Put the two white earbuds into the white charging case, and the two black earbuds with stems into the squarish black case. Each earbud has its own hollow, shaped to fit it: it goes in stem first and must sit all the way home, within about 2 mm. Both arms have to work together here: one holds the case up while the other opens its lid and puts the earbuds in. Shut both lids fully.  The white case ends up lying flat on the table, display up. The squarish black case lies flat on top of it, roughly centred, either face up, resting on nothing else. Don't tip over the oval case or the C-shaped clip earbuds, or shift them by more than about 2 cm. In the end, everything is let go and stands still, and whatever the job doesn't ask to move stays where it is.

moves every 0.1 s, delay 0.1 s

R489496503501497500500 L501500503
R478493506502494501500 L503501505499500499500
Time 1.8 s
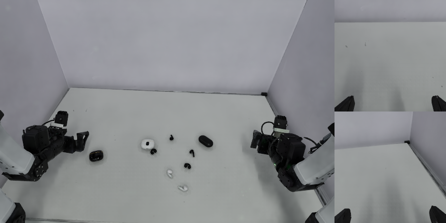C541 R602647389515527595599503484094 L413652390522535591598493479095

R466488509504491501500 L508502514496501498493
R457482512506490502500 L513502524493502497493
R456478515508490502500 L517500533492502496486
R456477513508491503500 L522498538490502496486
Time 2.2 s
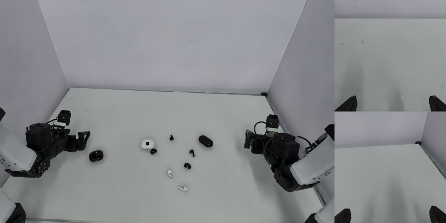C541 R592646390505525597600504493094 L415653393523539589597492478087

R458478511507491503500 L526502537486502495486
R457477509507491503500 L529505537483502495490
R469480508506494503500 L521506526486501496494
R469481506506495504500 L522506522484500497500
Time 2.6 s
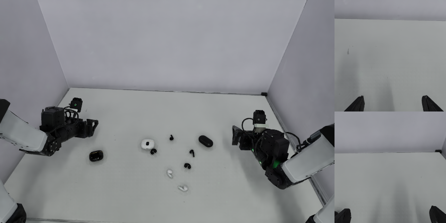C541 R578641391493520598600505506094 L423651405528545585596486476070

R467482504505495504500 L525506520482500497500
R459479503506493504500 L533500527481501497500
R467481504505494504500 L527497523486500497500
R469482502505494505500 L527498516484500498500
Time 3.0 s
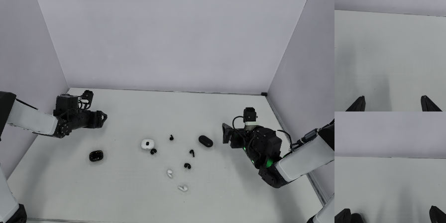C541 R566637391484516597599506515094 L431650413531555578595480476068

R468483500504494505500 L528500509481499498500
R459481498505492505500 L536496513479500498500
R465482499504494505500 L530493510485500498500
R466482498504494505500 L529495502483499500500
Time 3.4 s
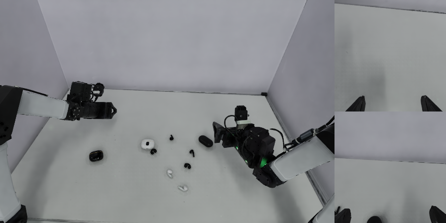C541 R556634390475513596597508524094 L441647419533564569594475478068

R467482496504495506500 L527500494481498501500
R460480493504493506500 L533498495478498502500
R467483495504494506500 L528496496484499501500
R469482494504494506500 L526501488483499502500
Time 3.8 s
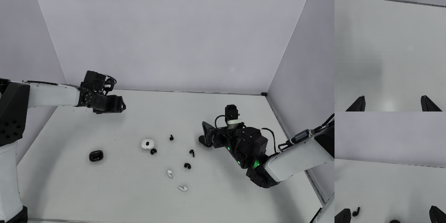C541 R545630387466509594594509533094 L451645420533573559594473481068

R469482492503495506500 L522509481481498504500
R461477488504493507500 L527511479480497505500
R466478491504494507500 L522508483484498504500
R469479490503494507500 L522508477485498505500
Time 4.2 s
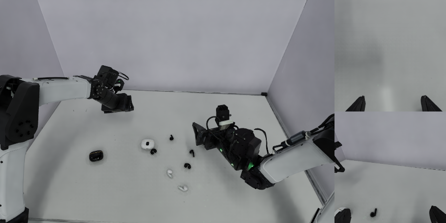C541 R535627382458506591590511541094 L459646417531582548595473485068

R470481489503494507500 L520509474484497507500
R463479484503493507500 L524509473483496508500
R468481487503494506500 L518507479487497507500
R470481486503494507500 L517508473486497508500
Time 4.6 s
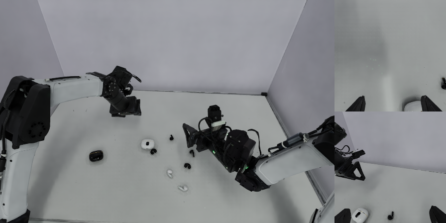C541 R525623377451502587586513549094 L467648411527589537596476489068

R472481485502494507500 L514509469485497510500
R466479480502493507500 L517507467484496512500
R471479483502494507500 L512505474488496510500
R471479482502494507500 L511506469488497511500
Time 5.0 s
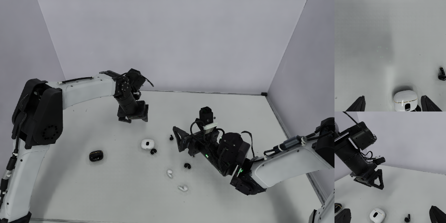C541 R516620371443499582581515556094 L474650404520594526598482492068

R473481482501494507500 L507506467488497512500
R468478477501493508500 L508504466488496513500
R473481481501494507500 L505503474490497511500
R475483480501494507500 L504506477491497510500
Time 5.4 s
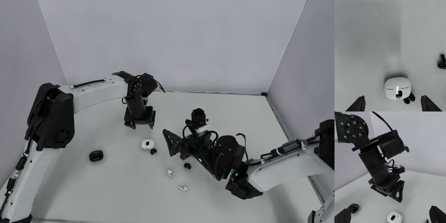C541 R507615364437495577576517563094 L479652396511598517599490494068

R479485483500495506500 L501507484493497508500
R478483481500495506500 L500507489494497507500
R478481481501495507500 L499506492495497507500
R482483486500496506500 L500503493496498506500
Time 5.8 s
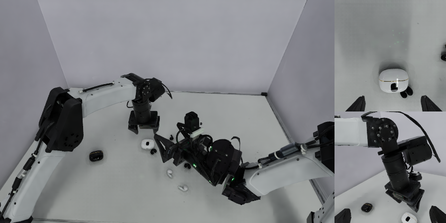C541 R501613357432493573571519568094 L481654392506599512600495495068

R487486490500498505500 L501502494497499505500
R489487493500499505500 L499502495498499504500
R490489493500499505500 L498502498498499503500
R490489493500498505500 L498503499499499503500
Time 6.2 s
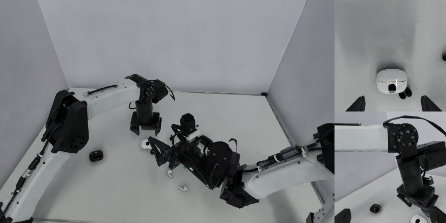C541 R498611353429491570568520571094 L482655392503599510600497496068

R491489494500498505500 L499503500
R491487494500498505500 L499503500
R490486493500498505500 L500502501
R492486495500499505500
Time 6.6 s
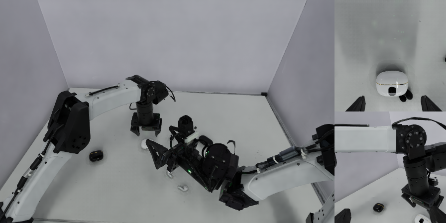C541 R496610351428491569566520572094 L483657392503600510600498496068

R494488498500499505500
R496490500499500504500 L498499498
R496490501499500504500 L498499497
R496490501500500504500 L498499498
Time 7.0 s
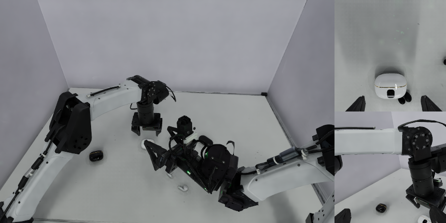C541 R495610350427490568565520573094 L483657393503599510600498496068

R496490501500500504500 L498500497
R497492501500501504500 L499500498
R498495500
R499498500
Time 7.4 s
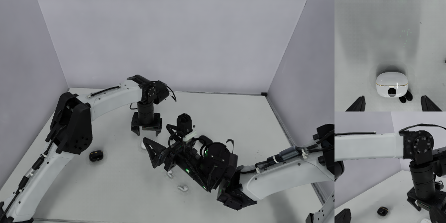C541 R494608350428488568565522573094 L483657392501600510600499497068

hold
R501497500
R501497500
R501498500
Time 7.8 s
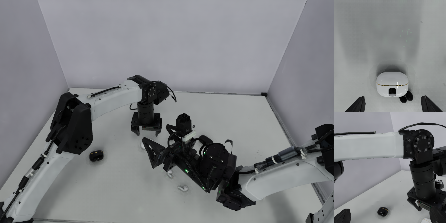C541 R494608350428488569565523572094 L483657392501600509600499497068

hold
hold
hold
hold
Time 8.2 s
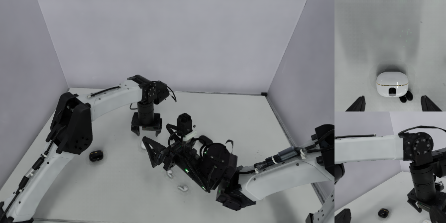C541 R494607350429487569565523572094 L483657392501600509600499497068

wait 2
L500504500
L500508500
L500515500499499500500
L500521500
L499522498
L499524498
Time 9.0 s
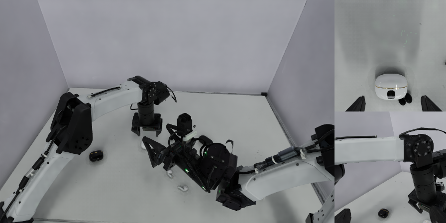C541 R494607350429487569565523572094 L483658393501600510600499497068

L499521499
L500519499
L499517499
L499517499
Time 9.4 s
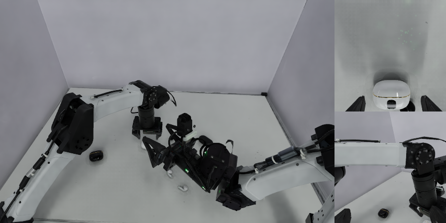C541 R494607350429487569565523572094 L483663393501600509600499497068

L499516499
L498516498
L497515498
L497515497
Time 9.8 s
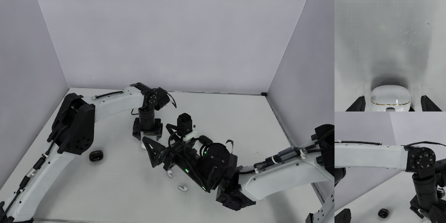C541 R494607350429487569565523572094 L483665393501600510600499497068

L498511498
L498510498
L497509498
L497509497
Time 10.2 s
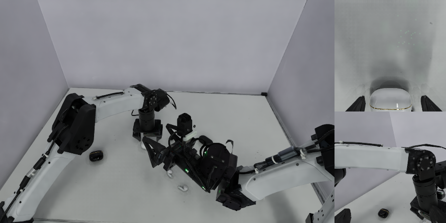C541 R494607350429487569565523572094 L483666393501600510600499497068

L497508497
L497508497
L497506497
L499503499
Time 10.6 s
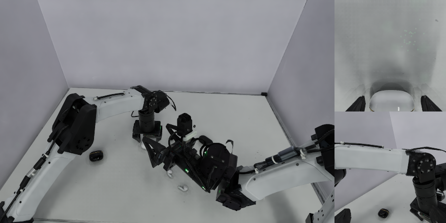C541 R494607350429487569565523572094 L483668392500600509600500497068

hold
hold
hold
hold
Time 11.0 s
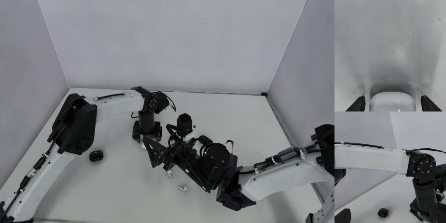C541 R494607350429487569565523572094 L483668392500600509600500497068

hold
L500499500500499499493
L500499500500499499493
L500499500500500499486
L501497500501500499486
L502496501501500499486
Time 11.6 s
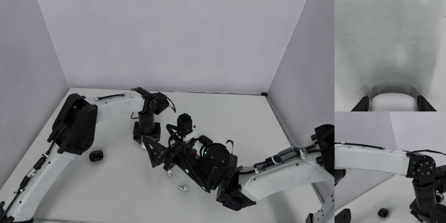C541 R494607350428487569565523572094 L482669392500600508600500498057

L501496501501500500486
L501496501501500500493
L501496501501500500493
R496500502500500499493 L501490501500500499493
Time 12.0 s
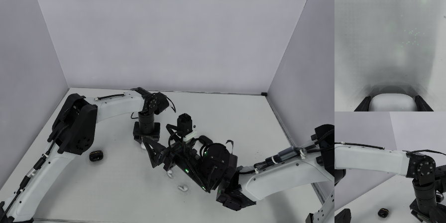C541 R494607350428487569565523572094 L482669392500600508600500498054

R492499504500499499493 L500484500
R491498507500500500486 L501471501502500498490
R490494509500500500486 L503458502503501497490
R491490507500499502486 L506444507507502493490
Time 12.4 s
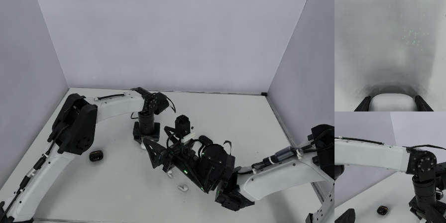C541 R493610350428489569566522572081 L482669392500600508600501498054

R494488506501499502486 L507432513511502489490
R496489505501499502486 L507431514513503488490
R497490505501499502486 L506432514514504487490
R496490505501499502486 L503439514514505488490
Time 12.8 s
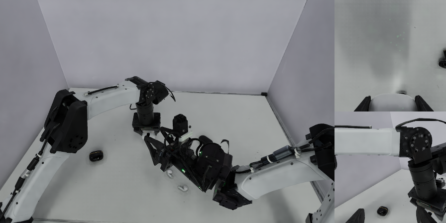C541 R492609351428490569566522572060 L484654394507599516600493497054

R496490505501499502486 L502446515514506488490
R497491504501499502486 L501460513511505491490
R498495501500499501488 L502457513512505490490
R499499500500499500493 L502452512513506490490
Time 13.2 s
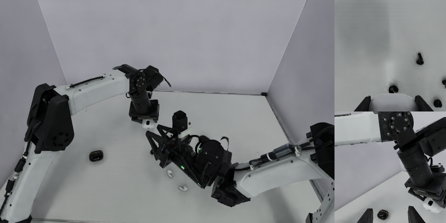C541 R492607352428488569565523572041 L485641396517595526599484494054

L501446512515506488490
L501450511514506490490
L501446511516505489490
L501446511516506489490
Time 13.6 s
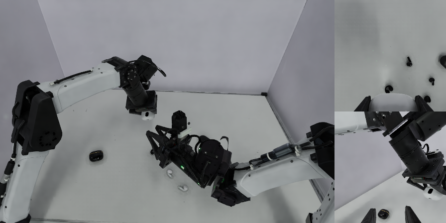C541 R491607352427488568565522573036 L484630398525591534597477490054

L500445509517506489490
L500452509515505491490
L502448505519506490490
L506447500522506489490
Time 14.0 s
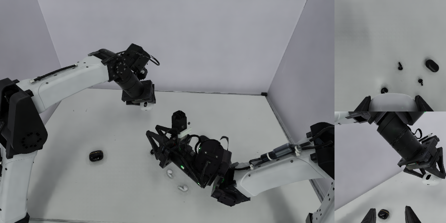C541 R491607352428488568565522573036 L483618399533584543594470485054

L506455499519506491490
L514454491524506489490
L522455484528507487490
L522465470530507486490
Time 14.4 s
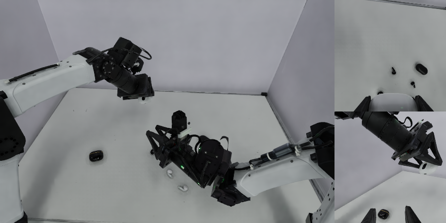C541 R491607352428488568565522573036 L483610396541575552591466478054

L522461466532506484490
L517458482529503485490
L511457485529501483490
L507460483528499482490
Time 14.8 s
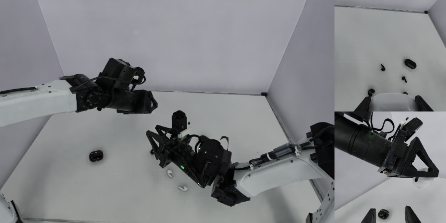C541 R491607352428488568565522573036 L487608382551561561586463465054

L503470479525499484490
L500470475523500484490
L499465480522500483490
L495468483520499484490
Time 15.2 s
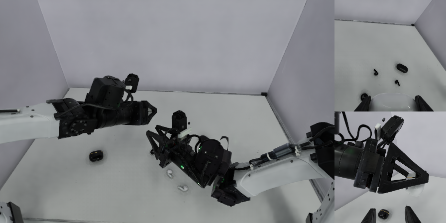C541 R491607352428488568565522573036 L486607373557545568581460458054

L495471486518498485490
L499472491515498488490
L499475494513499489490
L498477495512499491490
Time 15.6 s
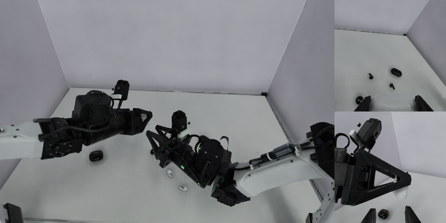C541 R491607352428488568565522573036 L484605367561532572577457454054

L497480495511499491490
L498481494510499492490
L499481494510499493490
L498482494509499493490
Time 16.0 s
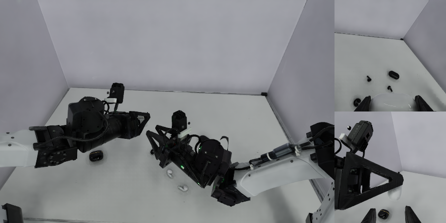C541 R491607352428488568565522573036 L483605364562526574575455452054

L497483494509499493490
L498483497508499494490
L500483500507499495490
L502483501506499496490
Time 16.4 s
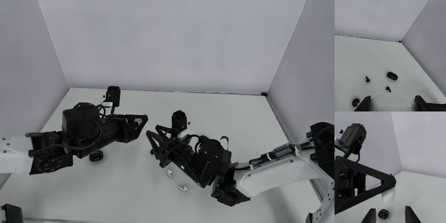C541 R491607352428488568565522573036 L481604362563522575574454451054

L502484501506499497490
L502485501506500497490
L502485501506500497490
L502486501505500497490
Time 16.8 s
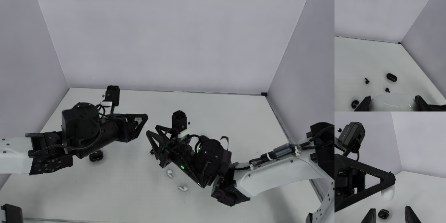C541 R491607352428488568565522573036 L481603362563520575574454451054

L502490501504500498490
L501494501
L501497500
hold
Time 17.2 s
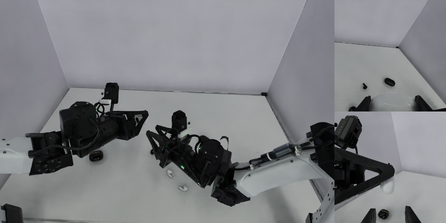C541 R491607352428488568565522573036 L482600363563515576573454449054

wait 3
R498499501
R495499503
R491499506501500501500
R488502509501499500500
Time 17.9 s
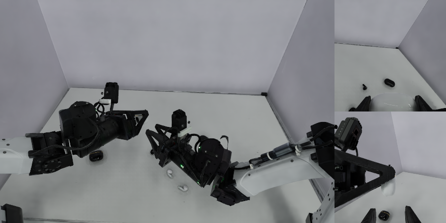C541 R491605352428487568564523573036 L482600363563515576573454449054

R486508511
R485512510501498498500
R485511508501497498500
R485509506501497497500
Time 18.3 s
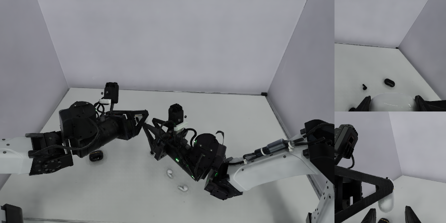C541 R488604356429485569565524572036 L482600363563515576573454449054

R486507505501497498500
R486506505501497497500
R487508504500497497500
R488507503500497497500
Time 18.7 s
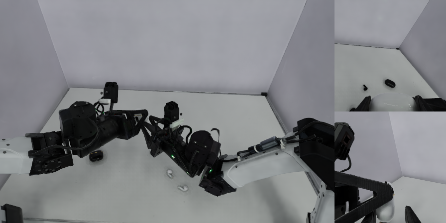C541 R486604359429484569565524572036 L482600363562515577573454449054

R490507500500497497500
R491507499501497498500 L501502499
R492506498501497498500 L501502499
R493506498501497498500 L501502499
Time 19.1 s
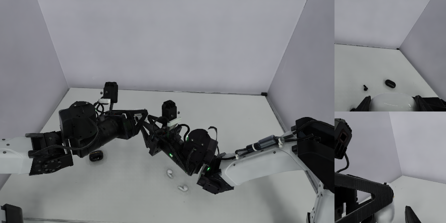C541 R485604360429485569565523572036 L481600363562515577573455449054

R493505497501497499500
R493505497501497499500
R494504497501497499493
R496503497501498499493
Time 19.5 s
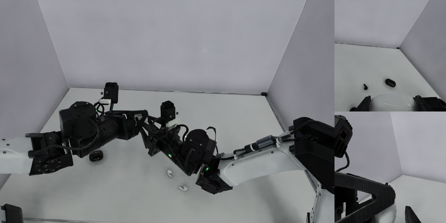C541 R484605360428486568565523573035 L482600363563516576573455449054

R498501498501499500486
R500500500500500500486 L500497501
R500500500500500500486 L499497501
R501501500500501500486 L499497501
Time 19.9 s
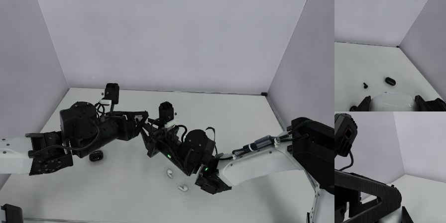C541 R483605359427486566563522574023 L482601363563516576573455449054

R501501501500501500493 L500497501
R501501501500501500493 L500497501
R501501501500501500493 L499497501500499499514
L499497501500499499513
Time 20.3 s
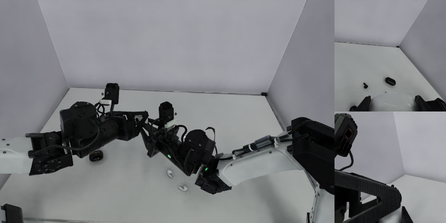C541 R483605359427486566563522574023 L482601363563516576573455449054

L500497501500499499511
L500497501
L500497501
L500497501
L498497498499501501500
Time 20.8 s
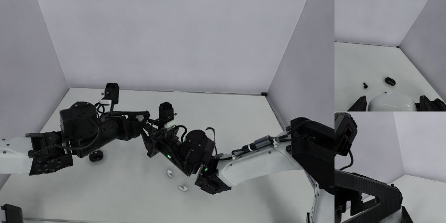C541 R482606359427486566563522574023 L482601363563516576573455449065

L495496495498502502500
L492497492496503503500
L489497490495503503500
L490498490495503504500
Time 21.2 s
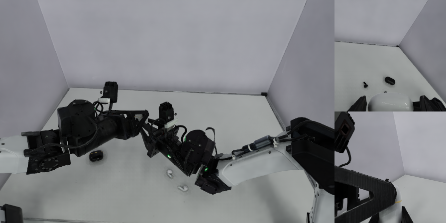C541 R483606359427486567563522574023 L481599362564517575573454449065

L492501491494503504500
L494505494495503504500
L494507494495503504500
L493506494495503504500
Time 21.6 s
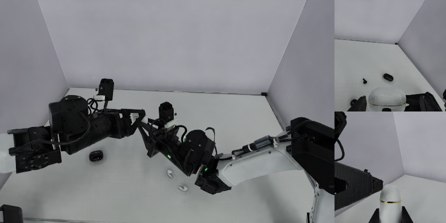C541 R483606359427486567563522574023 L479597359565521573572454449065

L491504494495502504500
L493502496497502503500
L494502498498501502500
L496504500
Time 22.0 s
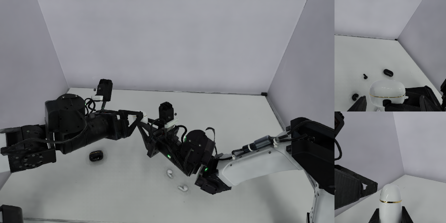C541 R483606359427486567563522574023 L478597357566524571572454448065

L496505501
L497504501
L497503501
L497502501
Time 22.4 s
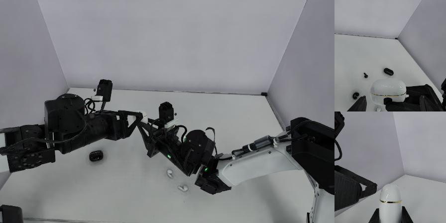C541 R483606359427486567563522574023 L478598357566525571572454449065

L498501500
hold
hold
hold
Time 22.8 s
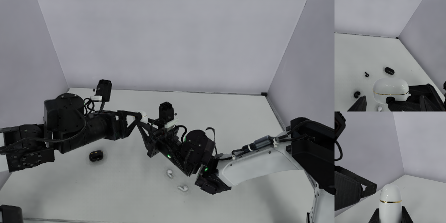C541 R483606359427486567563522574023 L477598357566526570573454449065

hold
L500501500500500500493
L500500500500500500493
L500501500500500500486
L500501500500500500486
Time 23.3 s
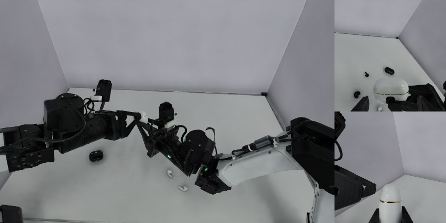C541 R483606359427486567563522574023 L477598357566526570573454449058

L500501500500500500486
L500500500500500500486
L500500500500500500486
L500500500500500500486
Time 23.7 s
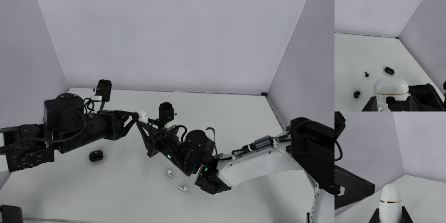C541 R483606359427486567563522574023 L477598357566526570573454449037

L500501500500500500486
L500500500500500500486
L500501500500500500486
L500501500500500500488
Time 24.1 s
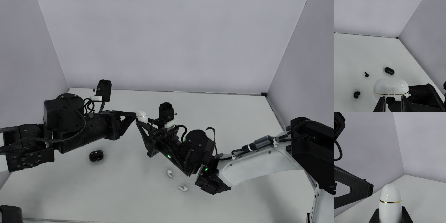C541 R483606359427486567563522574023 L477598357566526570573454449017

L500501500500500500492
hold
hold
hold
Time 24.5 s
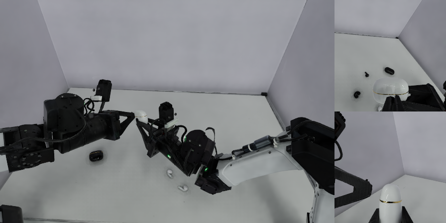C541 R483606359427486567563522574023 L477598357566526570573454449005

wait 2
R499500497
R498500495500499499490
R496500491500498499490
R495500490500497499490
R494500488500497500490
R493500486500497500490
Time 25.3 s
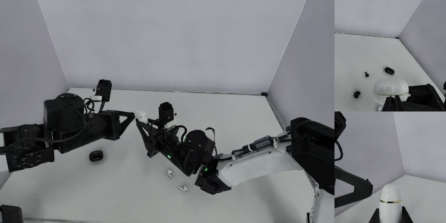C541 R482606359427486566563522574023 L477598357566526570573454449005

R493500485500497500490 L500501500
R493500485500497500490 L501502499
R493500485500496499490 L501504498
R492500484500496500490 L501506497
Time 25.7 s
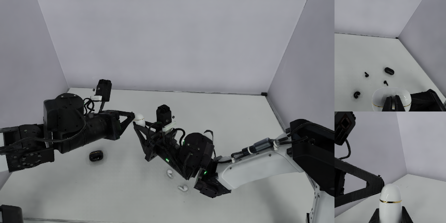C541 R481606356426486565562522575023 L477598357566526570572454449005

R490500481500495499490 L501507497
R489500477500494499490 L501508498
R489500477500493499490 L501509499
R489499478501493500490 L501511499498500503500
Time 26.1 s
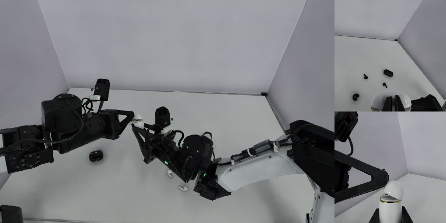C541 R480606353425486565561522576023 L477597357566523571572453448005

R492498483501494500490 L501513498497500504500
R495498488501496500490 L501513498497500504500
R496498492501496500490 L501513498497500504500
R497498493501497500490 L501512498498500503500
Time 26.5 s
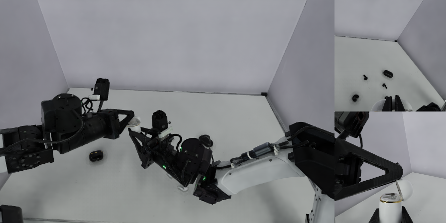C541 R478606350423486563559522577023 L477596357566523571572453448005

R497498493501497500490 L500508500498500503500
R497498493501497500490 L500504502498501503500
R497496494501497501490 L499499504498501503500
R498495496501497502490 L499498504498501502500
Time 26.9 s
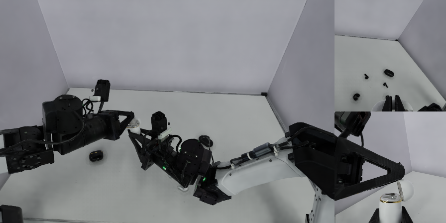C541 R478607349422487562559522578023 L477598357566524572572453449005

R499494498 L500493503
R500496500 L499482506
R501496501 L498476508502500498500
R501496501 L498474508502500497500
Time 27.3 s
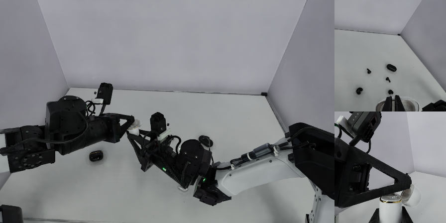C541 R477607348421487560557522579023 L476601357565530570574455450005

R501497501 L499475508503500497500
L499476507504499496500
L499477507504499496500
L499477507504499496500
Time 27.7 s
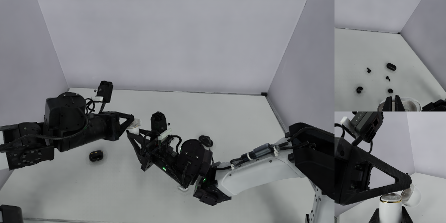C541 R477606348421486560556522580023 L476600357566531569574455450005

L499477507504499496500
L499477507504499496500
L499478507504499496500
L500483504504499497500
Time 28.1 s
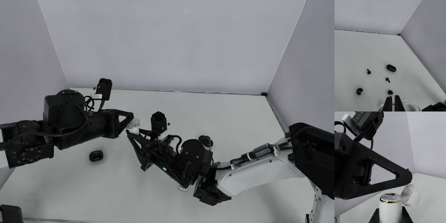C541 R477606348421485559556522580023 L476598358566530569574454450005

L501491501503500498500
L502496500
L502497499
L501498499
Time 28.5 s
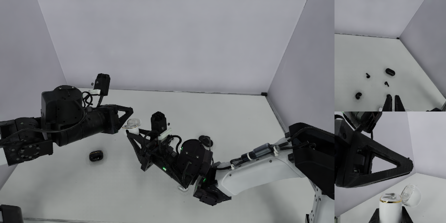C541 R477606348421485559556522580023 L476595359566527570573454450005

hold
hold
hold
L500502500
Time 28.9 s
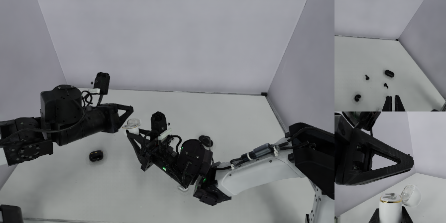C541 R477606348421485559556522580023 L476594359566526571573454449005

L500503500
L500503499
L500503500
L500503500
L500503499
L495500495
L490497491
L487495487497500501528
R501500501 L486495484494500502528
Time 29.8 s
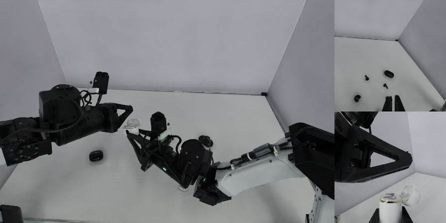C541 R477606348421486559556522580023 L475593359566525571572453449009

R507500511500503500490 L498503489487500504519
R513500521500505501490 L510509497480499504500
R521500532501508501490 L519510503478497503500
R528502542501510502490 L521516505477496503500
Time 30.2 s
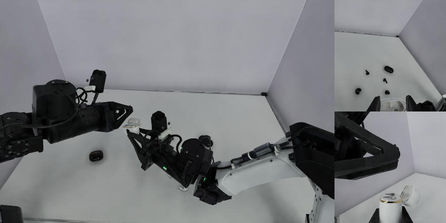C541 R478606350422485560557522579023 L475592357565532569573452452032

R532503545502510502490 L520520503477496504500
R524501531502507503490 L512514500482497502500
R525498528502507504490 L512511500483496501500
R526498526503506504490 L512512500483496501500
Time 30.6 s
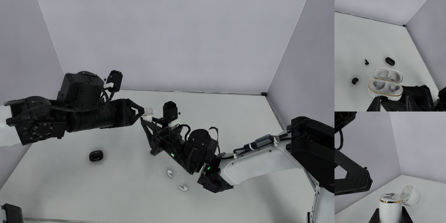C541 R486607362429485569565522573023 L481597360561546564577448464032

R531499532503508504490 L517513501481496502500
R528499529503507503490 L514512500484497502500
R528497528503506504490 L513515499483496502500
R529497526504506504490 L512516498483495502500
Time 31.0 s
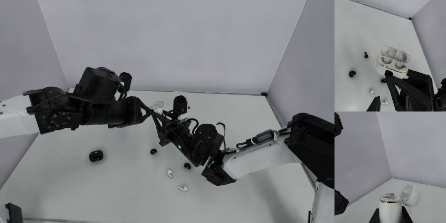C541 R494607372435483574571522567023 L486600362558556559579445473032

R533498530504507503490 L515516499481494503500
R528498525504506503490 L513514498484495502500
R526498525504506503490 L511516497484494503500
R525498525504506503490 L509518496483493503500
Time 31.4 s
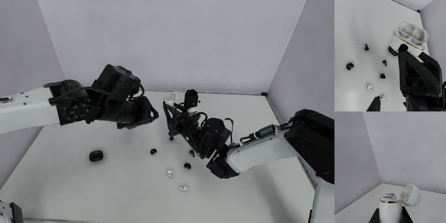C541 R503606381443481580576523560023 L491605363554564554582445484032

R529499531504507502490 L512519498482492504500
R524501527503506501490 L510516497485494503500
R524502528503506501490 L508519496484493504500
R522502528504506501490 L507520494484493505500
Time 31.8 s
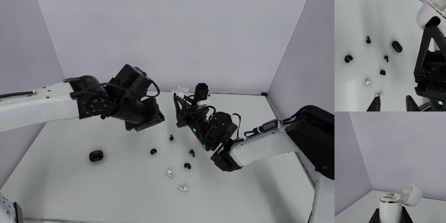C541 R511604389450477584581524554023 L495610364550572548584446495032

R525501534504507501490 L510520495483491505500
R521502531504506501490 L507519495485493505500
R521503531504507500490 L505523493484492506500
R522504530504507500490 L503523493484491506500
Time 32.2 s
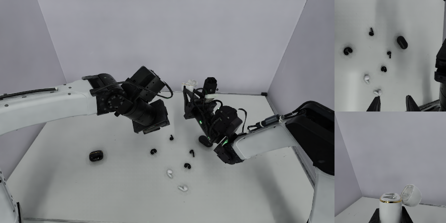C541 R520602398458475587585524547023 L499616365545579542586449505032

R526503534504508500490 L506524494483489506500
R521504528504506499490 L503520493486491505500
R521504526504506499490 L503527491483489508500
R520505523504505499490 L503532490481487510500
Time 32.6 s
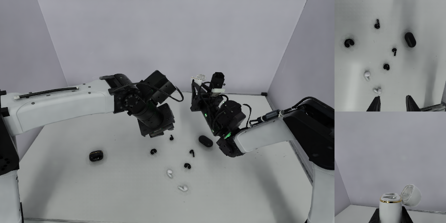C541 R528601406467472590588525540023 L502622365538585535587454517032

R513506518503503499490 L506538489478484511500
R509507514502502499490 L504546487476482514500
R501507508 L497550482476481516500
R496507505 L494547481477480516500
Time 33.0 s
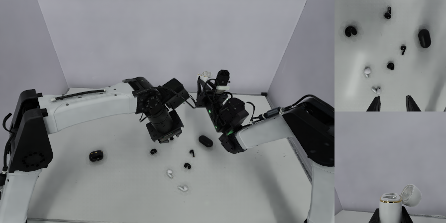C541 R533601410471471591590525536023 L507633366528593525587464534032

R496507505 L489545478478480517500
R496507505 L487539478480480516500
R497508504 L486530480483483514500
R499505502 L485525481486486513500
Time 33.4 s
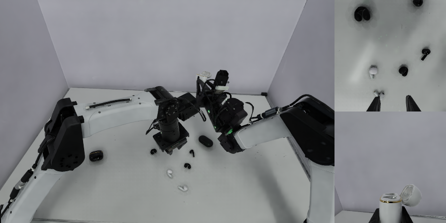C541 R532602411470471591590524537023 L508647364514598513584481552032

L485519483489489511500
R502497501 L487516484491491510500
R502498501 L488515485492492509500
L488513486493493508500
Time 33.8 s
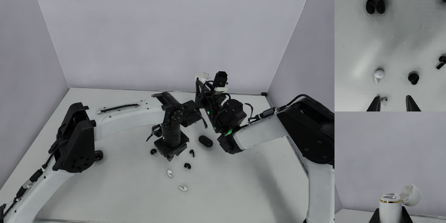C541 R532603411469470590590523538023 L508653362508599507580489559032

L489508488494494507500
L489507489495495506500
L489509489495496506500
L489512489495496507500
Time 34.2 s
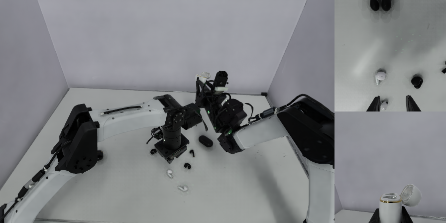C541 R532603412470470590590523538023 L508655362507600506578491562032

L488515488494496507500
L487514488494497507500
L487513488494497507500
L488511488495497507500
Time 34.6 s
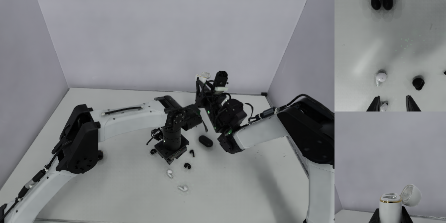C541 R532603412470470590590523538023 L508656361506600505578492562032

L488509489495497507500
L488509489495497507500
L488509489495497507500
L489508490496498506500
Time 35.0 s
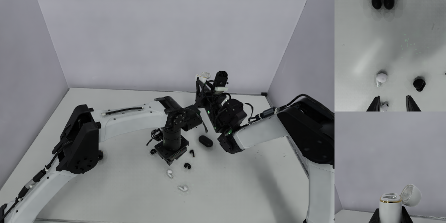C541 R532603412470470590590523538023 L507657361505600504577493563032

L491504491496498505500
L493501494497499503500
L495500497
L498500499
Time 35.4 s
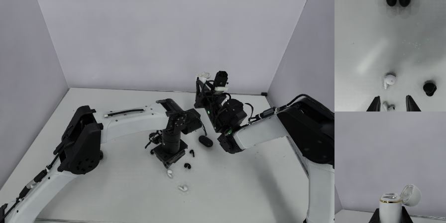C541 R532603412470470590590523538023 L505659359501600501576498564032

hold
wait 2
L500503501
L500507502501499500500
L501514502
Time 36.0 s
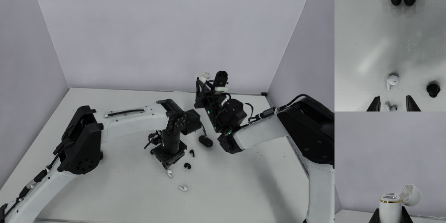C541 R532603412470470590590523538023 L504660358500600500576500565032

L503516503502498498500
L505514504502498498500
L506511505503498497500
L508507506503498496500
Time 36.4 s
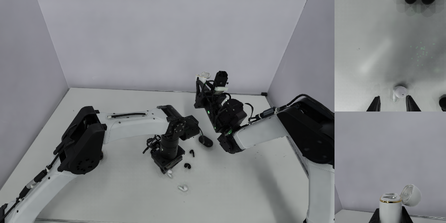C541 R532603412470470590590523538023 L503665357498600498575503566032

L507509505503499497500
L506507504502499497500
L507506505503499497500
L506508504502499497500
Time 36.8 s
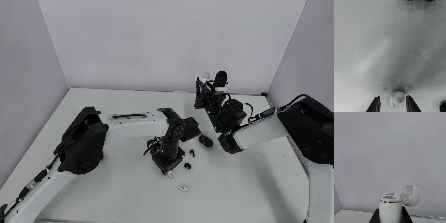C541 R532603412470470590590523538023 L504667357499600499575501566032

L505507504502499498500
L505506503
L505505504
L504505503
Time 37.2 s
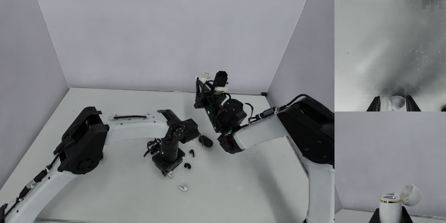C541 R532603412470470590590523538023 L504669357500600500574500567032

L504504503
L504503503
L504503503
L504502503
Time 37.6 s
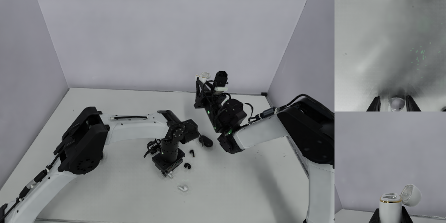C541 R532603412470470590590523538023 L504670358500600500574500567032

L504501502
L503500502
L502499501
hold
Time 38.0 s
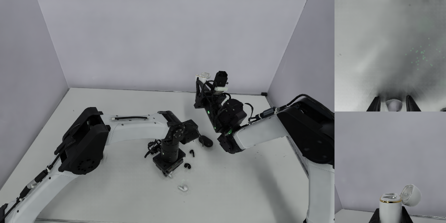C541 R532603412470470590590523538023 L505670358501600500574499567032

hold
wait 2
L500500500500501500493
L500500500500501500493
L500499500500500500486
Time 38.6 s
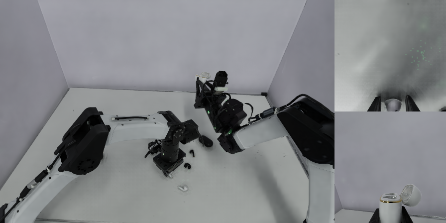C541 R532603412470470590590523538023 L505670358501600500574499567028

L500500501500500500486
L500500501500500500487
L500499501500500500489
L500500500500500500493
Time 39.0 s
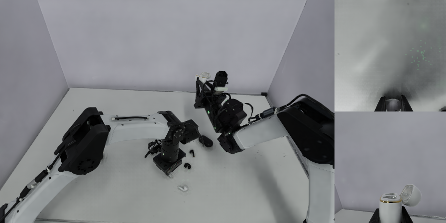C541 R532603412470470590590523538023 L505670358501600500574499567018

L500500500500500500493
L500493500500500500493
L500487500
R499499499500499500490 L499474502501503499490
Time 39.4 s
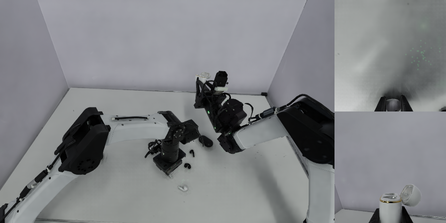C541 R532603412470470590590523538023 L505670358501600500574499567018

R497499499501498500490 L499461503502505497490
R493496497501494500490 L497450506505509494490
R488494496501490501490 L495440508507514492490
R486493495501488501490 L495437509508514490490
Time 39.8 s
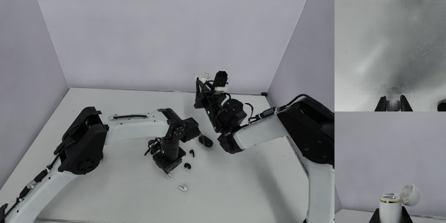C541 R532603411469470590589523539023 L505666358501600500576499564018

R482490493501484502490 L492433509510517490490
R479487490501480502490 L487438509510518491490
R479485489501480502490 L485449510509517492490
R478483486501478503490 L484448511511517492490
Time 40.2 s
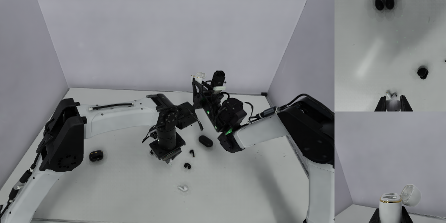C541 R528603410459471586584523549023 L504650359510599507584488552018

R478479483502476503490 L483446510512518491490
R480478483502478503490 L486449509512517491490
R481475480502477503490 L486445509514518490490
R480474477501476503490 L485444509516519490490
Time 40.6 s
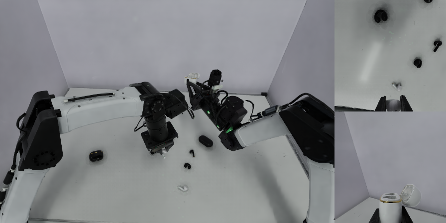C541 R522602408444471578574525562023 L499639360517598511590480538018

R483476478501478503490 L486452508515517492490
R482476475501476503490 L485450509517517491490
R482477473500474502490 L485447510520518490490
R481478469499471501490 L484448511523519489490
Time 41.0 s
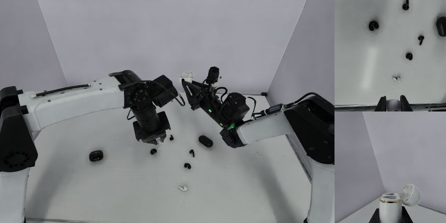C541 R517599403431471566561526575023 L495628360525595518593471522018

R481478465499470501490 L485445513526519488490
R474480462500476502490 L487444514528518487490
R467485460501483502490 L489446514529518488490
R472488467501489502490 L494458513523513491490
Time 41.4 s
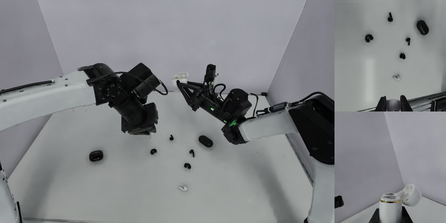C541 R512597397418472550543528586023 L489616360536588530592462500018

R467490465502495502490 L495462513522511492490
R467493467503501502490 L495464512521510492490
R465495467504506503490 L491465510522510492490
R466499465504510502490 L488460509523509492490
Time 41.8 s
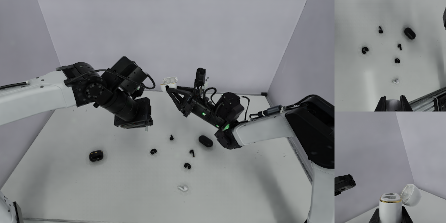C541 R501597388415471545537529588023 L487610361544581538590459484018

R470503466504513501490 L488454509525509491490
R475508469504515501490 L489454509526509491490
R486509480503513500490 L493464509521507493490
R489514479502513499490 L492465509521506493490
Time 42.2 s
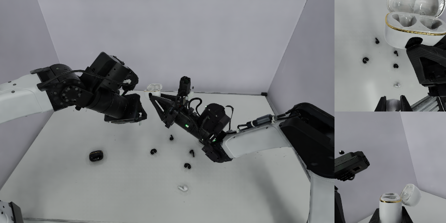C541 R489596376419469549542527587023 L483602361551572547586459470018

R489518476502514498490 L491465508522506494490
R487521471501514498490 L487465506523506494490
R488519474501510498490 L489465506520505494490
R492518476501509497490 L489461506522505493490
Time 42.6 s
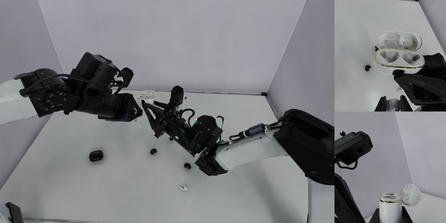C541 R484598368424469557551525582023 L480598361555565552583462460018

R497516483501509497490 L489462506523505493490
R499515485501509498490 L487466504523504494490
R499514487501506498490 L489468505522504494490
R499513488501503498490 L493468508522503494490
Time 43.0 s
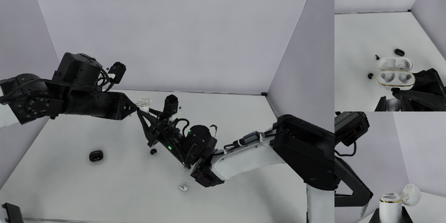C541 R482600364428469562557525578023 L476593361559557558581467451018

R502511494501502498490 L499477511518502494490
R502510496 L503484512514501495490
R502510495 L505487511511500495490
R501510495 L506487511509500495490
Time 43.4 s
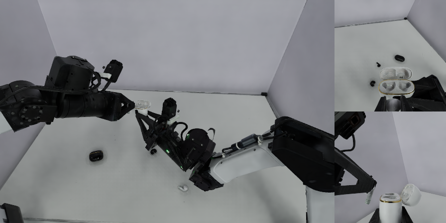C541 R482600362429469563559524577023 L476592362561550562579471446018

R501509496 L505487510508500495490
R499506496 L506490509507500496490
R499502496 L506493509507500496490
R499499497 L506495509506500497490
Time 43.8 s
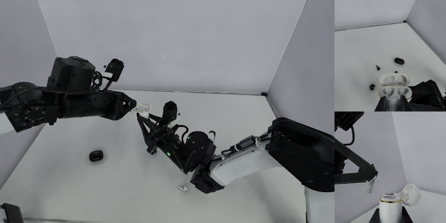C541 R483603362429470564560523577023 L477591363561548563579471446018

R499499498 L505494508506500497490
L504491507506501496490
L503488506506501496490
L503488505506501496490
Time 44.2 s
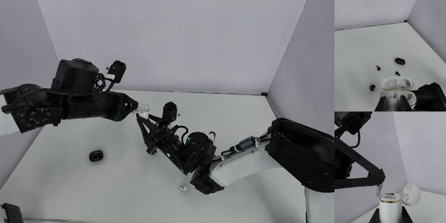C541 R483603361429470563559523577023 L478593364561548563579471446018

L502488505506501496490
L502488505506501496490
L502489504505500496490
L501490503504500497490
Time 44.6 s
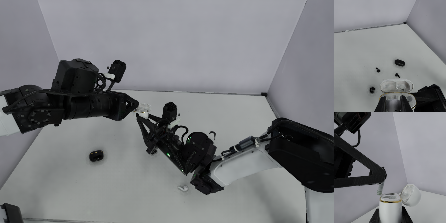C541 R483603361429470563559523577023 L478592364562546564579472445018

L500491502503500498490
L500494501
L499496500
L499498499
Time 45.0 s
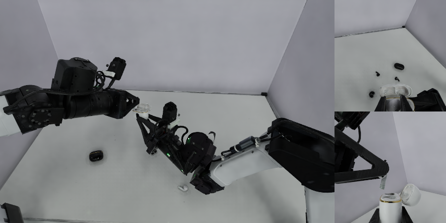C541 R483603361429470563559523577023 L479591365562543565578472444018

L499498499
L499498499
L499498499
L499498499
L499499499
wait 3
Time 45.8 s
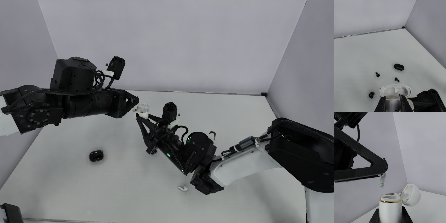C541 R483603361429470563559523577023 L478590365563542566578472444018

hold
L501502502
L503503504
L505506507
L507508509
L507511508
L508513506
L507511504
L506512503
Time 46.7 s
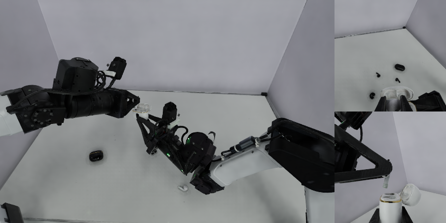C541 R482603361429470563559523577023 L479591366562542566578472444018

L505512502
L505511502
L505511502
L505510501
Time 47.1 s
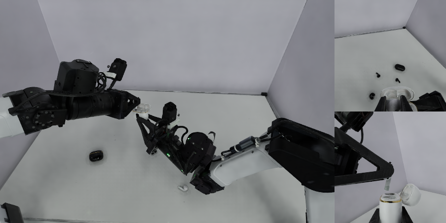C541 R482603361429470563559522577023 L479592367562542566578472444018

L505511501
L504511501
L503512501
L503512501
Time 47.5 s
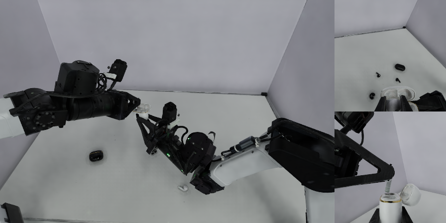C541 R482603361429470563559522577023 L479593367562542566578472444018

L503512500
L503511499
L502511499
L502510498
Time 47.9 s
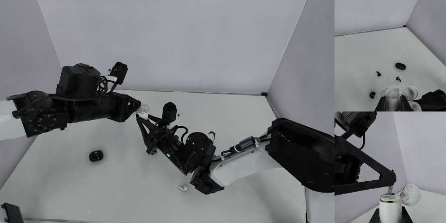C541 R482603361428470563559522577023 L479595367562543566578472444018

L502508498
R501498501 L502506498
R501497501 L502505499
R501497501 L502505499
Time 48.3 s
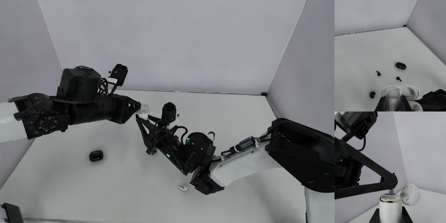C541 R482603361428471563559522577023 L479596367562543566578472444018

R501498501 L502505499
R501498501 L502505499
R501497500 L501504500
R501497500 L500503499
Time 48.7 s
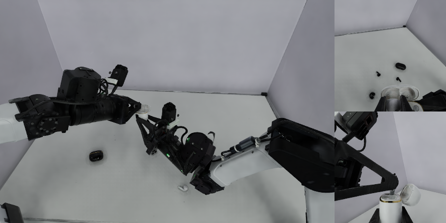C541 R482603361428471563559522577023 L479596367563542566578472444018

R501497500 L500503499
R501497500 L500503499
R501497500 L500503500
R500497499 L499502500
R500498500
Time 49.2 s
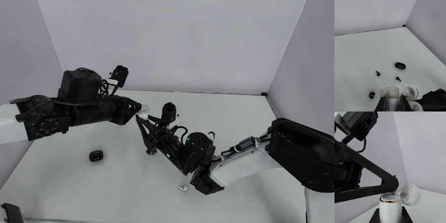C541 R482603361428471563559522577023 L480597366563542566578472444018

R501498500
R501498500 L499501500499499500514
R500498499 L499501501499499499506
R500498499 L499501501499500499505
hold
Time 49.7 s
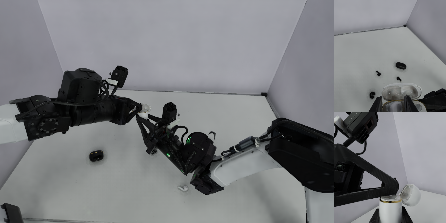C541 R482603361429470563559523577023 L479597367562542566578472444026

hold
L501501499
L501500499
L500498500
L499496500
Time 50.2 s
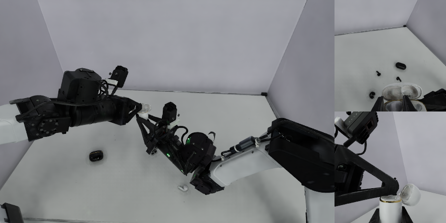C541 R482603361429470563559523578023 L479597367562542566578472444024

L495491497
L492486495
R500500501 L489484490500501502509
L488481487501502503509
R506501511500503500490 L497485489502506508506
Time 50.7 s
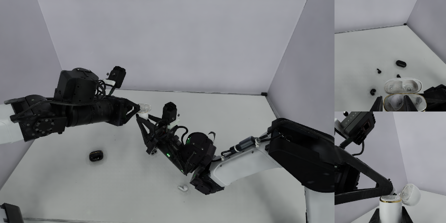C541 R482603361429470563559523578023 L477597365562544565578472445029

R512501520500505500490 L508489492503509512500
R520500531500508500490 L517494496504512515500
R527501542500511500490 L523502497503514517500
R531501546500512500490 L525509497503515518500
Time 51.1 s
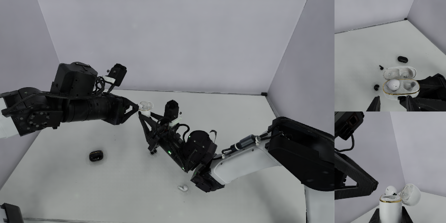C541 R485603365431470566562523575023 L477596363561550562578479441032

R522501533500509500490 L518504497503512513500
R522501530499508500490 L518502496504512511500
R524502531499509500490 L518500496504512511500
R530502537499511500490 L523500497504514512500
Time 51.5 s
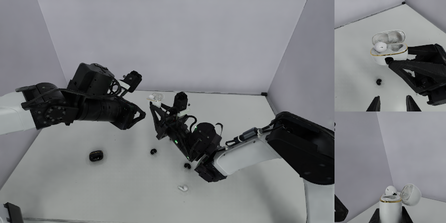C541 R492602375437469571568523570023 L482601363558559556574489434032

R527502534499510500490 L520499498504512510500
R529502533499510500490 L519502497503513511500
R529502532499510500490 L519504496503514511500
R534501536500511500490 L523504495503515512500
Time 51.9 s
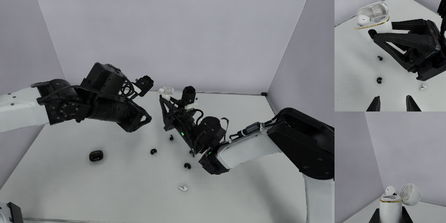C541 R500602385444469577574523563023 L486604363556565551569497427032

R530501531500510500490 L520502496503513510500
R532502531500510500490 L519505494503514510500
R532502529499510500490 L518505494503514510500
R536502532499511500490 L521506494503516511500
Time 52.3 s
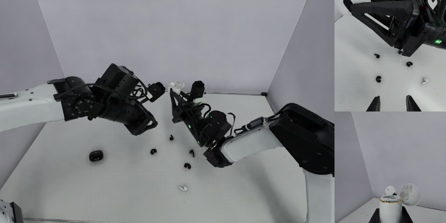C541 R508602394451469581579523557023 L491608362554571546561505421032

R531502528499510500490 L519504495502514509500
R533502527499510500490 L518506494502514510500
R534502527499510500490 L517507493502515510500
R540503530499511500490 L520508492502516511500
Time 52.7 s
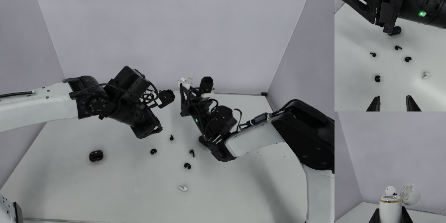C541 R517602401458469585584523550023 L494612361551576540552510415032

R535503526499510500490 L518506493502514509500
R536503525499510500490 L517508492501515510500
R536503523499510500490 L517510491501516510500
R542503526499511500490 L519511490501518511500
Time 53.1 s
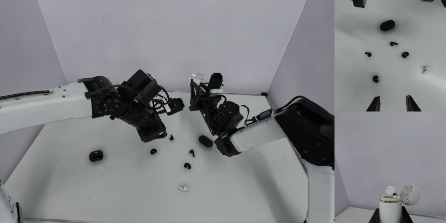C541 R527602408466469589588523542023 L498617360547581535541515410032

R535503522499510500490 L516508491501515508500
R534503520499509500490 L517514488500518511500
R531502517499509500490 L518517487500520513500
R524502514499507500490 L523522485500524515500
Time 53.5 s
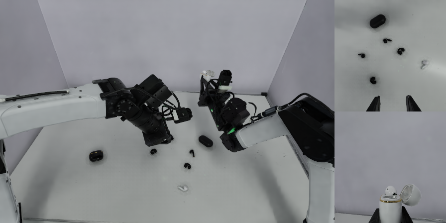C541 R537602414473469591591523534023 L502622358543585529528518406032

R519503511499506500490 L523530481499527517500
R511503507499504500490 L518533478497528517500
R506503504 L516532477497529517500
R506503504 L514531476496529516500
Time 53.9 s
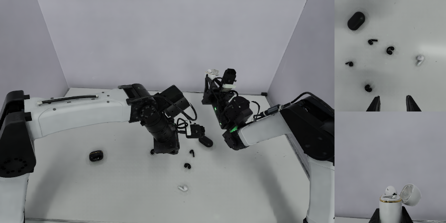C541 R541602416477469592592523531023 L509632354534592519505519402032

R506503504 L513530475496529516500
R505503504 L511532473495530516500
R505503504 L508533472494530516500
R503503503 L506533473494529515500
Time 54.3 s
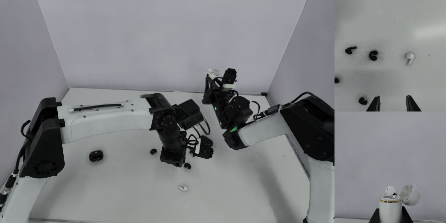C541 R542602417478469592593523530023 L513642349524597509479515403032

R502504502 L503530474493527514500
R499504501 L502523478494522511500
R499503501 L503517482495517508500
R499503500 L504513487496513506500
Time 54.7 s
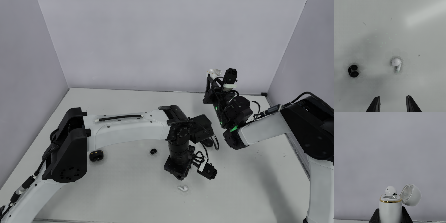C541 R543602417479469593593523529023 L515652344513599501458507409032

R499502500 L506511489496511504500
L506510491496509504500
L503509490496508503500
L504507491496507503500
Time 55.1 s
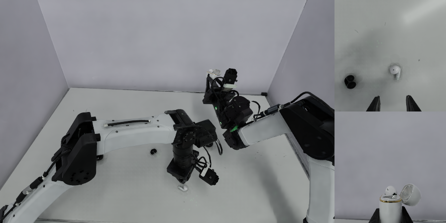C541 R543602417479469593593523529023 L517656344511599500452505412032

L503506491496506502500
L505506493497505502500
L505508492497504502500
L505505493497504502500
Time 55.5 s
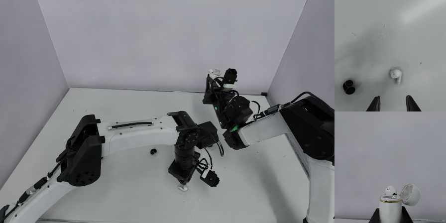C541 R543603417479470593593523529023 L518658344510600499451504413032

L503503492497504502500
L501501492497504502500
L499500491497504502500
L499500491497504502500
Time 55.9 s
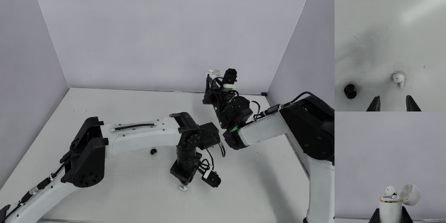C541 R543603417479470593593523529023 L520659344510600499451504413032

L500500491497504501500
L500501492497504501500
L499501494498503501500
L499501497
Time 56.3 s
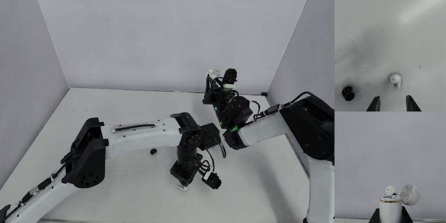C541 R543603417479470593593523529023 L520658342509600497448502414032

hold
hold
hold
hold
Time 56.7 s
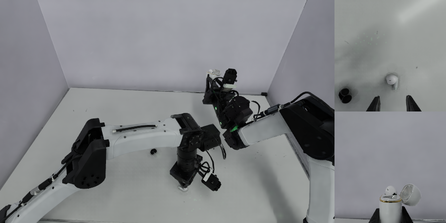C541 R543603417479470593593523529023 L519659342508600496447500415032

L501504501
L501508501501501500500
L501515500
L500521500500503500500
L499522499
L500521499
L501518499501502500500
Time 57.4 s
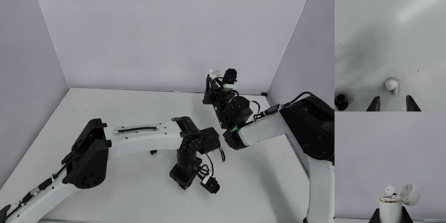C541 R543603417479470593593523529023 L519662342507600495445500416032

L501518499
L500518499
L499517499500502501500
L499517499
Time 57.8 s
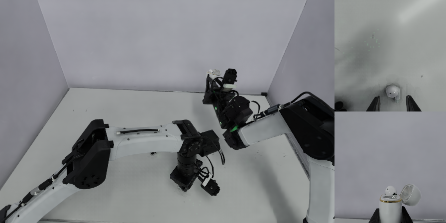C541 R543603417479470593593523529023 L520665342508600496444501417032

L498516499
L497516499
L497515499
L497513499
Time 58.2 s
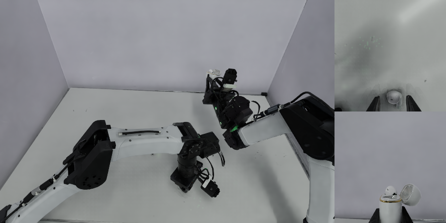C541 R543603417479470593593523529023 L520667342509600496443501418032

L497511499
L497510499
L496509498
L496509498
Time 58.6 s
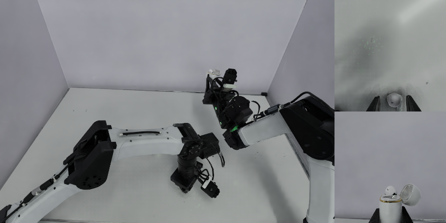C541 R543603417479470593593523529023 L521668342509600496443502418032

L496508499
L499503500
hold
hold
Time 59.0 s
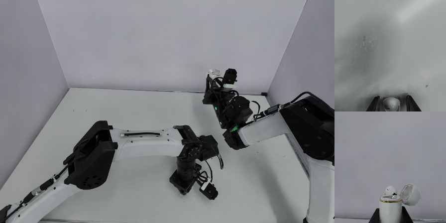C541 R543603417479470593593523529023 L520670341507600495443500418032

hold
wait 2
L499500500500500500493
L499500500500500500493
L499500500500500500486
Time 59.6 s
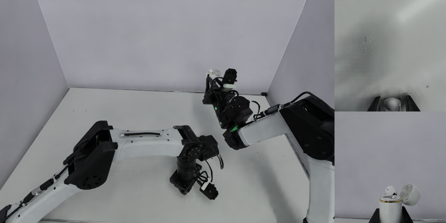C541 R543603417479470593593523529023 L520670341508600495443500418028

L500499500500500500486
L501498500501500500486
L501498501501500500489
L501498501501500500493
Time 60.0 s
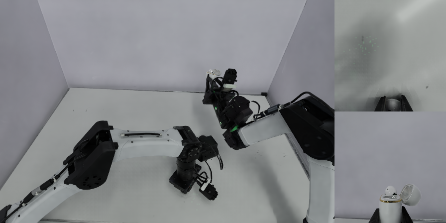C541 R543603417479470593593523529023 L519670341507600495443500418018

L501498501501500500493
L500492502501499500493
L500487502
R496500500499497500490 L500475505501497498490
R491501500498494500490 L500464508502495496490
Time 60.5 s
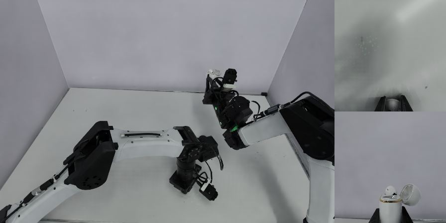C541 R543603417479470593593523529023 L519670341507600495443500418018

R481502498495487499490 L500454515504490493490
R473502496492482499490 L500443521505484490490
R467501493490478500490 L501432527507479485490
R465496490489476501490 L499427532508475483490
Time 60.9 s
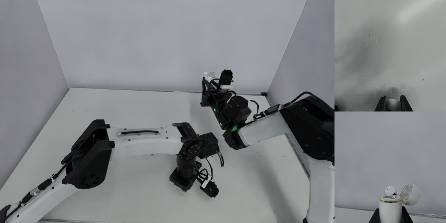C541 R538606417468476592590522537023 L520664342509600497447502415018

R473490491492481502490 L496444527506479486490
R473488488491480503490 L496450527506478486490
R472488487490480503490 L496455525505477486490
R477485489493483504490 L496464521504481488490
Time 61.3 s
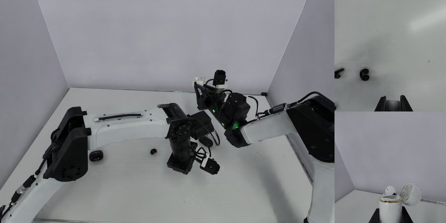C541 R530610414451487586582526550023 L518650348520598505463512408018

R476483486492482504490 L495454524505479485490
R476484483490481505490 L495446527506477482490
R480483485492485504490 L495453523505480485490
R480482483491484505490 L494448525505479483490
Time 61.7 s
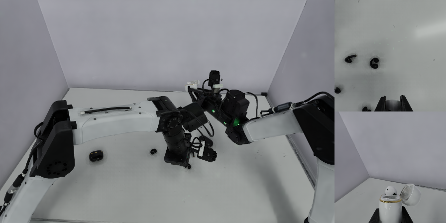C541 R524612410438496578573533560023 L516642352527596511479517404018

R479482480489482505490 L493447526505478481490
R483482484491485505490 L492459521504481485490
R482481480490484505490 L490453523504479483490
R482481476488483505490 L490447524505478480490
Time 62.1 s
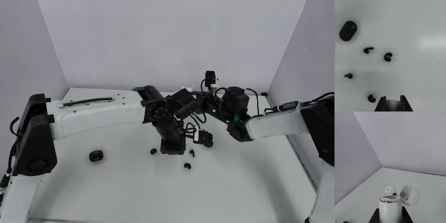C541 R520613405427504568563541565023 L513633356534592518495521402018

R485481480491486504490 L491456520504482483490
R486480477489485504490 L488451520504480481490
R486480474487484504490 L487446521505478479490
R483481470486483504490 L482446519504476477490
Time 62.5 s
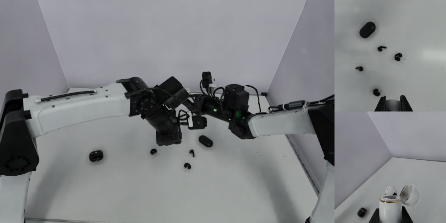C541 R516614400418511557554551568023 L510624359541588525512522403018

R481480468487483504490 L479442518504474475490
R473480471496488504490 L478440516504474473490
R465480474505493503490 L478442514504474472490
R457478476515499504490 L477446513503475472490
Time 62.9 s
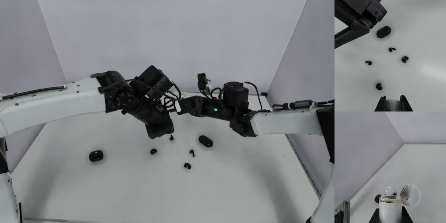C541 R511614391411516544544559568023 L503613361549580535534520408018

R455476481523505505490 L476448512503475471490
R470478494521508505490 L484458513503480477490
R474483497523512505490 L483459512503481476490
R476486496523515505490 L482459511502481475490
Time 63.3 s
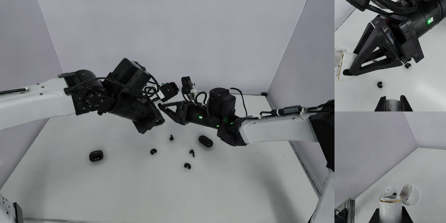C541 R497610381409507541538551577023 L497604361555570545552513416018

R482487497520514505490 L483468509502484479490
R478487486521514506490 L479462508502483477490
R480485482521515508490 L479458508503483475490
R485485486519515508490 L481465508502484477490
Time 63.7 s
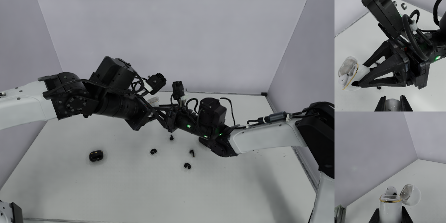C541 R489608377412497548543539581023 L492599361559563551563504422018

R487486479518517509490 L478464508502484476490
R491484476517518510490 L479464508502484475490
R494484478516518510490 L479468507502485477490
R497486478514517510490 L477467506502485476490
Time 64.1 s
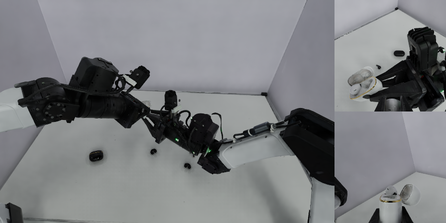C541 R483606368417485554549529582023 L485594360561554557571494430018

R502488483511516510490 L478466506502485475490
R506490488508515509490 L480470506502486477490
R508492496506512507490 L485475508502487478490
R508494500504509505490 L489479510502489480490
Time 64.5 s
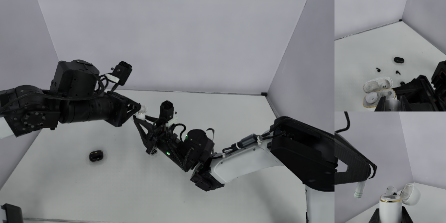C541 R480604361424474560555524580023 L480590359563545563576482437018

R507496504502507503490 L495486512502491483490
R505500503501505502490 L499488513502493487490
R504502503501504501490 L502487513503494488490
R503502503501504500490 L503488513504495490490
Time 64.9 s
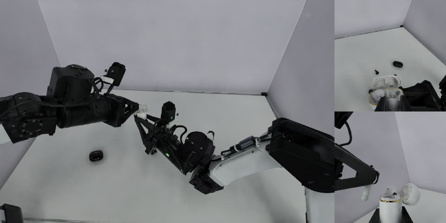C541 R481602361427470562557524578023 L479590360563541566577475441018

R502503502500503500490 L502490512503495491490
R501503501 L502494513503495493490
L503495513502495493490
L503495512502495493490
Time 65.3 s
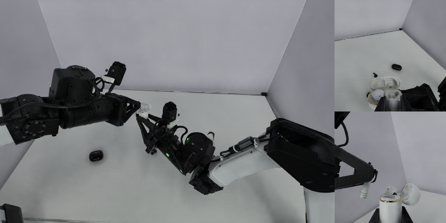C541 R482603362430470565560524576023 L480590361564538567577474441018

L502494511502495494490
R499500498 L500492510502496494490
R499500499 L499490509502496494490
L499489508502496493490
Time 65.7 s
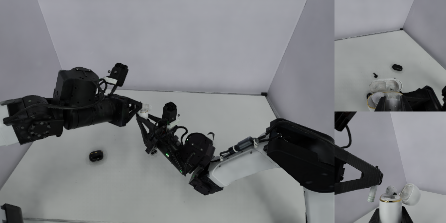C541 R482603362430470565560524576023 L481592362563539567577474442018

L499489508502496494490
L499491507502497494490
L498494506502497496490
L499497504501498498490
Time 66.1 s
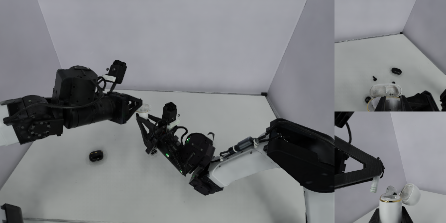C541 R482603362430470565560524576023 L481590363563535569577472443018

L499498501
hold
hold
hold
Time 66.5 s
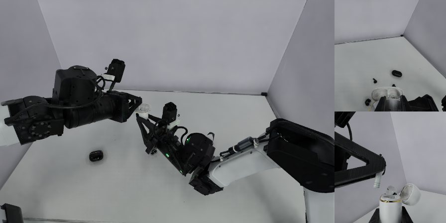C541 R482603362430470565560524576023 L481589364563534570578471445018

L502501501
L504503504
L506506506
L508507508
L507507505
L505507502
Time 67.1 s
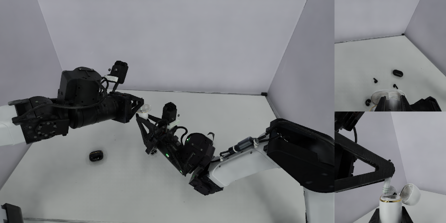C541 R482603361430470564560524576023 L482592365562535570578471445018

L504505499
L503506498
L502504497
L502504497
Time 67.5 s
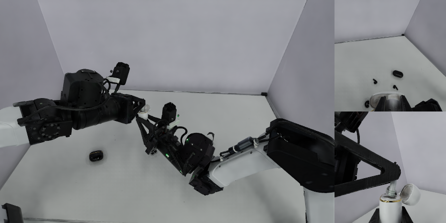C541 R482603361430470564560524576023 L483593366562534571578471445018

L502504497
L502503497
L503503496
L503504495
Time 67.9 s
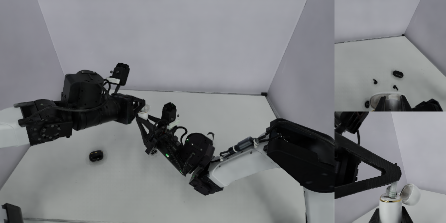C541 R482603361430470564560524576023 L483593366562534571578471445018

L504505494
L505505493
L504505493
L503505494
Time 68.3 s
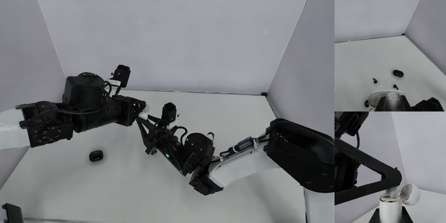C541 R482603361430470564560524576023 L483594365562534571579471445018

L502504495
L502502496
R500498499 L501502496
R500498499 L501501496
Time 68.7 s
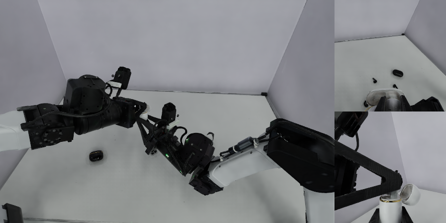C541 R482603361429471564560524576023 L483595365562534571579471445018

R501498500 L501502496
R501498500 L501501496
R501498500 L500501497
R500498500
R501498500
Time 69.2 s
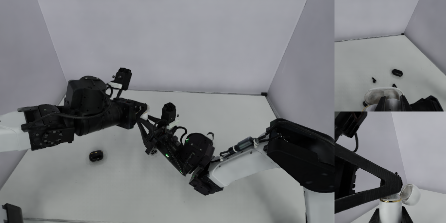C541 R482604361429471564560524576023 L484595364562534571578471445018

R501498500
R501498500
R501498500
R501498500
R501498500
hold
L500500500500500500514
L500500500500500500506
L500500500500500500505
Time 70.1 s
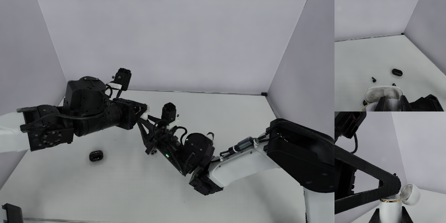C541 R482603361429471564560524576023 L484595364563534570578471444023

L499501502
L499501502
L499501502
hold
L499498501
L499496502
L498490504
L496484505
R500500499 L495478506499500501493
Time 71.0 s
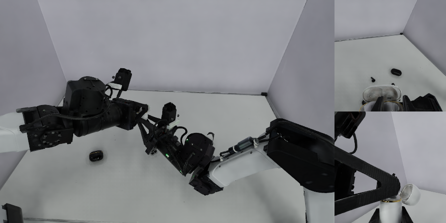C541 R482603361430470564560524576023 L484595363563534570578471444024

R499499499 L494472508498500501493
R497500495 L495475505495502502490
R495502493499499500490 L497481502491503504494
R493502489499498500490 L499493499486505506500
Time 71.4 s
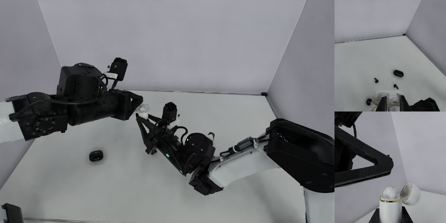C541 R482602361430469564559524577023 L481588365561537571579471447014

R492502488498497500490 L500503497482506509500
R492503488498498500490 L499507496480506509500
R492503488498498500490 L498508494479506509500
R492503488497498500490 L498507492479505509500
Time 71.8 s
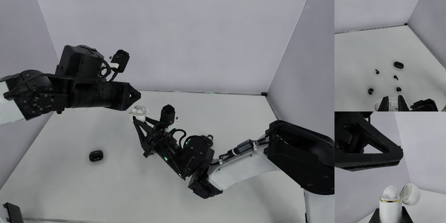C541 R480602357428469562557525578023 L480587366559550563580470448012

R492503488497498500490 L498506491479505509500
R492504488497498500490 L497506491479505509500
R492503488497498500490 L496507491479505509500
R492503489497498500490 L495507491478505509500
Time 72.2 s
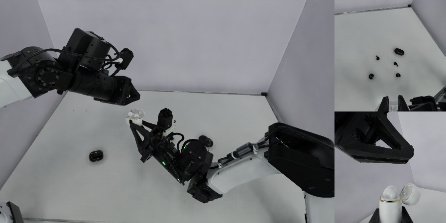C541 R479602353427469561555525579023 L479588365556566551581469451012

R492503489496498500490 L495507490478505509500
R491503486496497500490 L495509487478505509500
R489503483496496500490 L495513483478505509500
R487503478496495500490 L495519478478503509500
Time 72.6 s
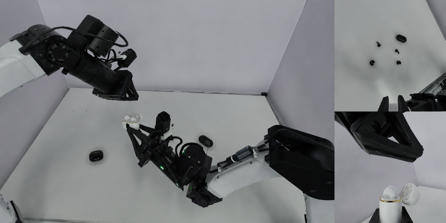C541 R477602349426469559553527581023 L478589364550578537583467455012

R487503476497495500490 L496521476480502507500
R488503477497495500490 L497520477483501506500
R491503485497497499490 L499512482488501503500
R493503490497498499490 L501511484490501502500
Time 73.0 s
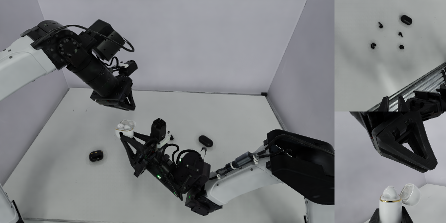C541 R474602342423469555548528583023 L476594360544587523586468460012

R494503493497499499490 L503511486491501501500
R494503493497499499490 L504512486492501501500
R493503492497498499490 L504513486492501501500
R493502492498498499490 L504512486492501501500
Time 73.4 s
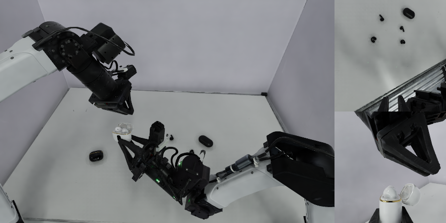C541 R473602339422469554546529584023 L475596357542589519587467462012

R494503495 L504508488494501500500
R494502496 L503506487495501500500
R495502497 L503507486495501500500
R495502498 L503505488496501499500
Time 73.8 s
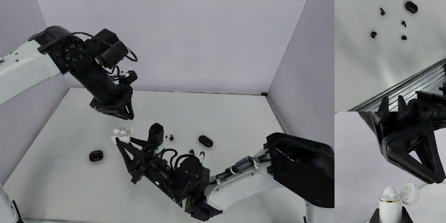C541 R472602338421469553545529584023 L475599355540590516588468464012

R495502499 L502501490497501498500
R495502499 L502496493499501497500
R496502499 L503493494500501496500
R496503499 L503493494500501496500
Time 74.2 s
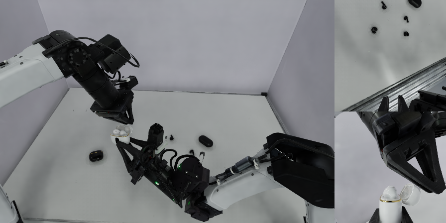C541 R472602337421469553545529584023 L475602354538591514588469465012

R496504500 L504494494499501497500
R497504501 L504495495499502497500
R498504501 L504497497
R499504501 L502497499
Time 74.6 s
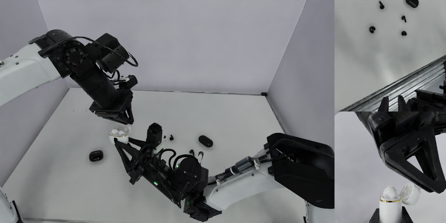C541 R471602337421470553545530584023 L475601353540591513587467465012

R500503501 L501498500
R500502500 L501498501
L500498501
L500498501
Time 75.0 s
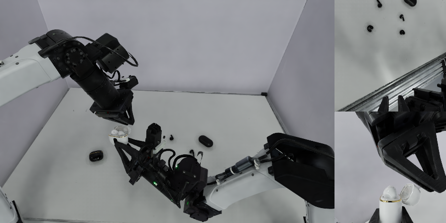C541 R471602337421470553545530584023 L476600352541590512587465464012

L500498501
L500498501
L500498501
L500498501
L500498501
L500498501
L500500499
L500503496502500500500
L500507493503500500500
L499511489503500501500
L498513490502499502500
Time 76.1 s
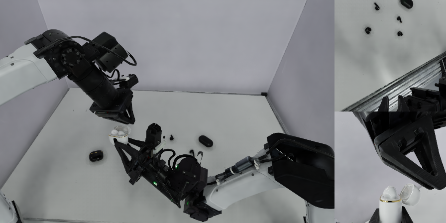C541 R471602337421470553545530584023 L476599351543589514585464462012

L498513495501498503500
L498513499500498503500
L498514499499498504500
L496513498498498504500
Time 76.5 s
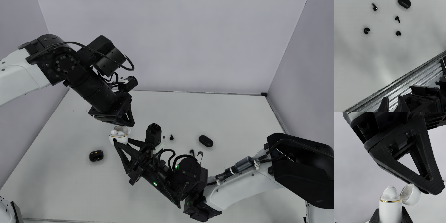C541 R471602337421470553545530584023 L476599349544588516585465460012

L495511496498498504500
L493509494498498504500
L492507492498498504500
L490506491497498504500
L488506490497498504500
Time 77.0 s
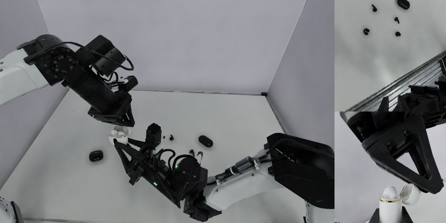C541 R471602337421470553545530584023 L476599349545588517584465460012

L487506489497497505500
L487506488496497505500
L486506487496497505500
L486506487496498506500
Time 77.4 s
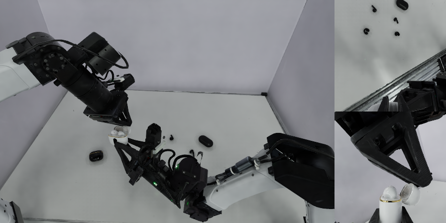C541 R471602337421470553545530584023 L475596347546587518584464460012

L486506487496498506500
L486505487496498506500
L488506488495498506500
L489506490495498506500
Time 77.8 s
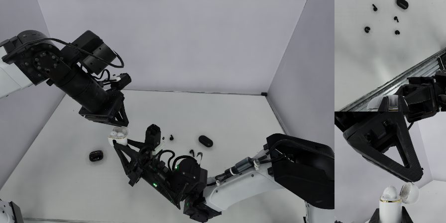C541 R471603336420471553545530584023 L473595345546587519584464460012

L491507492496498505500
L493507494496498504500
L494503497497498503500
L494499499498498503500
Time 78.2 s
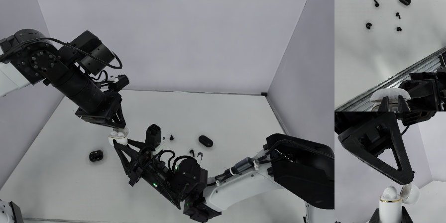C541 R471602336421470553545530584023 L472595344544588517585465461012

L494495501498499503500
L495492504499499502500
L495494506498499503500
L496498507497499504500
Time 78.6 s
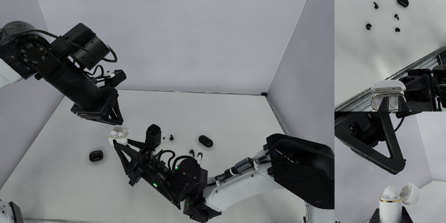C541 R471602336421470553545530584023 L471590343545587518585465460012

R500501501498500500490 L495499508499498504500
R500500500497501500490 L494498506501498503500
R499500500496501501490 L493496505504497501500
R499500500495502502490 L492493506507496500500
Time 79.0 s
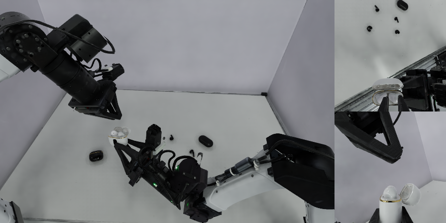C541 R471603336421470554545531584023 L470587344545587519585464461012

R498499499492502503490 L491489506510495498540
R497498499490503504490 L492486507512494497540
R496497497486503505490 L493487509512494496540
R494494496483504507490 L497492510511494497519
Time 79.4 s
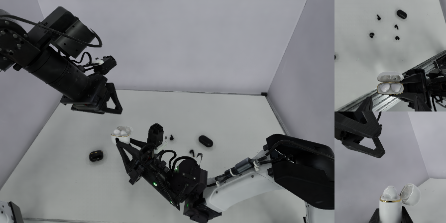C541 R472603338424472558548537580023 L467582344548583528585465461053

R494491497481505509490 L499496512510493498514
R495488498480506510490 L500497513510493498500
R496488499480507510490 L502500511509493498500
R497489500481507509490 L502504510509493498500
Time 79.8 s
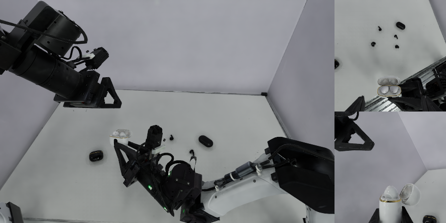C541 R471604337428477566549551571023 L466578345550578538585465460069

R498487500484506508490 L504511507508494498500
R499487500487505507490 L506514507506495498500
R500486499489503506490 L507515507505495498500
R500484498491502506490 L507512508505495498500
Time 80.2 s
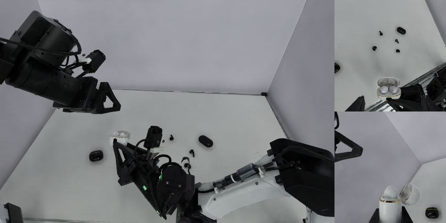C541 R470605337434484573550563559023 L465580344550575543585466460069

R499482497494501505490 L507510508504496499500
R499479496495501506490 L506510508503496499500
R499476496495501506490 L506511507503496499500
R499476495495501507490 L505514506503496500500
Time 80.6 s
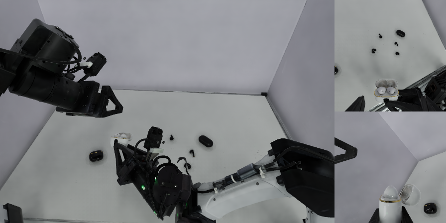C541 R470606338436487576551567554023 L466582344551572546585466460069

R499476495496500506490 L504512505502496500500
R500477495497500505490 L504508506502496500500
R500477496498500505490 L503506507502496500500
R500476496499499505490 L503507507501497501500
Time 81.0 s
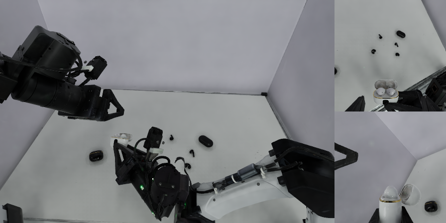C541 R470607338437489577551570551023 L467583344551571548585465460069

R499475495499499505490 L502508506
R500476495500499504490 L502508506
R500484496500499503490 L502508506
R500496499 L502506504
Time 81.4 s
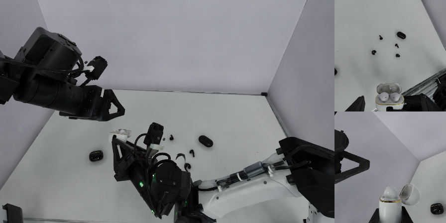C541 R470600336438487577547572551023 L467584345551571549586466461069

R499506501 L502503503
R498508501 L501502502
R498508501 L501502501
R499507501 L501502500
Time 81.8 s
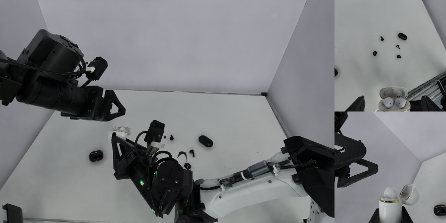C541 R470599336437486577546573551023 L467584345550571550586466462069

R499507501 L501502500
R499506501
R499506501
R499506500
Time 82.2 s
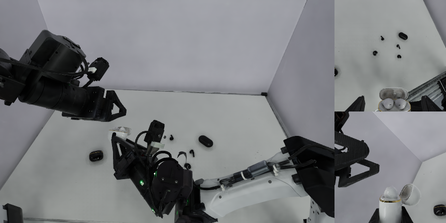C541 R470599336437486577546573551023 L468585346549571550586467462069

R499506500
R499507500502499498490 L499495500499501501500
R499507500505498497490 L498490501498501502500
R499507500509497495490 L496483502496502503500
R500505499513495494490 L495475501495503504500
R501501500516494493490 L493480499493504505493
R502498502518493493490 L492490496490505507493
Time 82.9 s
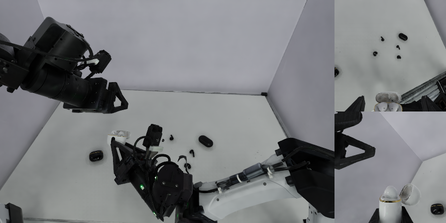C541 R470602335434485574548567556023 L469580348548573549587467464069

R503496503520493493490 L493506492487507509486
R503496503522493493490 L495514490486507509486
R502496501521493494490 L498518491486508508486
R502496500520493495490 L501518493486508507486
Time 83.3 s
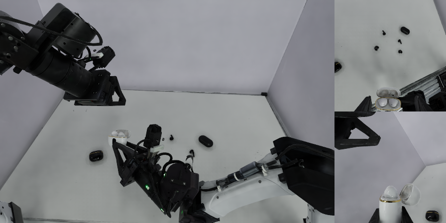C541 R470603336429480567549554568023 L469581348544581540588469465051

R502494499516494497490 L505519499487508506486
R502492499512496498490 L509520504487508505486
R502492500509497499490 L511523507488508504486
R503494500508498500490 L512522508488508503486
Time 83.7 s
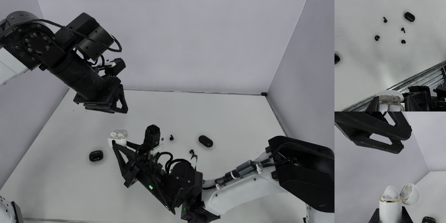C541 R470604336424476560547543577023 L471588350539588527589471465032

R504495502506499500490 L508513504491507502486
R504496503505499500490 L508508502493507501488
R504496503505500500490 L506505500494506500493
R504496503504500500490 L505506501494506500500
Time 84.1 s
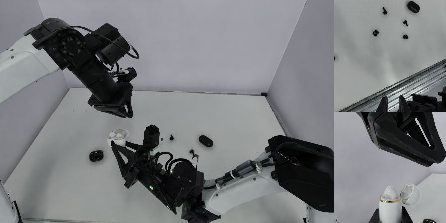C541 R470603335423474558546540579023 L475595354536591518589471465013

R504496503504500501490 L503506501494505500500
R502497502 L502505499494504500500
R501497500 L500503495495504500500
L500502493496504500500
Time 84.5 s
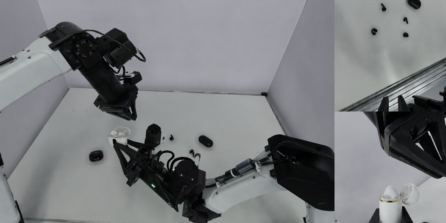C541 R471602336423472557546537581023 L477599355535593514589471465012

L499501492497504499500
R499502500 L498503490497504500500
R499503500 L497505488497504500500
R499502500 L497503489497503499500
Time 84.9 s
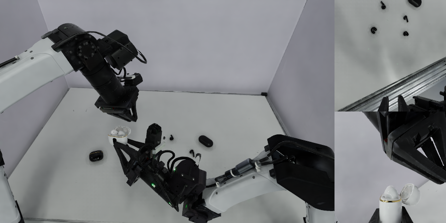C541 R471602336423471557546537581023 L477601355535593512589471465012

L497498491498503498500
L498492491500503497500
L498490492500503496500
L498490491500503497500
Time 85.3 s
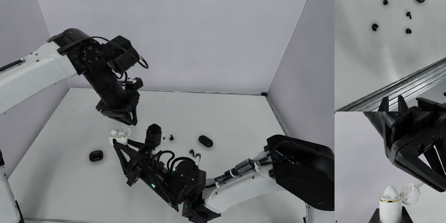C541 R471602336423471557546537581023 L477603355533594510590472465012

L497491491500503497500
L497491492500503497500
L498494493
L499499496
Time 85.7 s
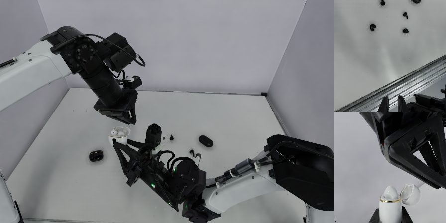C541 R471602336423471557546537581023 L477601353536593511588470464012

L500503498
L499505500
L499503500
L499503500
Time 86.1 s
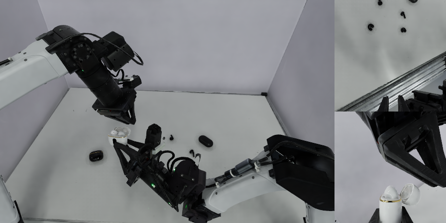C541 R471602336423471557546537581023 L477600352537592510587469462012

L500503501
L500503501
L500502501
L500502501
L500502501
L500502501
L501502501
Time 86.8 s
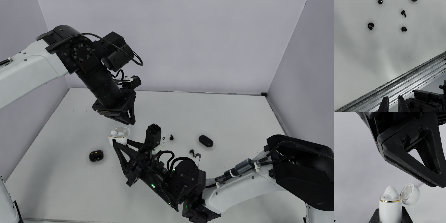C541 R471602336423472557546537581023 L476600352537592510587469462012

L501502501
L501501501
L501501501
hold
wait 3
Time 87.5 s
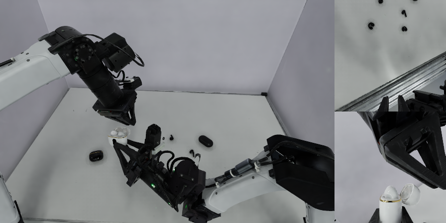C541 R471603336423472557546537581023 L477601352536593509587469462012

L499500499
L499502497
L498505493500500499500
L498507490500500498500
L499503490501500496500
L500496491502499493500
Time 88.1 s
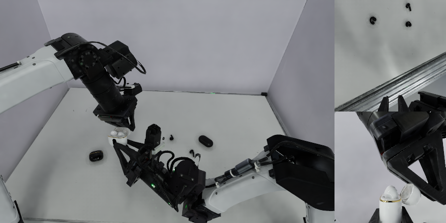C541 R470603336422472557546536581023 L476606351534594507588471463012

R502497500 L500493490502499494500
R502497501 L500494490501500496500
R502497502 L500495490500500497500
R502497502 L499495491
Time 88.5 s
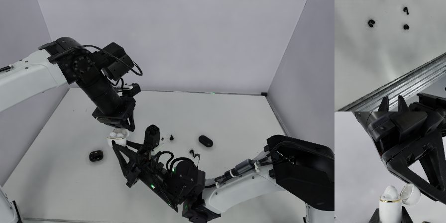C541 R470603336422473556546536581023 L476606351537592509587469463012

R502497502 L497494490
R502497501 L496493488
R502497501 L494491487
R502497501 L492488485
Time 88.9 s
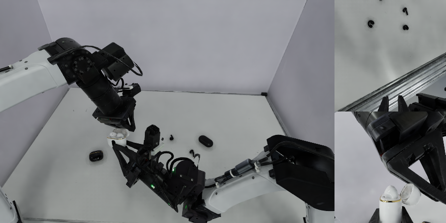C541 R470603336422473556546536581023 L476605351538592510587468463012

R502497501 L491487484
R501497501 L490487482
R501497501 L489487481
R501498501 L488487480
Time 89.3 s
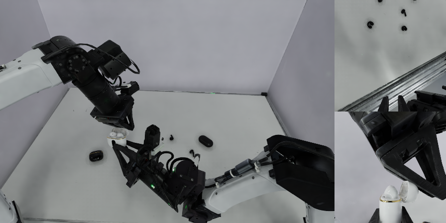C541 R470603336422472556546536581023 L476603350539591511587467462012

R501498501 L487486479
R501498501 L487486478
R501498501 L487488479497501501500
R501498502 L487488479497501501500
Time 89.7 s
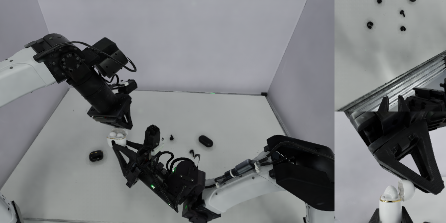C541 R470603335422472556545536582023 L475601349540591512586467462012

R501498502 L487488480496501501500
R501498502 L488489481496501501500
R501498502 L488489481496501501500
R501499501 L490489483
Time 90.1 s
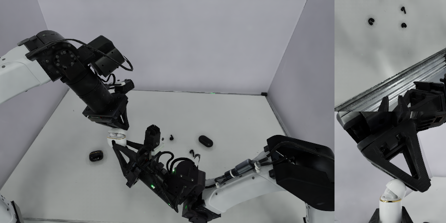C541 R470602336422472556546537581023 L472600346538592510587468463012

L494486487
L494487488
R499502500 L494489488
R499502500 L495489488
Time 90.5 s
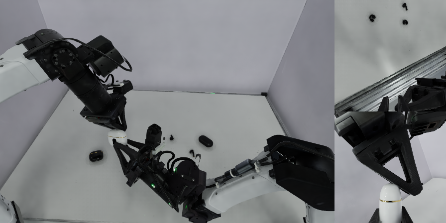C541 R471602336423471557545537581023 L471600345537592509587468463012

R499502500 L495489488
R499502500 L495489488
R499502500 L496490489
R499502501 L497492492
R500502501 L499497495
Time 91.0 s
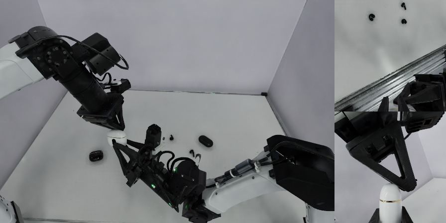C541 R470602335422471556545537582023 L470597344539592510587468462012

R500502501 L500501498
R500502502 L501503499
R500502501 L502503499
R500502502 L502503500
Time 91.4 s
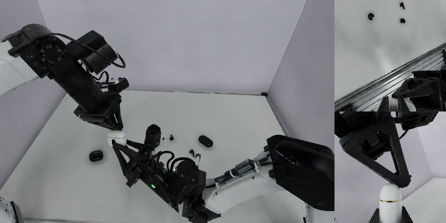C541 R470602335422471555545536582023 L470596343539592509587467462012

R501501501 L502503500
L502503500
L501503500
L501503500
L501503500
L501503500
L501501500
L501500501
L501499502
L500497503
L500495504500500500500
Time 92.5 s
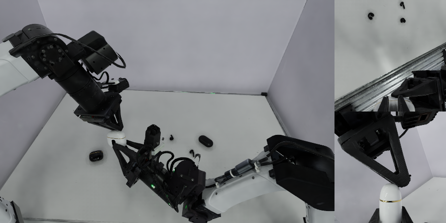C541 R470603336422472556545536581023 L470596343539592509587467463012

L499492504
R500498499 L497491506
R500498499 L496491507
R500498498 L495492508503499501500
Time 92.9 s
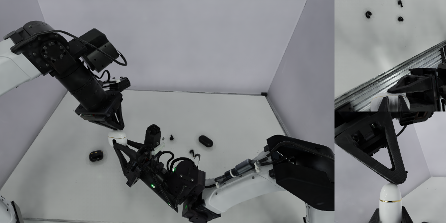C541 R471603336423473557547537580023 L471595342540591507586465463012

R499498497 L496493510504499501500
R498498496 L496493513505499501500
R498497495501497500490 L497492515505499500500
R498497494501497500490 L497489517507498499500
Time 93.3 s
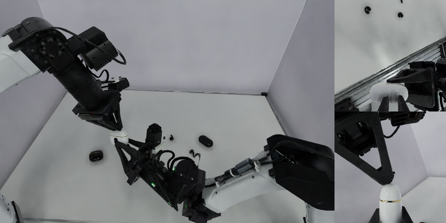C541 R471603338424473559548537579023 L470594340539592504586465463012

R497497494501497500490 L497488519508498499500
R497497494500497501490 L496485519511497498500
R497497494498498501490 L495483520513497497500
R498497495497499502490 L494481520515496497500
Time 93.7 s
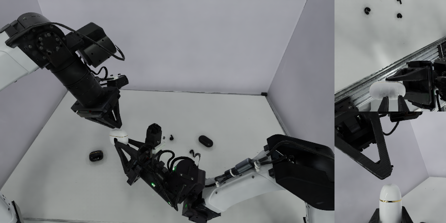C541 R471603337424473558548537580023 L470592341540592504586464464012

R498497495495500503490 L492477521518494496500
R498497496492502504490 L491472522520493494540
R498496498489504505490 L491468523522493493540
R497495497485505506490 L492469524522492493540
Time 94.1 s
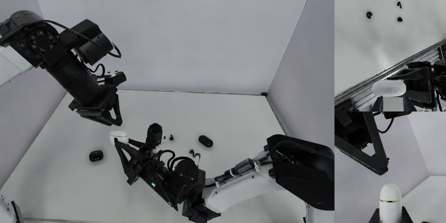C541 R471603337424473560547541578023 L469590341541591509586465463038

R496493497483506507490 L494473525522491493519
R497493498481507508490 L495475526521490493513
R498494499480508508490 L496476525521491494500
R499496500480509507490 L497481523520491494500
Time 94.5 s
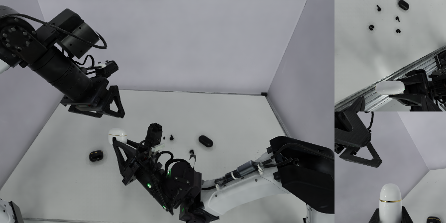C541 R470602336428476566547554570023 L467585343545587520585464462069

R499498500480509506490 L499487521519491494500
R500499500483508505490 L500495518517491495500
R500500500486506504490 L502495518516492495500
R500500500489505502490 L503493519516492494500
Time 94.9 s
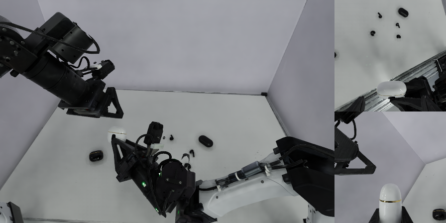C541 R470600337434482573546568557023 L466585342546584527585465461069

R500500500491505501490 L503493519515492494500
R499498498493504501490 L502490520514492495500
R499496496494503501490 L502489519513493495500
R499496496494503501490 L503490519513493495500
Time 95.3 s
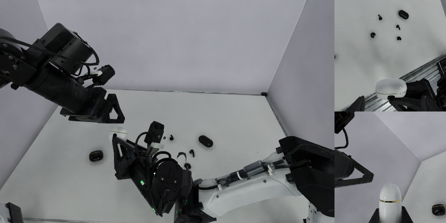C541 R470601337437487577546573551023 L467588342547583531585466461069

R499496496494503501490 L502493517513493495500
R499495496495503501490 L501491517512493496500
R500496496497502501490 L500487518512493495500
R500496496 L500484520512493495500
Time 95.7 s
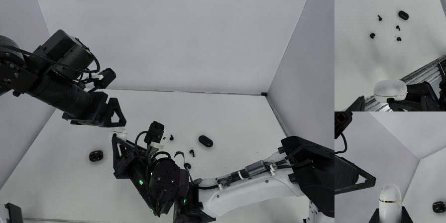C541 R470601337438489578546576547023 L468590341547582532585466461069

R500496496 L499485519511493496500
R500496496 L499486519511494496500
R499496497 L499486518511494496500
R499496498 L499487517510495497500
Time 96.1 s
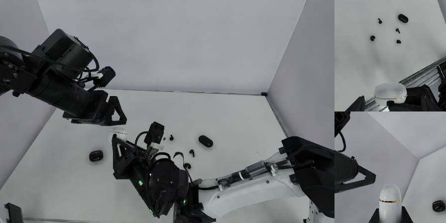C541 R470601337439489579546576546023 L468589342548580535586465461069

L499490513508495498500
L499494510505497499500
L500497506502498500500
L499499503
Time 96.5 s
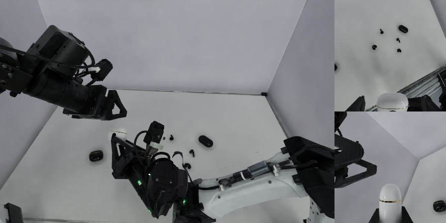C541 R470600336440490579546576545023 L468586346549576543586466462069

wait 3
L501504498
L502508497
L504514496
L506520495
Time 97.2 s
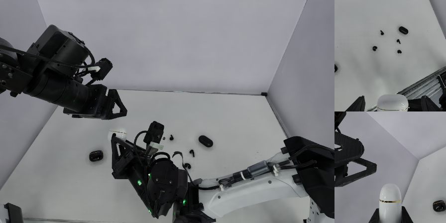C541 R470600336440490579546576545023 L468586346548576543586467462069

L506521493
L507516492
L505509494
L504506495502500498500
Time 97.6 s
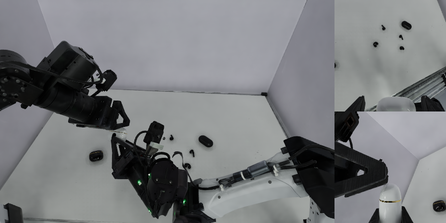C541 R470600336440490579546576545023 L469593344547578542587468463069

L503506495
L502506495
L502507494
L501507494
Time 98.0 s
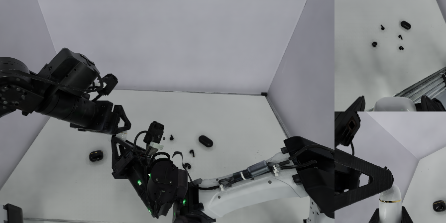C541 R470600336440490579546576545023 L470595344547577543587468462069

L501507494
L501506493
L501505494
L501504495
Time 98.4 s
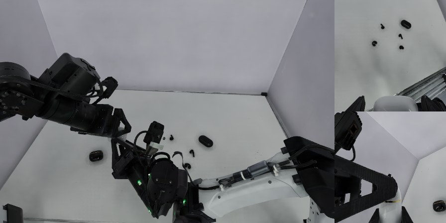C541 R470600336440490579546576545023 L470596343547577543587467462069

L500504496
L500502497
L500502497
L500502497
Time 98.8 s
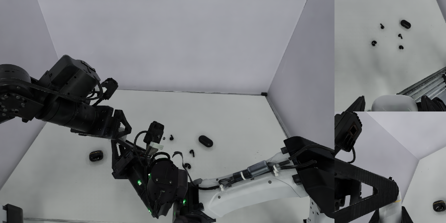C541 R470600336440490579546576545023 L470597342548577543587467463069

L500502497
L500502497500500500493
L500501498500500500493
L500501500500500500486
L500501501500500500486
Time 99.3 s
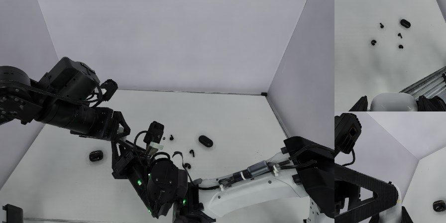C541 R470600336440490579546576545023 L470597341548576543587467462061

L500501501500500500486
L499501501500499500486
L499501501500499500493
L499501501500500500493
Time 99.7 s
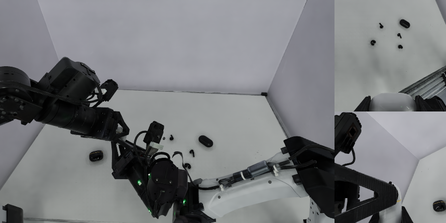C541 R470600336440490579546576545023 L470597341548576543586467462054

L499500501500500500493
hold
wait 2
R500500500500500500523
R500500500500500500523
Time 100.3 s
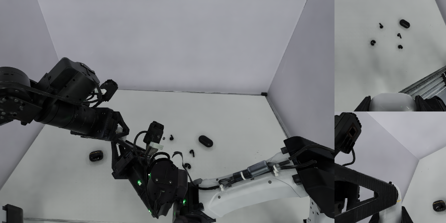C541 R470600336439490579546576545024 L470597341548576543586467462054

R501500500500500500520
hold
R500502500
R500502500
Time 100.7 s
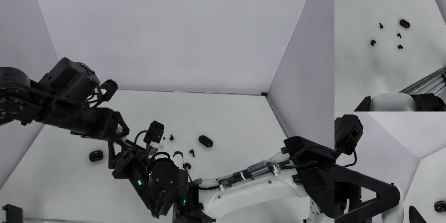C541 R470599336439489579545577546045 L470597341548576543586467462054

R500502500
R502503497 L496501501
R504503495 L493503503
R508504491 L495508506498500502490
R511504486 L500513509496501504490
R516505482 L515520510492501507490
R520502480 L527528512489502509490
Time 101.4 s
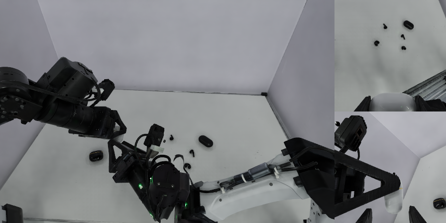C541 R470601334438490578545576546045 L468599344546577544588467465054

R521500482 L534527511487502510490
R524499484500503500500 L535524509488501508490
R527500484500504500500 L533522507488499507490
R530502484500504499500 L532524505488498507490
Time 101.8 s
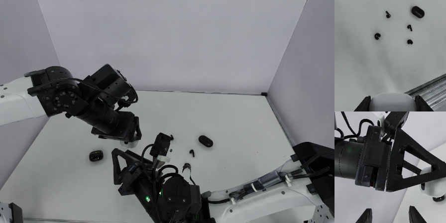C541 R474601327437490577544577546045 L477610348536587534591475468054

R525501488500504499500 L524520503490498506490
R522501492500504499500 L523523500490498506490
R521502495501504498500 L523525498489498507490
R523505495501504497500 L528529498488498508490
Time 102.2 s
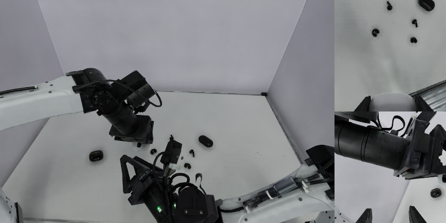C541 R480601323437489577543578546045 L484618351528592526594479472054

R520505496501503497500 L523526498490498507490
R514503498501503498500 L520531495490498508490
R510503500501503498500 L517531493490498508490
R507504501501503497500 L521533495489497508490
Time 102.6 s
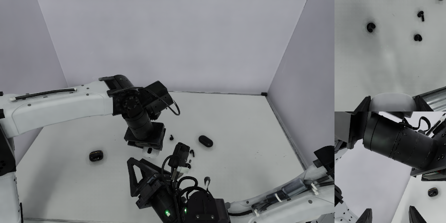C541 R483600321438489577543578546045 L491628353520596519596484475054

R507506501501503497500 L518528495490498507490
R507506501501503496500 L514533493490497508490
R506505501501502497500 L512534490490497509490
R504502500 L515537490490497509490
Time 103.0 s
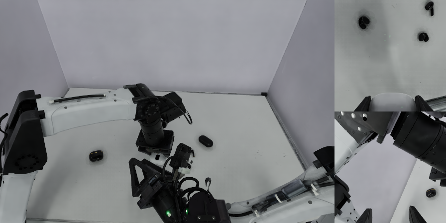C541 R485601321439490578545577545045 L496639354513598512597490479054

L512531490491498508490
L509534489491498508490
L505533489491497508490
L506529490493497506490
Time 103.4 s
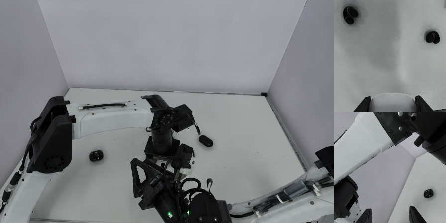C541 R485602321439490579546576545045 L500650354506600506598495481054

L505530490494498505490
L503528490495499504490
L502522490496499503490
L501523491497499502490
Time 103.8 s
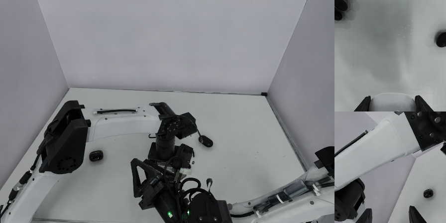C541 R485602321439490579546576545045 L502658353503600502598498482054

L499524490496499503490
L498524489496500503490
L499520490496500503490
L498519490497500503490
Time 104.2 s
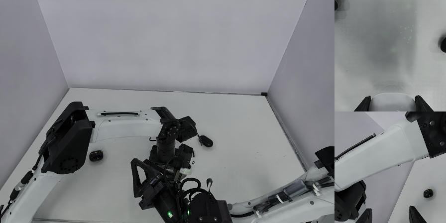C541 R486602321440490579546576545045 L502662353503600502598497483054

L498519490497500503490
L497519489496500504490
L497518489496500504490
L497516490496500504490
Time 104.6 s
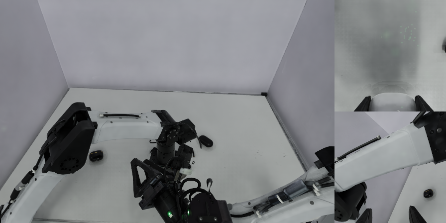C541 R486602321440490579546576545045 L502665353503600503598497483054

L497513490496500503490
L496511489496500503490
L495511489496500504490
L495510489496500504490
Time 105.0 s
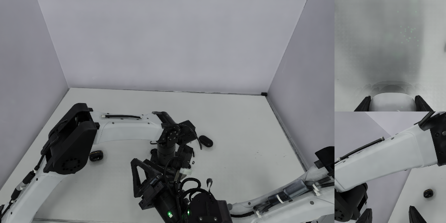C541 R486602321440490579546576545045 L503666354504600502598497483054

L496509489497500504490
L496508490497500504490
L496506492497499503490
L496503495
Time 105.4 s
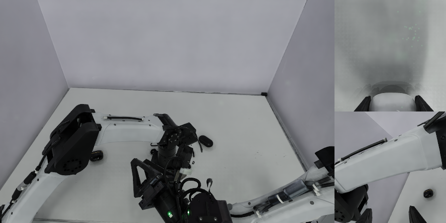C541 R486602321440490579546576545045 L503668352502600501598498482054

L496501498
L497500500
L498499501
L498499501
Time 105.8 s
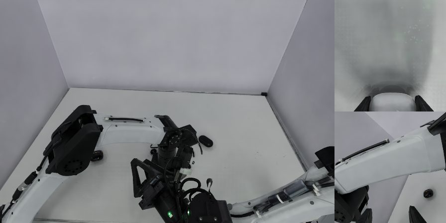C541 R486602321439490579546576545045 L502669351501600500599499483054

hold
hold
hold
L500499501501501500515
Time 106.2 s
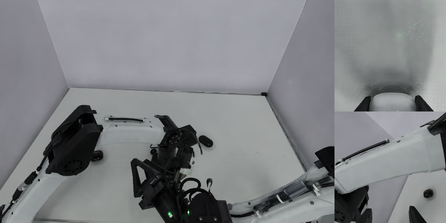C541 R486602321439490579546576545045 L502669351501600499599499483054

L501499501501501500515
L501499501501501500513
L500499501
hold
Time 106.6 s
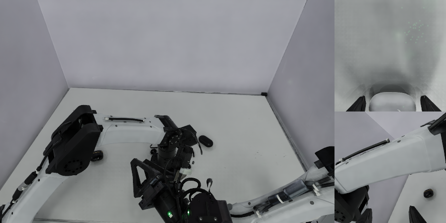C541 R485602321439490579546576545045 L502669351501600499599499483067

hold
L500494501
L501489500
L500478501
L501468502
L496462510501498498500
L491459517502497497500
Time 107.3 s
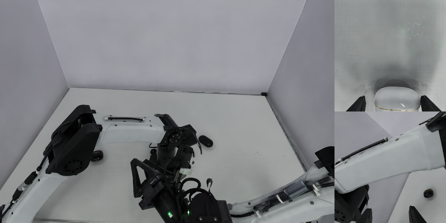C541 R485602321439490579546576545045 L501667350498600498599502483067

L479464524502495497500
L471465532502493496500
L469467534503493495500
L465474531502493496500
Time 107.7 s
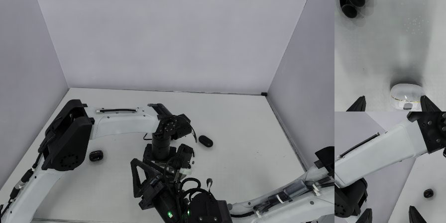C541 R485602321439490579546576545045 L495661356498600498599501490067

L463480526502494498500
L464483525502495498500
L463483525503495497500
L463481525504495496500
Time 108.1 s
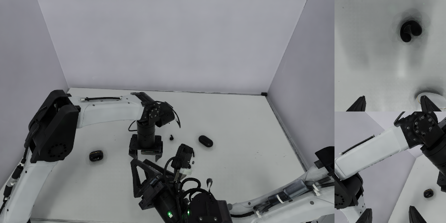C541 R485602321439490579546576545045 L482658364497600497600503499067

L463481525504494496500
L463481524505494495500
L462483522505494496500
L460485520505494496500
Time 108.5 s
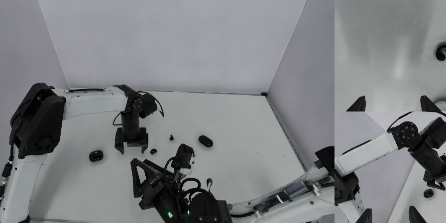C541 R485602321439490579546576545045 L469656370498600496600503509067

L460485518505494496500
L460485517505494496500
L459486515505494497500
L459487513505494497500
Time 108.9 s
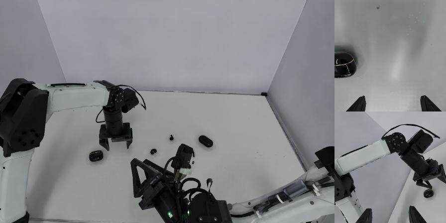C541 R485602321439490579546576545045 L454655373498600496598502518067

L460489510505495497500
L464490508505495498500
L474490508505497498500
L480493507506498498500
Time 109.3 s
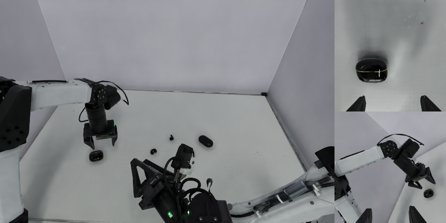C541 R485602321439490579546576545045 L441655375499600496596502527067

L484496506506499498500
L485498505505499498500
L487496507505499498500
L490495508506500498500
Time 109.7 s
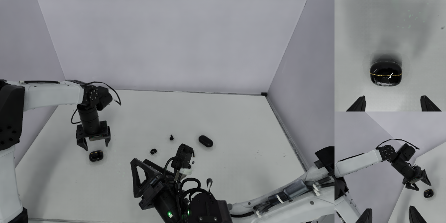C541 R485602321439490579546576545045 L436656374499600495595503531067

L493494508506501498500
L496495507506501498500
L497496508505501498500
L497499507505501499500
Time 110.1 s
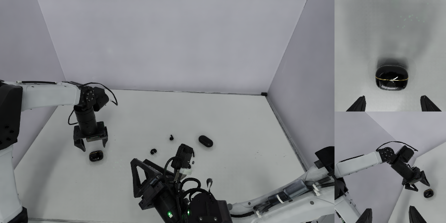C541 R485602321439490579546576545045 L433657374499600496595502532067

L498499507505501499500
L499498506504501499500
L499495507504501499500
L499494507504501499500
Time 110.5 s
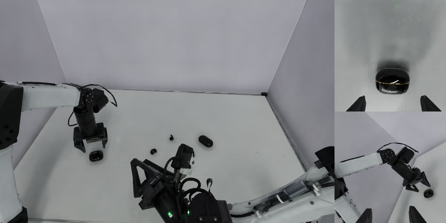C541 R485602321439490579546576545045 L433659374500600497595501532067

L499494507504501499500
L499494507504501499500
L499494506504501499500
L499494505504501499500
L500495504
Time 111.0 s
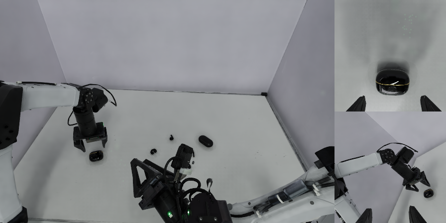C541 R485602321439490579546576545045 L433658375500600498595500531067

L500497501
hold
L499502498
L499502499
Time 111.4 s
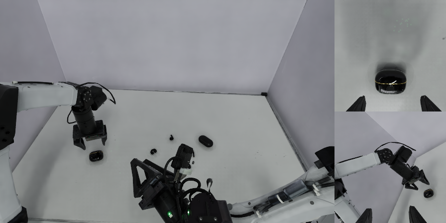C541 R485602321439490579546576545045 L433657376501600501595499531067

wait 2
L500505500
L500509500
L500517499499501500500
L500521500
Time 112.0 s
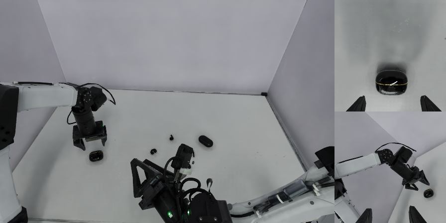C541 R485602321439490579546576545045 L433658375501600501595499531067

L500520501
L500520502
L500521501
L500521500
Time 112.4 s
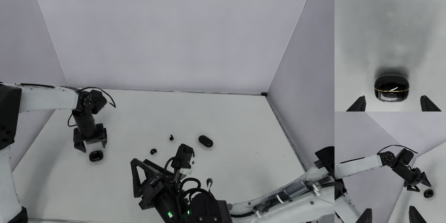C541 R485602321439490579546576545045 L433661376501600502595498530067

L500519499497501501500
L500518500
L500518500
L500517499
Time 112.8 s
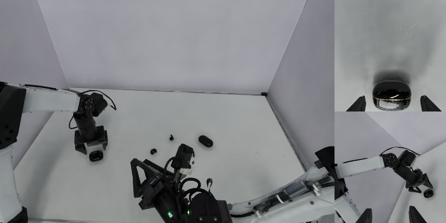C541 R485602321439490579546576545045 L433664376501600502596498529067

L499517498
L499516498
L499514498
L499512499
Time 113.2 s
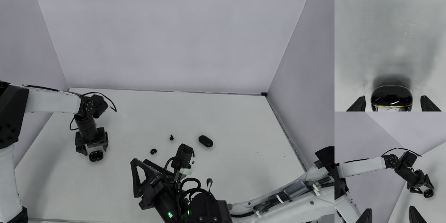C541 R485602321439490579546576545045 L433666376501600502596498529067

L499511498
L499510498
L499509498
L500505499
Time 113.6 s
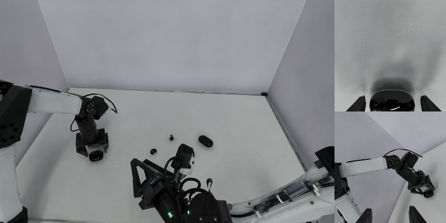C541 R485602321439490579546576545045 L433668376501600500596499529067

hold
hold
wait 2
L500499501501500500493
L500499501500500500493
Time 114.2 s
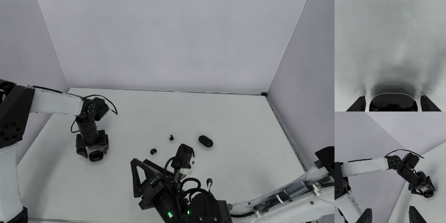C541 R485602321439490579546576545045 L432669375500600499596500529067

L500499501501500500486
L500499500500500500486
L500499500500500500486
L500499500500500500486
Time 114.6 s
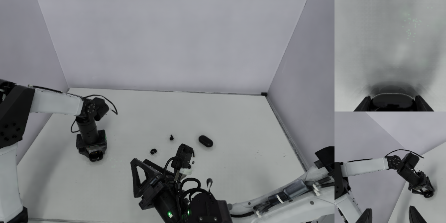C541 R485602321439490579546576545045 L433669375500600500596500529054

L500499500500500500493
L500499500500500500493
R509497496 L500493500500500500493
R519494492 L500487501
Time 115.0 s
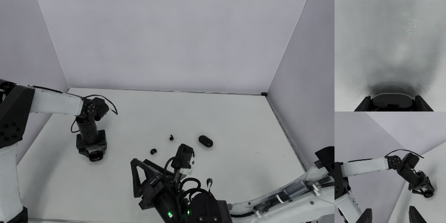C541 R485602321439490579546576546045 L433669375500600500596500529054

R532492488 L500479501
R542485486 L501471502
R543484488500502502500 L501467503
R545491492500503502500 L505466504503500499490
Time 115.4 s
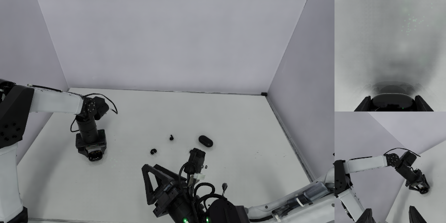C541 R494601317437490577546576547045 L432667375499600498596501529054

R545499494500504500500 L508467503503500499490
R544505496500504499500 L509471502503500499490
R539504498500503499500 L523473501504501499490
R534503499500503500500 L536475500504502499490
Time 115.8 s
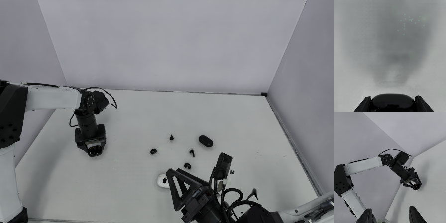C541 R507601315437490577545577546045 L433662376500600498596501529054

R526503501500503500500 L541476500505502499490
R516502500501503499500 L545478499505502498490
R508501501501503499500 L543482495504500499490
R504500501501502498500 L544485493503499499490
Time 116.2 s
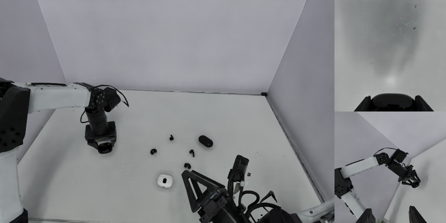C541 R514602314438490578544577545045 L445657376501600503597498523054

R503501501 L536488494
R503501501501502498500 L537491492501499499490
R503501500501502498500 L537492489501498500490
R503502500 L543490487501499500490
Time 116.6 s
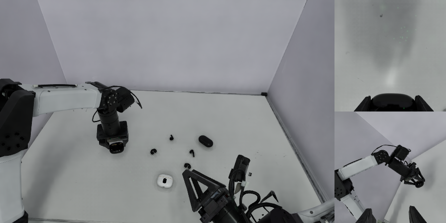C541 R514601315439489578544577545045 L456653374502600506598497520054

R502501500 L537490489
L537491484501499499490
L534493481501499499490
L537494477
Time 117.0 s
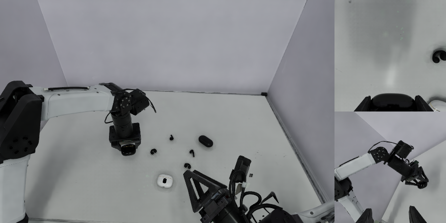C541 R515602315440490579546576545045 L468651370503600507598496517054

L532495482501499499490
L531498477500500499490
L526501473499500500490
L528503467498500500490
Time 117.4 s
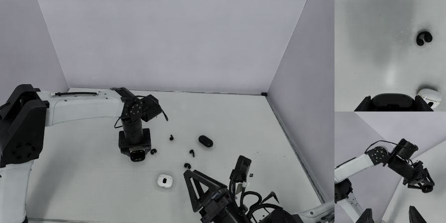C541 R515602315440490579546576545045 L477651363504600507599495514054

L523503473
L522505468497501500490
L520506466497501501490
L521508460496501501490
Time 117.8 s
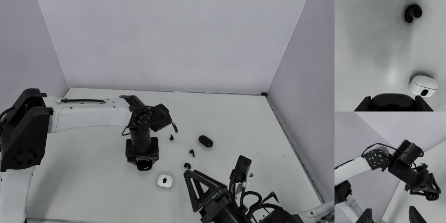C541 R515602315440490579546576545045 L484652355504600506599496510054

L517509464496501501490
L515512459496501502490
L512514458495501502490
L512516454495501503490
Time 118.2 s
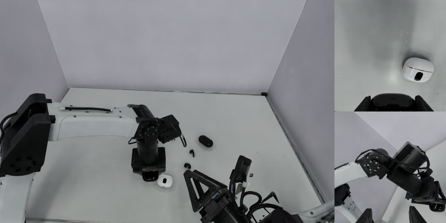C541 R515602315440490579546576545045 L489653345503600505600497506054

L509513464495500502490
L509517469496500501490
L505520475496499501490
L504521479497498501490
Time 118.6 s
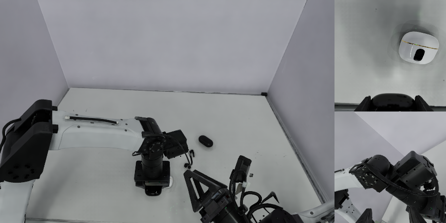C541 R515602315440490579546576545045 L492656335501600502600499502054

L503522484497498501490
L504521487
L503519491
L503517493
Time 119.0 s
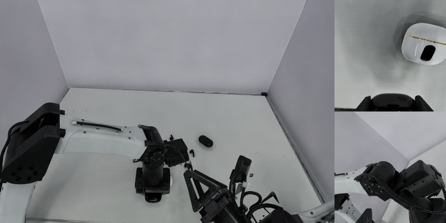C541 R515602315440490579546576545045 L492662333500600501600500502054

L502516493
L502515493
L501515492
L501512493
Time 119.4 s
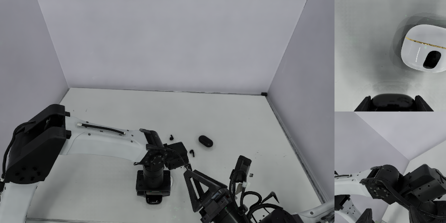C541 R515602315440490579546576545045 L492665333501600502600499502054

L501511492
L501510493
L500508492
L500507492
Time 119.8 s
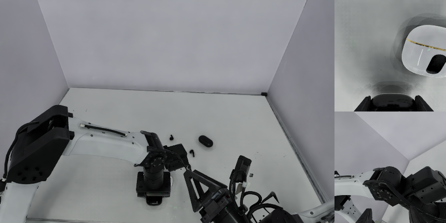C541 R515602315440490579546576545045 L493667333501600502600499502054

L499506492
L499506492
L499506492
L499505492
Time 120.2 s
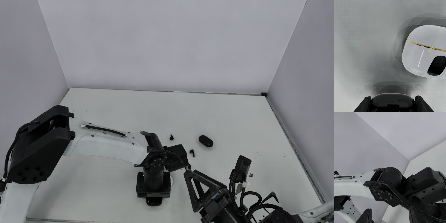C541 R515602315440490579546576545045 L493668333501600502600499503054

L500503493
L501501496
hold
hold
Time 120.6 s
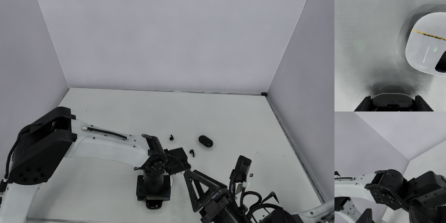C541 R515602315440490579546576545045 L493669331500600500600500504054

hold
hold
hold
L500500501500500500515
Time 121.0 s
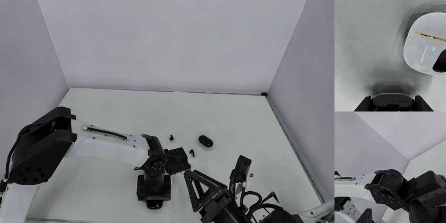C541 R515602315440490579546576545045 L493669331501600500600499504054

L500499501500500500515
L500499501500500500513
hold
hold
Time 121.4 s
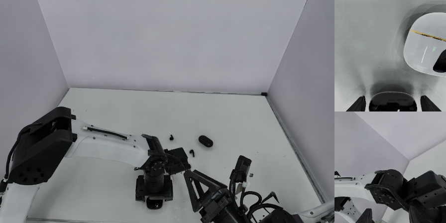C541 R515602315440490579546576545045 L493669331501600500600499504067

hold
R490502499501498496522 L500494500
R480504499502496492522 L500489500
R466509498503494486515 L498481504500499500500
R455514498503492481500 L496474508500497499500
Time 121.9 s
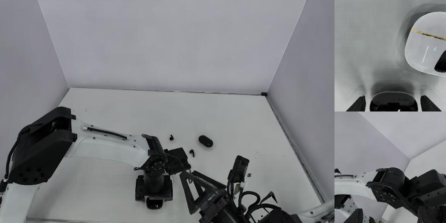C541 R512601314437490577547575547067 L492669330500600500600500504067

R459517501503494481500 L498472510500497498500
R460524502502493479500 L492468520500493497500
R461528503501493477500 L486464530500489496500
R466526504501494480500 L486464530500489496500
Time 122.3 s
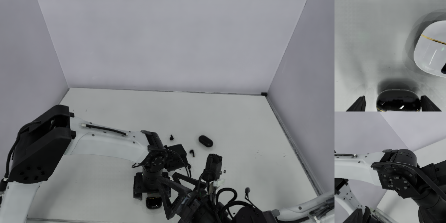C541 R500604313431498572554566553067 L490667333497600498600503507067

R469527505499494480500 L483463533500487495500
R473530506498494480500 L481465532500486495500
R473529507497495480500 L479467531499485495500
R475531509496495479500 L474466533500483495500
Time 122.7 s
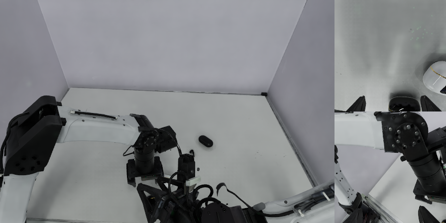C541 R491611313427511567561555557067 L484661342499600496598502520067

R478533509496495479500 L472466533500483495500
R481534509495496479500 L473467530500484495500
R483536511494497479500 L474473531501485496500
R484537512492497478500 L474480534502485497500
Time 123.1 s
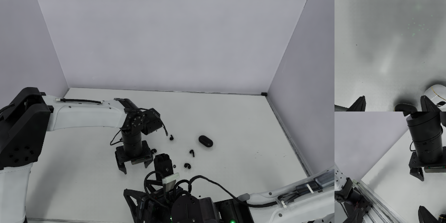C541 R483619314425527561566546560067 L474657353501600494593501537067

R489532512493498481500 L480484529502488497500
R491531515491500481500 L484494531504491498500
R492531516489501481500 L488503532505493499500
R492528516489502483500 L491508531506495500500
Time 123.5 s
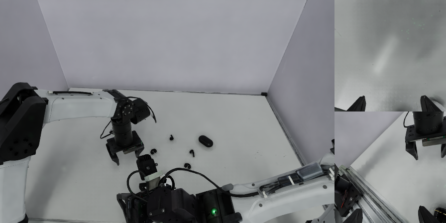C541 R478627316429545555571538560067 L466656361502600494587501548067

R495531519486503482500 L492514533506496501500
R499535521484504480500 L492517533507497502500
R501536522481506478500 L496510527507499501500
R506537523479507478500 L499502521506500500500
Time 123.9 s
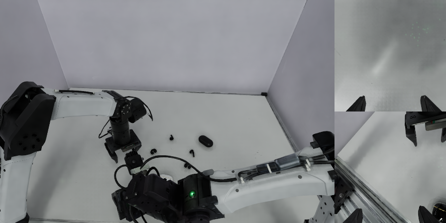C541 R474634320438562548576534555067 L463661367501600495584502554067

R513537520478508477500 L501495515506502500500
R520536517478509477500 L502494512505502500500
R524533515478510477500 L501494511505502500500
R527530513477511477500 L501494510504502500500
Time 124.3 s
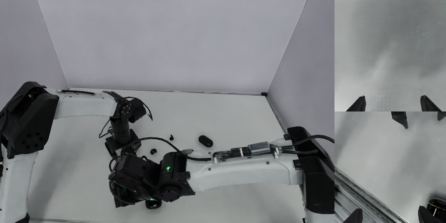C541 R473642326453580537585530544067 L463663369500600497584501554067

R531527512477512478500 L501495509504502500500
R534525510477513478500 L501496506
R538522508477514478500 L499498503
R538520506477514478500
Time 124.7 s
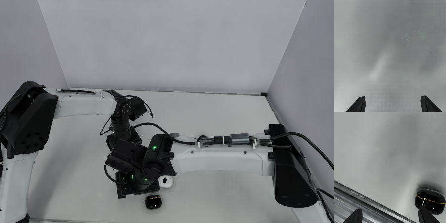C541 R478648329470593521593523530067 L464661371500600500585500553067

R539516504478515479500
R540514502479515479500
R536510500484512483500
R531510499487510485500
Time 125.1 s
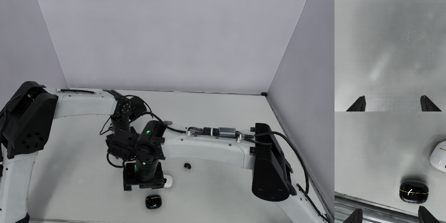C541 R484652332486599505598513515067 L463661371500600500585500552067

R527511498489508487500
R522511500491508489500
R519511502493507490500
R517511504495506492500
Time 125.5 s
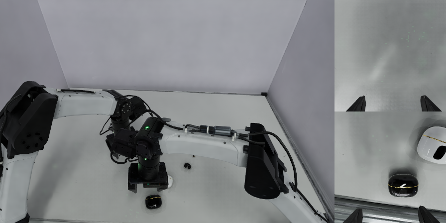C541 R488654330494600495599507509067 L463661371500600500585500552067

R513510504497505493500
R512511504498504494500
R512513504499503494500
R512512505499503494500
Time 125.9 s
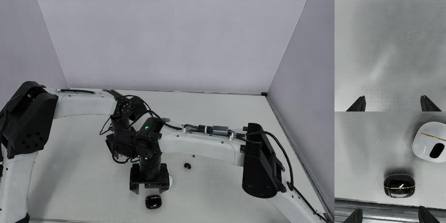C541 R489655330495600493600505507067 L463661371500600500585500552067

R512511505499503494500
R512510505499503494500
R512510505500503494500
R512510505500503494500
R512510505500503494500
R511509505500503495500
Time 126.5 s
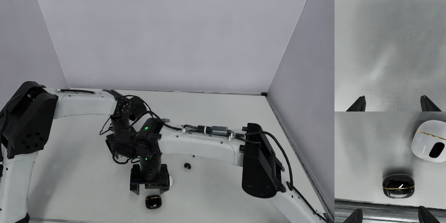C541 R490656330496600492600504506067 L463661371500600500585500552067

R509507504500502496500
R506503502
R503500500
R502499499
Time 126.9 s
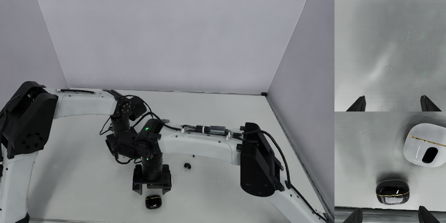C541 R492658331499600491600501503067 L463661371500600500585500552067

hold
hold
R500498500
R500498500
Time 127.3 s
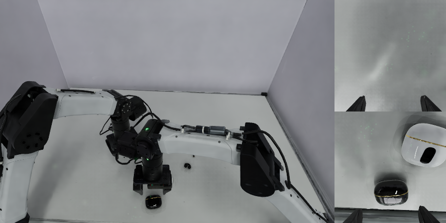C541 R492659331500600491600501503067 L463661371500600500585500552067

R499498499
R499498499
R498498499
R498498499
R498502500500498501500
R498506500500496501500
R498513500500494501500
R497518501501492501500
R496517501501492501500
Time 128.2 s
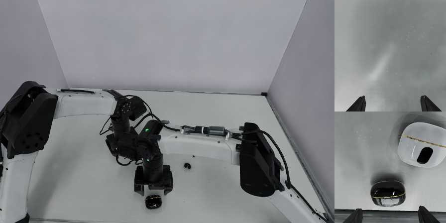C541 R494660331502600491600499504067 L463661371500600500585500552067

R493516502501492503500
R493517502501493503500
R495518502501493502500
R494515502501494502500
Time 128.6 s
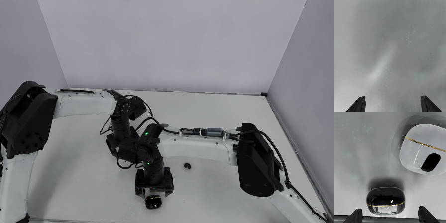C541 R494663331502600491600498509067 L463661371500600501585499552067

R493514502501495502500
R494515501501495502500
R495514501500496502500
R496514500500496502500
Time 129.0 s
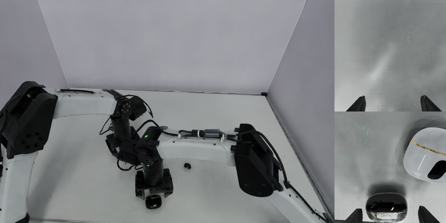C541 R494665331502600491599499511067 L463661371500600501585499552067

R495512501500497502500
R494510500500497502500
R494508501500497502500
R494507500500497502500
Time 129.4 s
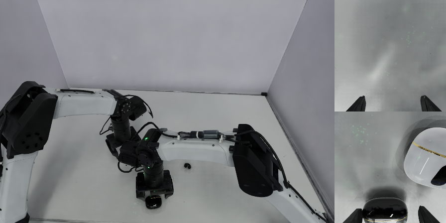C541 R494667331502600491599499512067 L463661371500600501585499552067

R494507501500497502500
R494506500500497502500
R494506501500497502500
R495505500500497502500
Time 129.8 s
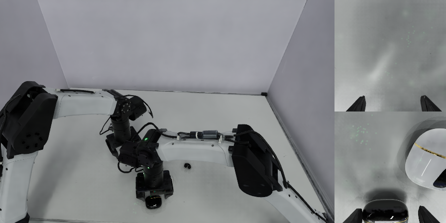C541 R494668331502600491599499512067 L463661371500600501585499552067

R496503500
R497500500
hold
hold
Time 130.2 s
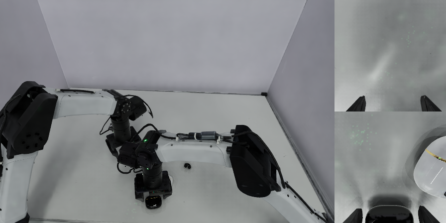C541 R493669332501600492599500515067 L463661371500600501585499552067

hold
hold
R501500499500501500493
R501500500500501500493
R501499500500501500486
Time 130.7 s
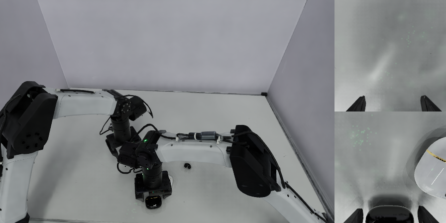C541 R493669331501600492599500515064 L463661371500600501585500552067

R500497500500501500486
R499497500501501500486
R499497500501500500486
R499497501500501500493
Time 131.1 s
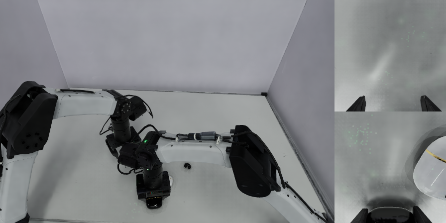C541 R493670331501600492599500515054 L463661371500600501585500552067

R499497501500501501493
R499491501500501501493 L501500502503502498493
R498486501 L502501503506505497493
R499475506 L504499506511510495486
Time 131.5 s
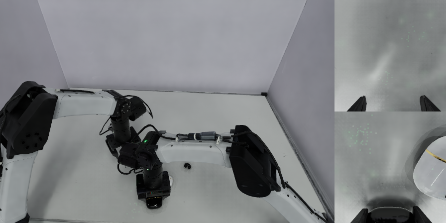C541 R493670331501600492599500515054 L463662371500600501585499552064

R500465510500500503490 L507497511517515493486
R504460520501498505490 L509494515520517492486
R512461529500497507490 L511493517522518493486
R514462533501497508490 L512493519521516494489
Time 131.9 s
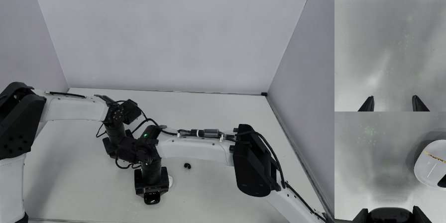C541 R492665334499600492599502515054 L461662370506599509589491544045

R514457537502496511490 L512493518521515495493
R515458536503495513490 L511493516520515496500
R516461534502493513490 L511491514520515496500
R511471525502494510490 L512491514517512497500
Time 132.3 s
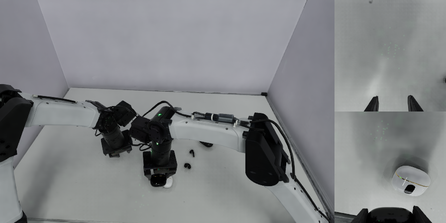C541 R497656345492600494598508515054 L461661372512597523593481531036

R509471528503493512490 L512490514518512497500
R511471529505493513490 L512489513519512497500
R514467532506492514490 L510490510520513497500
R511468529506494513490 L510489511517511498500
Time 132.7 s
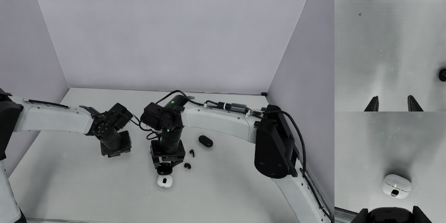C541 R501652353486599494597514519054 L461660372517593533595476520036

R510465531507494514490 L511486513518511497500
R512467529508493514490 L511485513519511497500
R516467530508492514490 L508486509521511498500
R513470526508493512490 L509486509518509498500
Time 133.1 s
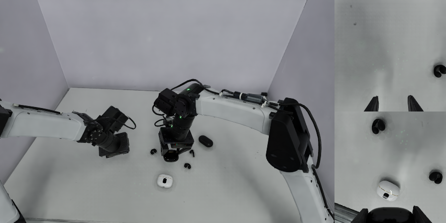C541 R506645361478598498595522522054 L461659373522588541596472509036

R514467528510493512490 L510484510519509498500
R515467526511492512490 L509482511520510498500
R519465528511492513490 L506482508522510498500
R515469525510494512490 L507483508519509498500
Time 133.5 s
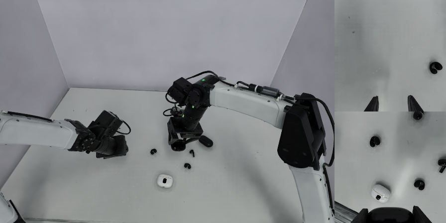C541 R512640369471596502593527527054 L460657372526583550596471499036

R517466526512494512490 L510480510520508498500
R518467524513492511490 L512478510521509498500
R522465525514491511490 L510478507523509498500
R517468523513493510490 L509480507519508498500
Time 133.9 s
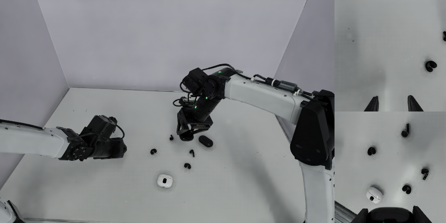C541 R520634376465593508590531531054 L459655371530575558595471488036

R519464524517493511490 L520472510523509496500
R520461522520492511490 L532464511526511495500
R512461515522493512490 L542460509527512494500
R504459512525496512490 L548456508527512492500
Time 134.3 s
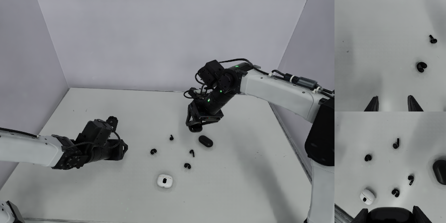C541 R527628382460590516587532537054 L463651371536566566593472476036

R492461507525497512490 L548455509525510491500
R484464502525498512490 L547456507524509491500
R479466500525500512490 L548458504523508491500
R477467496524501512490 L550457503522508491500
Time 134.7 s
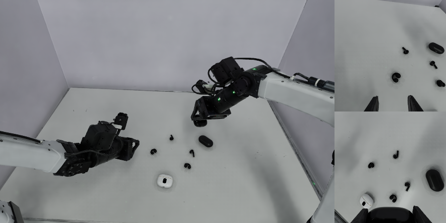C541 R529622381453583530584532544054 L474642370548550572588473461036

R481469501520502511490 L539462505518505492500
R484466502519504513490 L539457504519505490500
R486466501519505514490 L539454501519505488500
R487467495520506515490 L546452496521506488500
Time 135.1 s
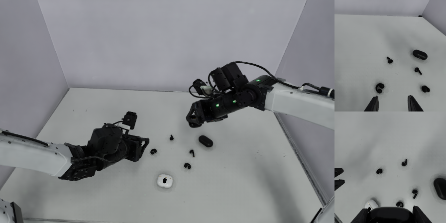C541 R525618377448575540582531549054 L483636369555539574584474451036

R487467496517504514490 L540458497517505489500
R487463497518505516490 L538456495518505488500
R489462497517506517490 L536454492518504487500
R490465492518506518490 L540451488519505486500
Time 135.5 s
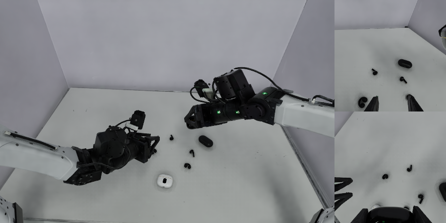C541 R523615373444566549581532550054 L492629366562527574578475443036

R490466493515504516490 L536457489516505487500
R492463494515505518490 L533455487516504486500
R495463496515505518490 L528457487515503486500
R496467494514505518490 L529458485515503486500
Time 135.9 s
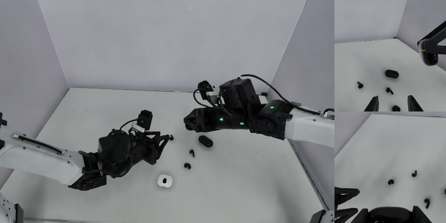C541 R521612368439556556579535551054 L500621361568514572573476436036

R496467493513504517490 L528460484514503487500
R495467498512504516490 L523464489512502488500
R496470499510504514490 L518467492510501489500
R497473499509503513490 L516471493509500490500
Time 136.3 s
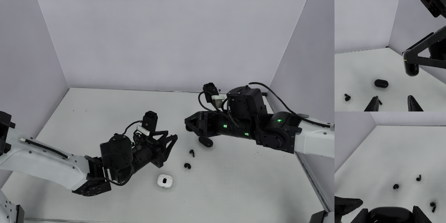C541 R521609365436547561577538551054 L506615356571503570569477431036

R498475499508503512490 L515474493508500490500
R499476499508503511490 L515477492507501491500
R498475499508502511490 L514478492507501492500
R498476498508502510490 L513478493507501492500
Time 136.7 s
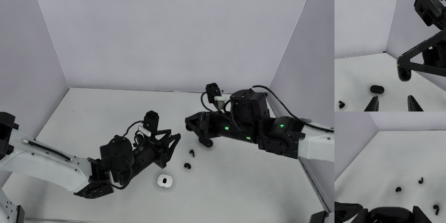C541 R521607364435542563576540551054 L508612354572497569567477430036

R498477498508502510490 L514478493507501492500
R498478499507502510490 L513480494506501492500
R498479501506502509490 L512483496505500493500
R499480502506502508490 L510484497504500494500
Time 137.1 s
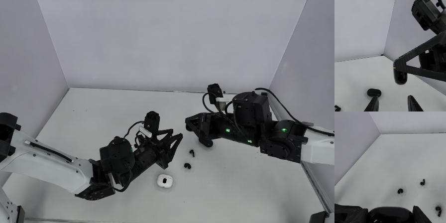C541 R521606363434539564575541552054 L509610353572494569566477428036

R499480502506501508490 L509485498504500494500
R498481502506501507490 L509486498504500495500
R498482502505501507490 L509486498504500495500
R498485502504501505490 L508487498504500495500
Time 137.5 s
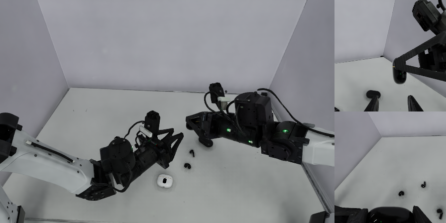C541 R521604363434536566574542552054 L510608353572492569566477428036

R498491501502500503490 L504491498503500497500
R499496501 L501495500
hold
hold
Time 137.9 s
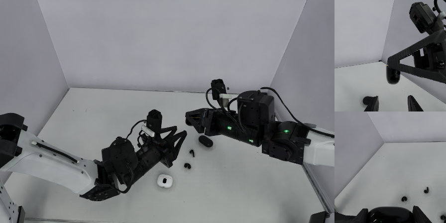C541 R521601363433531567573544553054 L511606352572487568565477428036

hold
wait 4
L502502502
L505502503499501501500
L509502506
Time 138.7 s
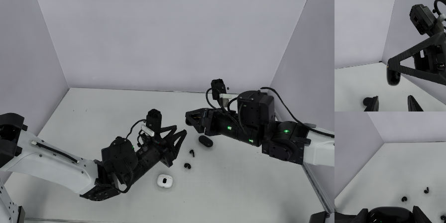C541 R521601363433531567573544553054 L511605352571487569565477428036

L512504508498503502500
L514506509498503503500
L513507510498503503500
L512507510498503503500
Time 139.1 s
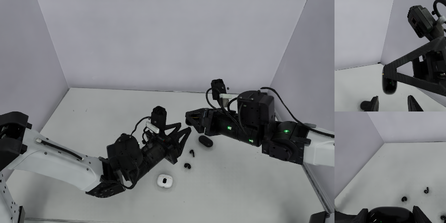C541 R521601363433531567573544553054 L515604354572486568565477427036

L511506509498503502500
L510506508498503502500
L509505508498502502500
L508505507497502502500
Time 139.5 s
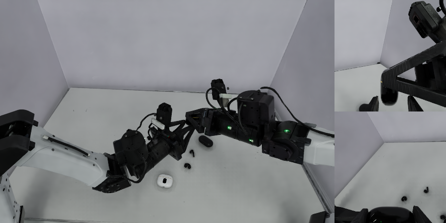C541 R521601363433532567573544553054 L518604357573487568564478427036

L507505506497502502500
L505506505497502501500
L503507503498502501500
L502508503
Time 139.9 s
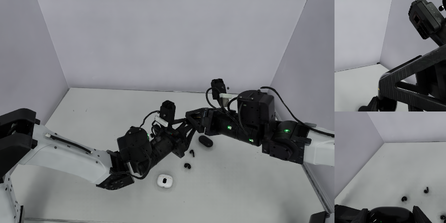C541 R521601363433531567573544553054 L519603358573488567564478426036

L501507502
L500505502
L500504502
L500504502498501500493
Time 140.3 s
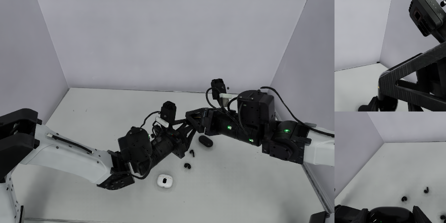C541 R521601363433531567573544553054 L520604358573488567564478426036

L500504501498501500493
L500504500498500501486
L500503499499500501486
L501503499499500501486
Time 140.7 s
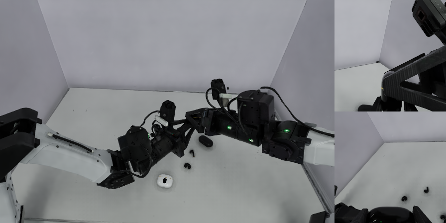C541 R521601363433532567573544553054 L519604359573489567564477426025

L501502497500501501487
L501502498500500501493
L501501498500500501493
R500500500500500501514 L500501499500500501493
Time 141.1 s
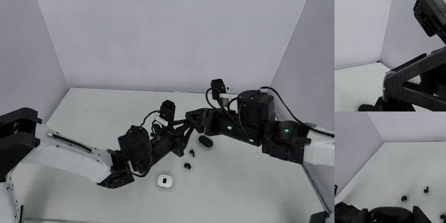C541 R521601363433532567573544553054 L519605359573489567564477426023

R500500500500500501513
R500500500501500501511
L500498499
L499496499
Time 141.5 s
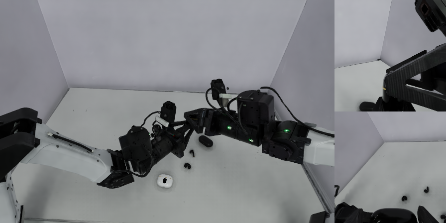C541 R521601363433532567573544553066 L519606359574491567564478427023

L499496499
R504501497500501500500 L499496499
R507501493500502500500 L499496499
R510500490501503501500 L499496499
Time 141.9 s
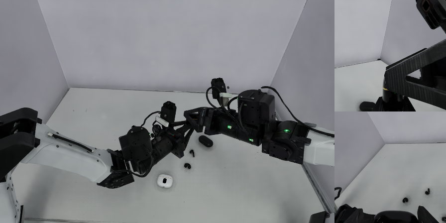C541 R520600363432530567572544553066 L519606359574491567564478427023

R512498489501503502500 L499496499
R513495489501504502500 L499497499
R513493492501505503500 L499498500
R511496495501504502500
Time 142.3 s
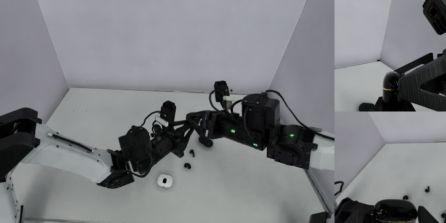C541 R522600360432529567572544554066 L519605359574490567564477426023

R511500495500504501500
R511500495500504501500
R511499494500504501500
R510499495500504501500
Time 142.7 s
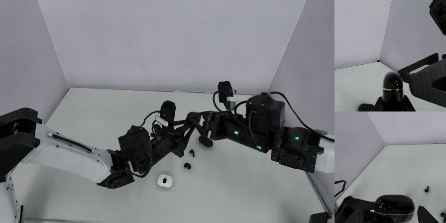C541 R523599359432528568572545553066 L519605359574490567564477426023

R509500497500504501500
R508503499500504500500
R507504499499503500500
R506502499
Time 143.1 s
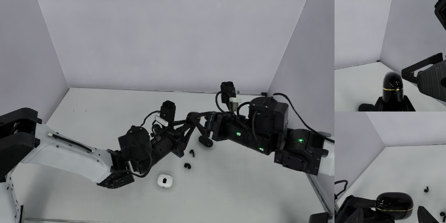C541 R524599358433527569572545552066 L519605359574490567564477426023

R505500499
R505500499
R504501499
R502502500
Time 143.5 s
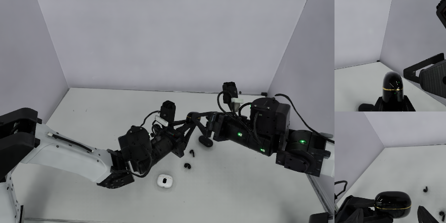C541 R525598358434526570573546551066 L519605359574490567564477426023

R500503500
R500503500
R500503499
R499503499
R500503500
R500502500
R500502500
R500502500
R500502500
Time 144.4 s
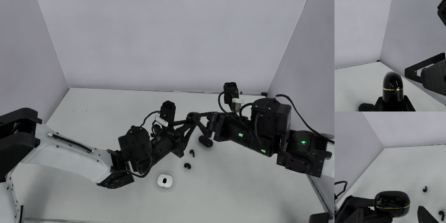C541 R526598358434526571573546551066 L519605359574490567564477426023

hold
hold
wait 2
R499500500500500500493
R500500500500500500493
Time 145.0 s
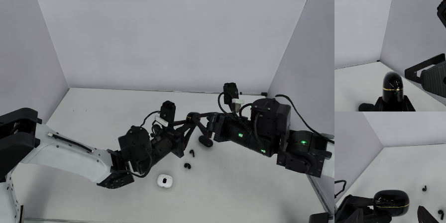C541 R526599358435527571573546551065 L519605359574490567564477426023

R500500500500500500486
R500500500500500500486
R500500500500500500486
R500500500500500500486
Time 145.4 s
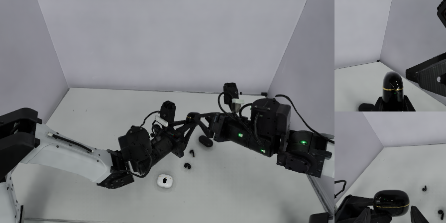C541 R526599358435527571573546551047 L519605359574490567564477426023

R499500500500500500486
R500500500500500500486
R500500500500500500486
R500500500500500500486
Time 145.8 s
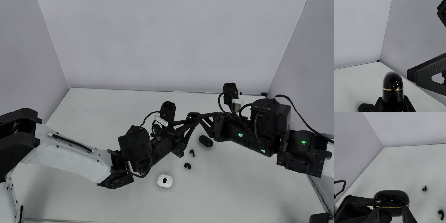C541 R526599358435527571573546551027 L519605359574490567564477426023

R500500500500500500486
R500500500500500500488
R500500500500500500492
hold
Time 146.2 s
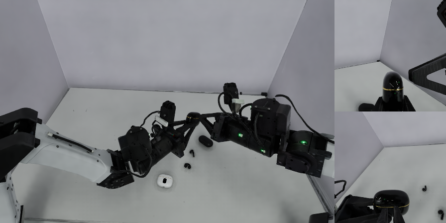C541 R526599358435527571573546551007 L519605359574490567564477426023

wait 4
R499502499
R499503499
R499503499
R499503499
L501500499
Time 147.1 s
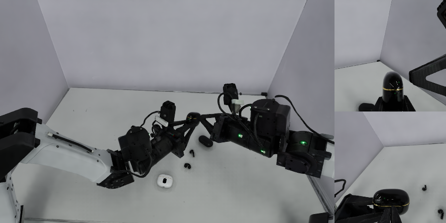C541 R526599357434527571573546551004 L519605359574490567564477426023

hold
L502500497500501499490
L504500493
L505500490500503499490
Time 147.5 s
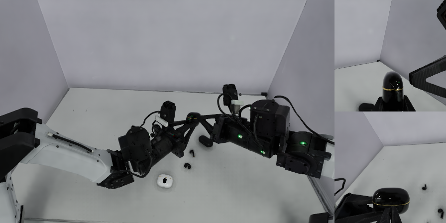C541 R526600357434527570573545551004 L519605359574490567564477426023

L507499487500503499490
R499498501 L507500487500504499490
R499497501 L507499487500503499490
R499498500 L506499487500503499490
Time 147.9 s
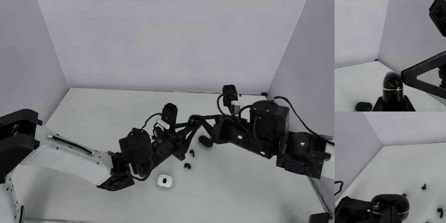C541 R526600357435527571574545550004 L521605356575490565562477425023

R499500499 L507499487500503499490
R499503498 L508499484500505499490
R498505497 L510498481500506499490
R498505497 L512498477500507499490
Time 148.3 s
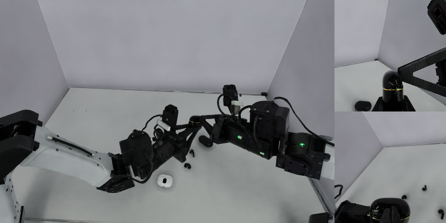C541 R526600357435526571573546550004 L521606355575491566563477426023

R498504498 L513496474500508499490
R499504498 L514494474501509498490
R499506497 L512492477501508497490
R499507497499498498500 L508491485501506497490
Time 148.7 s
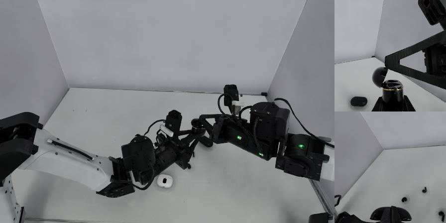C541 R526599358436524573574546550004 L523607350577493563560478423023

R499506497499498498500 L505491491501504497490
R499504497 L504491493501503497490
R498502498 L504491494501503497490
R500498500 L504491494501503497490
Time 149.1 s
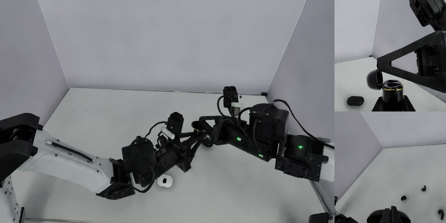C541 R526601357436525572574546550004 L524607349578493562559478422023

R501495503 L504491494501503497490
R502492504 L504491495501503497490
R502490504 L503492496501502497490
R503486506 L502492497501502497490
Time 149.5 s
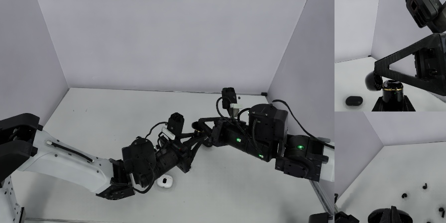C541 R525602356434527570573546551004 L524607348579493561558478422023

R504483508 L502492497501502497490
R505481510 L502493497501502497490
R505481511 L502494497
R505483511502502501500 L502496497
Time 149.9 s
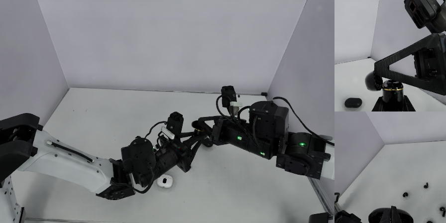C541 R525600356433528569572546552004 L524606348579491561558477422023

R505485510502503501500 L503498497
R505486510503503501500 L503500497
R505487510503503500500 L503500498
R505487510503503501500 L503500498
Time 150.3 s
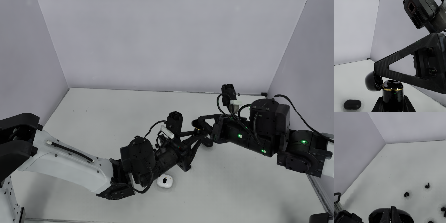C541 R525600356432529568572547552004 L524605348579490561558477422023

R506486510503503501500 L503500498
R505487509503503501500 L503500498
R503491507502503500500 L502500498
R501496502 L497502505499497501490
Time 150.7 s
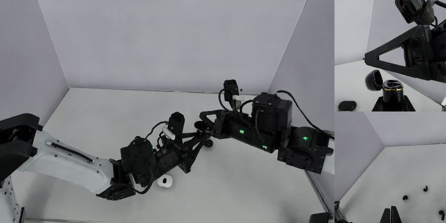C541 R526597359433527570572547551004 L526604345582488556553477418023

L494505511499494501490
R500501498 L494505511499494501490
R500501498 L494505510499494501490
R500501498 L495504508499495501490
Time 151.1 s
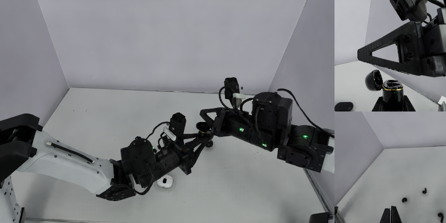C541 R526596359434526571573546551004 L527604345582488556552477418023

R499501498 L497504506499497501490
R499500498 L498504504
L499504502
L499504502
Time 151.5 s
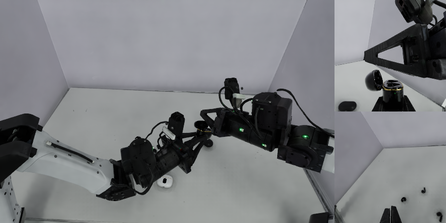C541 R526596360435527571574545550004 L526604346581488558555477420023

L500504501
L500504501
L500504500
L500504500
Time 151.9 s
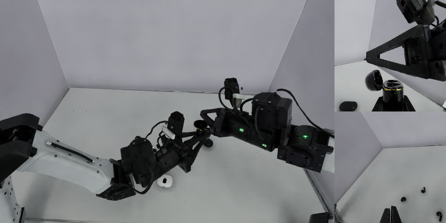C541 R526597360435527571574545550004 L525604346580488559555477420023

L500503500
R505496494 L500504500
R510493489 L500503500
R516490485 L500503499
R519489483 L499503499
R513499494496501496529 L490503502501499499490
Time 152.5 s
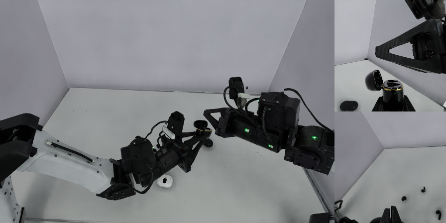C541 R529593357434526571573546551004 L525605347580489559555477420023

R504511504492501491529 L481504505502497497490
R495522517487502487519 L468501509504496494490
R491529524483502485500 L458490512506494490490
R494530525483503485500 L459479511508495488490
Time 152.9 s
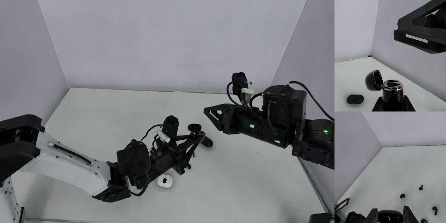C541 R529592357437532570576544548032 L520610349579491561558478422023

R497535527481503485500 L461466509510495486490
R497538527478503484500 L464458507511496484490
R499542530475504484500 L474463502509497487490
R500547531473505483500 L484472499507499491490
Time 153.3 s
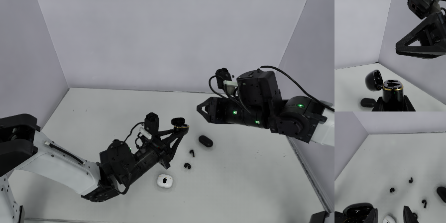C541 R527598367446551567584538539032 L509608353574482565561476425023

R504540517478504488500 L493479495506501494490
R506542513478504489500 L496485495505501496490
R508543512476505489500 L496487495504501497490
R506533512481504492500 L497489495504501498490
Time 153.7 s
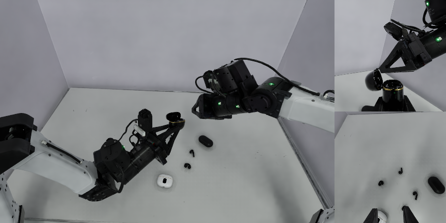C541 R526608375457570557590532529032 L507604354572477566561475425023

R505542513479506491500 L497491495503501498490
R505549506477506490500 L498492496
R503539505480506492500 L500496497
R504545506478507491500 L501499498
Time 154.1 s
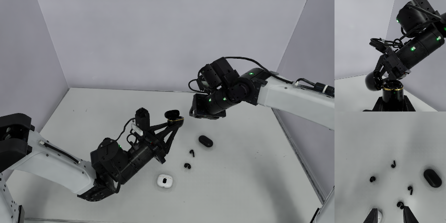C541 R525617380466581547594527521032 L506601353571473565560476424023

R507549503477508490500 L501501499
R507541502480508492500 L501502499
R509548500478508490500 L501502500
R511551496477509489500 L501502500
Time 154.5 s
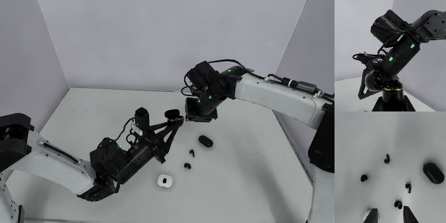C541 R524628384476590536597521513032 L506601353571473564560477423023

R510542498479508491500 L501502500
R513547495478510489500 L501502500
R516547492478510489500 L501502500
R516543492480510489500 L500502501
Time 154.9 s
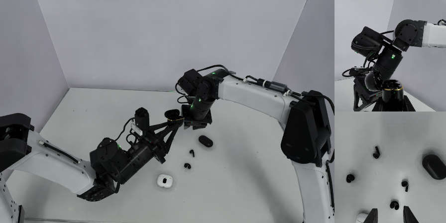C541 R523640385486596523599513506032 L506601353571473564560477423023

R516541490481509490500
R516536489484508492500 L500502501
R515529490486507494500
R514525490488507495500
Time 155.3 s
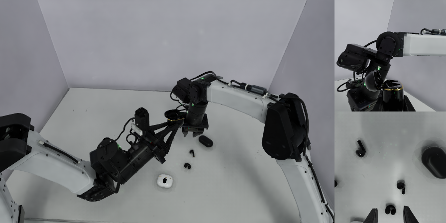C541 R525650385494599512600506500032 L506601353571473564560477423023

R513522492489506495500
R512518492490506496500
R512517493491505496500
R512517493492505497500
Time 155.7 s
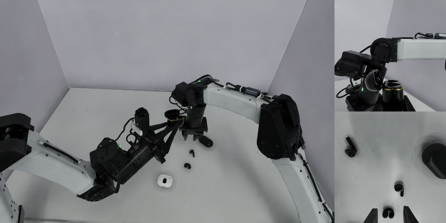C541 R525654384497600507600503498032 L506601353571473564560477423023

R512517493493505497500
R511519493492505497500
R511520493492505497500
R512520493492505497500
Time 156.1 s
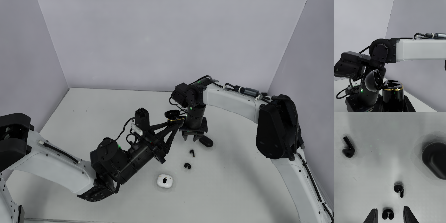C541 R526655384498600507600502498032 L506601353572473564560477423023

R511517493493505498500
R511514493494505498500
R511513493494505498500
R511513493494505498500
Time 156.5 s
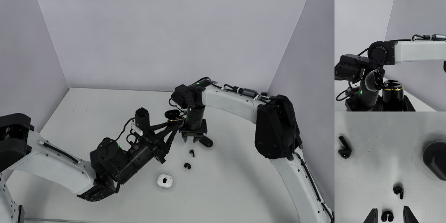C541 R526657384499600505600501497032 L506601353572473564560477423023

R509510495495504499500
R507507496496503499500
R503505496497501499500
R501503497
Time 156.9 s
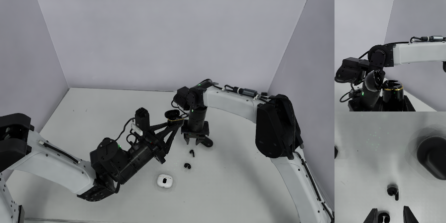C541 R528659383499600502600501493032 L506601353572473564560477423023

R500503497
R500501497
hold
R499497499
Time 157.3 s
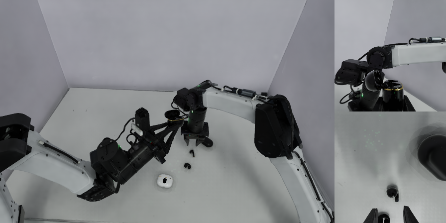C541 R528660383500600501600500493032 L506601353572473564560477423023

R499497499
R499497500
R498497500
R498497501
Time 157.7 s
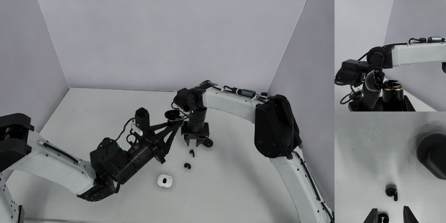C541 R529660382500600500600500493032 L506601353572473564560477423023

R498497501
R499498502
R499498502
R499498502
R499502501
R500507501
R501515500501498500500
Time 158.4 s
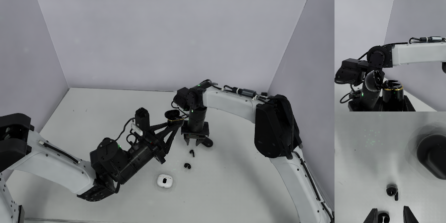C541 R528659383500600501600500493032 L506601353572473564560477423023

R502521499500497500500
R502522499500497500500
R500518501501497501500
R499517502502497501500
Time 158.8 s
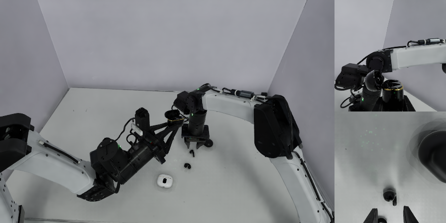C541 R529663382501600499600499494032 L506601353572473564560477423023

R500518501501497500500
R500515501501497500500
R500514502
R500517500
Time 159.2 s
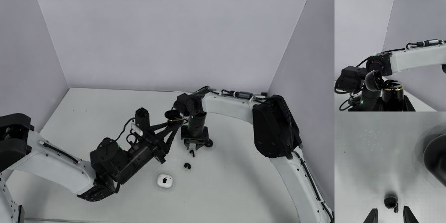C541 R529665382500600501600500495032 L506601353572473564560477423023

R501517499
R501517499
R502516499
R502515499
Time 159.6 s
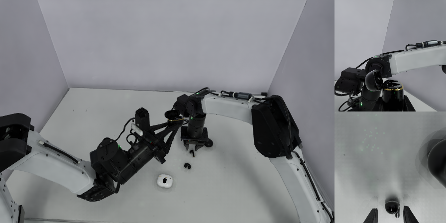C541 R529667383499600501600501495032 L506601353572473564560477423023

R502514498
R501512498
R502511498
R502511498
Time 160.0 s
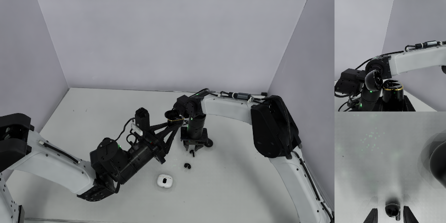C541 R528668383499600501600501495032 L506601353572473564560477423023

R502511498
R502510498
R501507499
R500503500
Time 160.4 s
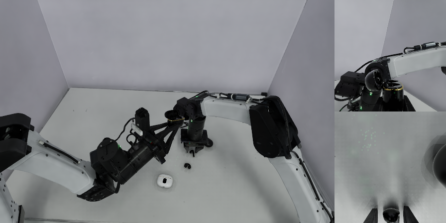C541 R529670382500600500600500496032 L506601353572473564560477423023

hold
hold
hold
hold
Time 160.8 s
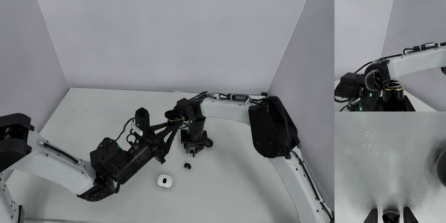C541 R529671382500600500600500497032 L506601353572473564560477423023

R500499500500500500493
R500499500500500500493
R500499500500500500486
R500499500500500500486
R500499500500500500487
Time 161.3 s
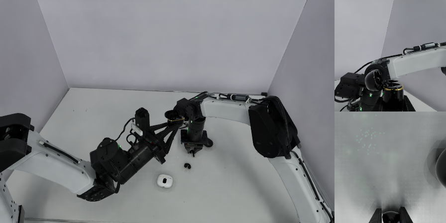C541 R529671382500600500600500497021 L506601353572473564560477423023

R500499500500500500489
R500499500500500500493
R500499500500500500493
R500493500500500500493 L501499500
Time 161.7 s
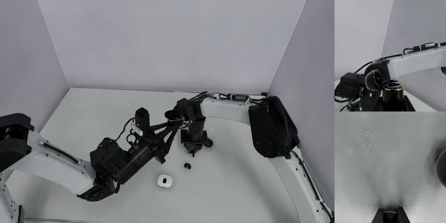C541 R529671382500600500600500497018 L506601353572473564560477423023

R500487500
R502473502502499502490 L508495503500500502490
R504459505504499504490 L515492507500499504490
R509447508507497508490 L523491511500499503490
R513434511511496511490 L529488514
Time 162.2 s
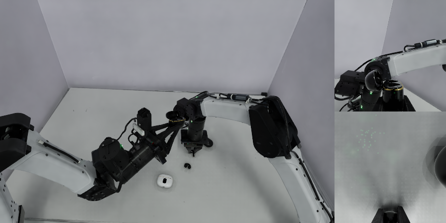C541 R529670382500600500600500498018 L508602353572475565561477424023

R517430514513496513490 L529492515
R520433514514495514490 L526502514500500501490
R518440513515494514490 L522505513500500500490
R518446510516493514490 L519503513501500497490
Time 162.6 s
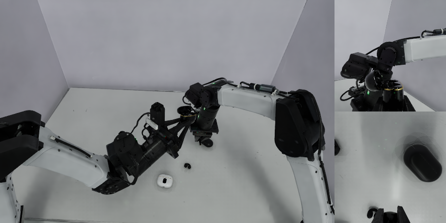C541 R535653384491599509600509502018 L516601357572476565561478424023

R518446508518493514490 L513499511501500497490
R518443509520493514490 L507493507502501496490
R517444509520493513490 L502485504502501495490
R515442508522492513490 L502482502502501494490
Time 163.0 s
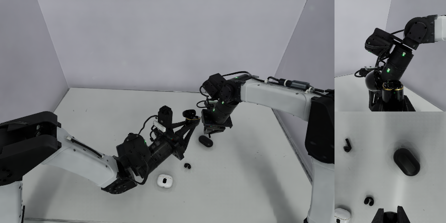C541 R542641384481596520598518509018 L519606359573478565562478424023

R514443504523492512490 L502483502502501495490
R511451502521492511490 L502483502502501495490
R499448499522492511490 L502484502502501495490
R489447497523492511490 L501489501502501496490
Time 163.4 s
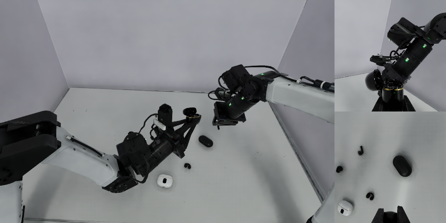C541 R547629384471590534595524519018 L520603359572476565561477424023

R485452495522493510490 L500495500
R479450491521494510490
R473448489521494511490 L501502500
R471447488522495511490 L501504500
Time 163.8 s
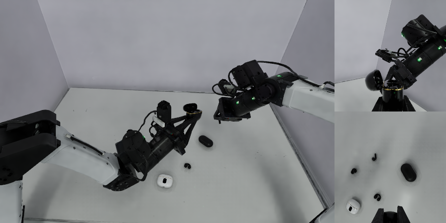C541 R544619380462581544592527529018 L520600360572472564559476423023

R479457492518497510490 L501504501
R483455491517499510490 L500504501
R484453490517499512490 L500504501
R481449485518499513490 L500503500
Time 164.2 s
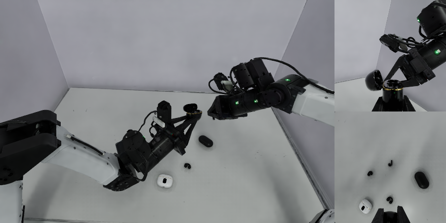C541 R538610375454572551588528539018 L520601360572472564559477423023

R484455487516499512490 L500502500
R486452487516500514490
R488453487515501515490
R488454485514501515490
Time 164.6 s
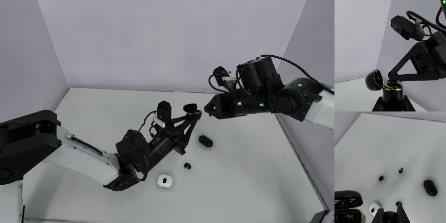C541 R533601370447563557584529547018 L520601360572472564559477423023

R489456487513500514490
R489459491512501515490
R490467493511501514490
R490473495509502512490
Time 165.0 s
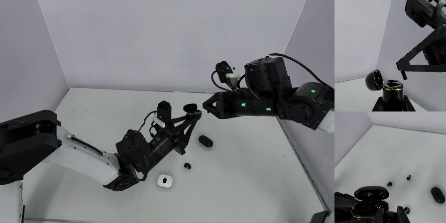C541 R529593365440553560580531552018 L520601360572472564559477423023

R491478499508502511490
R492480505507503510490
R493484507506503509490
R493486507505503508490
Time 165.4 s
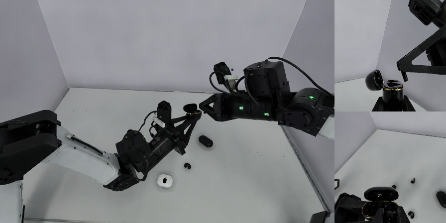C541 R527593363438549561578532553018 L520601360572472564559477423023

R493486506504502508490
R493491506503502507490
R492494507503502506490
R491496507503502506490
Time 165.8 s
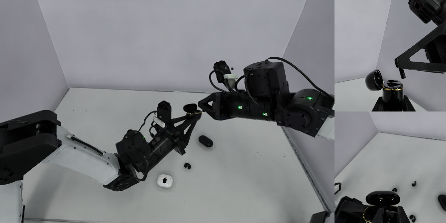C541 R526592364437547562578532554018 L520601360572473564559477423023

R492494506503502506490
R494491505503502506490
R494489504503502506490
R494489503502502506490
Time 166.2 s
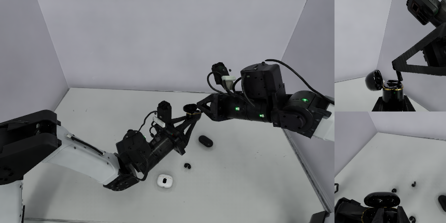C541 R525593365438547563578532553018 L520601360572473564560477423023

R495489503502502506490
R496489503502502506490
R496490503502501505490
R498492503502501504490
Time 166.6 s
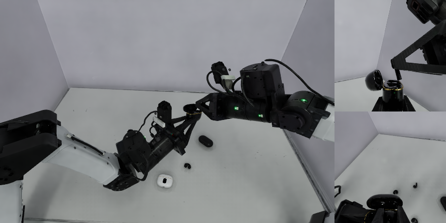C541 R524592365437545563578534553018 L520601360572473564560477423023

R499495502
R500498501
hold
hold
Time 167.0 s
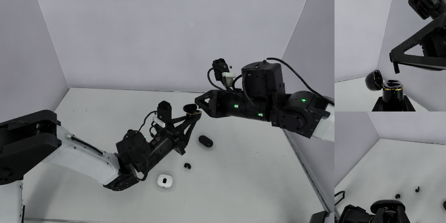C541 R524590366436541565577536553018 L520601360572473564560477423023

R501502499
R501502499
hold
hold
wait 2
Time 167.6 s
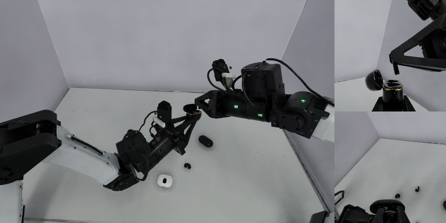C541 R524591366436542565577536553018 L520601360572473564560477423023

hold
R499502501
R498504503
R496508503
R495511503
R495511502
R495508501
R495503501
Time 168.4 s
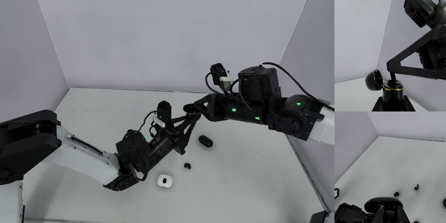C541 R523594366437543564577535553018 L520601360572473564560477423023

R496500502
R497499502
R498500502
R498501502
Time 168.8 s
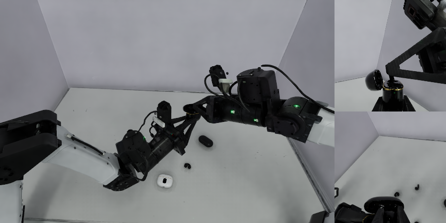C541 R523595366437543564577535553018 L520601360572473564560477423023

R498501502
R499501502
R500502501
R500504501
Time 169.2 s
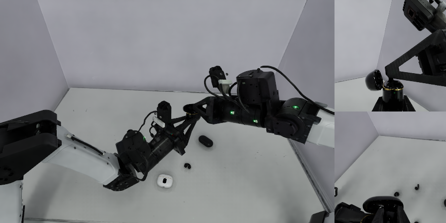C541 R523596366437543564577535553018 L520601360572473564560477423023

R500504500
R501504499
R500504497 L500498500
R500501497 L500497500
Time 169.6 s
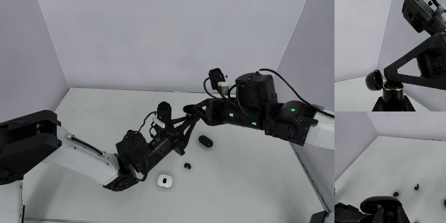C541 R523598366437543565578535553018 L520602360572474564560477423023

R500501498 L500497500
R500501498 L500497500
R500500498 L500497500
R500500498 L500497500
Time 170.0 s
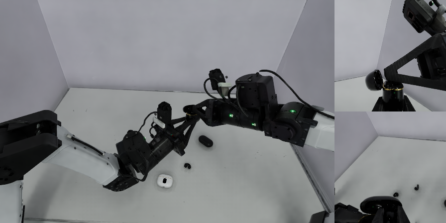C541 R523598366437542565577535553018 L520602360572474564560477423023

R500500497 L500497500
R500500497 L500497500
R500500498 L500497500
L500497500
L500497500
L500497500
L500497500
L500497500
R501500499500500500514 L500497500
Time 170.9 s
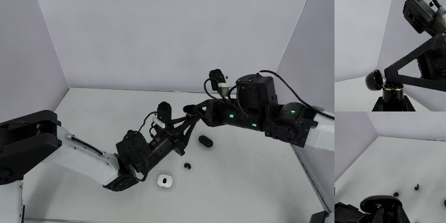C541 R523598366437542565577535553018 L520602360572474564560477423022

R501500499500500500506 L500498500
L500498500
hold
hold
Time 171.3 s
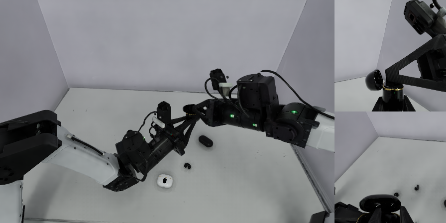C541 R523597366437541565577535553024 L519601360572473564560477423022

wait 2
R500499500
R501497501
R505493498
R508488496
R512487494499500498500
R514487494498500497500
R508498507496501493509 L496501499
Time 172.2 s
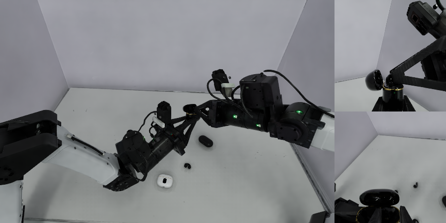C541 R525597364437543565578535552024 L519601360572473564560477423022

R502510519495501490509 L492502497
R499511522496501491506 L491503497
R497523528495501489500 L483504493
R498529530494501487500 L475504488
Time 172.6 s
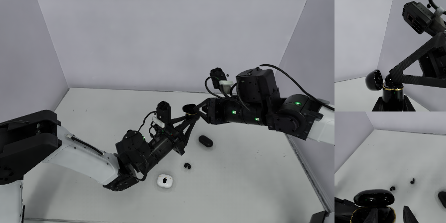C541 R525599366440550562580533551032 L519602360571474565561477424022

R498535536493502485500 L468499483
R504527536496504487500 L473490483501501496490
R512529542498508486500 L472480476503503493490
R519534548498510484500 L470472470504504491490
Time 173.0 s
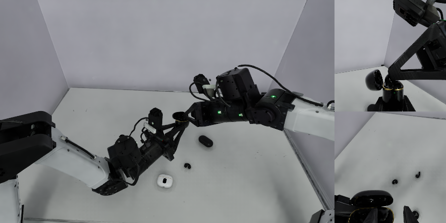C541 R518607368439560552577533554033 L511610361570482569566479428022

R521543555497512480500 L463469464504505490490
R524541550497513481500 L471464468505505488490
R508535533496506484500 L476476477503503491490
R495523527497502488500 L480497485501501497490
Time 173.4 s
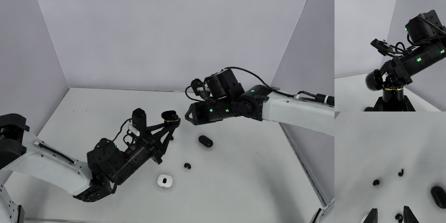C541 R522620380453571552586524544033 L503601353570473566561475425023

R487522531497501488500 L480511485
R491520525498501490500 L484509487
R493528521496501488500 L488503491
R493529518496500488500 L492502495
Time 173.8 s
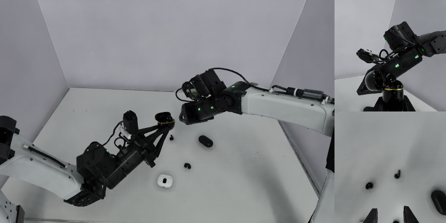C541 R518628386460578549589519542033 L500600349571472565560475424023

R486531523496500488500 L493507497
R490528519497500489500 L494509497
R492534515496500488500 L494509497
R492534512496500488500 L495507498
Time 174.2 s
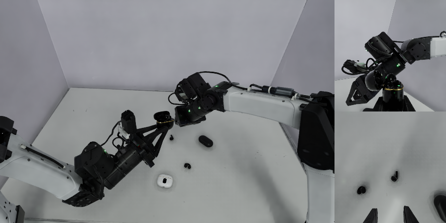C541 R515637391468584544590513540033 L499600349571472565560475424023

R489535515496499488500 L496503499
R492530512497499489500 L497500500
R497531509497499490500
R500525506498500491500
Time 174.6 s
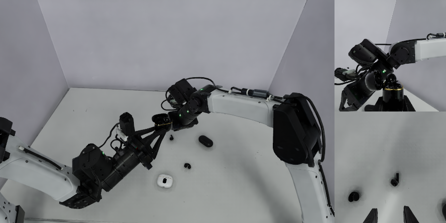C541 R511647394475588540591508540033 L498601348571473565560475424023

R498521507499499492500
R498520508500499493500
R499519506500499493500
R500515506500499494500
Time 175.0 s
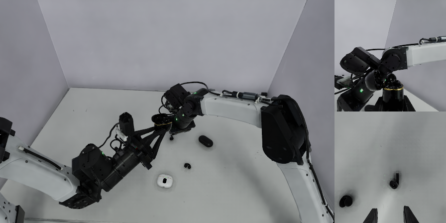C541 R510654394479590537592505540033 L498601348571473565560475424023

R500512506501499495500
R500510506501499496500
R501511505501499496500
R500513505501499496500
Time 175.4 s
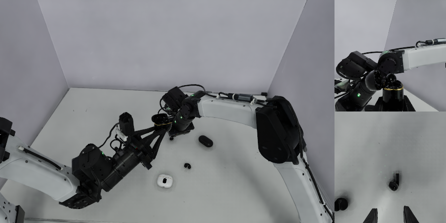C541 R510657394481591536592504540033 L498601348571472565560475424023

R500513506501499496500
R500510506502499497500
R500507506502499497500
R500504507503499498500
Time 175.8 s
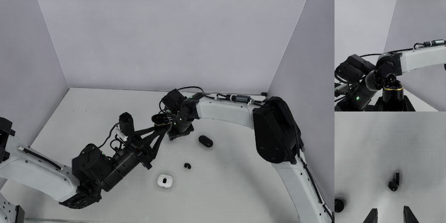C541 R510659394482592535592503540033 L498601348571472565560475424022

R500504507503499498500
R500503507503499498500
R500504506502499498500
R500503504
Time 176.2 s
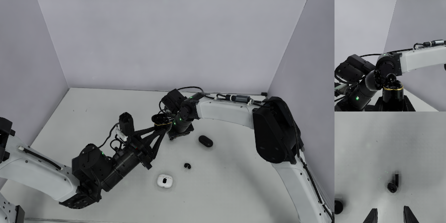C541 R510659395482592536592502540033 L498601348571473565560475424023

R499501504
R498496503
R498494503
R499496501
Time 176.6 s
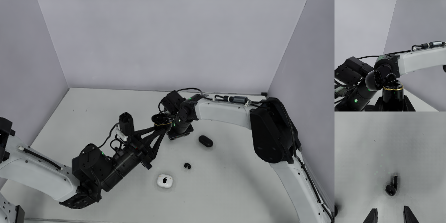C541 R510661395484592537591500541033 L498601348571473565560475424023

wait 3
R500503501
R499506503
R498513505500501500500
R498519507
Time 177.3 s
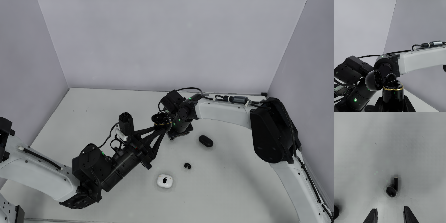C541 R510660396483591537591500541033 L498601348571473565560475424023

R499520506
R500519506499502500500
R499514505
R499512506
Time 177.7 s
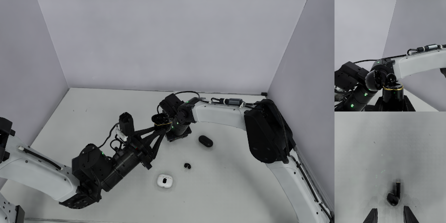C541 R509665397484592537591500541033 L498601348571473565560475424023

R499510505
R499511505
R500511506
R500510506
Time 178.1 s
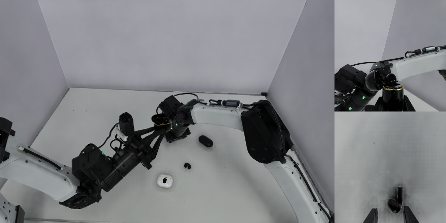C541 R508668397483591537591500541033 L498601348571473565560475424023

R501509505
R501508505
R501506505
R502505505
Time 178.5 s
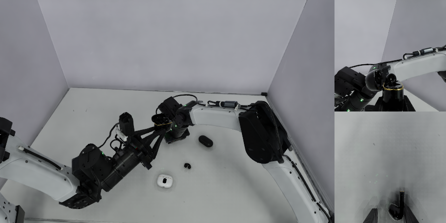C541 R507670398483591537591500541033 L498601348571473565560475424023

R503505504
R503504503
R504505503
R503505503
R503504503
R503503502
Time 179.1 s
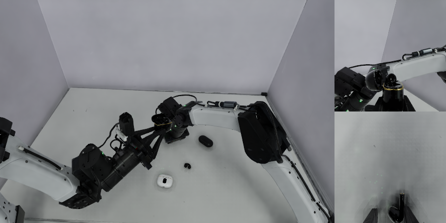C541 R507670398483591537591500541033 L498601348571473565560475424023

R503501502
R503501501
hold
hold
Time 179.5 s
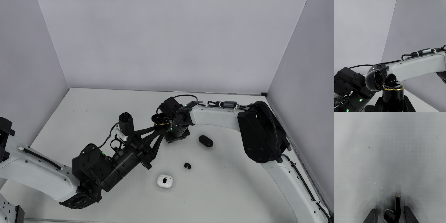C541 R508671399483591537592500540033 L498601348571473565560475424023

R499501498
R499501498
R499501498
R499501498
R499501498
R499501498
R499501498
R499501498500500500493
R499501498500500500493
R499501498500500500486
R499501498500500500486
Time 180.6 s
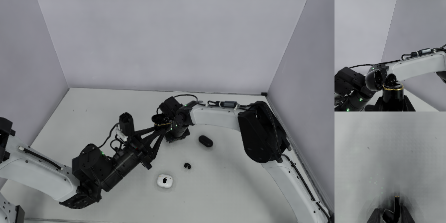C541 R508671400483591537592500540025 L498601348571473565560475424023

R500501498500500500486
R501501499500500500489
R501501499500500500493
R501501498499500499493
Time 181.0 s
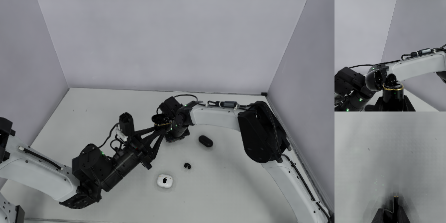C541 R508671400483591538592501539018 L498601348571473565560475424023

R502496498499500499493 L496498511500498500490
R502490498 L491496523500495500490
R503483498 L485493534500492500490
R503477497 L481491543500489500490
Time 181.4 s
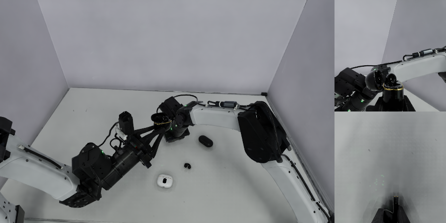C541 R508671400483591538592501539018 L496601351570473566562475425023

R503470498 L481489544500489500490
R501470499 L489486531500493499490
R501467499500503501490 L490484532500493498490
R500466499501506502490 L490484534500493497490
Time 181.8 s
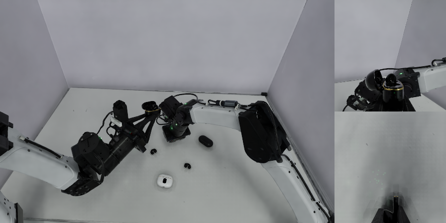C541 R509670399485592535592500539018 L490602363562474574570477433023

R501464498501508502490 L486483543500491497490
R500464500502507502490 L489486535500492497490
R501466499502509502490 L495492536499493498490
R502468497502512502490 L499495537499493498490
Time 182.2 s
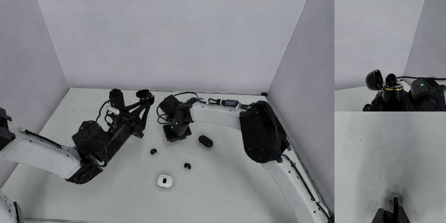C541 R510669397488594533594500533018 L485599374554473579576477440023

R504469495502515502490 L499496547499492498490
R503469496502512502490 L497494539500493498490
R504469496503514501490 L496495539500493497490
R506469495503515501490 L497496538500493497490
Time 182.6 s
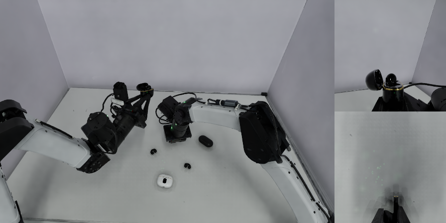C541 R511669395492595532597501523018 L484600385548473583581477446023

R507469494503518501490 L498497546500492497490
R505468496503514501490 L496496538500493497490
R508469493503517501490 L493496535500493497490
R511470491503521500490 L493496533500493497490
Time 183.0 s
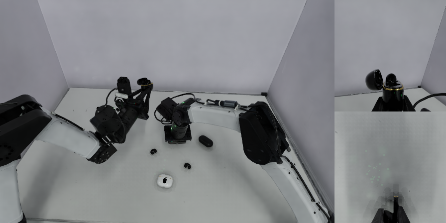C541 R513669393496595531600501509018 L483602396543474587584477451023

R514470489504526500490 L495494527501494497490
R516471486504528499490 L495494520500495497490
R518473484504529498490 L496493510500497497490
R520474484504530498490 L498490506500498497490
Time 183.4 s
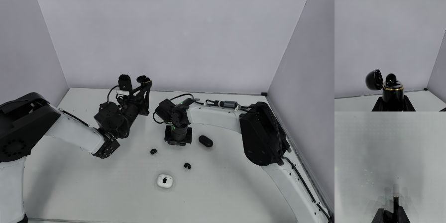C541 R515667389503595531599501487018 L482604402539474588586477455023

R522474484505531497490 L498489506501498497490
R523474484506531497490 L498489506501498497490
R522474485507529496490 L498490505500498497490
R522475485508528496490 L497494504
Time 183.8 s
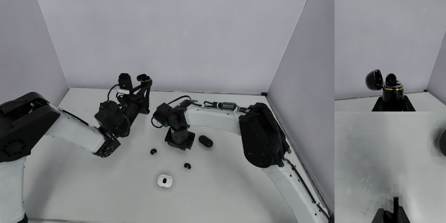C541 R518667385513594530592499461018 L482602403539472588586477455023

R519482489508522497490 L497499503
R517489492507517497490 L497499501
R513493496506511497490 L498498500
R508493501506506498490 L499497499
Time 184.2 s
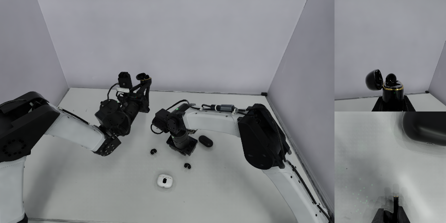C541 R522669381522593529582498443018 L482602404537473589587476457023

R505492502505503498490 L500496499
R503494503505501499490 L500496499
R502494503504500499490 L500497499
R502496503504500498490 L500497499
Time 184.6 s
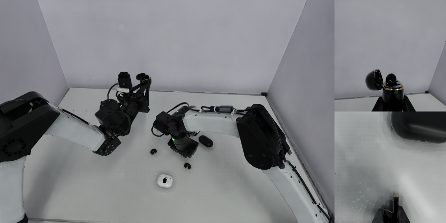C541 R523670381524593530580499440018 L482602404537473589587475457023

R502499502503500499490 L500497499
R502500501 L500497499
R502501501 L500497499
R502501500 L500497499
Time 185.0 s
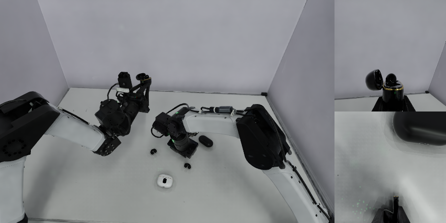C541 R523670381524591532580500440018 L482602404537473589587475457023

R502501500 L500497499
R502501499 L500497499
R502501499 L500497499
R502501498 L500497499
R501501498 L500497499
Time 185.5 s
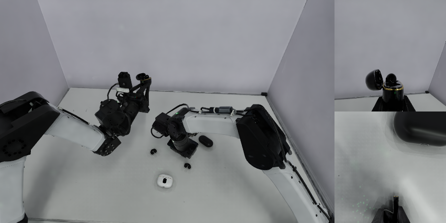C541 R523670382524591533580501440018 L482602404537473589587475457023

R501501498 L500497499
R502501498 L500497499
R502501499
R502501499
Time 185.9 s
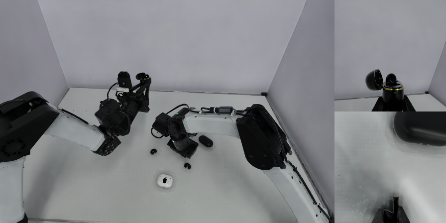C541 R523670382524591533580501440018 L482602404537473589587475457023

R502501498
R501501498
R501501498
R502501499499500499515
R502501499499500499515
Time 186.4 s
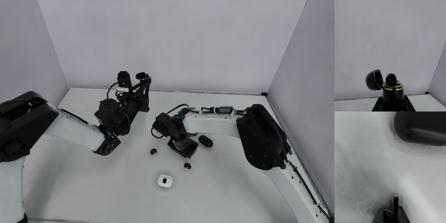C541 R523670382524591534580501440018 L481601404537473589587475457023

R501500499499500499513
R503501496
R504501496498500498500
R504501497
R503496495 L504499488501503500490
R501491493 L507498475501506501490
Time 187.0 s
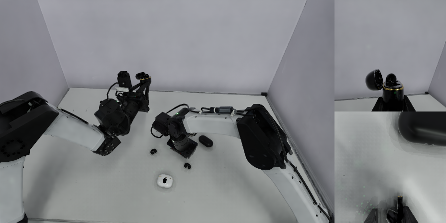C541 R523670382523591534580503440031 L481601404537473589587475456023

R500487493498500499500 L509497461501509501490
R497482498499501501500 L510500450501512502490
R495477499499501503500 L512501446501513502490
R493477503501501504500 L509505461500510503490
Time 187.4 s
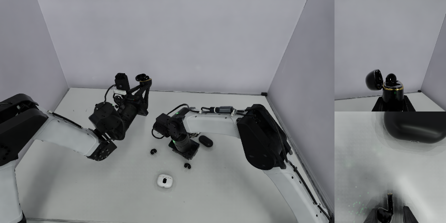C541 R525670379526592529580496440032 L483598394543471586583475450023

R494477508500502507500 L507508462500510503490
R497476511499503509500 L505510460500510504490
R499473514498504511500 L505514452500512505490
R499473516499503510500 L506511459500510504490
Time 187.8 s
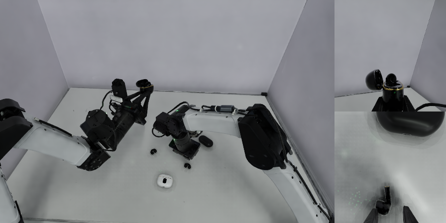C541 R525669377526594523579493439032 L484597383551471581578476442023

R499472518498504512500 L511509460500510503490
R497471517497504514500 L515511461500510503490
R495471516496504515500 L519516457499511504490
R492473513495503515500 L523517457499510503490
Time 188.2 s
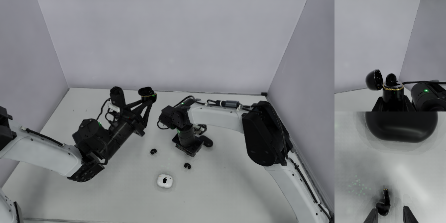C541 R527667378521597514576493435032 L488597371559470575571476434023

R489474511496503515500 L524515463499508502490
R486477507496502514500 L521514469498506502490
R487481505497501512500 L518517477498504503490
R488483507499501510500 L513519486498501504490
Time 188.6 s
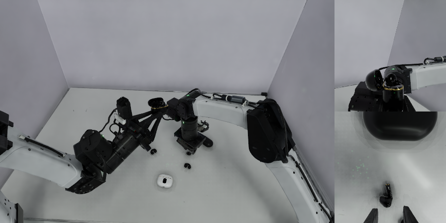C541 R526664378511599505573495432032 L495596358567468567562475426023

R490485509500501509500 L511520489498500504490
R491486510501501508500 L511520491498500504490
R492488511502501507500 L511520492498500504490
R492489511502501506500 L511519493498500504490
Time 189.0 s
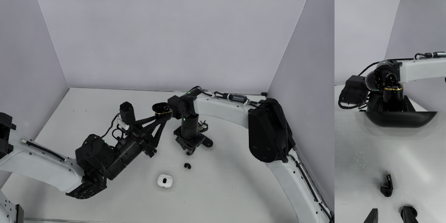C541 R524663377506600500572495431032 L498597354569468565560474424023

R492489512502501506500 L510517494498500504490
R492489512503501506500 L510516494498500504490
R493491512502501506500 L510515494499500504490
R495492512503501505500 L509515495499500504490
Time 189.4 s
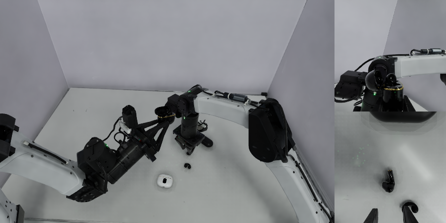C541 R523662377504600499572496431032 L500598352570469564559474424023

R496492512503481504500 L508515498499499504490
R496492513504459504500 L507515500499499504490
R496492513504441504500 L506515501499498504490
R496492514504430504500 L506515501499499504490
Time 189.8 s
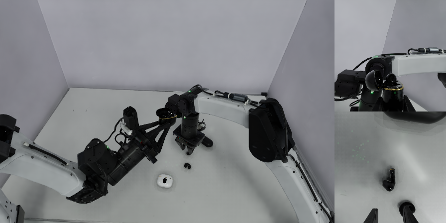C541 R523662376503600497583496444032 L501598351570469564558474423023

R496492514504425504500 L506515500499499504490
R496492514504422504500 L505513500499499504490
R496492514504421504500 L503507500
R495492514504420504500
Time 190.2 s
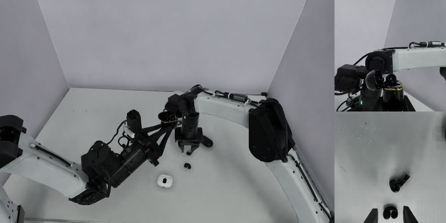C541 R523662376503600497600497507032 L502601351571472565559474424023

R495492514504420504500
R495492514504420504500
R494492515504420505500
R494492515504419505500
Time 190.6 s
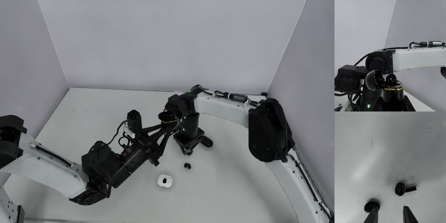C541 R524662376504600496570500571032 L502601351570472565560475424023

R494492515504419505500
R494491515504419505500
R494491515504419505500
R494492515504419505500
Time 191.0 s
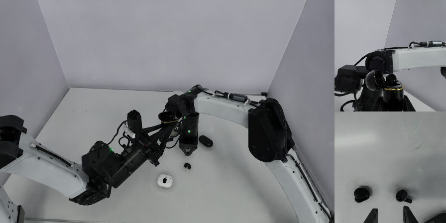C541 R524662376504600496505504600032 L502601351570472565560475424023

R494492515504419505500
R494492515504420505500
R495492515505441505500
R495492515505461505500
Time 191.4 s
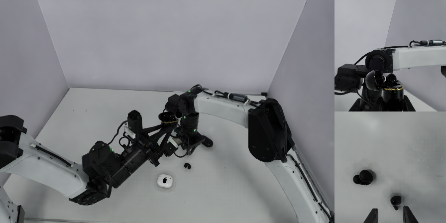C541 R524662377504600496438506578032 L502602351571473565560475424023

R495492515505479504500
R495492515505489504500
R495492514505494504500
R495492514505496504500
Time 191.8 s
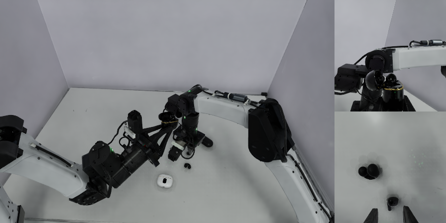C541 R524662377504600496421506562032 L502602351571473565560475424023

R495492514505498504500
R495493512504499504500
R496496508503500503500
R497498504
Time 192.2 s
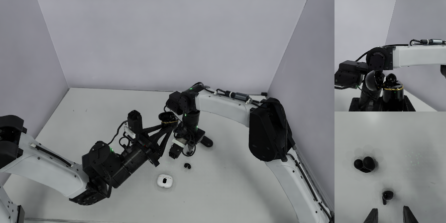C541 R523660379502600498419502559032 L502602351571473565560475424023

R498499501
hold
hold
hold
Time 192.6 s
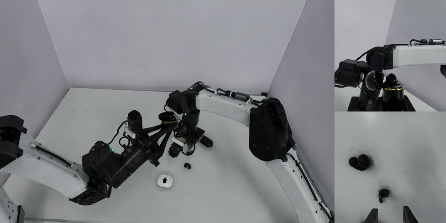C541 R523660380500600500419501559032 L502602351571473565560475424023

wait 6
R501503498
R502507498500498500500
R504514497500496500500
R506518496500494499500
R505513498501494500500
R503508501502494501500
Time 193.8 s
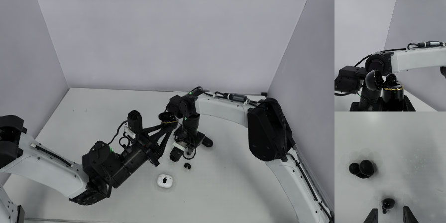C541 R524665379502600498418503558032 L502602351571473565560475424023

R502504502503495502500
R503504502502495502500
R503501502502496502500
R502498503503497502500
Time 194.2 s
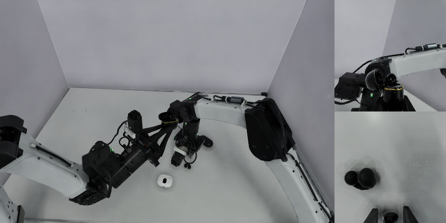C541 R525670378502600497416503555032 L502602351571473565560475424023

R502499503503498502500
R502498502502498501500
R502499502
R502500502
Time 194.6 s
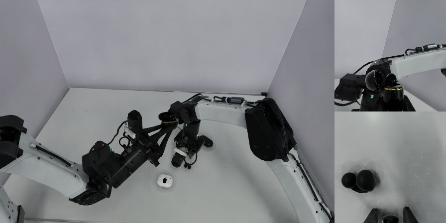C541 R525671378501600499416502554032 L502602351571473565560475424023

R502500502
R503500501
R504500500
R504500500
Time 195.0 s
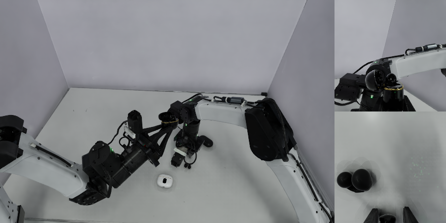C541 R524671379500600499416501554032 L502602351571473565560475424023

R505500500
R504500500
R504500500
R504500500
R504500500
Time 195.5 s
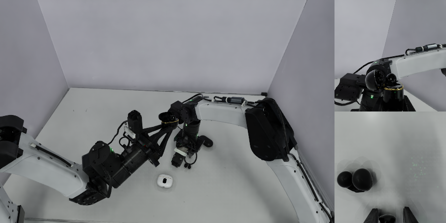C541 R524671379500600500415500552032 L502602351571473565560475424023

R503500500
R502500500
hold
hold
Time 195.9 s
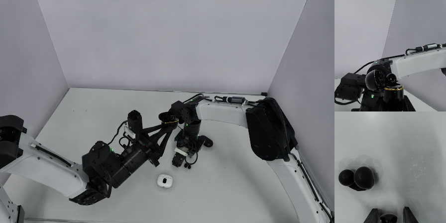C541 R525671379500600500415500552032 L502602351571473565560475424023

R501500500
R502500501
R502500501
R503500501
R502500501
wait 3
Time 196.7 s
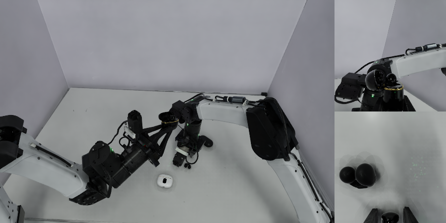C541 R525671380500600500415500553032 L502602351571473565560475424023

hold
R500500500500500500493
R500500500500500500493
R500500500500500500486
R500500499500500500486
R500500499500500500487
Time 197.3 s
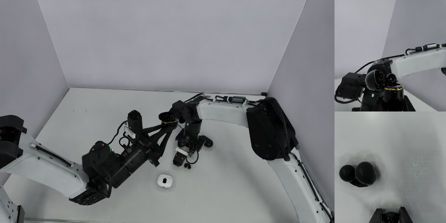C541 R526671380501600500415500553021 L502602351571473565560475424023

R500500499500500500489
R500500499500500500493
R500500499500500500493
R500494499500500500493 L504501500497500498490
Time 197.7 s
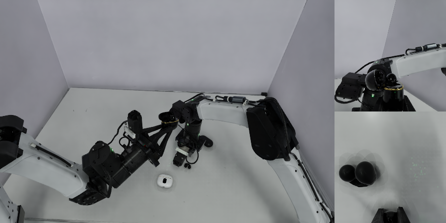C541 R526671380500600500415500553018 L502602351571473565560475424023

R500488499 L508501500493500497490
R502477502500502502490 L514502500487499494490
R503466504500504504490 L520505501481498493490
R507455512502510508490 L523510501477496493490
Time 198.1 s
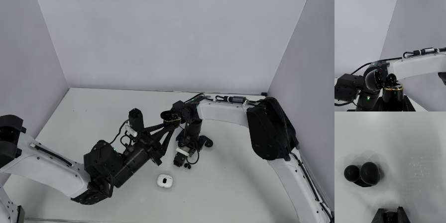C541 R527670379502600499415502553018 L504599350570472566558468425023

R509446518504516513490 L523516502474494494490
R511444521504520518490 L522521502473493495490
R513446521504523520490 L521526501473492496490
R507464512501517516490 L515529504480493500490
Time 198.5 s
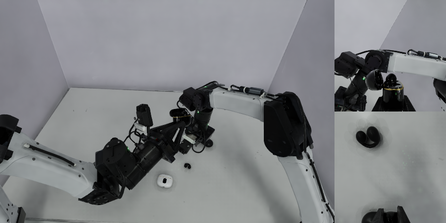C541 R533657385494600504423493563018 L511595348566476571553447433023

R505469511501517516490 L514531507486494503490
R503469512501518518490 L513530510491495506490
R500473510501515516490 L512526510494496506490
R505464515504517518490 L512521513502498508490
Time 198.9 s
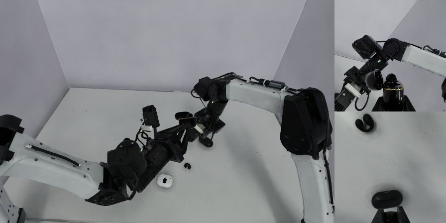C541 R539650387484599506435485575018 L515597348563483575552438442023

R506458516505518520490 L511519517508499511490
R503465512504515518490 L510519516509500511490
R506461513504516519490 L509514519514501512490
R507459514505517520490 L509509518518502511490
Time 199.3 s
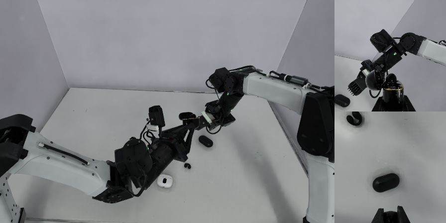C541 R545641391475596512450476583018 L517600351564484575556443440023

R504467511503514518490 L509506514517502510490
R507462512505515519490 L509507514518502510490
R508458512506516521490 L508506513519502511490
R506463509505514519490 L507504511517502509490
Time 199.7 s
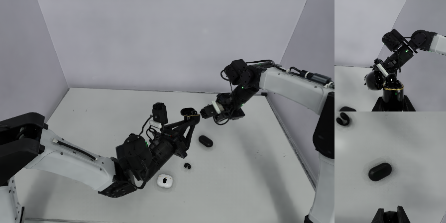C541 R551633393466592519466469589018 L518600356567478571558456432023

R508457509506515521490 L505506511516501509490
R508453509506516522490 L505506509514501508490
R503463507505513519490 L505507506511501507490
R494461503504515519490 L505508505508500505490
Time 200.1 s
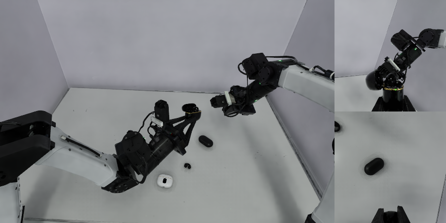C541 R557623393459586529485462591018 L519599358570473566559468425023

R482462499503517519490 L504510504505500504490
R469463492501521521490 L504510504503499504490
R460461489500523522490 L503512505502499504490
R453461486499524522490 L503512505502499504490
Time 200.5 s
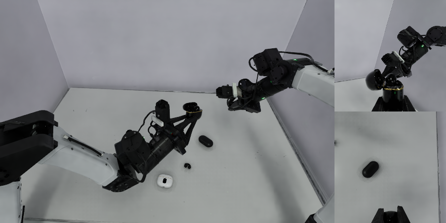C541 R557616391454581537505461592018 L519598358571471564558472424023

R455462488499526522490 L502511505501499503490
R461465489498527523490 L501508504
R465465489498527524490 L500502502
R467463489498526526490 L500498500
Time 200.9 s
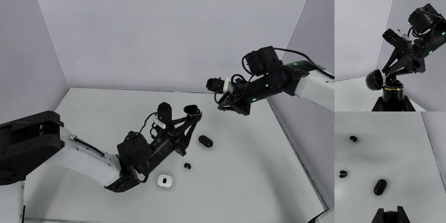C541 R545608382451575544529467590018 L520602360571473565560475424023

R468462488498526527490 L500498500
R469461488497524529490
R470461487497523529490
R472461487496522530490
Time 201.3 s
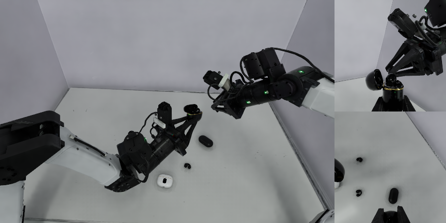C541 R538602375448568551553479582018 L520601360571472565560475424023

R473461486496521531490
R475461485495520532490
R477461485495519533490
R478461485495518533490
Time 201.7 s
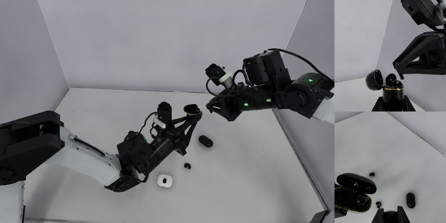C541 R533595367443560556569497573018 L520601360571472565560475424023

R479463486495516532490
R482467492497513526490
R482473498498511523490
R481478501498509521490
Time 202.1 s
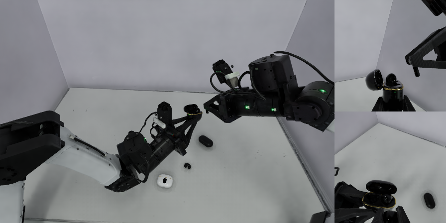C541 R529590361439552560576517563018 L520601360571472565560475424023

R480486505499506517490
R480488506501504514490
R481487509503503512490
R481489509504502510490
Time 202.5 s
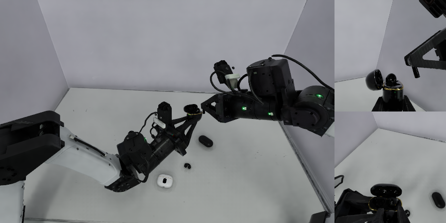C541 R527590361439549562578526557018 L520601360571472565560475424023

R482489508503501509490
R481491508503501507490
R480493509503500507490
R480495509503500506490
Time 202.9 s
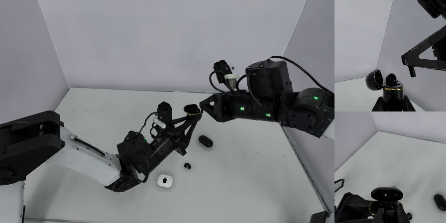C541 R526591362438548563578527556018 L520601360571472565560475424023

R481493508503500507490
R483491506503500507490
R484490506503500507490
R485490505503500506490
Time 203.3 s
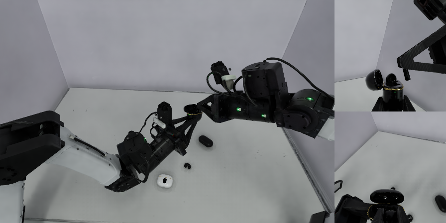C541 R525592363438547563578527556018 L520601360571472565560475424023

R485490505503500506490
R485490505502500506490
R487490504502500506490
R491489504502500505490
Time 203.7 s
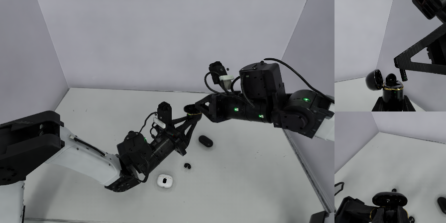C541 R523592363438547563578528556018 L520601360571472565560475424023

R495487503503500504490
R498488502503500503490
R499491501
R499494500
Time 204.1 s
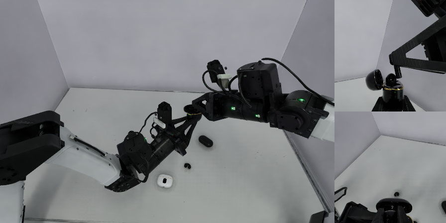C541 R522591364436543564577530557018 L520601360571472565560475424023

R500496500
R500498499
hold
hold
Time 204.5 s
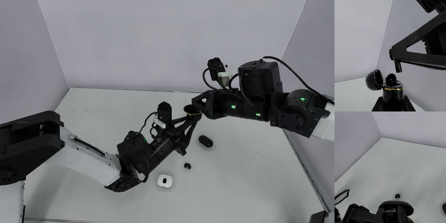C541 R521589364436542564576530557018 L520601360571472565560475424023

hold
R499503501
R498505502
R496509502
R495512502
R495514501
R497516499
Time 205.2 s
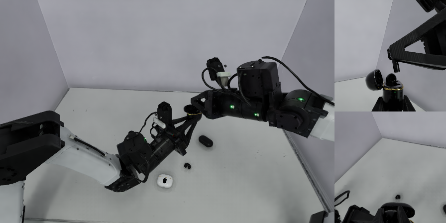C541 R520589364435541564576530557018 L520601360571472565560475424023

R498518499
R499518499
R500515499
R500515499
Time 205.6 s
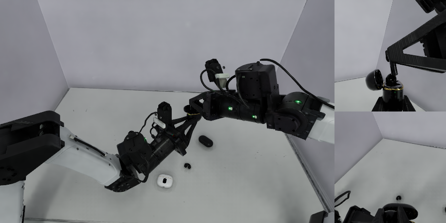C541 R519590364435540564576530558018 L520601360571472565560475424023

R500516498
R500516498498501498490
R500514497
R499510497
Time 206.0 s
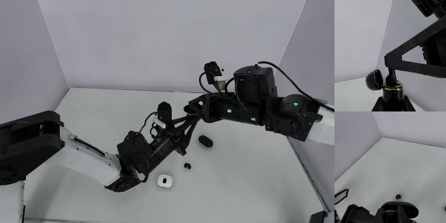C541 R519592364435541564576530558018 L520601360571472565560475424023

R499510497
R499512497
R500512497
R501512497
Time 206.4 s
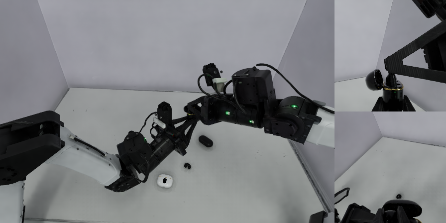C541 R518592363436541565576529557018 L520601360571472565560475424023

R501511497
R501510497
R501507497
R501506497
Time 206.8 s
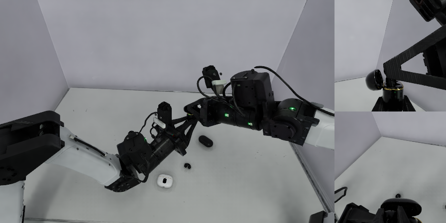C541 R518594363436541565577529557018 L520601360571472565560475424023

R501506497
R500505497
R500502498
R500500498
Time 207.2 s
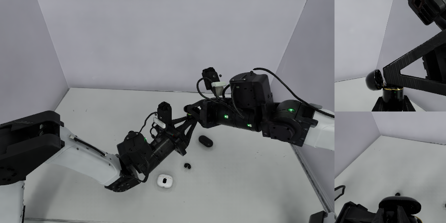C541 R519595363437542565577529556018 L520601360571472565560475424023

R500501498
R500501498
hold
hold
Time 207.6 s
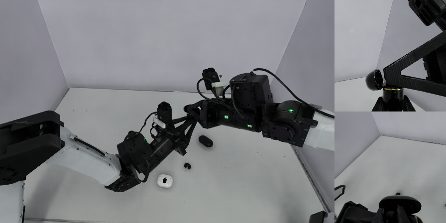C541 R519595363437542565577529556018 L520601360571472565560475424023

hold
hold
R501499499500499500514
R501499499500499500506
hold
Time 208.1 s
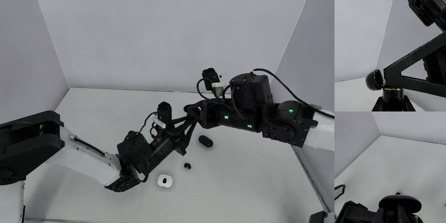C541 R518595362436542564577530557023 L520602360571472565560475424023

R502500502
R502500502
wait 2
R501498501
R501495501
R502489502
R503484503
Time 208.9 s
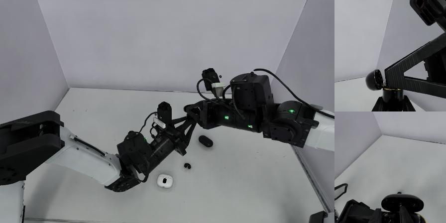C541 R518595362436542564577530557024 L520601360571472565560475424023

R505477504499500499493 L500500498
R507472506498500499493 L501500497
R508477505494500497490 L503500493500501500490
R508488503490500493494 L505499489499502500490
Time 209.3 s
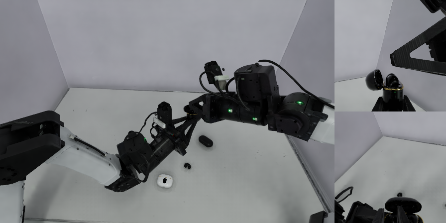C541 R520589362435542564576531557016 L520601360571472565560475424023

R507502500485499490500 L507500486499502499490
R507512498481499487500 L509500481498503499490
R509517496479499486500 L509499479498504499490
R510516495478499486500 L509499480498503499490
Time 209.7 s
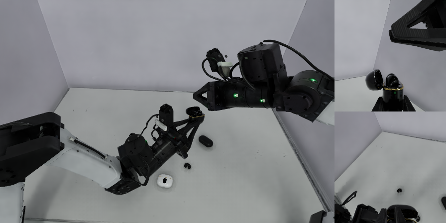C541 R521584362437551559577531555012 L522601356573472563557474422023

R511515493478499487500 L508499482497503499490
R511515493477499487500 L508499482497503499490
R511519490477500487500 L509499479497503499490
R511522487476500486500 L510499477497504499490
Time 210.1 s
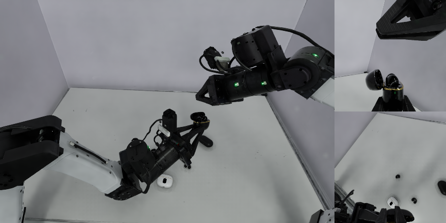C541 R523584361443566548580532551012 L524602351575472560554472420023

R510528483477501487500 L511499474497504499490
R509529482479502489500 L511499473498505499490
R508529483482503490500 L509498476498504499490
R505521487487503493500 L507498483498503500490
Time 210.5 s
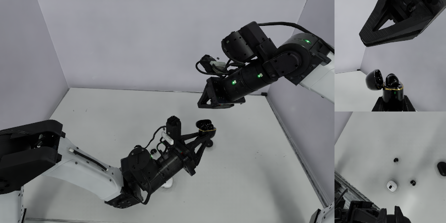C541 R525589357450579535583532546012 L527602343578473557549470418023

R502517489489502495500 L505498488
R500514491491502496500 L504498490499501500490
R499514491492501497500 L504498491
R498515491492501496500 L504497490499501500490
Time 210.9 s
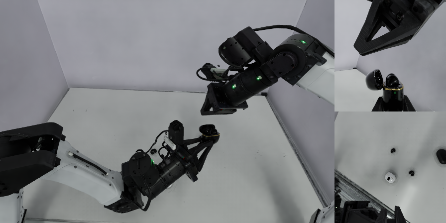C541 R527592355454584530585532541012 L529602339579473555547470417023

R498516491493501496500 L504497490499501500490
R499517490493501496500 L503498493
R499519490494501496500 L503498494
R500516492495500497500 L502498496
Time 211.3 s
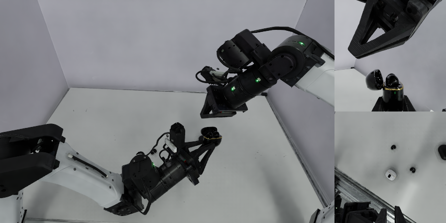C541 R526594353455585528586532540012 L530602337580473554546470417023

R499511494496500498500 L502498497
R499504496 L502498497
R499501497 L502498497
R499501497 L502498497
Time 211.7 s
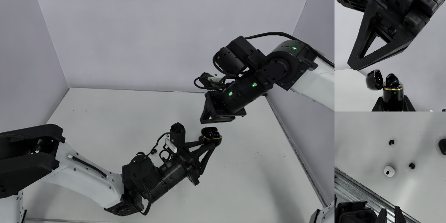C541 R527597352457587525587531539012 L530602337580473554546469417023

R499501497 L501499498
R499501497
R499501498 L499498501
R500501498 L499498501
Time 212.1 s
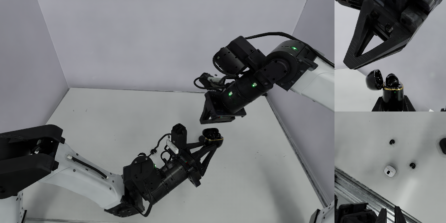C541 R526597351457587525587532539012 L530602336580474554546469417023

L499498501
L499497500
L499497500
L499497501
L499497501
R500503498 L499498500
R500504497 L499498500
R500507495 L499498500
R499507494 L499498500
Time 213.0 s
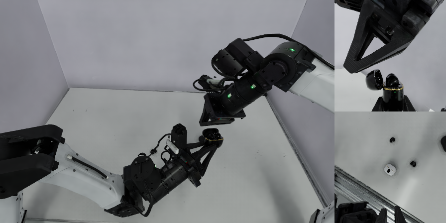C541 R526599350458588523587532538012 L530602336580474554546469417023

R499505495501500502500 L499498500
R497503495 L498497501
R497503496 L498496500
R497504497 L498496501
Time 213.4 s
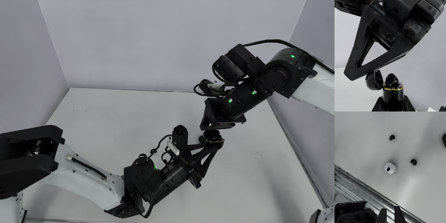C541 R527601349457587524586532538012 L531602335581475554546470417023

R498504497 L498496501
R498504497 L498496501
R500503495 L498496501
R501502494 L498496501
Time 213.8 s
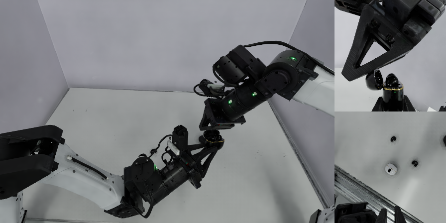C541 R526601349456586525586533539012 L531602335581475554546470417023

R503500492 L498496501
R505499490 L498496501
R507497488 L498497502
R508497487 L498498502
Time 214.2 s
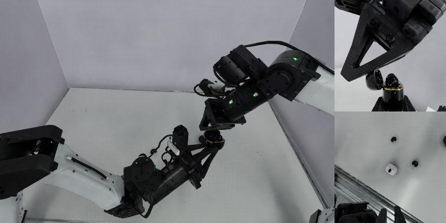C541 R526600348455586525586533539012 L531602335581474552545470416023

R510497485497500498500 L498499503
R511499484497500497500 L498500503
R512500484496500496500 L498500503
R513500483496500496500 L498501503
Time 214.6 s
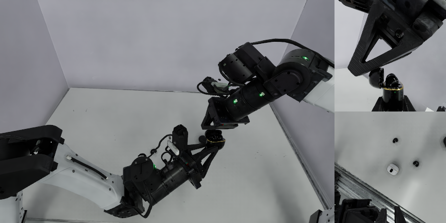C541 R527597346454584527585534539012 L531601335581474552544470416023

R513500483495499496500 L498501503
R514500483495499495500 L499500503
R512502485495499495500 L499500502
R511503487495500495500 L499500502
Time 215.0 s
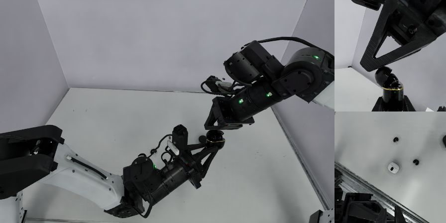C541 R529595344453584527585535539012 L531602335581474553545469416023

R508503491496500496500
R506500494497500497500 L501501498
R507497495497500497500 L501501498
R508494496497500497500 L501501498
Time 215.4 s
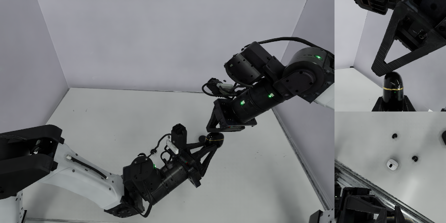C541 R530596343455585526586534539012 L530601336580474554546469417023

R508491498497500497500 L501501498
R507490501498500497500 L501502499
R506491504498500497500 L502505499
R504491506498499498500 L503507499
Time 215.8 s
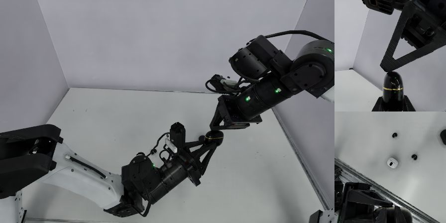C541 R531592341455586525586534539012 L530600336579472554546468417023

R505489508500500499500 L504508497498501502490
R506487510503501500500 L505508496497501502490
R507484510506502501500 L505507496496501501490
R507483510508502501500 L505507496495500500490
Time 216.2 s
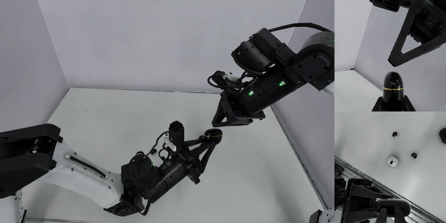C541 R532589341455586524586534538012 L529599337578471555546467418023

R508479512510503502540 L505506497492499499490
R509476512511504503540 L506506496490498498490
R509474512512504504540 L507504494486497497490
R509473513513504504519 L508502494483496495490
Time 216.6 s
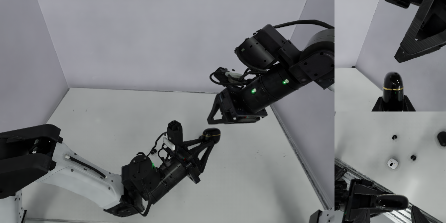C541 R533587342455585527586534538053 L529600338576473559547461421023

R507473514513504505514 L508501495481495494490
R505473515514505505500 L507501496480495494490
R503478514514505505500 L505501497481494494490
R500482512514505506500 L504502497481495495490
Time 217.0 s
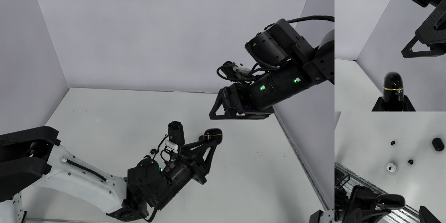C541 R535583343454582533586533538069 L530599337571477567547445431023

R498491510513504506500 L504501497484495496490
R496498509510504505500 L504502497487497497490
R495500510509504504500 L504502497490497498490
R493498512509505504500 L504503496492498499490
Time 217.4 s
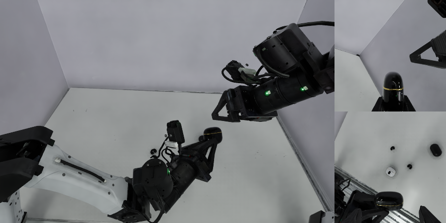C541 R536584342452579539586533539069 L530599337566483573547433442023

R494495511508504504500 L505502495494499500490
R495494511508504504500 L505501494495500500490
R496494510508504505500 L506500493495500500490
R496497509508504505500 L505499493495500500490
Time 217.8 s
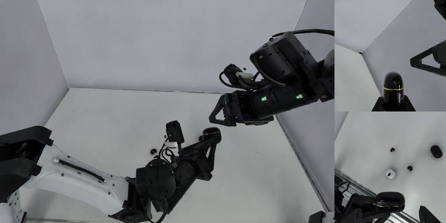C541 R535586342452577541586532539069 L530600338564486576547429447023

R496495509507504504500 L506498493496500500490
R496491511507504504500 L505498493
R496489512506504504500 L505499494
R497490512506503503500 L505500494
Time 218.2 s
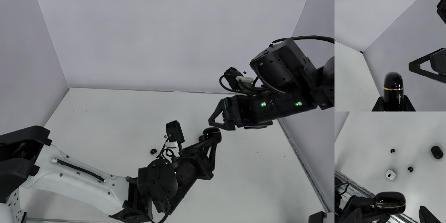C541 R534587341451576543586533539069 L530599337563487577546427450023

R498491511505503503500 L505499493
R498491510505503502500 L505499494
R499492509504503502500 L503500496
R499494507503502501500
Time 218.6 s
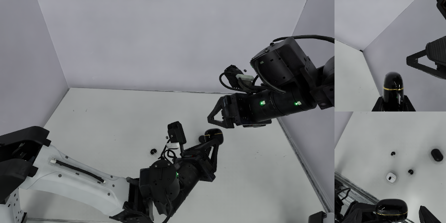C541 R534586343451574545586533539069 L531599336563488576546427450023

R499495505
R499497502
R499497501
R499498500
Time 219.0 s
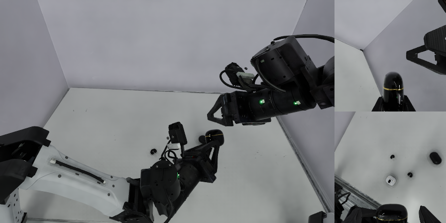C541 R534585344451573548586533539069 L531599336564489576547427450023

hold
hold
R499502500
R499502500
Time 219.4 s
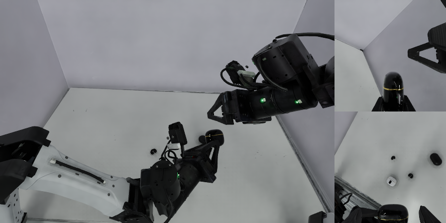C541 R534584344450572548586533539069 L531599336564489576547427450023

R500502500
R500502499
hold
hold
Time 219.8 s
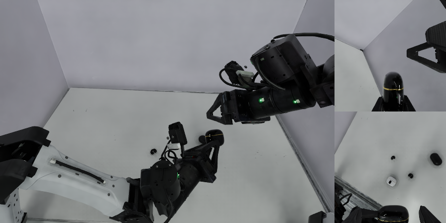C541 R533585344451573548586533539069 L531599336564489576547427450023

hold
R500504498
R499507498
R498513497
R498519498
R497521497501501501500
R496517496502501502500
R496512496503501504500
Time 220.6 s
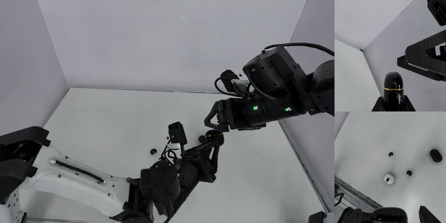C541 R533591343453575546587531539069 L531599336564489576547427450023

R497509498503502504500
R498506500503502504500
R499505499502502503500
R499504498502502503500
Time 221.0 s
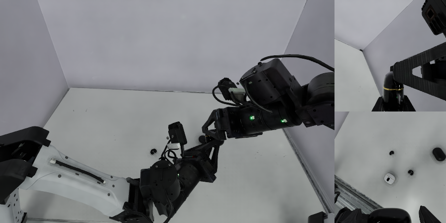C541 R532595342452574547586532539069 L531599336564489576546427450023

R501504498501502502500
R501505497
R501505496
R501506496
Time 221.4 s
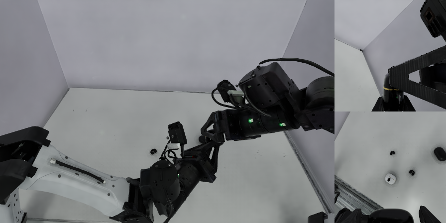C541 R531596342451573547586532539069 L531599336564489576546427450023

R502506496
R502503498
R503502499
R502501499
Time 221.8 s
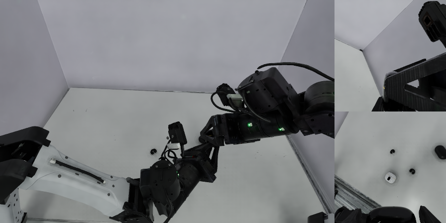C541 R531598341451574547586532539069 L531599336564489576546427450023

R503501500
R503501500
R503501500
R502501499501501501493
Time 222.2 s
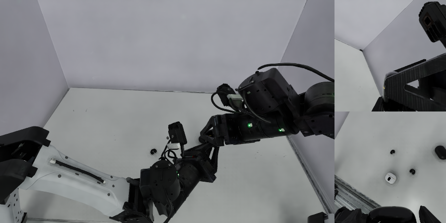C541 R531598341451573548586533539069 L531599336564489576546427450023

R501500500501501501493
R500500500501500501486
R500500501500500500486
R500500500500500500486
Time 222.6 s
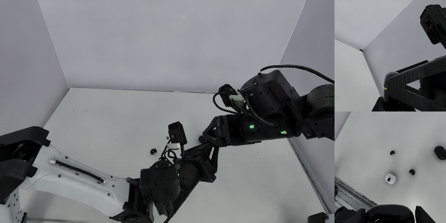C541 R531598340451572549586533538057 L531599336564489576546427450023

R500500500500500499486
R500500501500500499493
R501500501500500499493
R500500501500500499493
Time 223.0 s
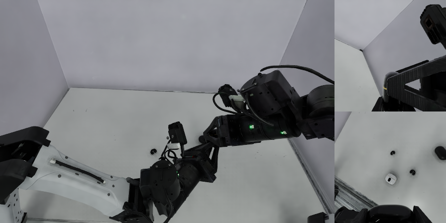C541 R531598340450572549586533539054 L531599336564489576546427450023

R500500500
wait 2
L500500500500501501524
L500500500500501501524
L500500500500500501520
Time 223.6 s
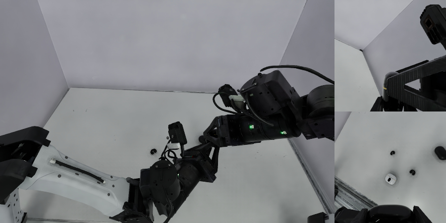C541 R531598340451572549586533538054 L531599336564489576546427450035

hold
R500503499 L501502499
R500502499
R504503500 L498502497
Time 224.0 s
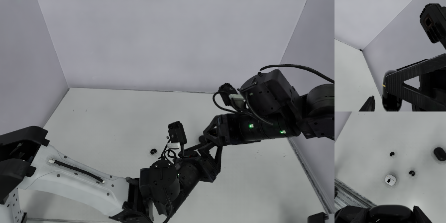C541 R531597341451572550586533538054 L531599336564489576546427450045

R507504501 L495502494
R507508504497500499490 L490503489
R506513505495500499490 L485504483
R495520508490502497490 L477506475
R482528509486503495490 L471508470
R480526507486502496490 L475508477
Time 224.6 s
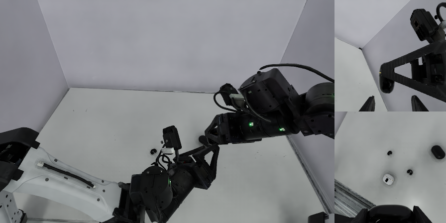C541 R532600343454575548588532535054 L527599330565489575545426449045

R477522506486505498490 L470505481
R479517503486507500490 L465503486501496501500
R475515505486508500490 L458506484501496502500
R472524504484509498490 L455504484501497502500
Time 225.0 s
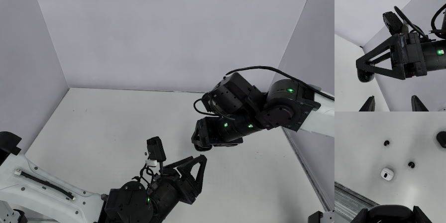C541 R525609345461584539591529528054 L518599323566489575544426450045

R473530501483509496490 L454504487501497502500
R475531499483509496490 L453507492502497503500
R476532497484510495490 L459509496502496503500
R476534495484510495490 L466511497502496504500
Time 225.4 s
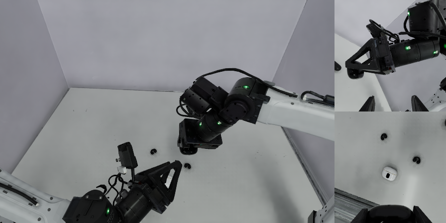C541 R516618348470591529595526516054 L504598318566487574542424450045

R478533494484510495490 L474512497502497505500
R480537493484511494490 L484513498502497506500
R482538492484511493490 L491512499502497506500
R483538491485511493490 L498511500502498506500
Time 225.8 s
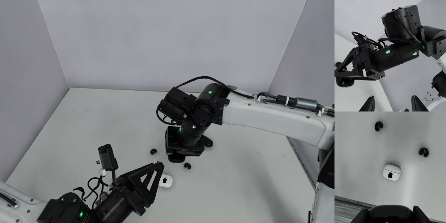C541 R509630348479596520598520505054 L496598317565487575541424451045

R485540489486511492490 L500513500502498506500
R488541488486512492490 L500513499502498506500
R490538488487512492490 L500513499502498506500
R494526489489510494490 L501512499502499506500
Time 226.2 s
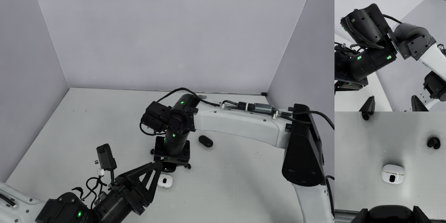C541 R503643347489599511599511494054 L495598317564487576542424451045

R497522490491508495490 L502511500502499505500
R500518490492507496490 L502509500501499504500
R500517490493506496490 L502506500
R500518490493505496490
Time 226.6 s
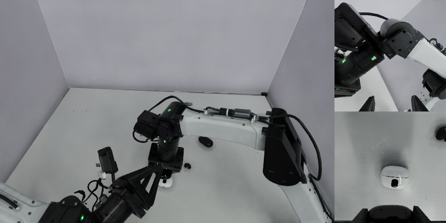C541 R501651346494600506599507487054 L495601317564488576546426450045

R501516490494504496490
R501512491495504497490
R502509492495503498490
R501508493496503499490
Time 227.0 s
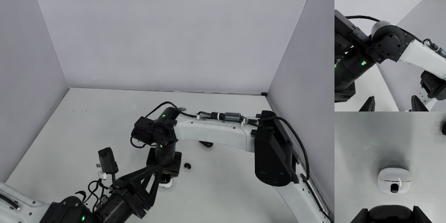C541 R500656345498600503599503484054 L495601317563489576547427451045

R502509493496502499490
R502511494496502499490
R503511493496502499490
R503510493496502499490
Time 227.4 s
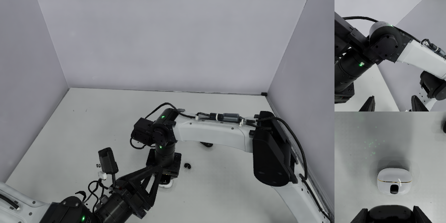C541 R500657345498600503599502484054 L495601317564489576547427450045

R503509493496502499490
R503508493496502499490
R504508493496502499490
R504508493496502499490
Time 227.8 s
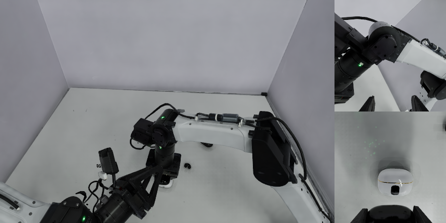C541 R500657345498600503599503483054 L495601317564489576547427450045

R504507494497501499490
R502504496
hold
hold
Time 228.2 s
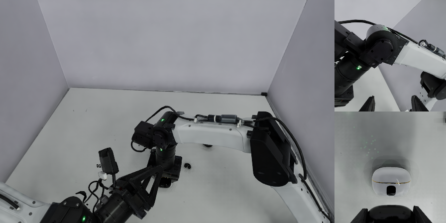C541 R501659344499600500598501482054 L495601317564489576547427450045

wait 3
R502500505500501499490
R503501510
R504502515500502499490
R504502517500502500490
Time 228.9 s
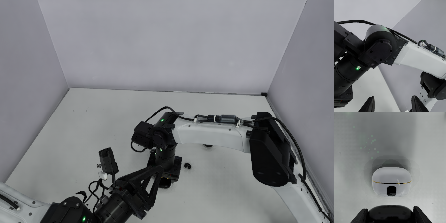C541 R501660343499600499598501482054 L495601317564489576547427450045

R503499520500503501490
R503496520
R501497518
R501499515
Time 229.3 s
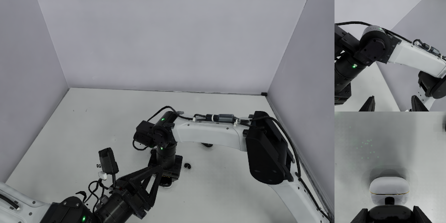C541 R502662346500600499598500479054 L495601317564489576547427450045

R500499511
R500500510
R499501510
R499502510
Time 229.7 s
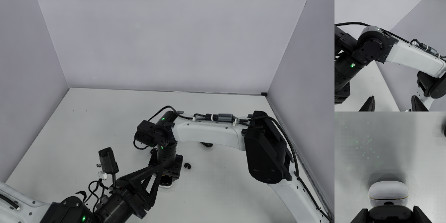C541 R502663347500600498598499478054 L496601317564489576547427451045

R500503510
R501502509
R502501509
R503501508
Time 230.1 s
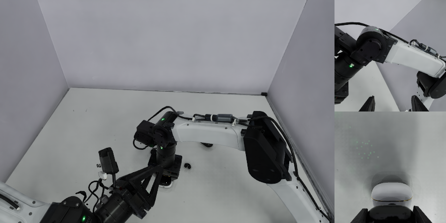C541 R501663348499600499598501478054 L496601317564489576547427451045

R503501508
R503501508
R503501507
R502500505
R499499502
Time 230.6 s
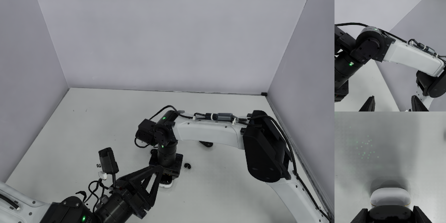C541 R502664349499600498598501478054 L496601317564489576547427451045

R498499500
R498498500
R499499500
R499499500
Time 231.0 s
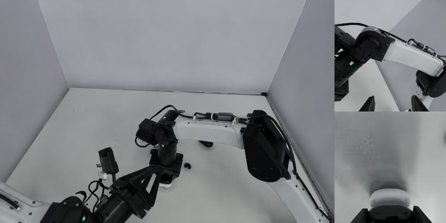C541 R502664350499600498598501479054 L496601317564489576547427451045

R498499500
R499499500
R498499500
R498499500
R498499500
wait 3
R500499499500501500518
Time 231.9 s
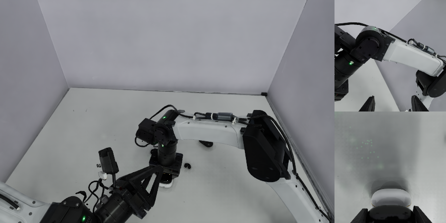C541 R502663350499600499598501479054 L496601317564489576547427451045

R500499499500501499518
R500500499500501499516
hold
R503501499
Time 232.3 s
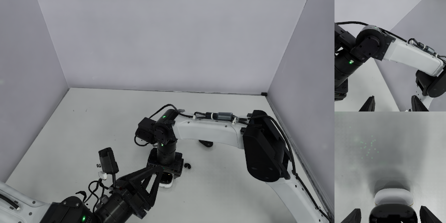C541 R501663350498600499598502479071 L496601317564489576547427451045

R503502499
R503502499
R503497499
R503492499
R503482499
R502474499
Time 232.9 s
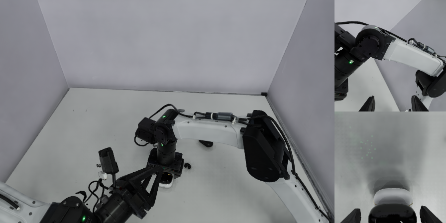C541 R502663350498600499598501478071 L496601317564489576547427451045

R508467495
R517463490
R532459482
R543450476
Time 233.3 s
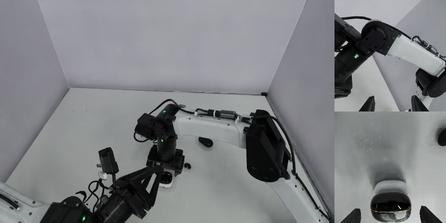C541 R503658349500600498598500478071 L496601317564489576547427451045

R538453478
R526462484502500503500
R515477491502500503500
R514491492
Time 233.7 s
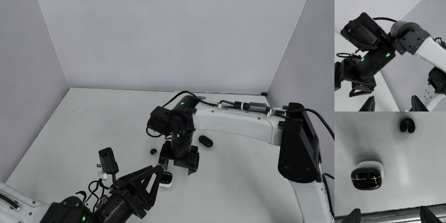C541 R512646344499600499598501478071 L496601317564489576547427451045

R514493493
R511487494
R509482495502500504500
R506483497503500504500
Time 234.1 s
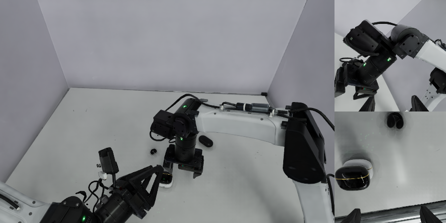C541 R516647342502600497598497478071 L496601317564489576547427451045

R504485498502500503500
R502489499502500503500
R502490499502500502500
R502490499502500503500
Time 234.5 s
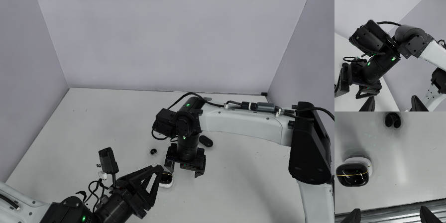C541 R517646341501600497598498478071 L496601317564489576547427451045

R502490499502500503500
R502491500502500503500
R500492501
R499496501
hold
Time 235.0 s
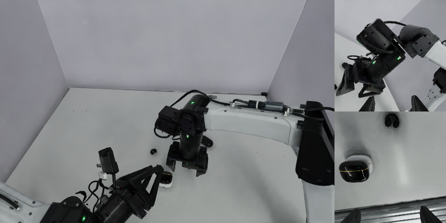C541 R517643341499600499598501478071 L496601317564489576547427451045

R500503500
R500502500
hold
hold
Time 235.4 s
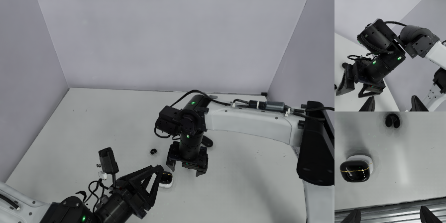C541 R517643341498600499598501478071 L496601317564489576547427451045

hold
hold
hold
hold
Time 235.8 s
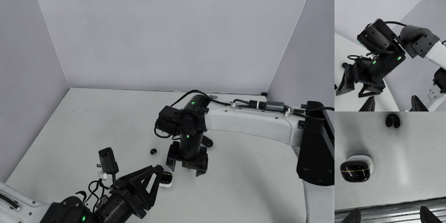C541 R517643341498600499598501478071 L496601317564489576547427451045

hold
hold
hold
hold
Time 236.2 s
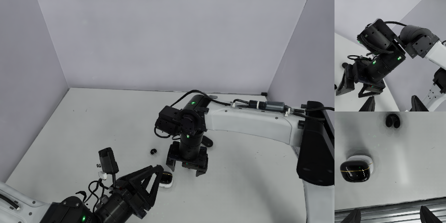C541 R517643341498600499598501478071 L496601317564489576547427451045

hold
hold
hold
hold
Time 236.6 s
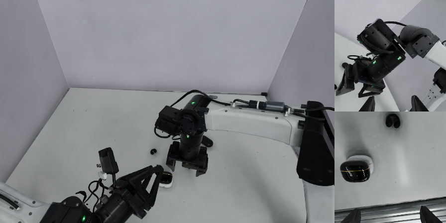C541 R517643341498600499598501478071 L496601317564489576547427451045

done
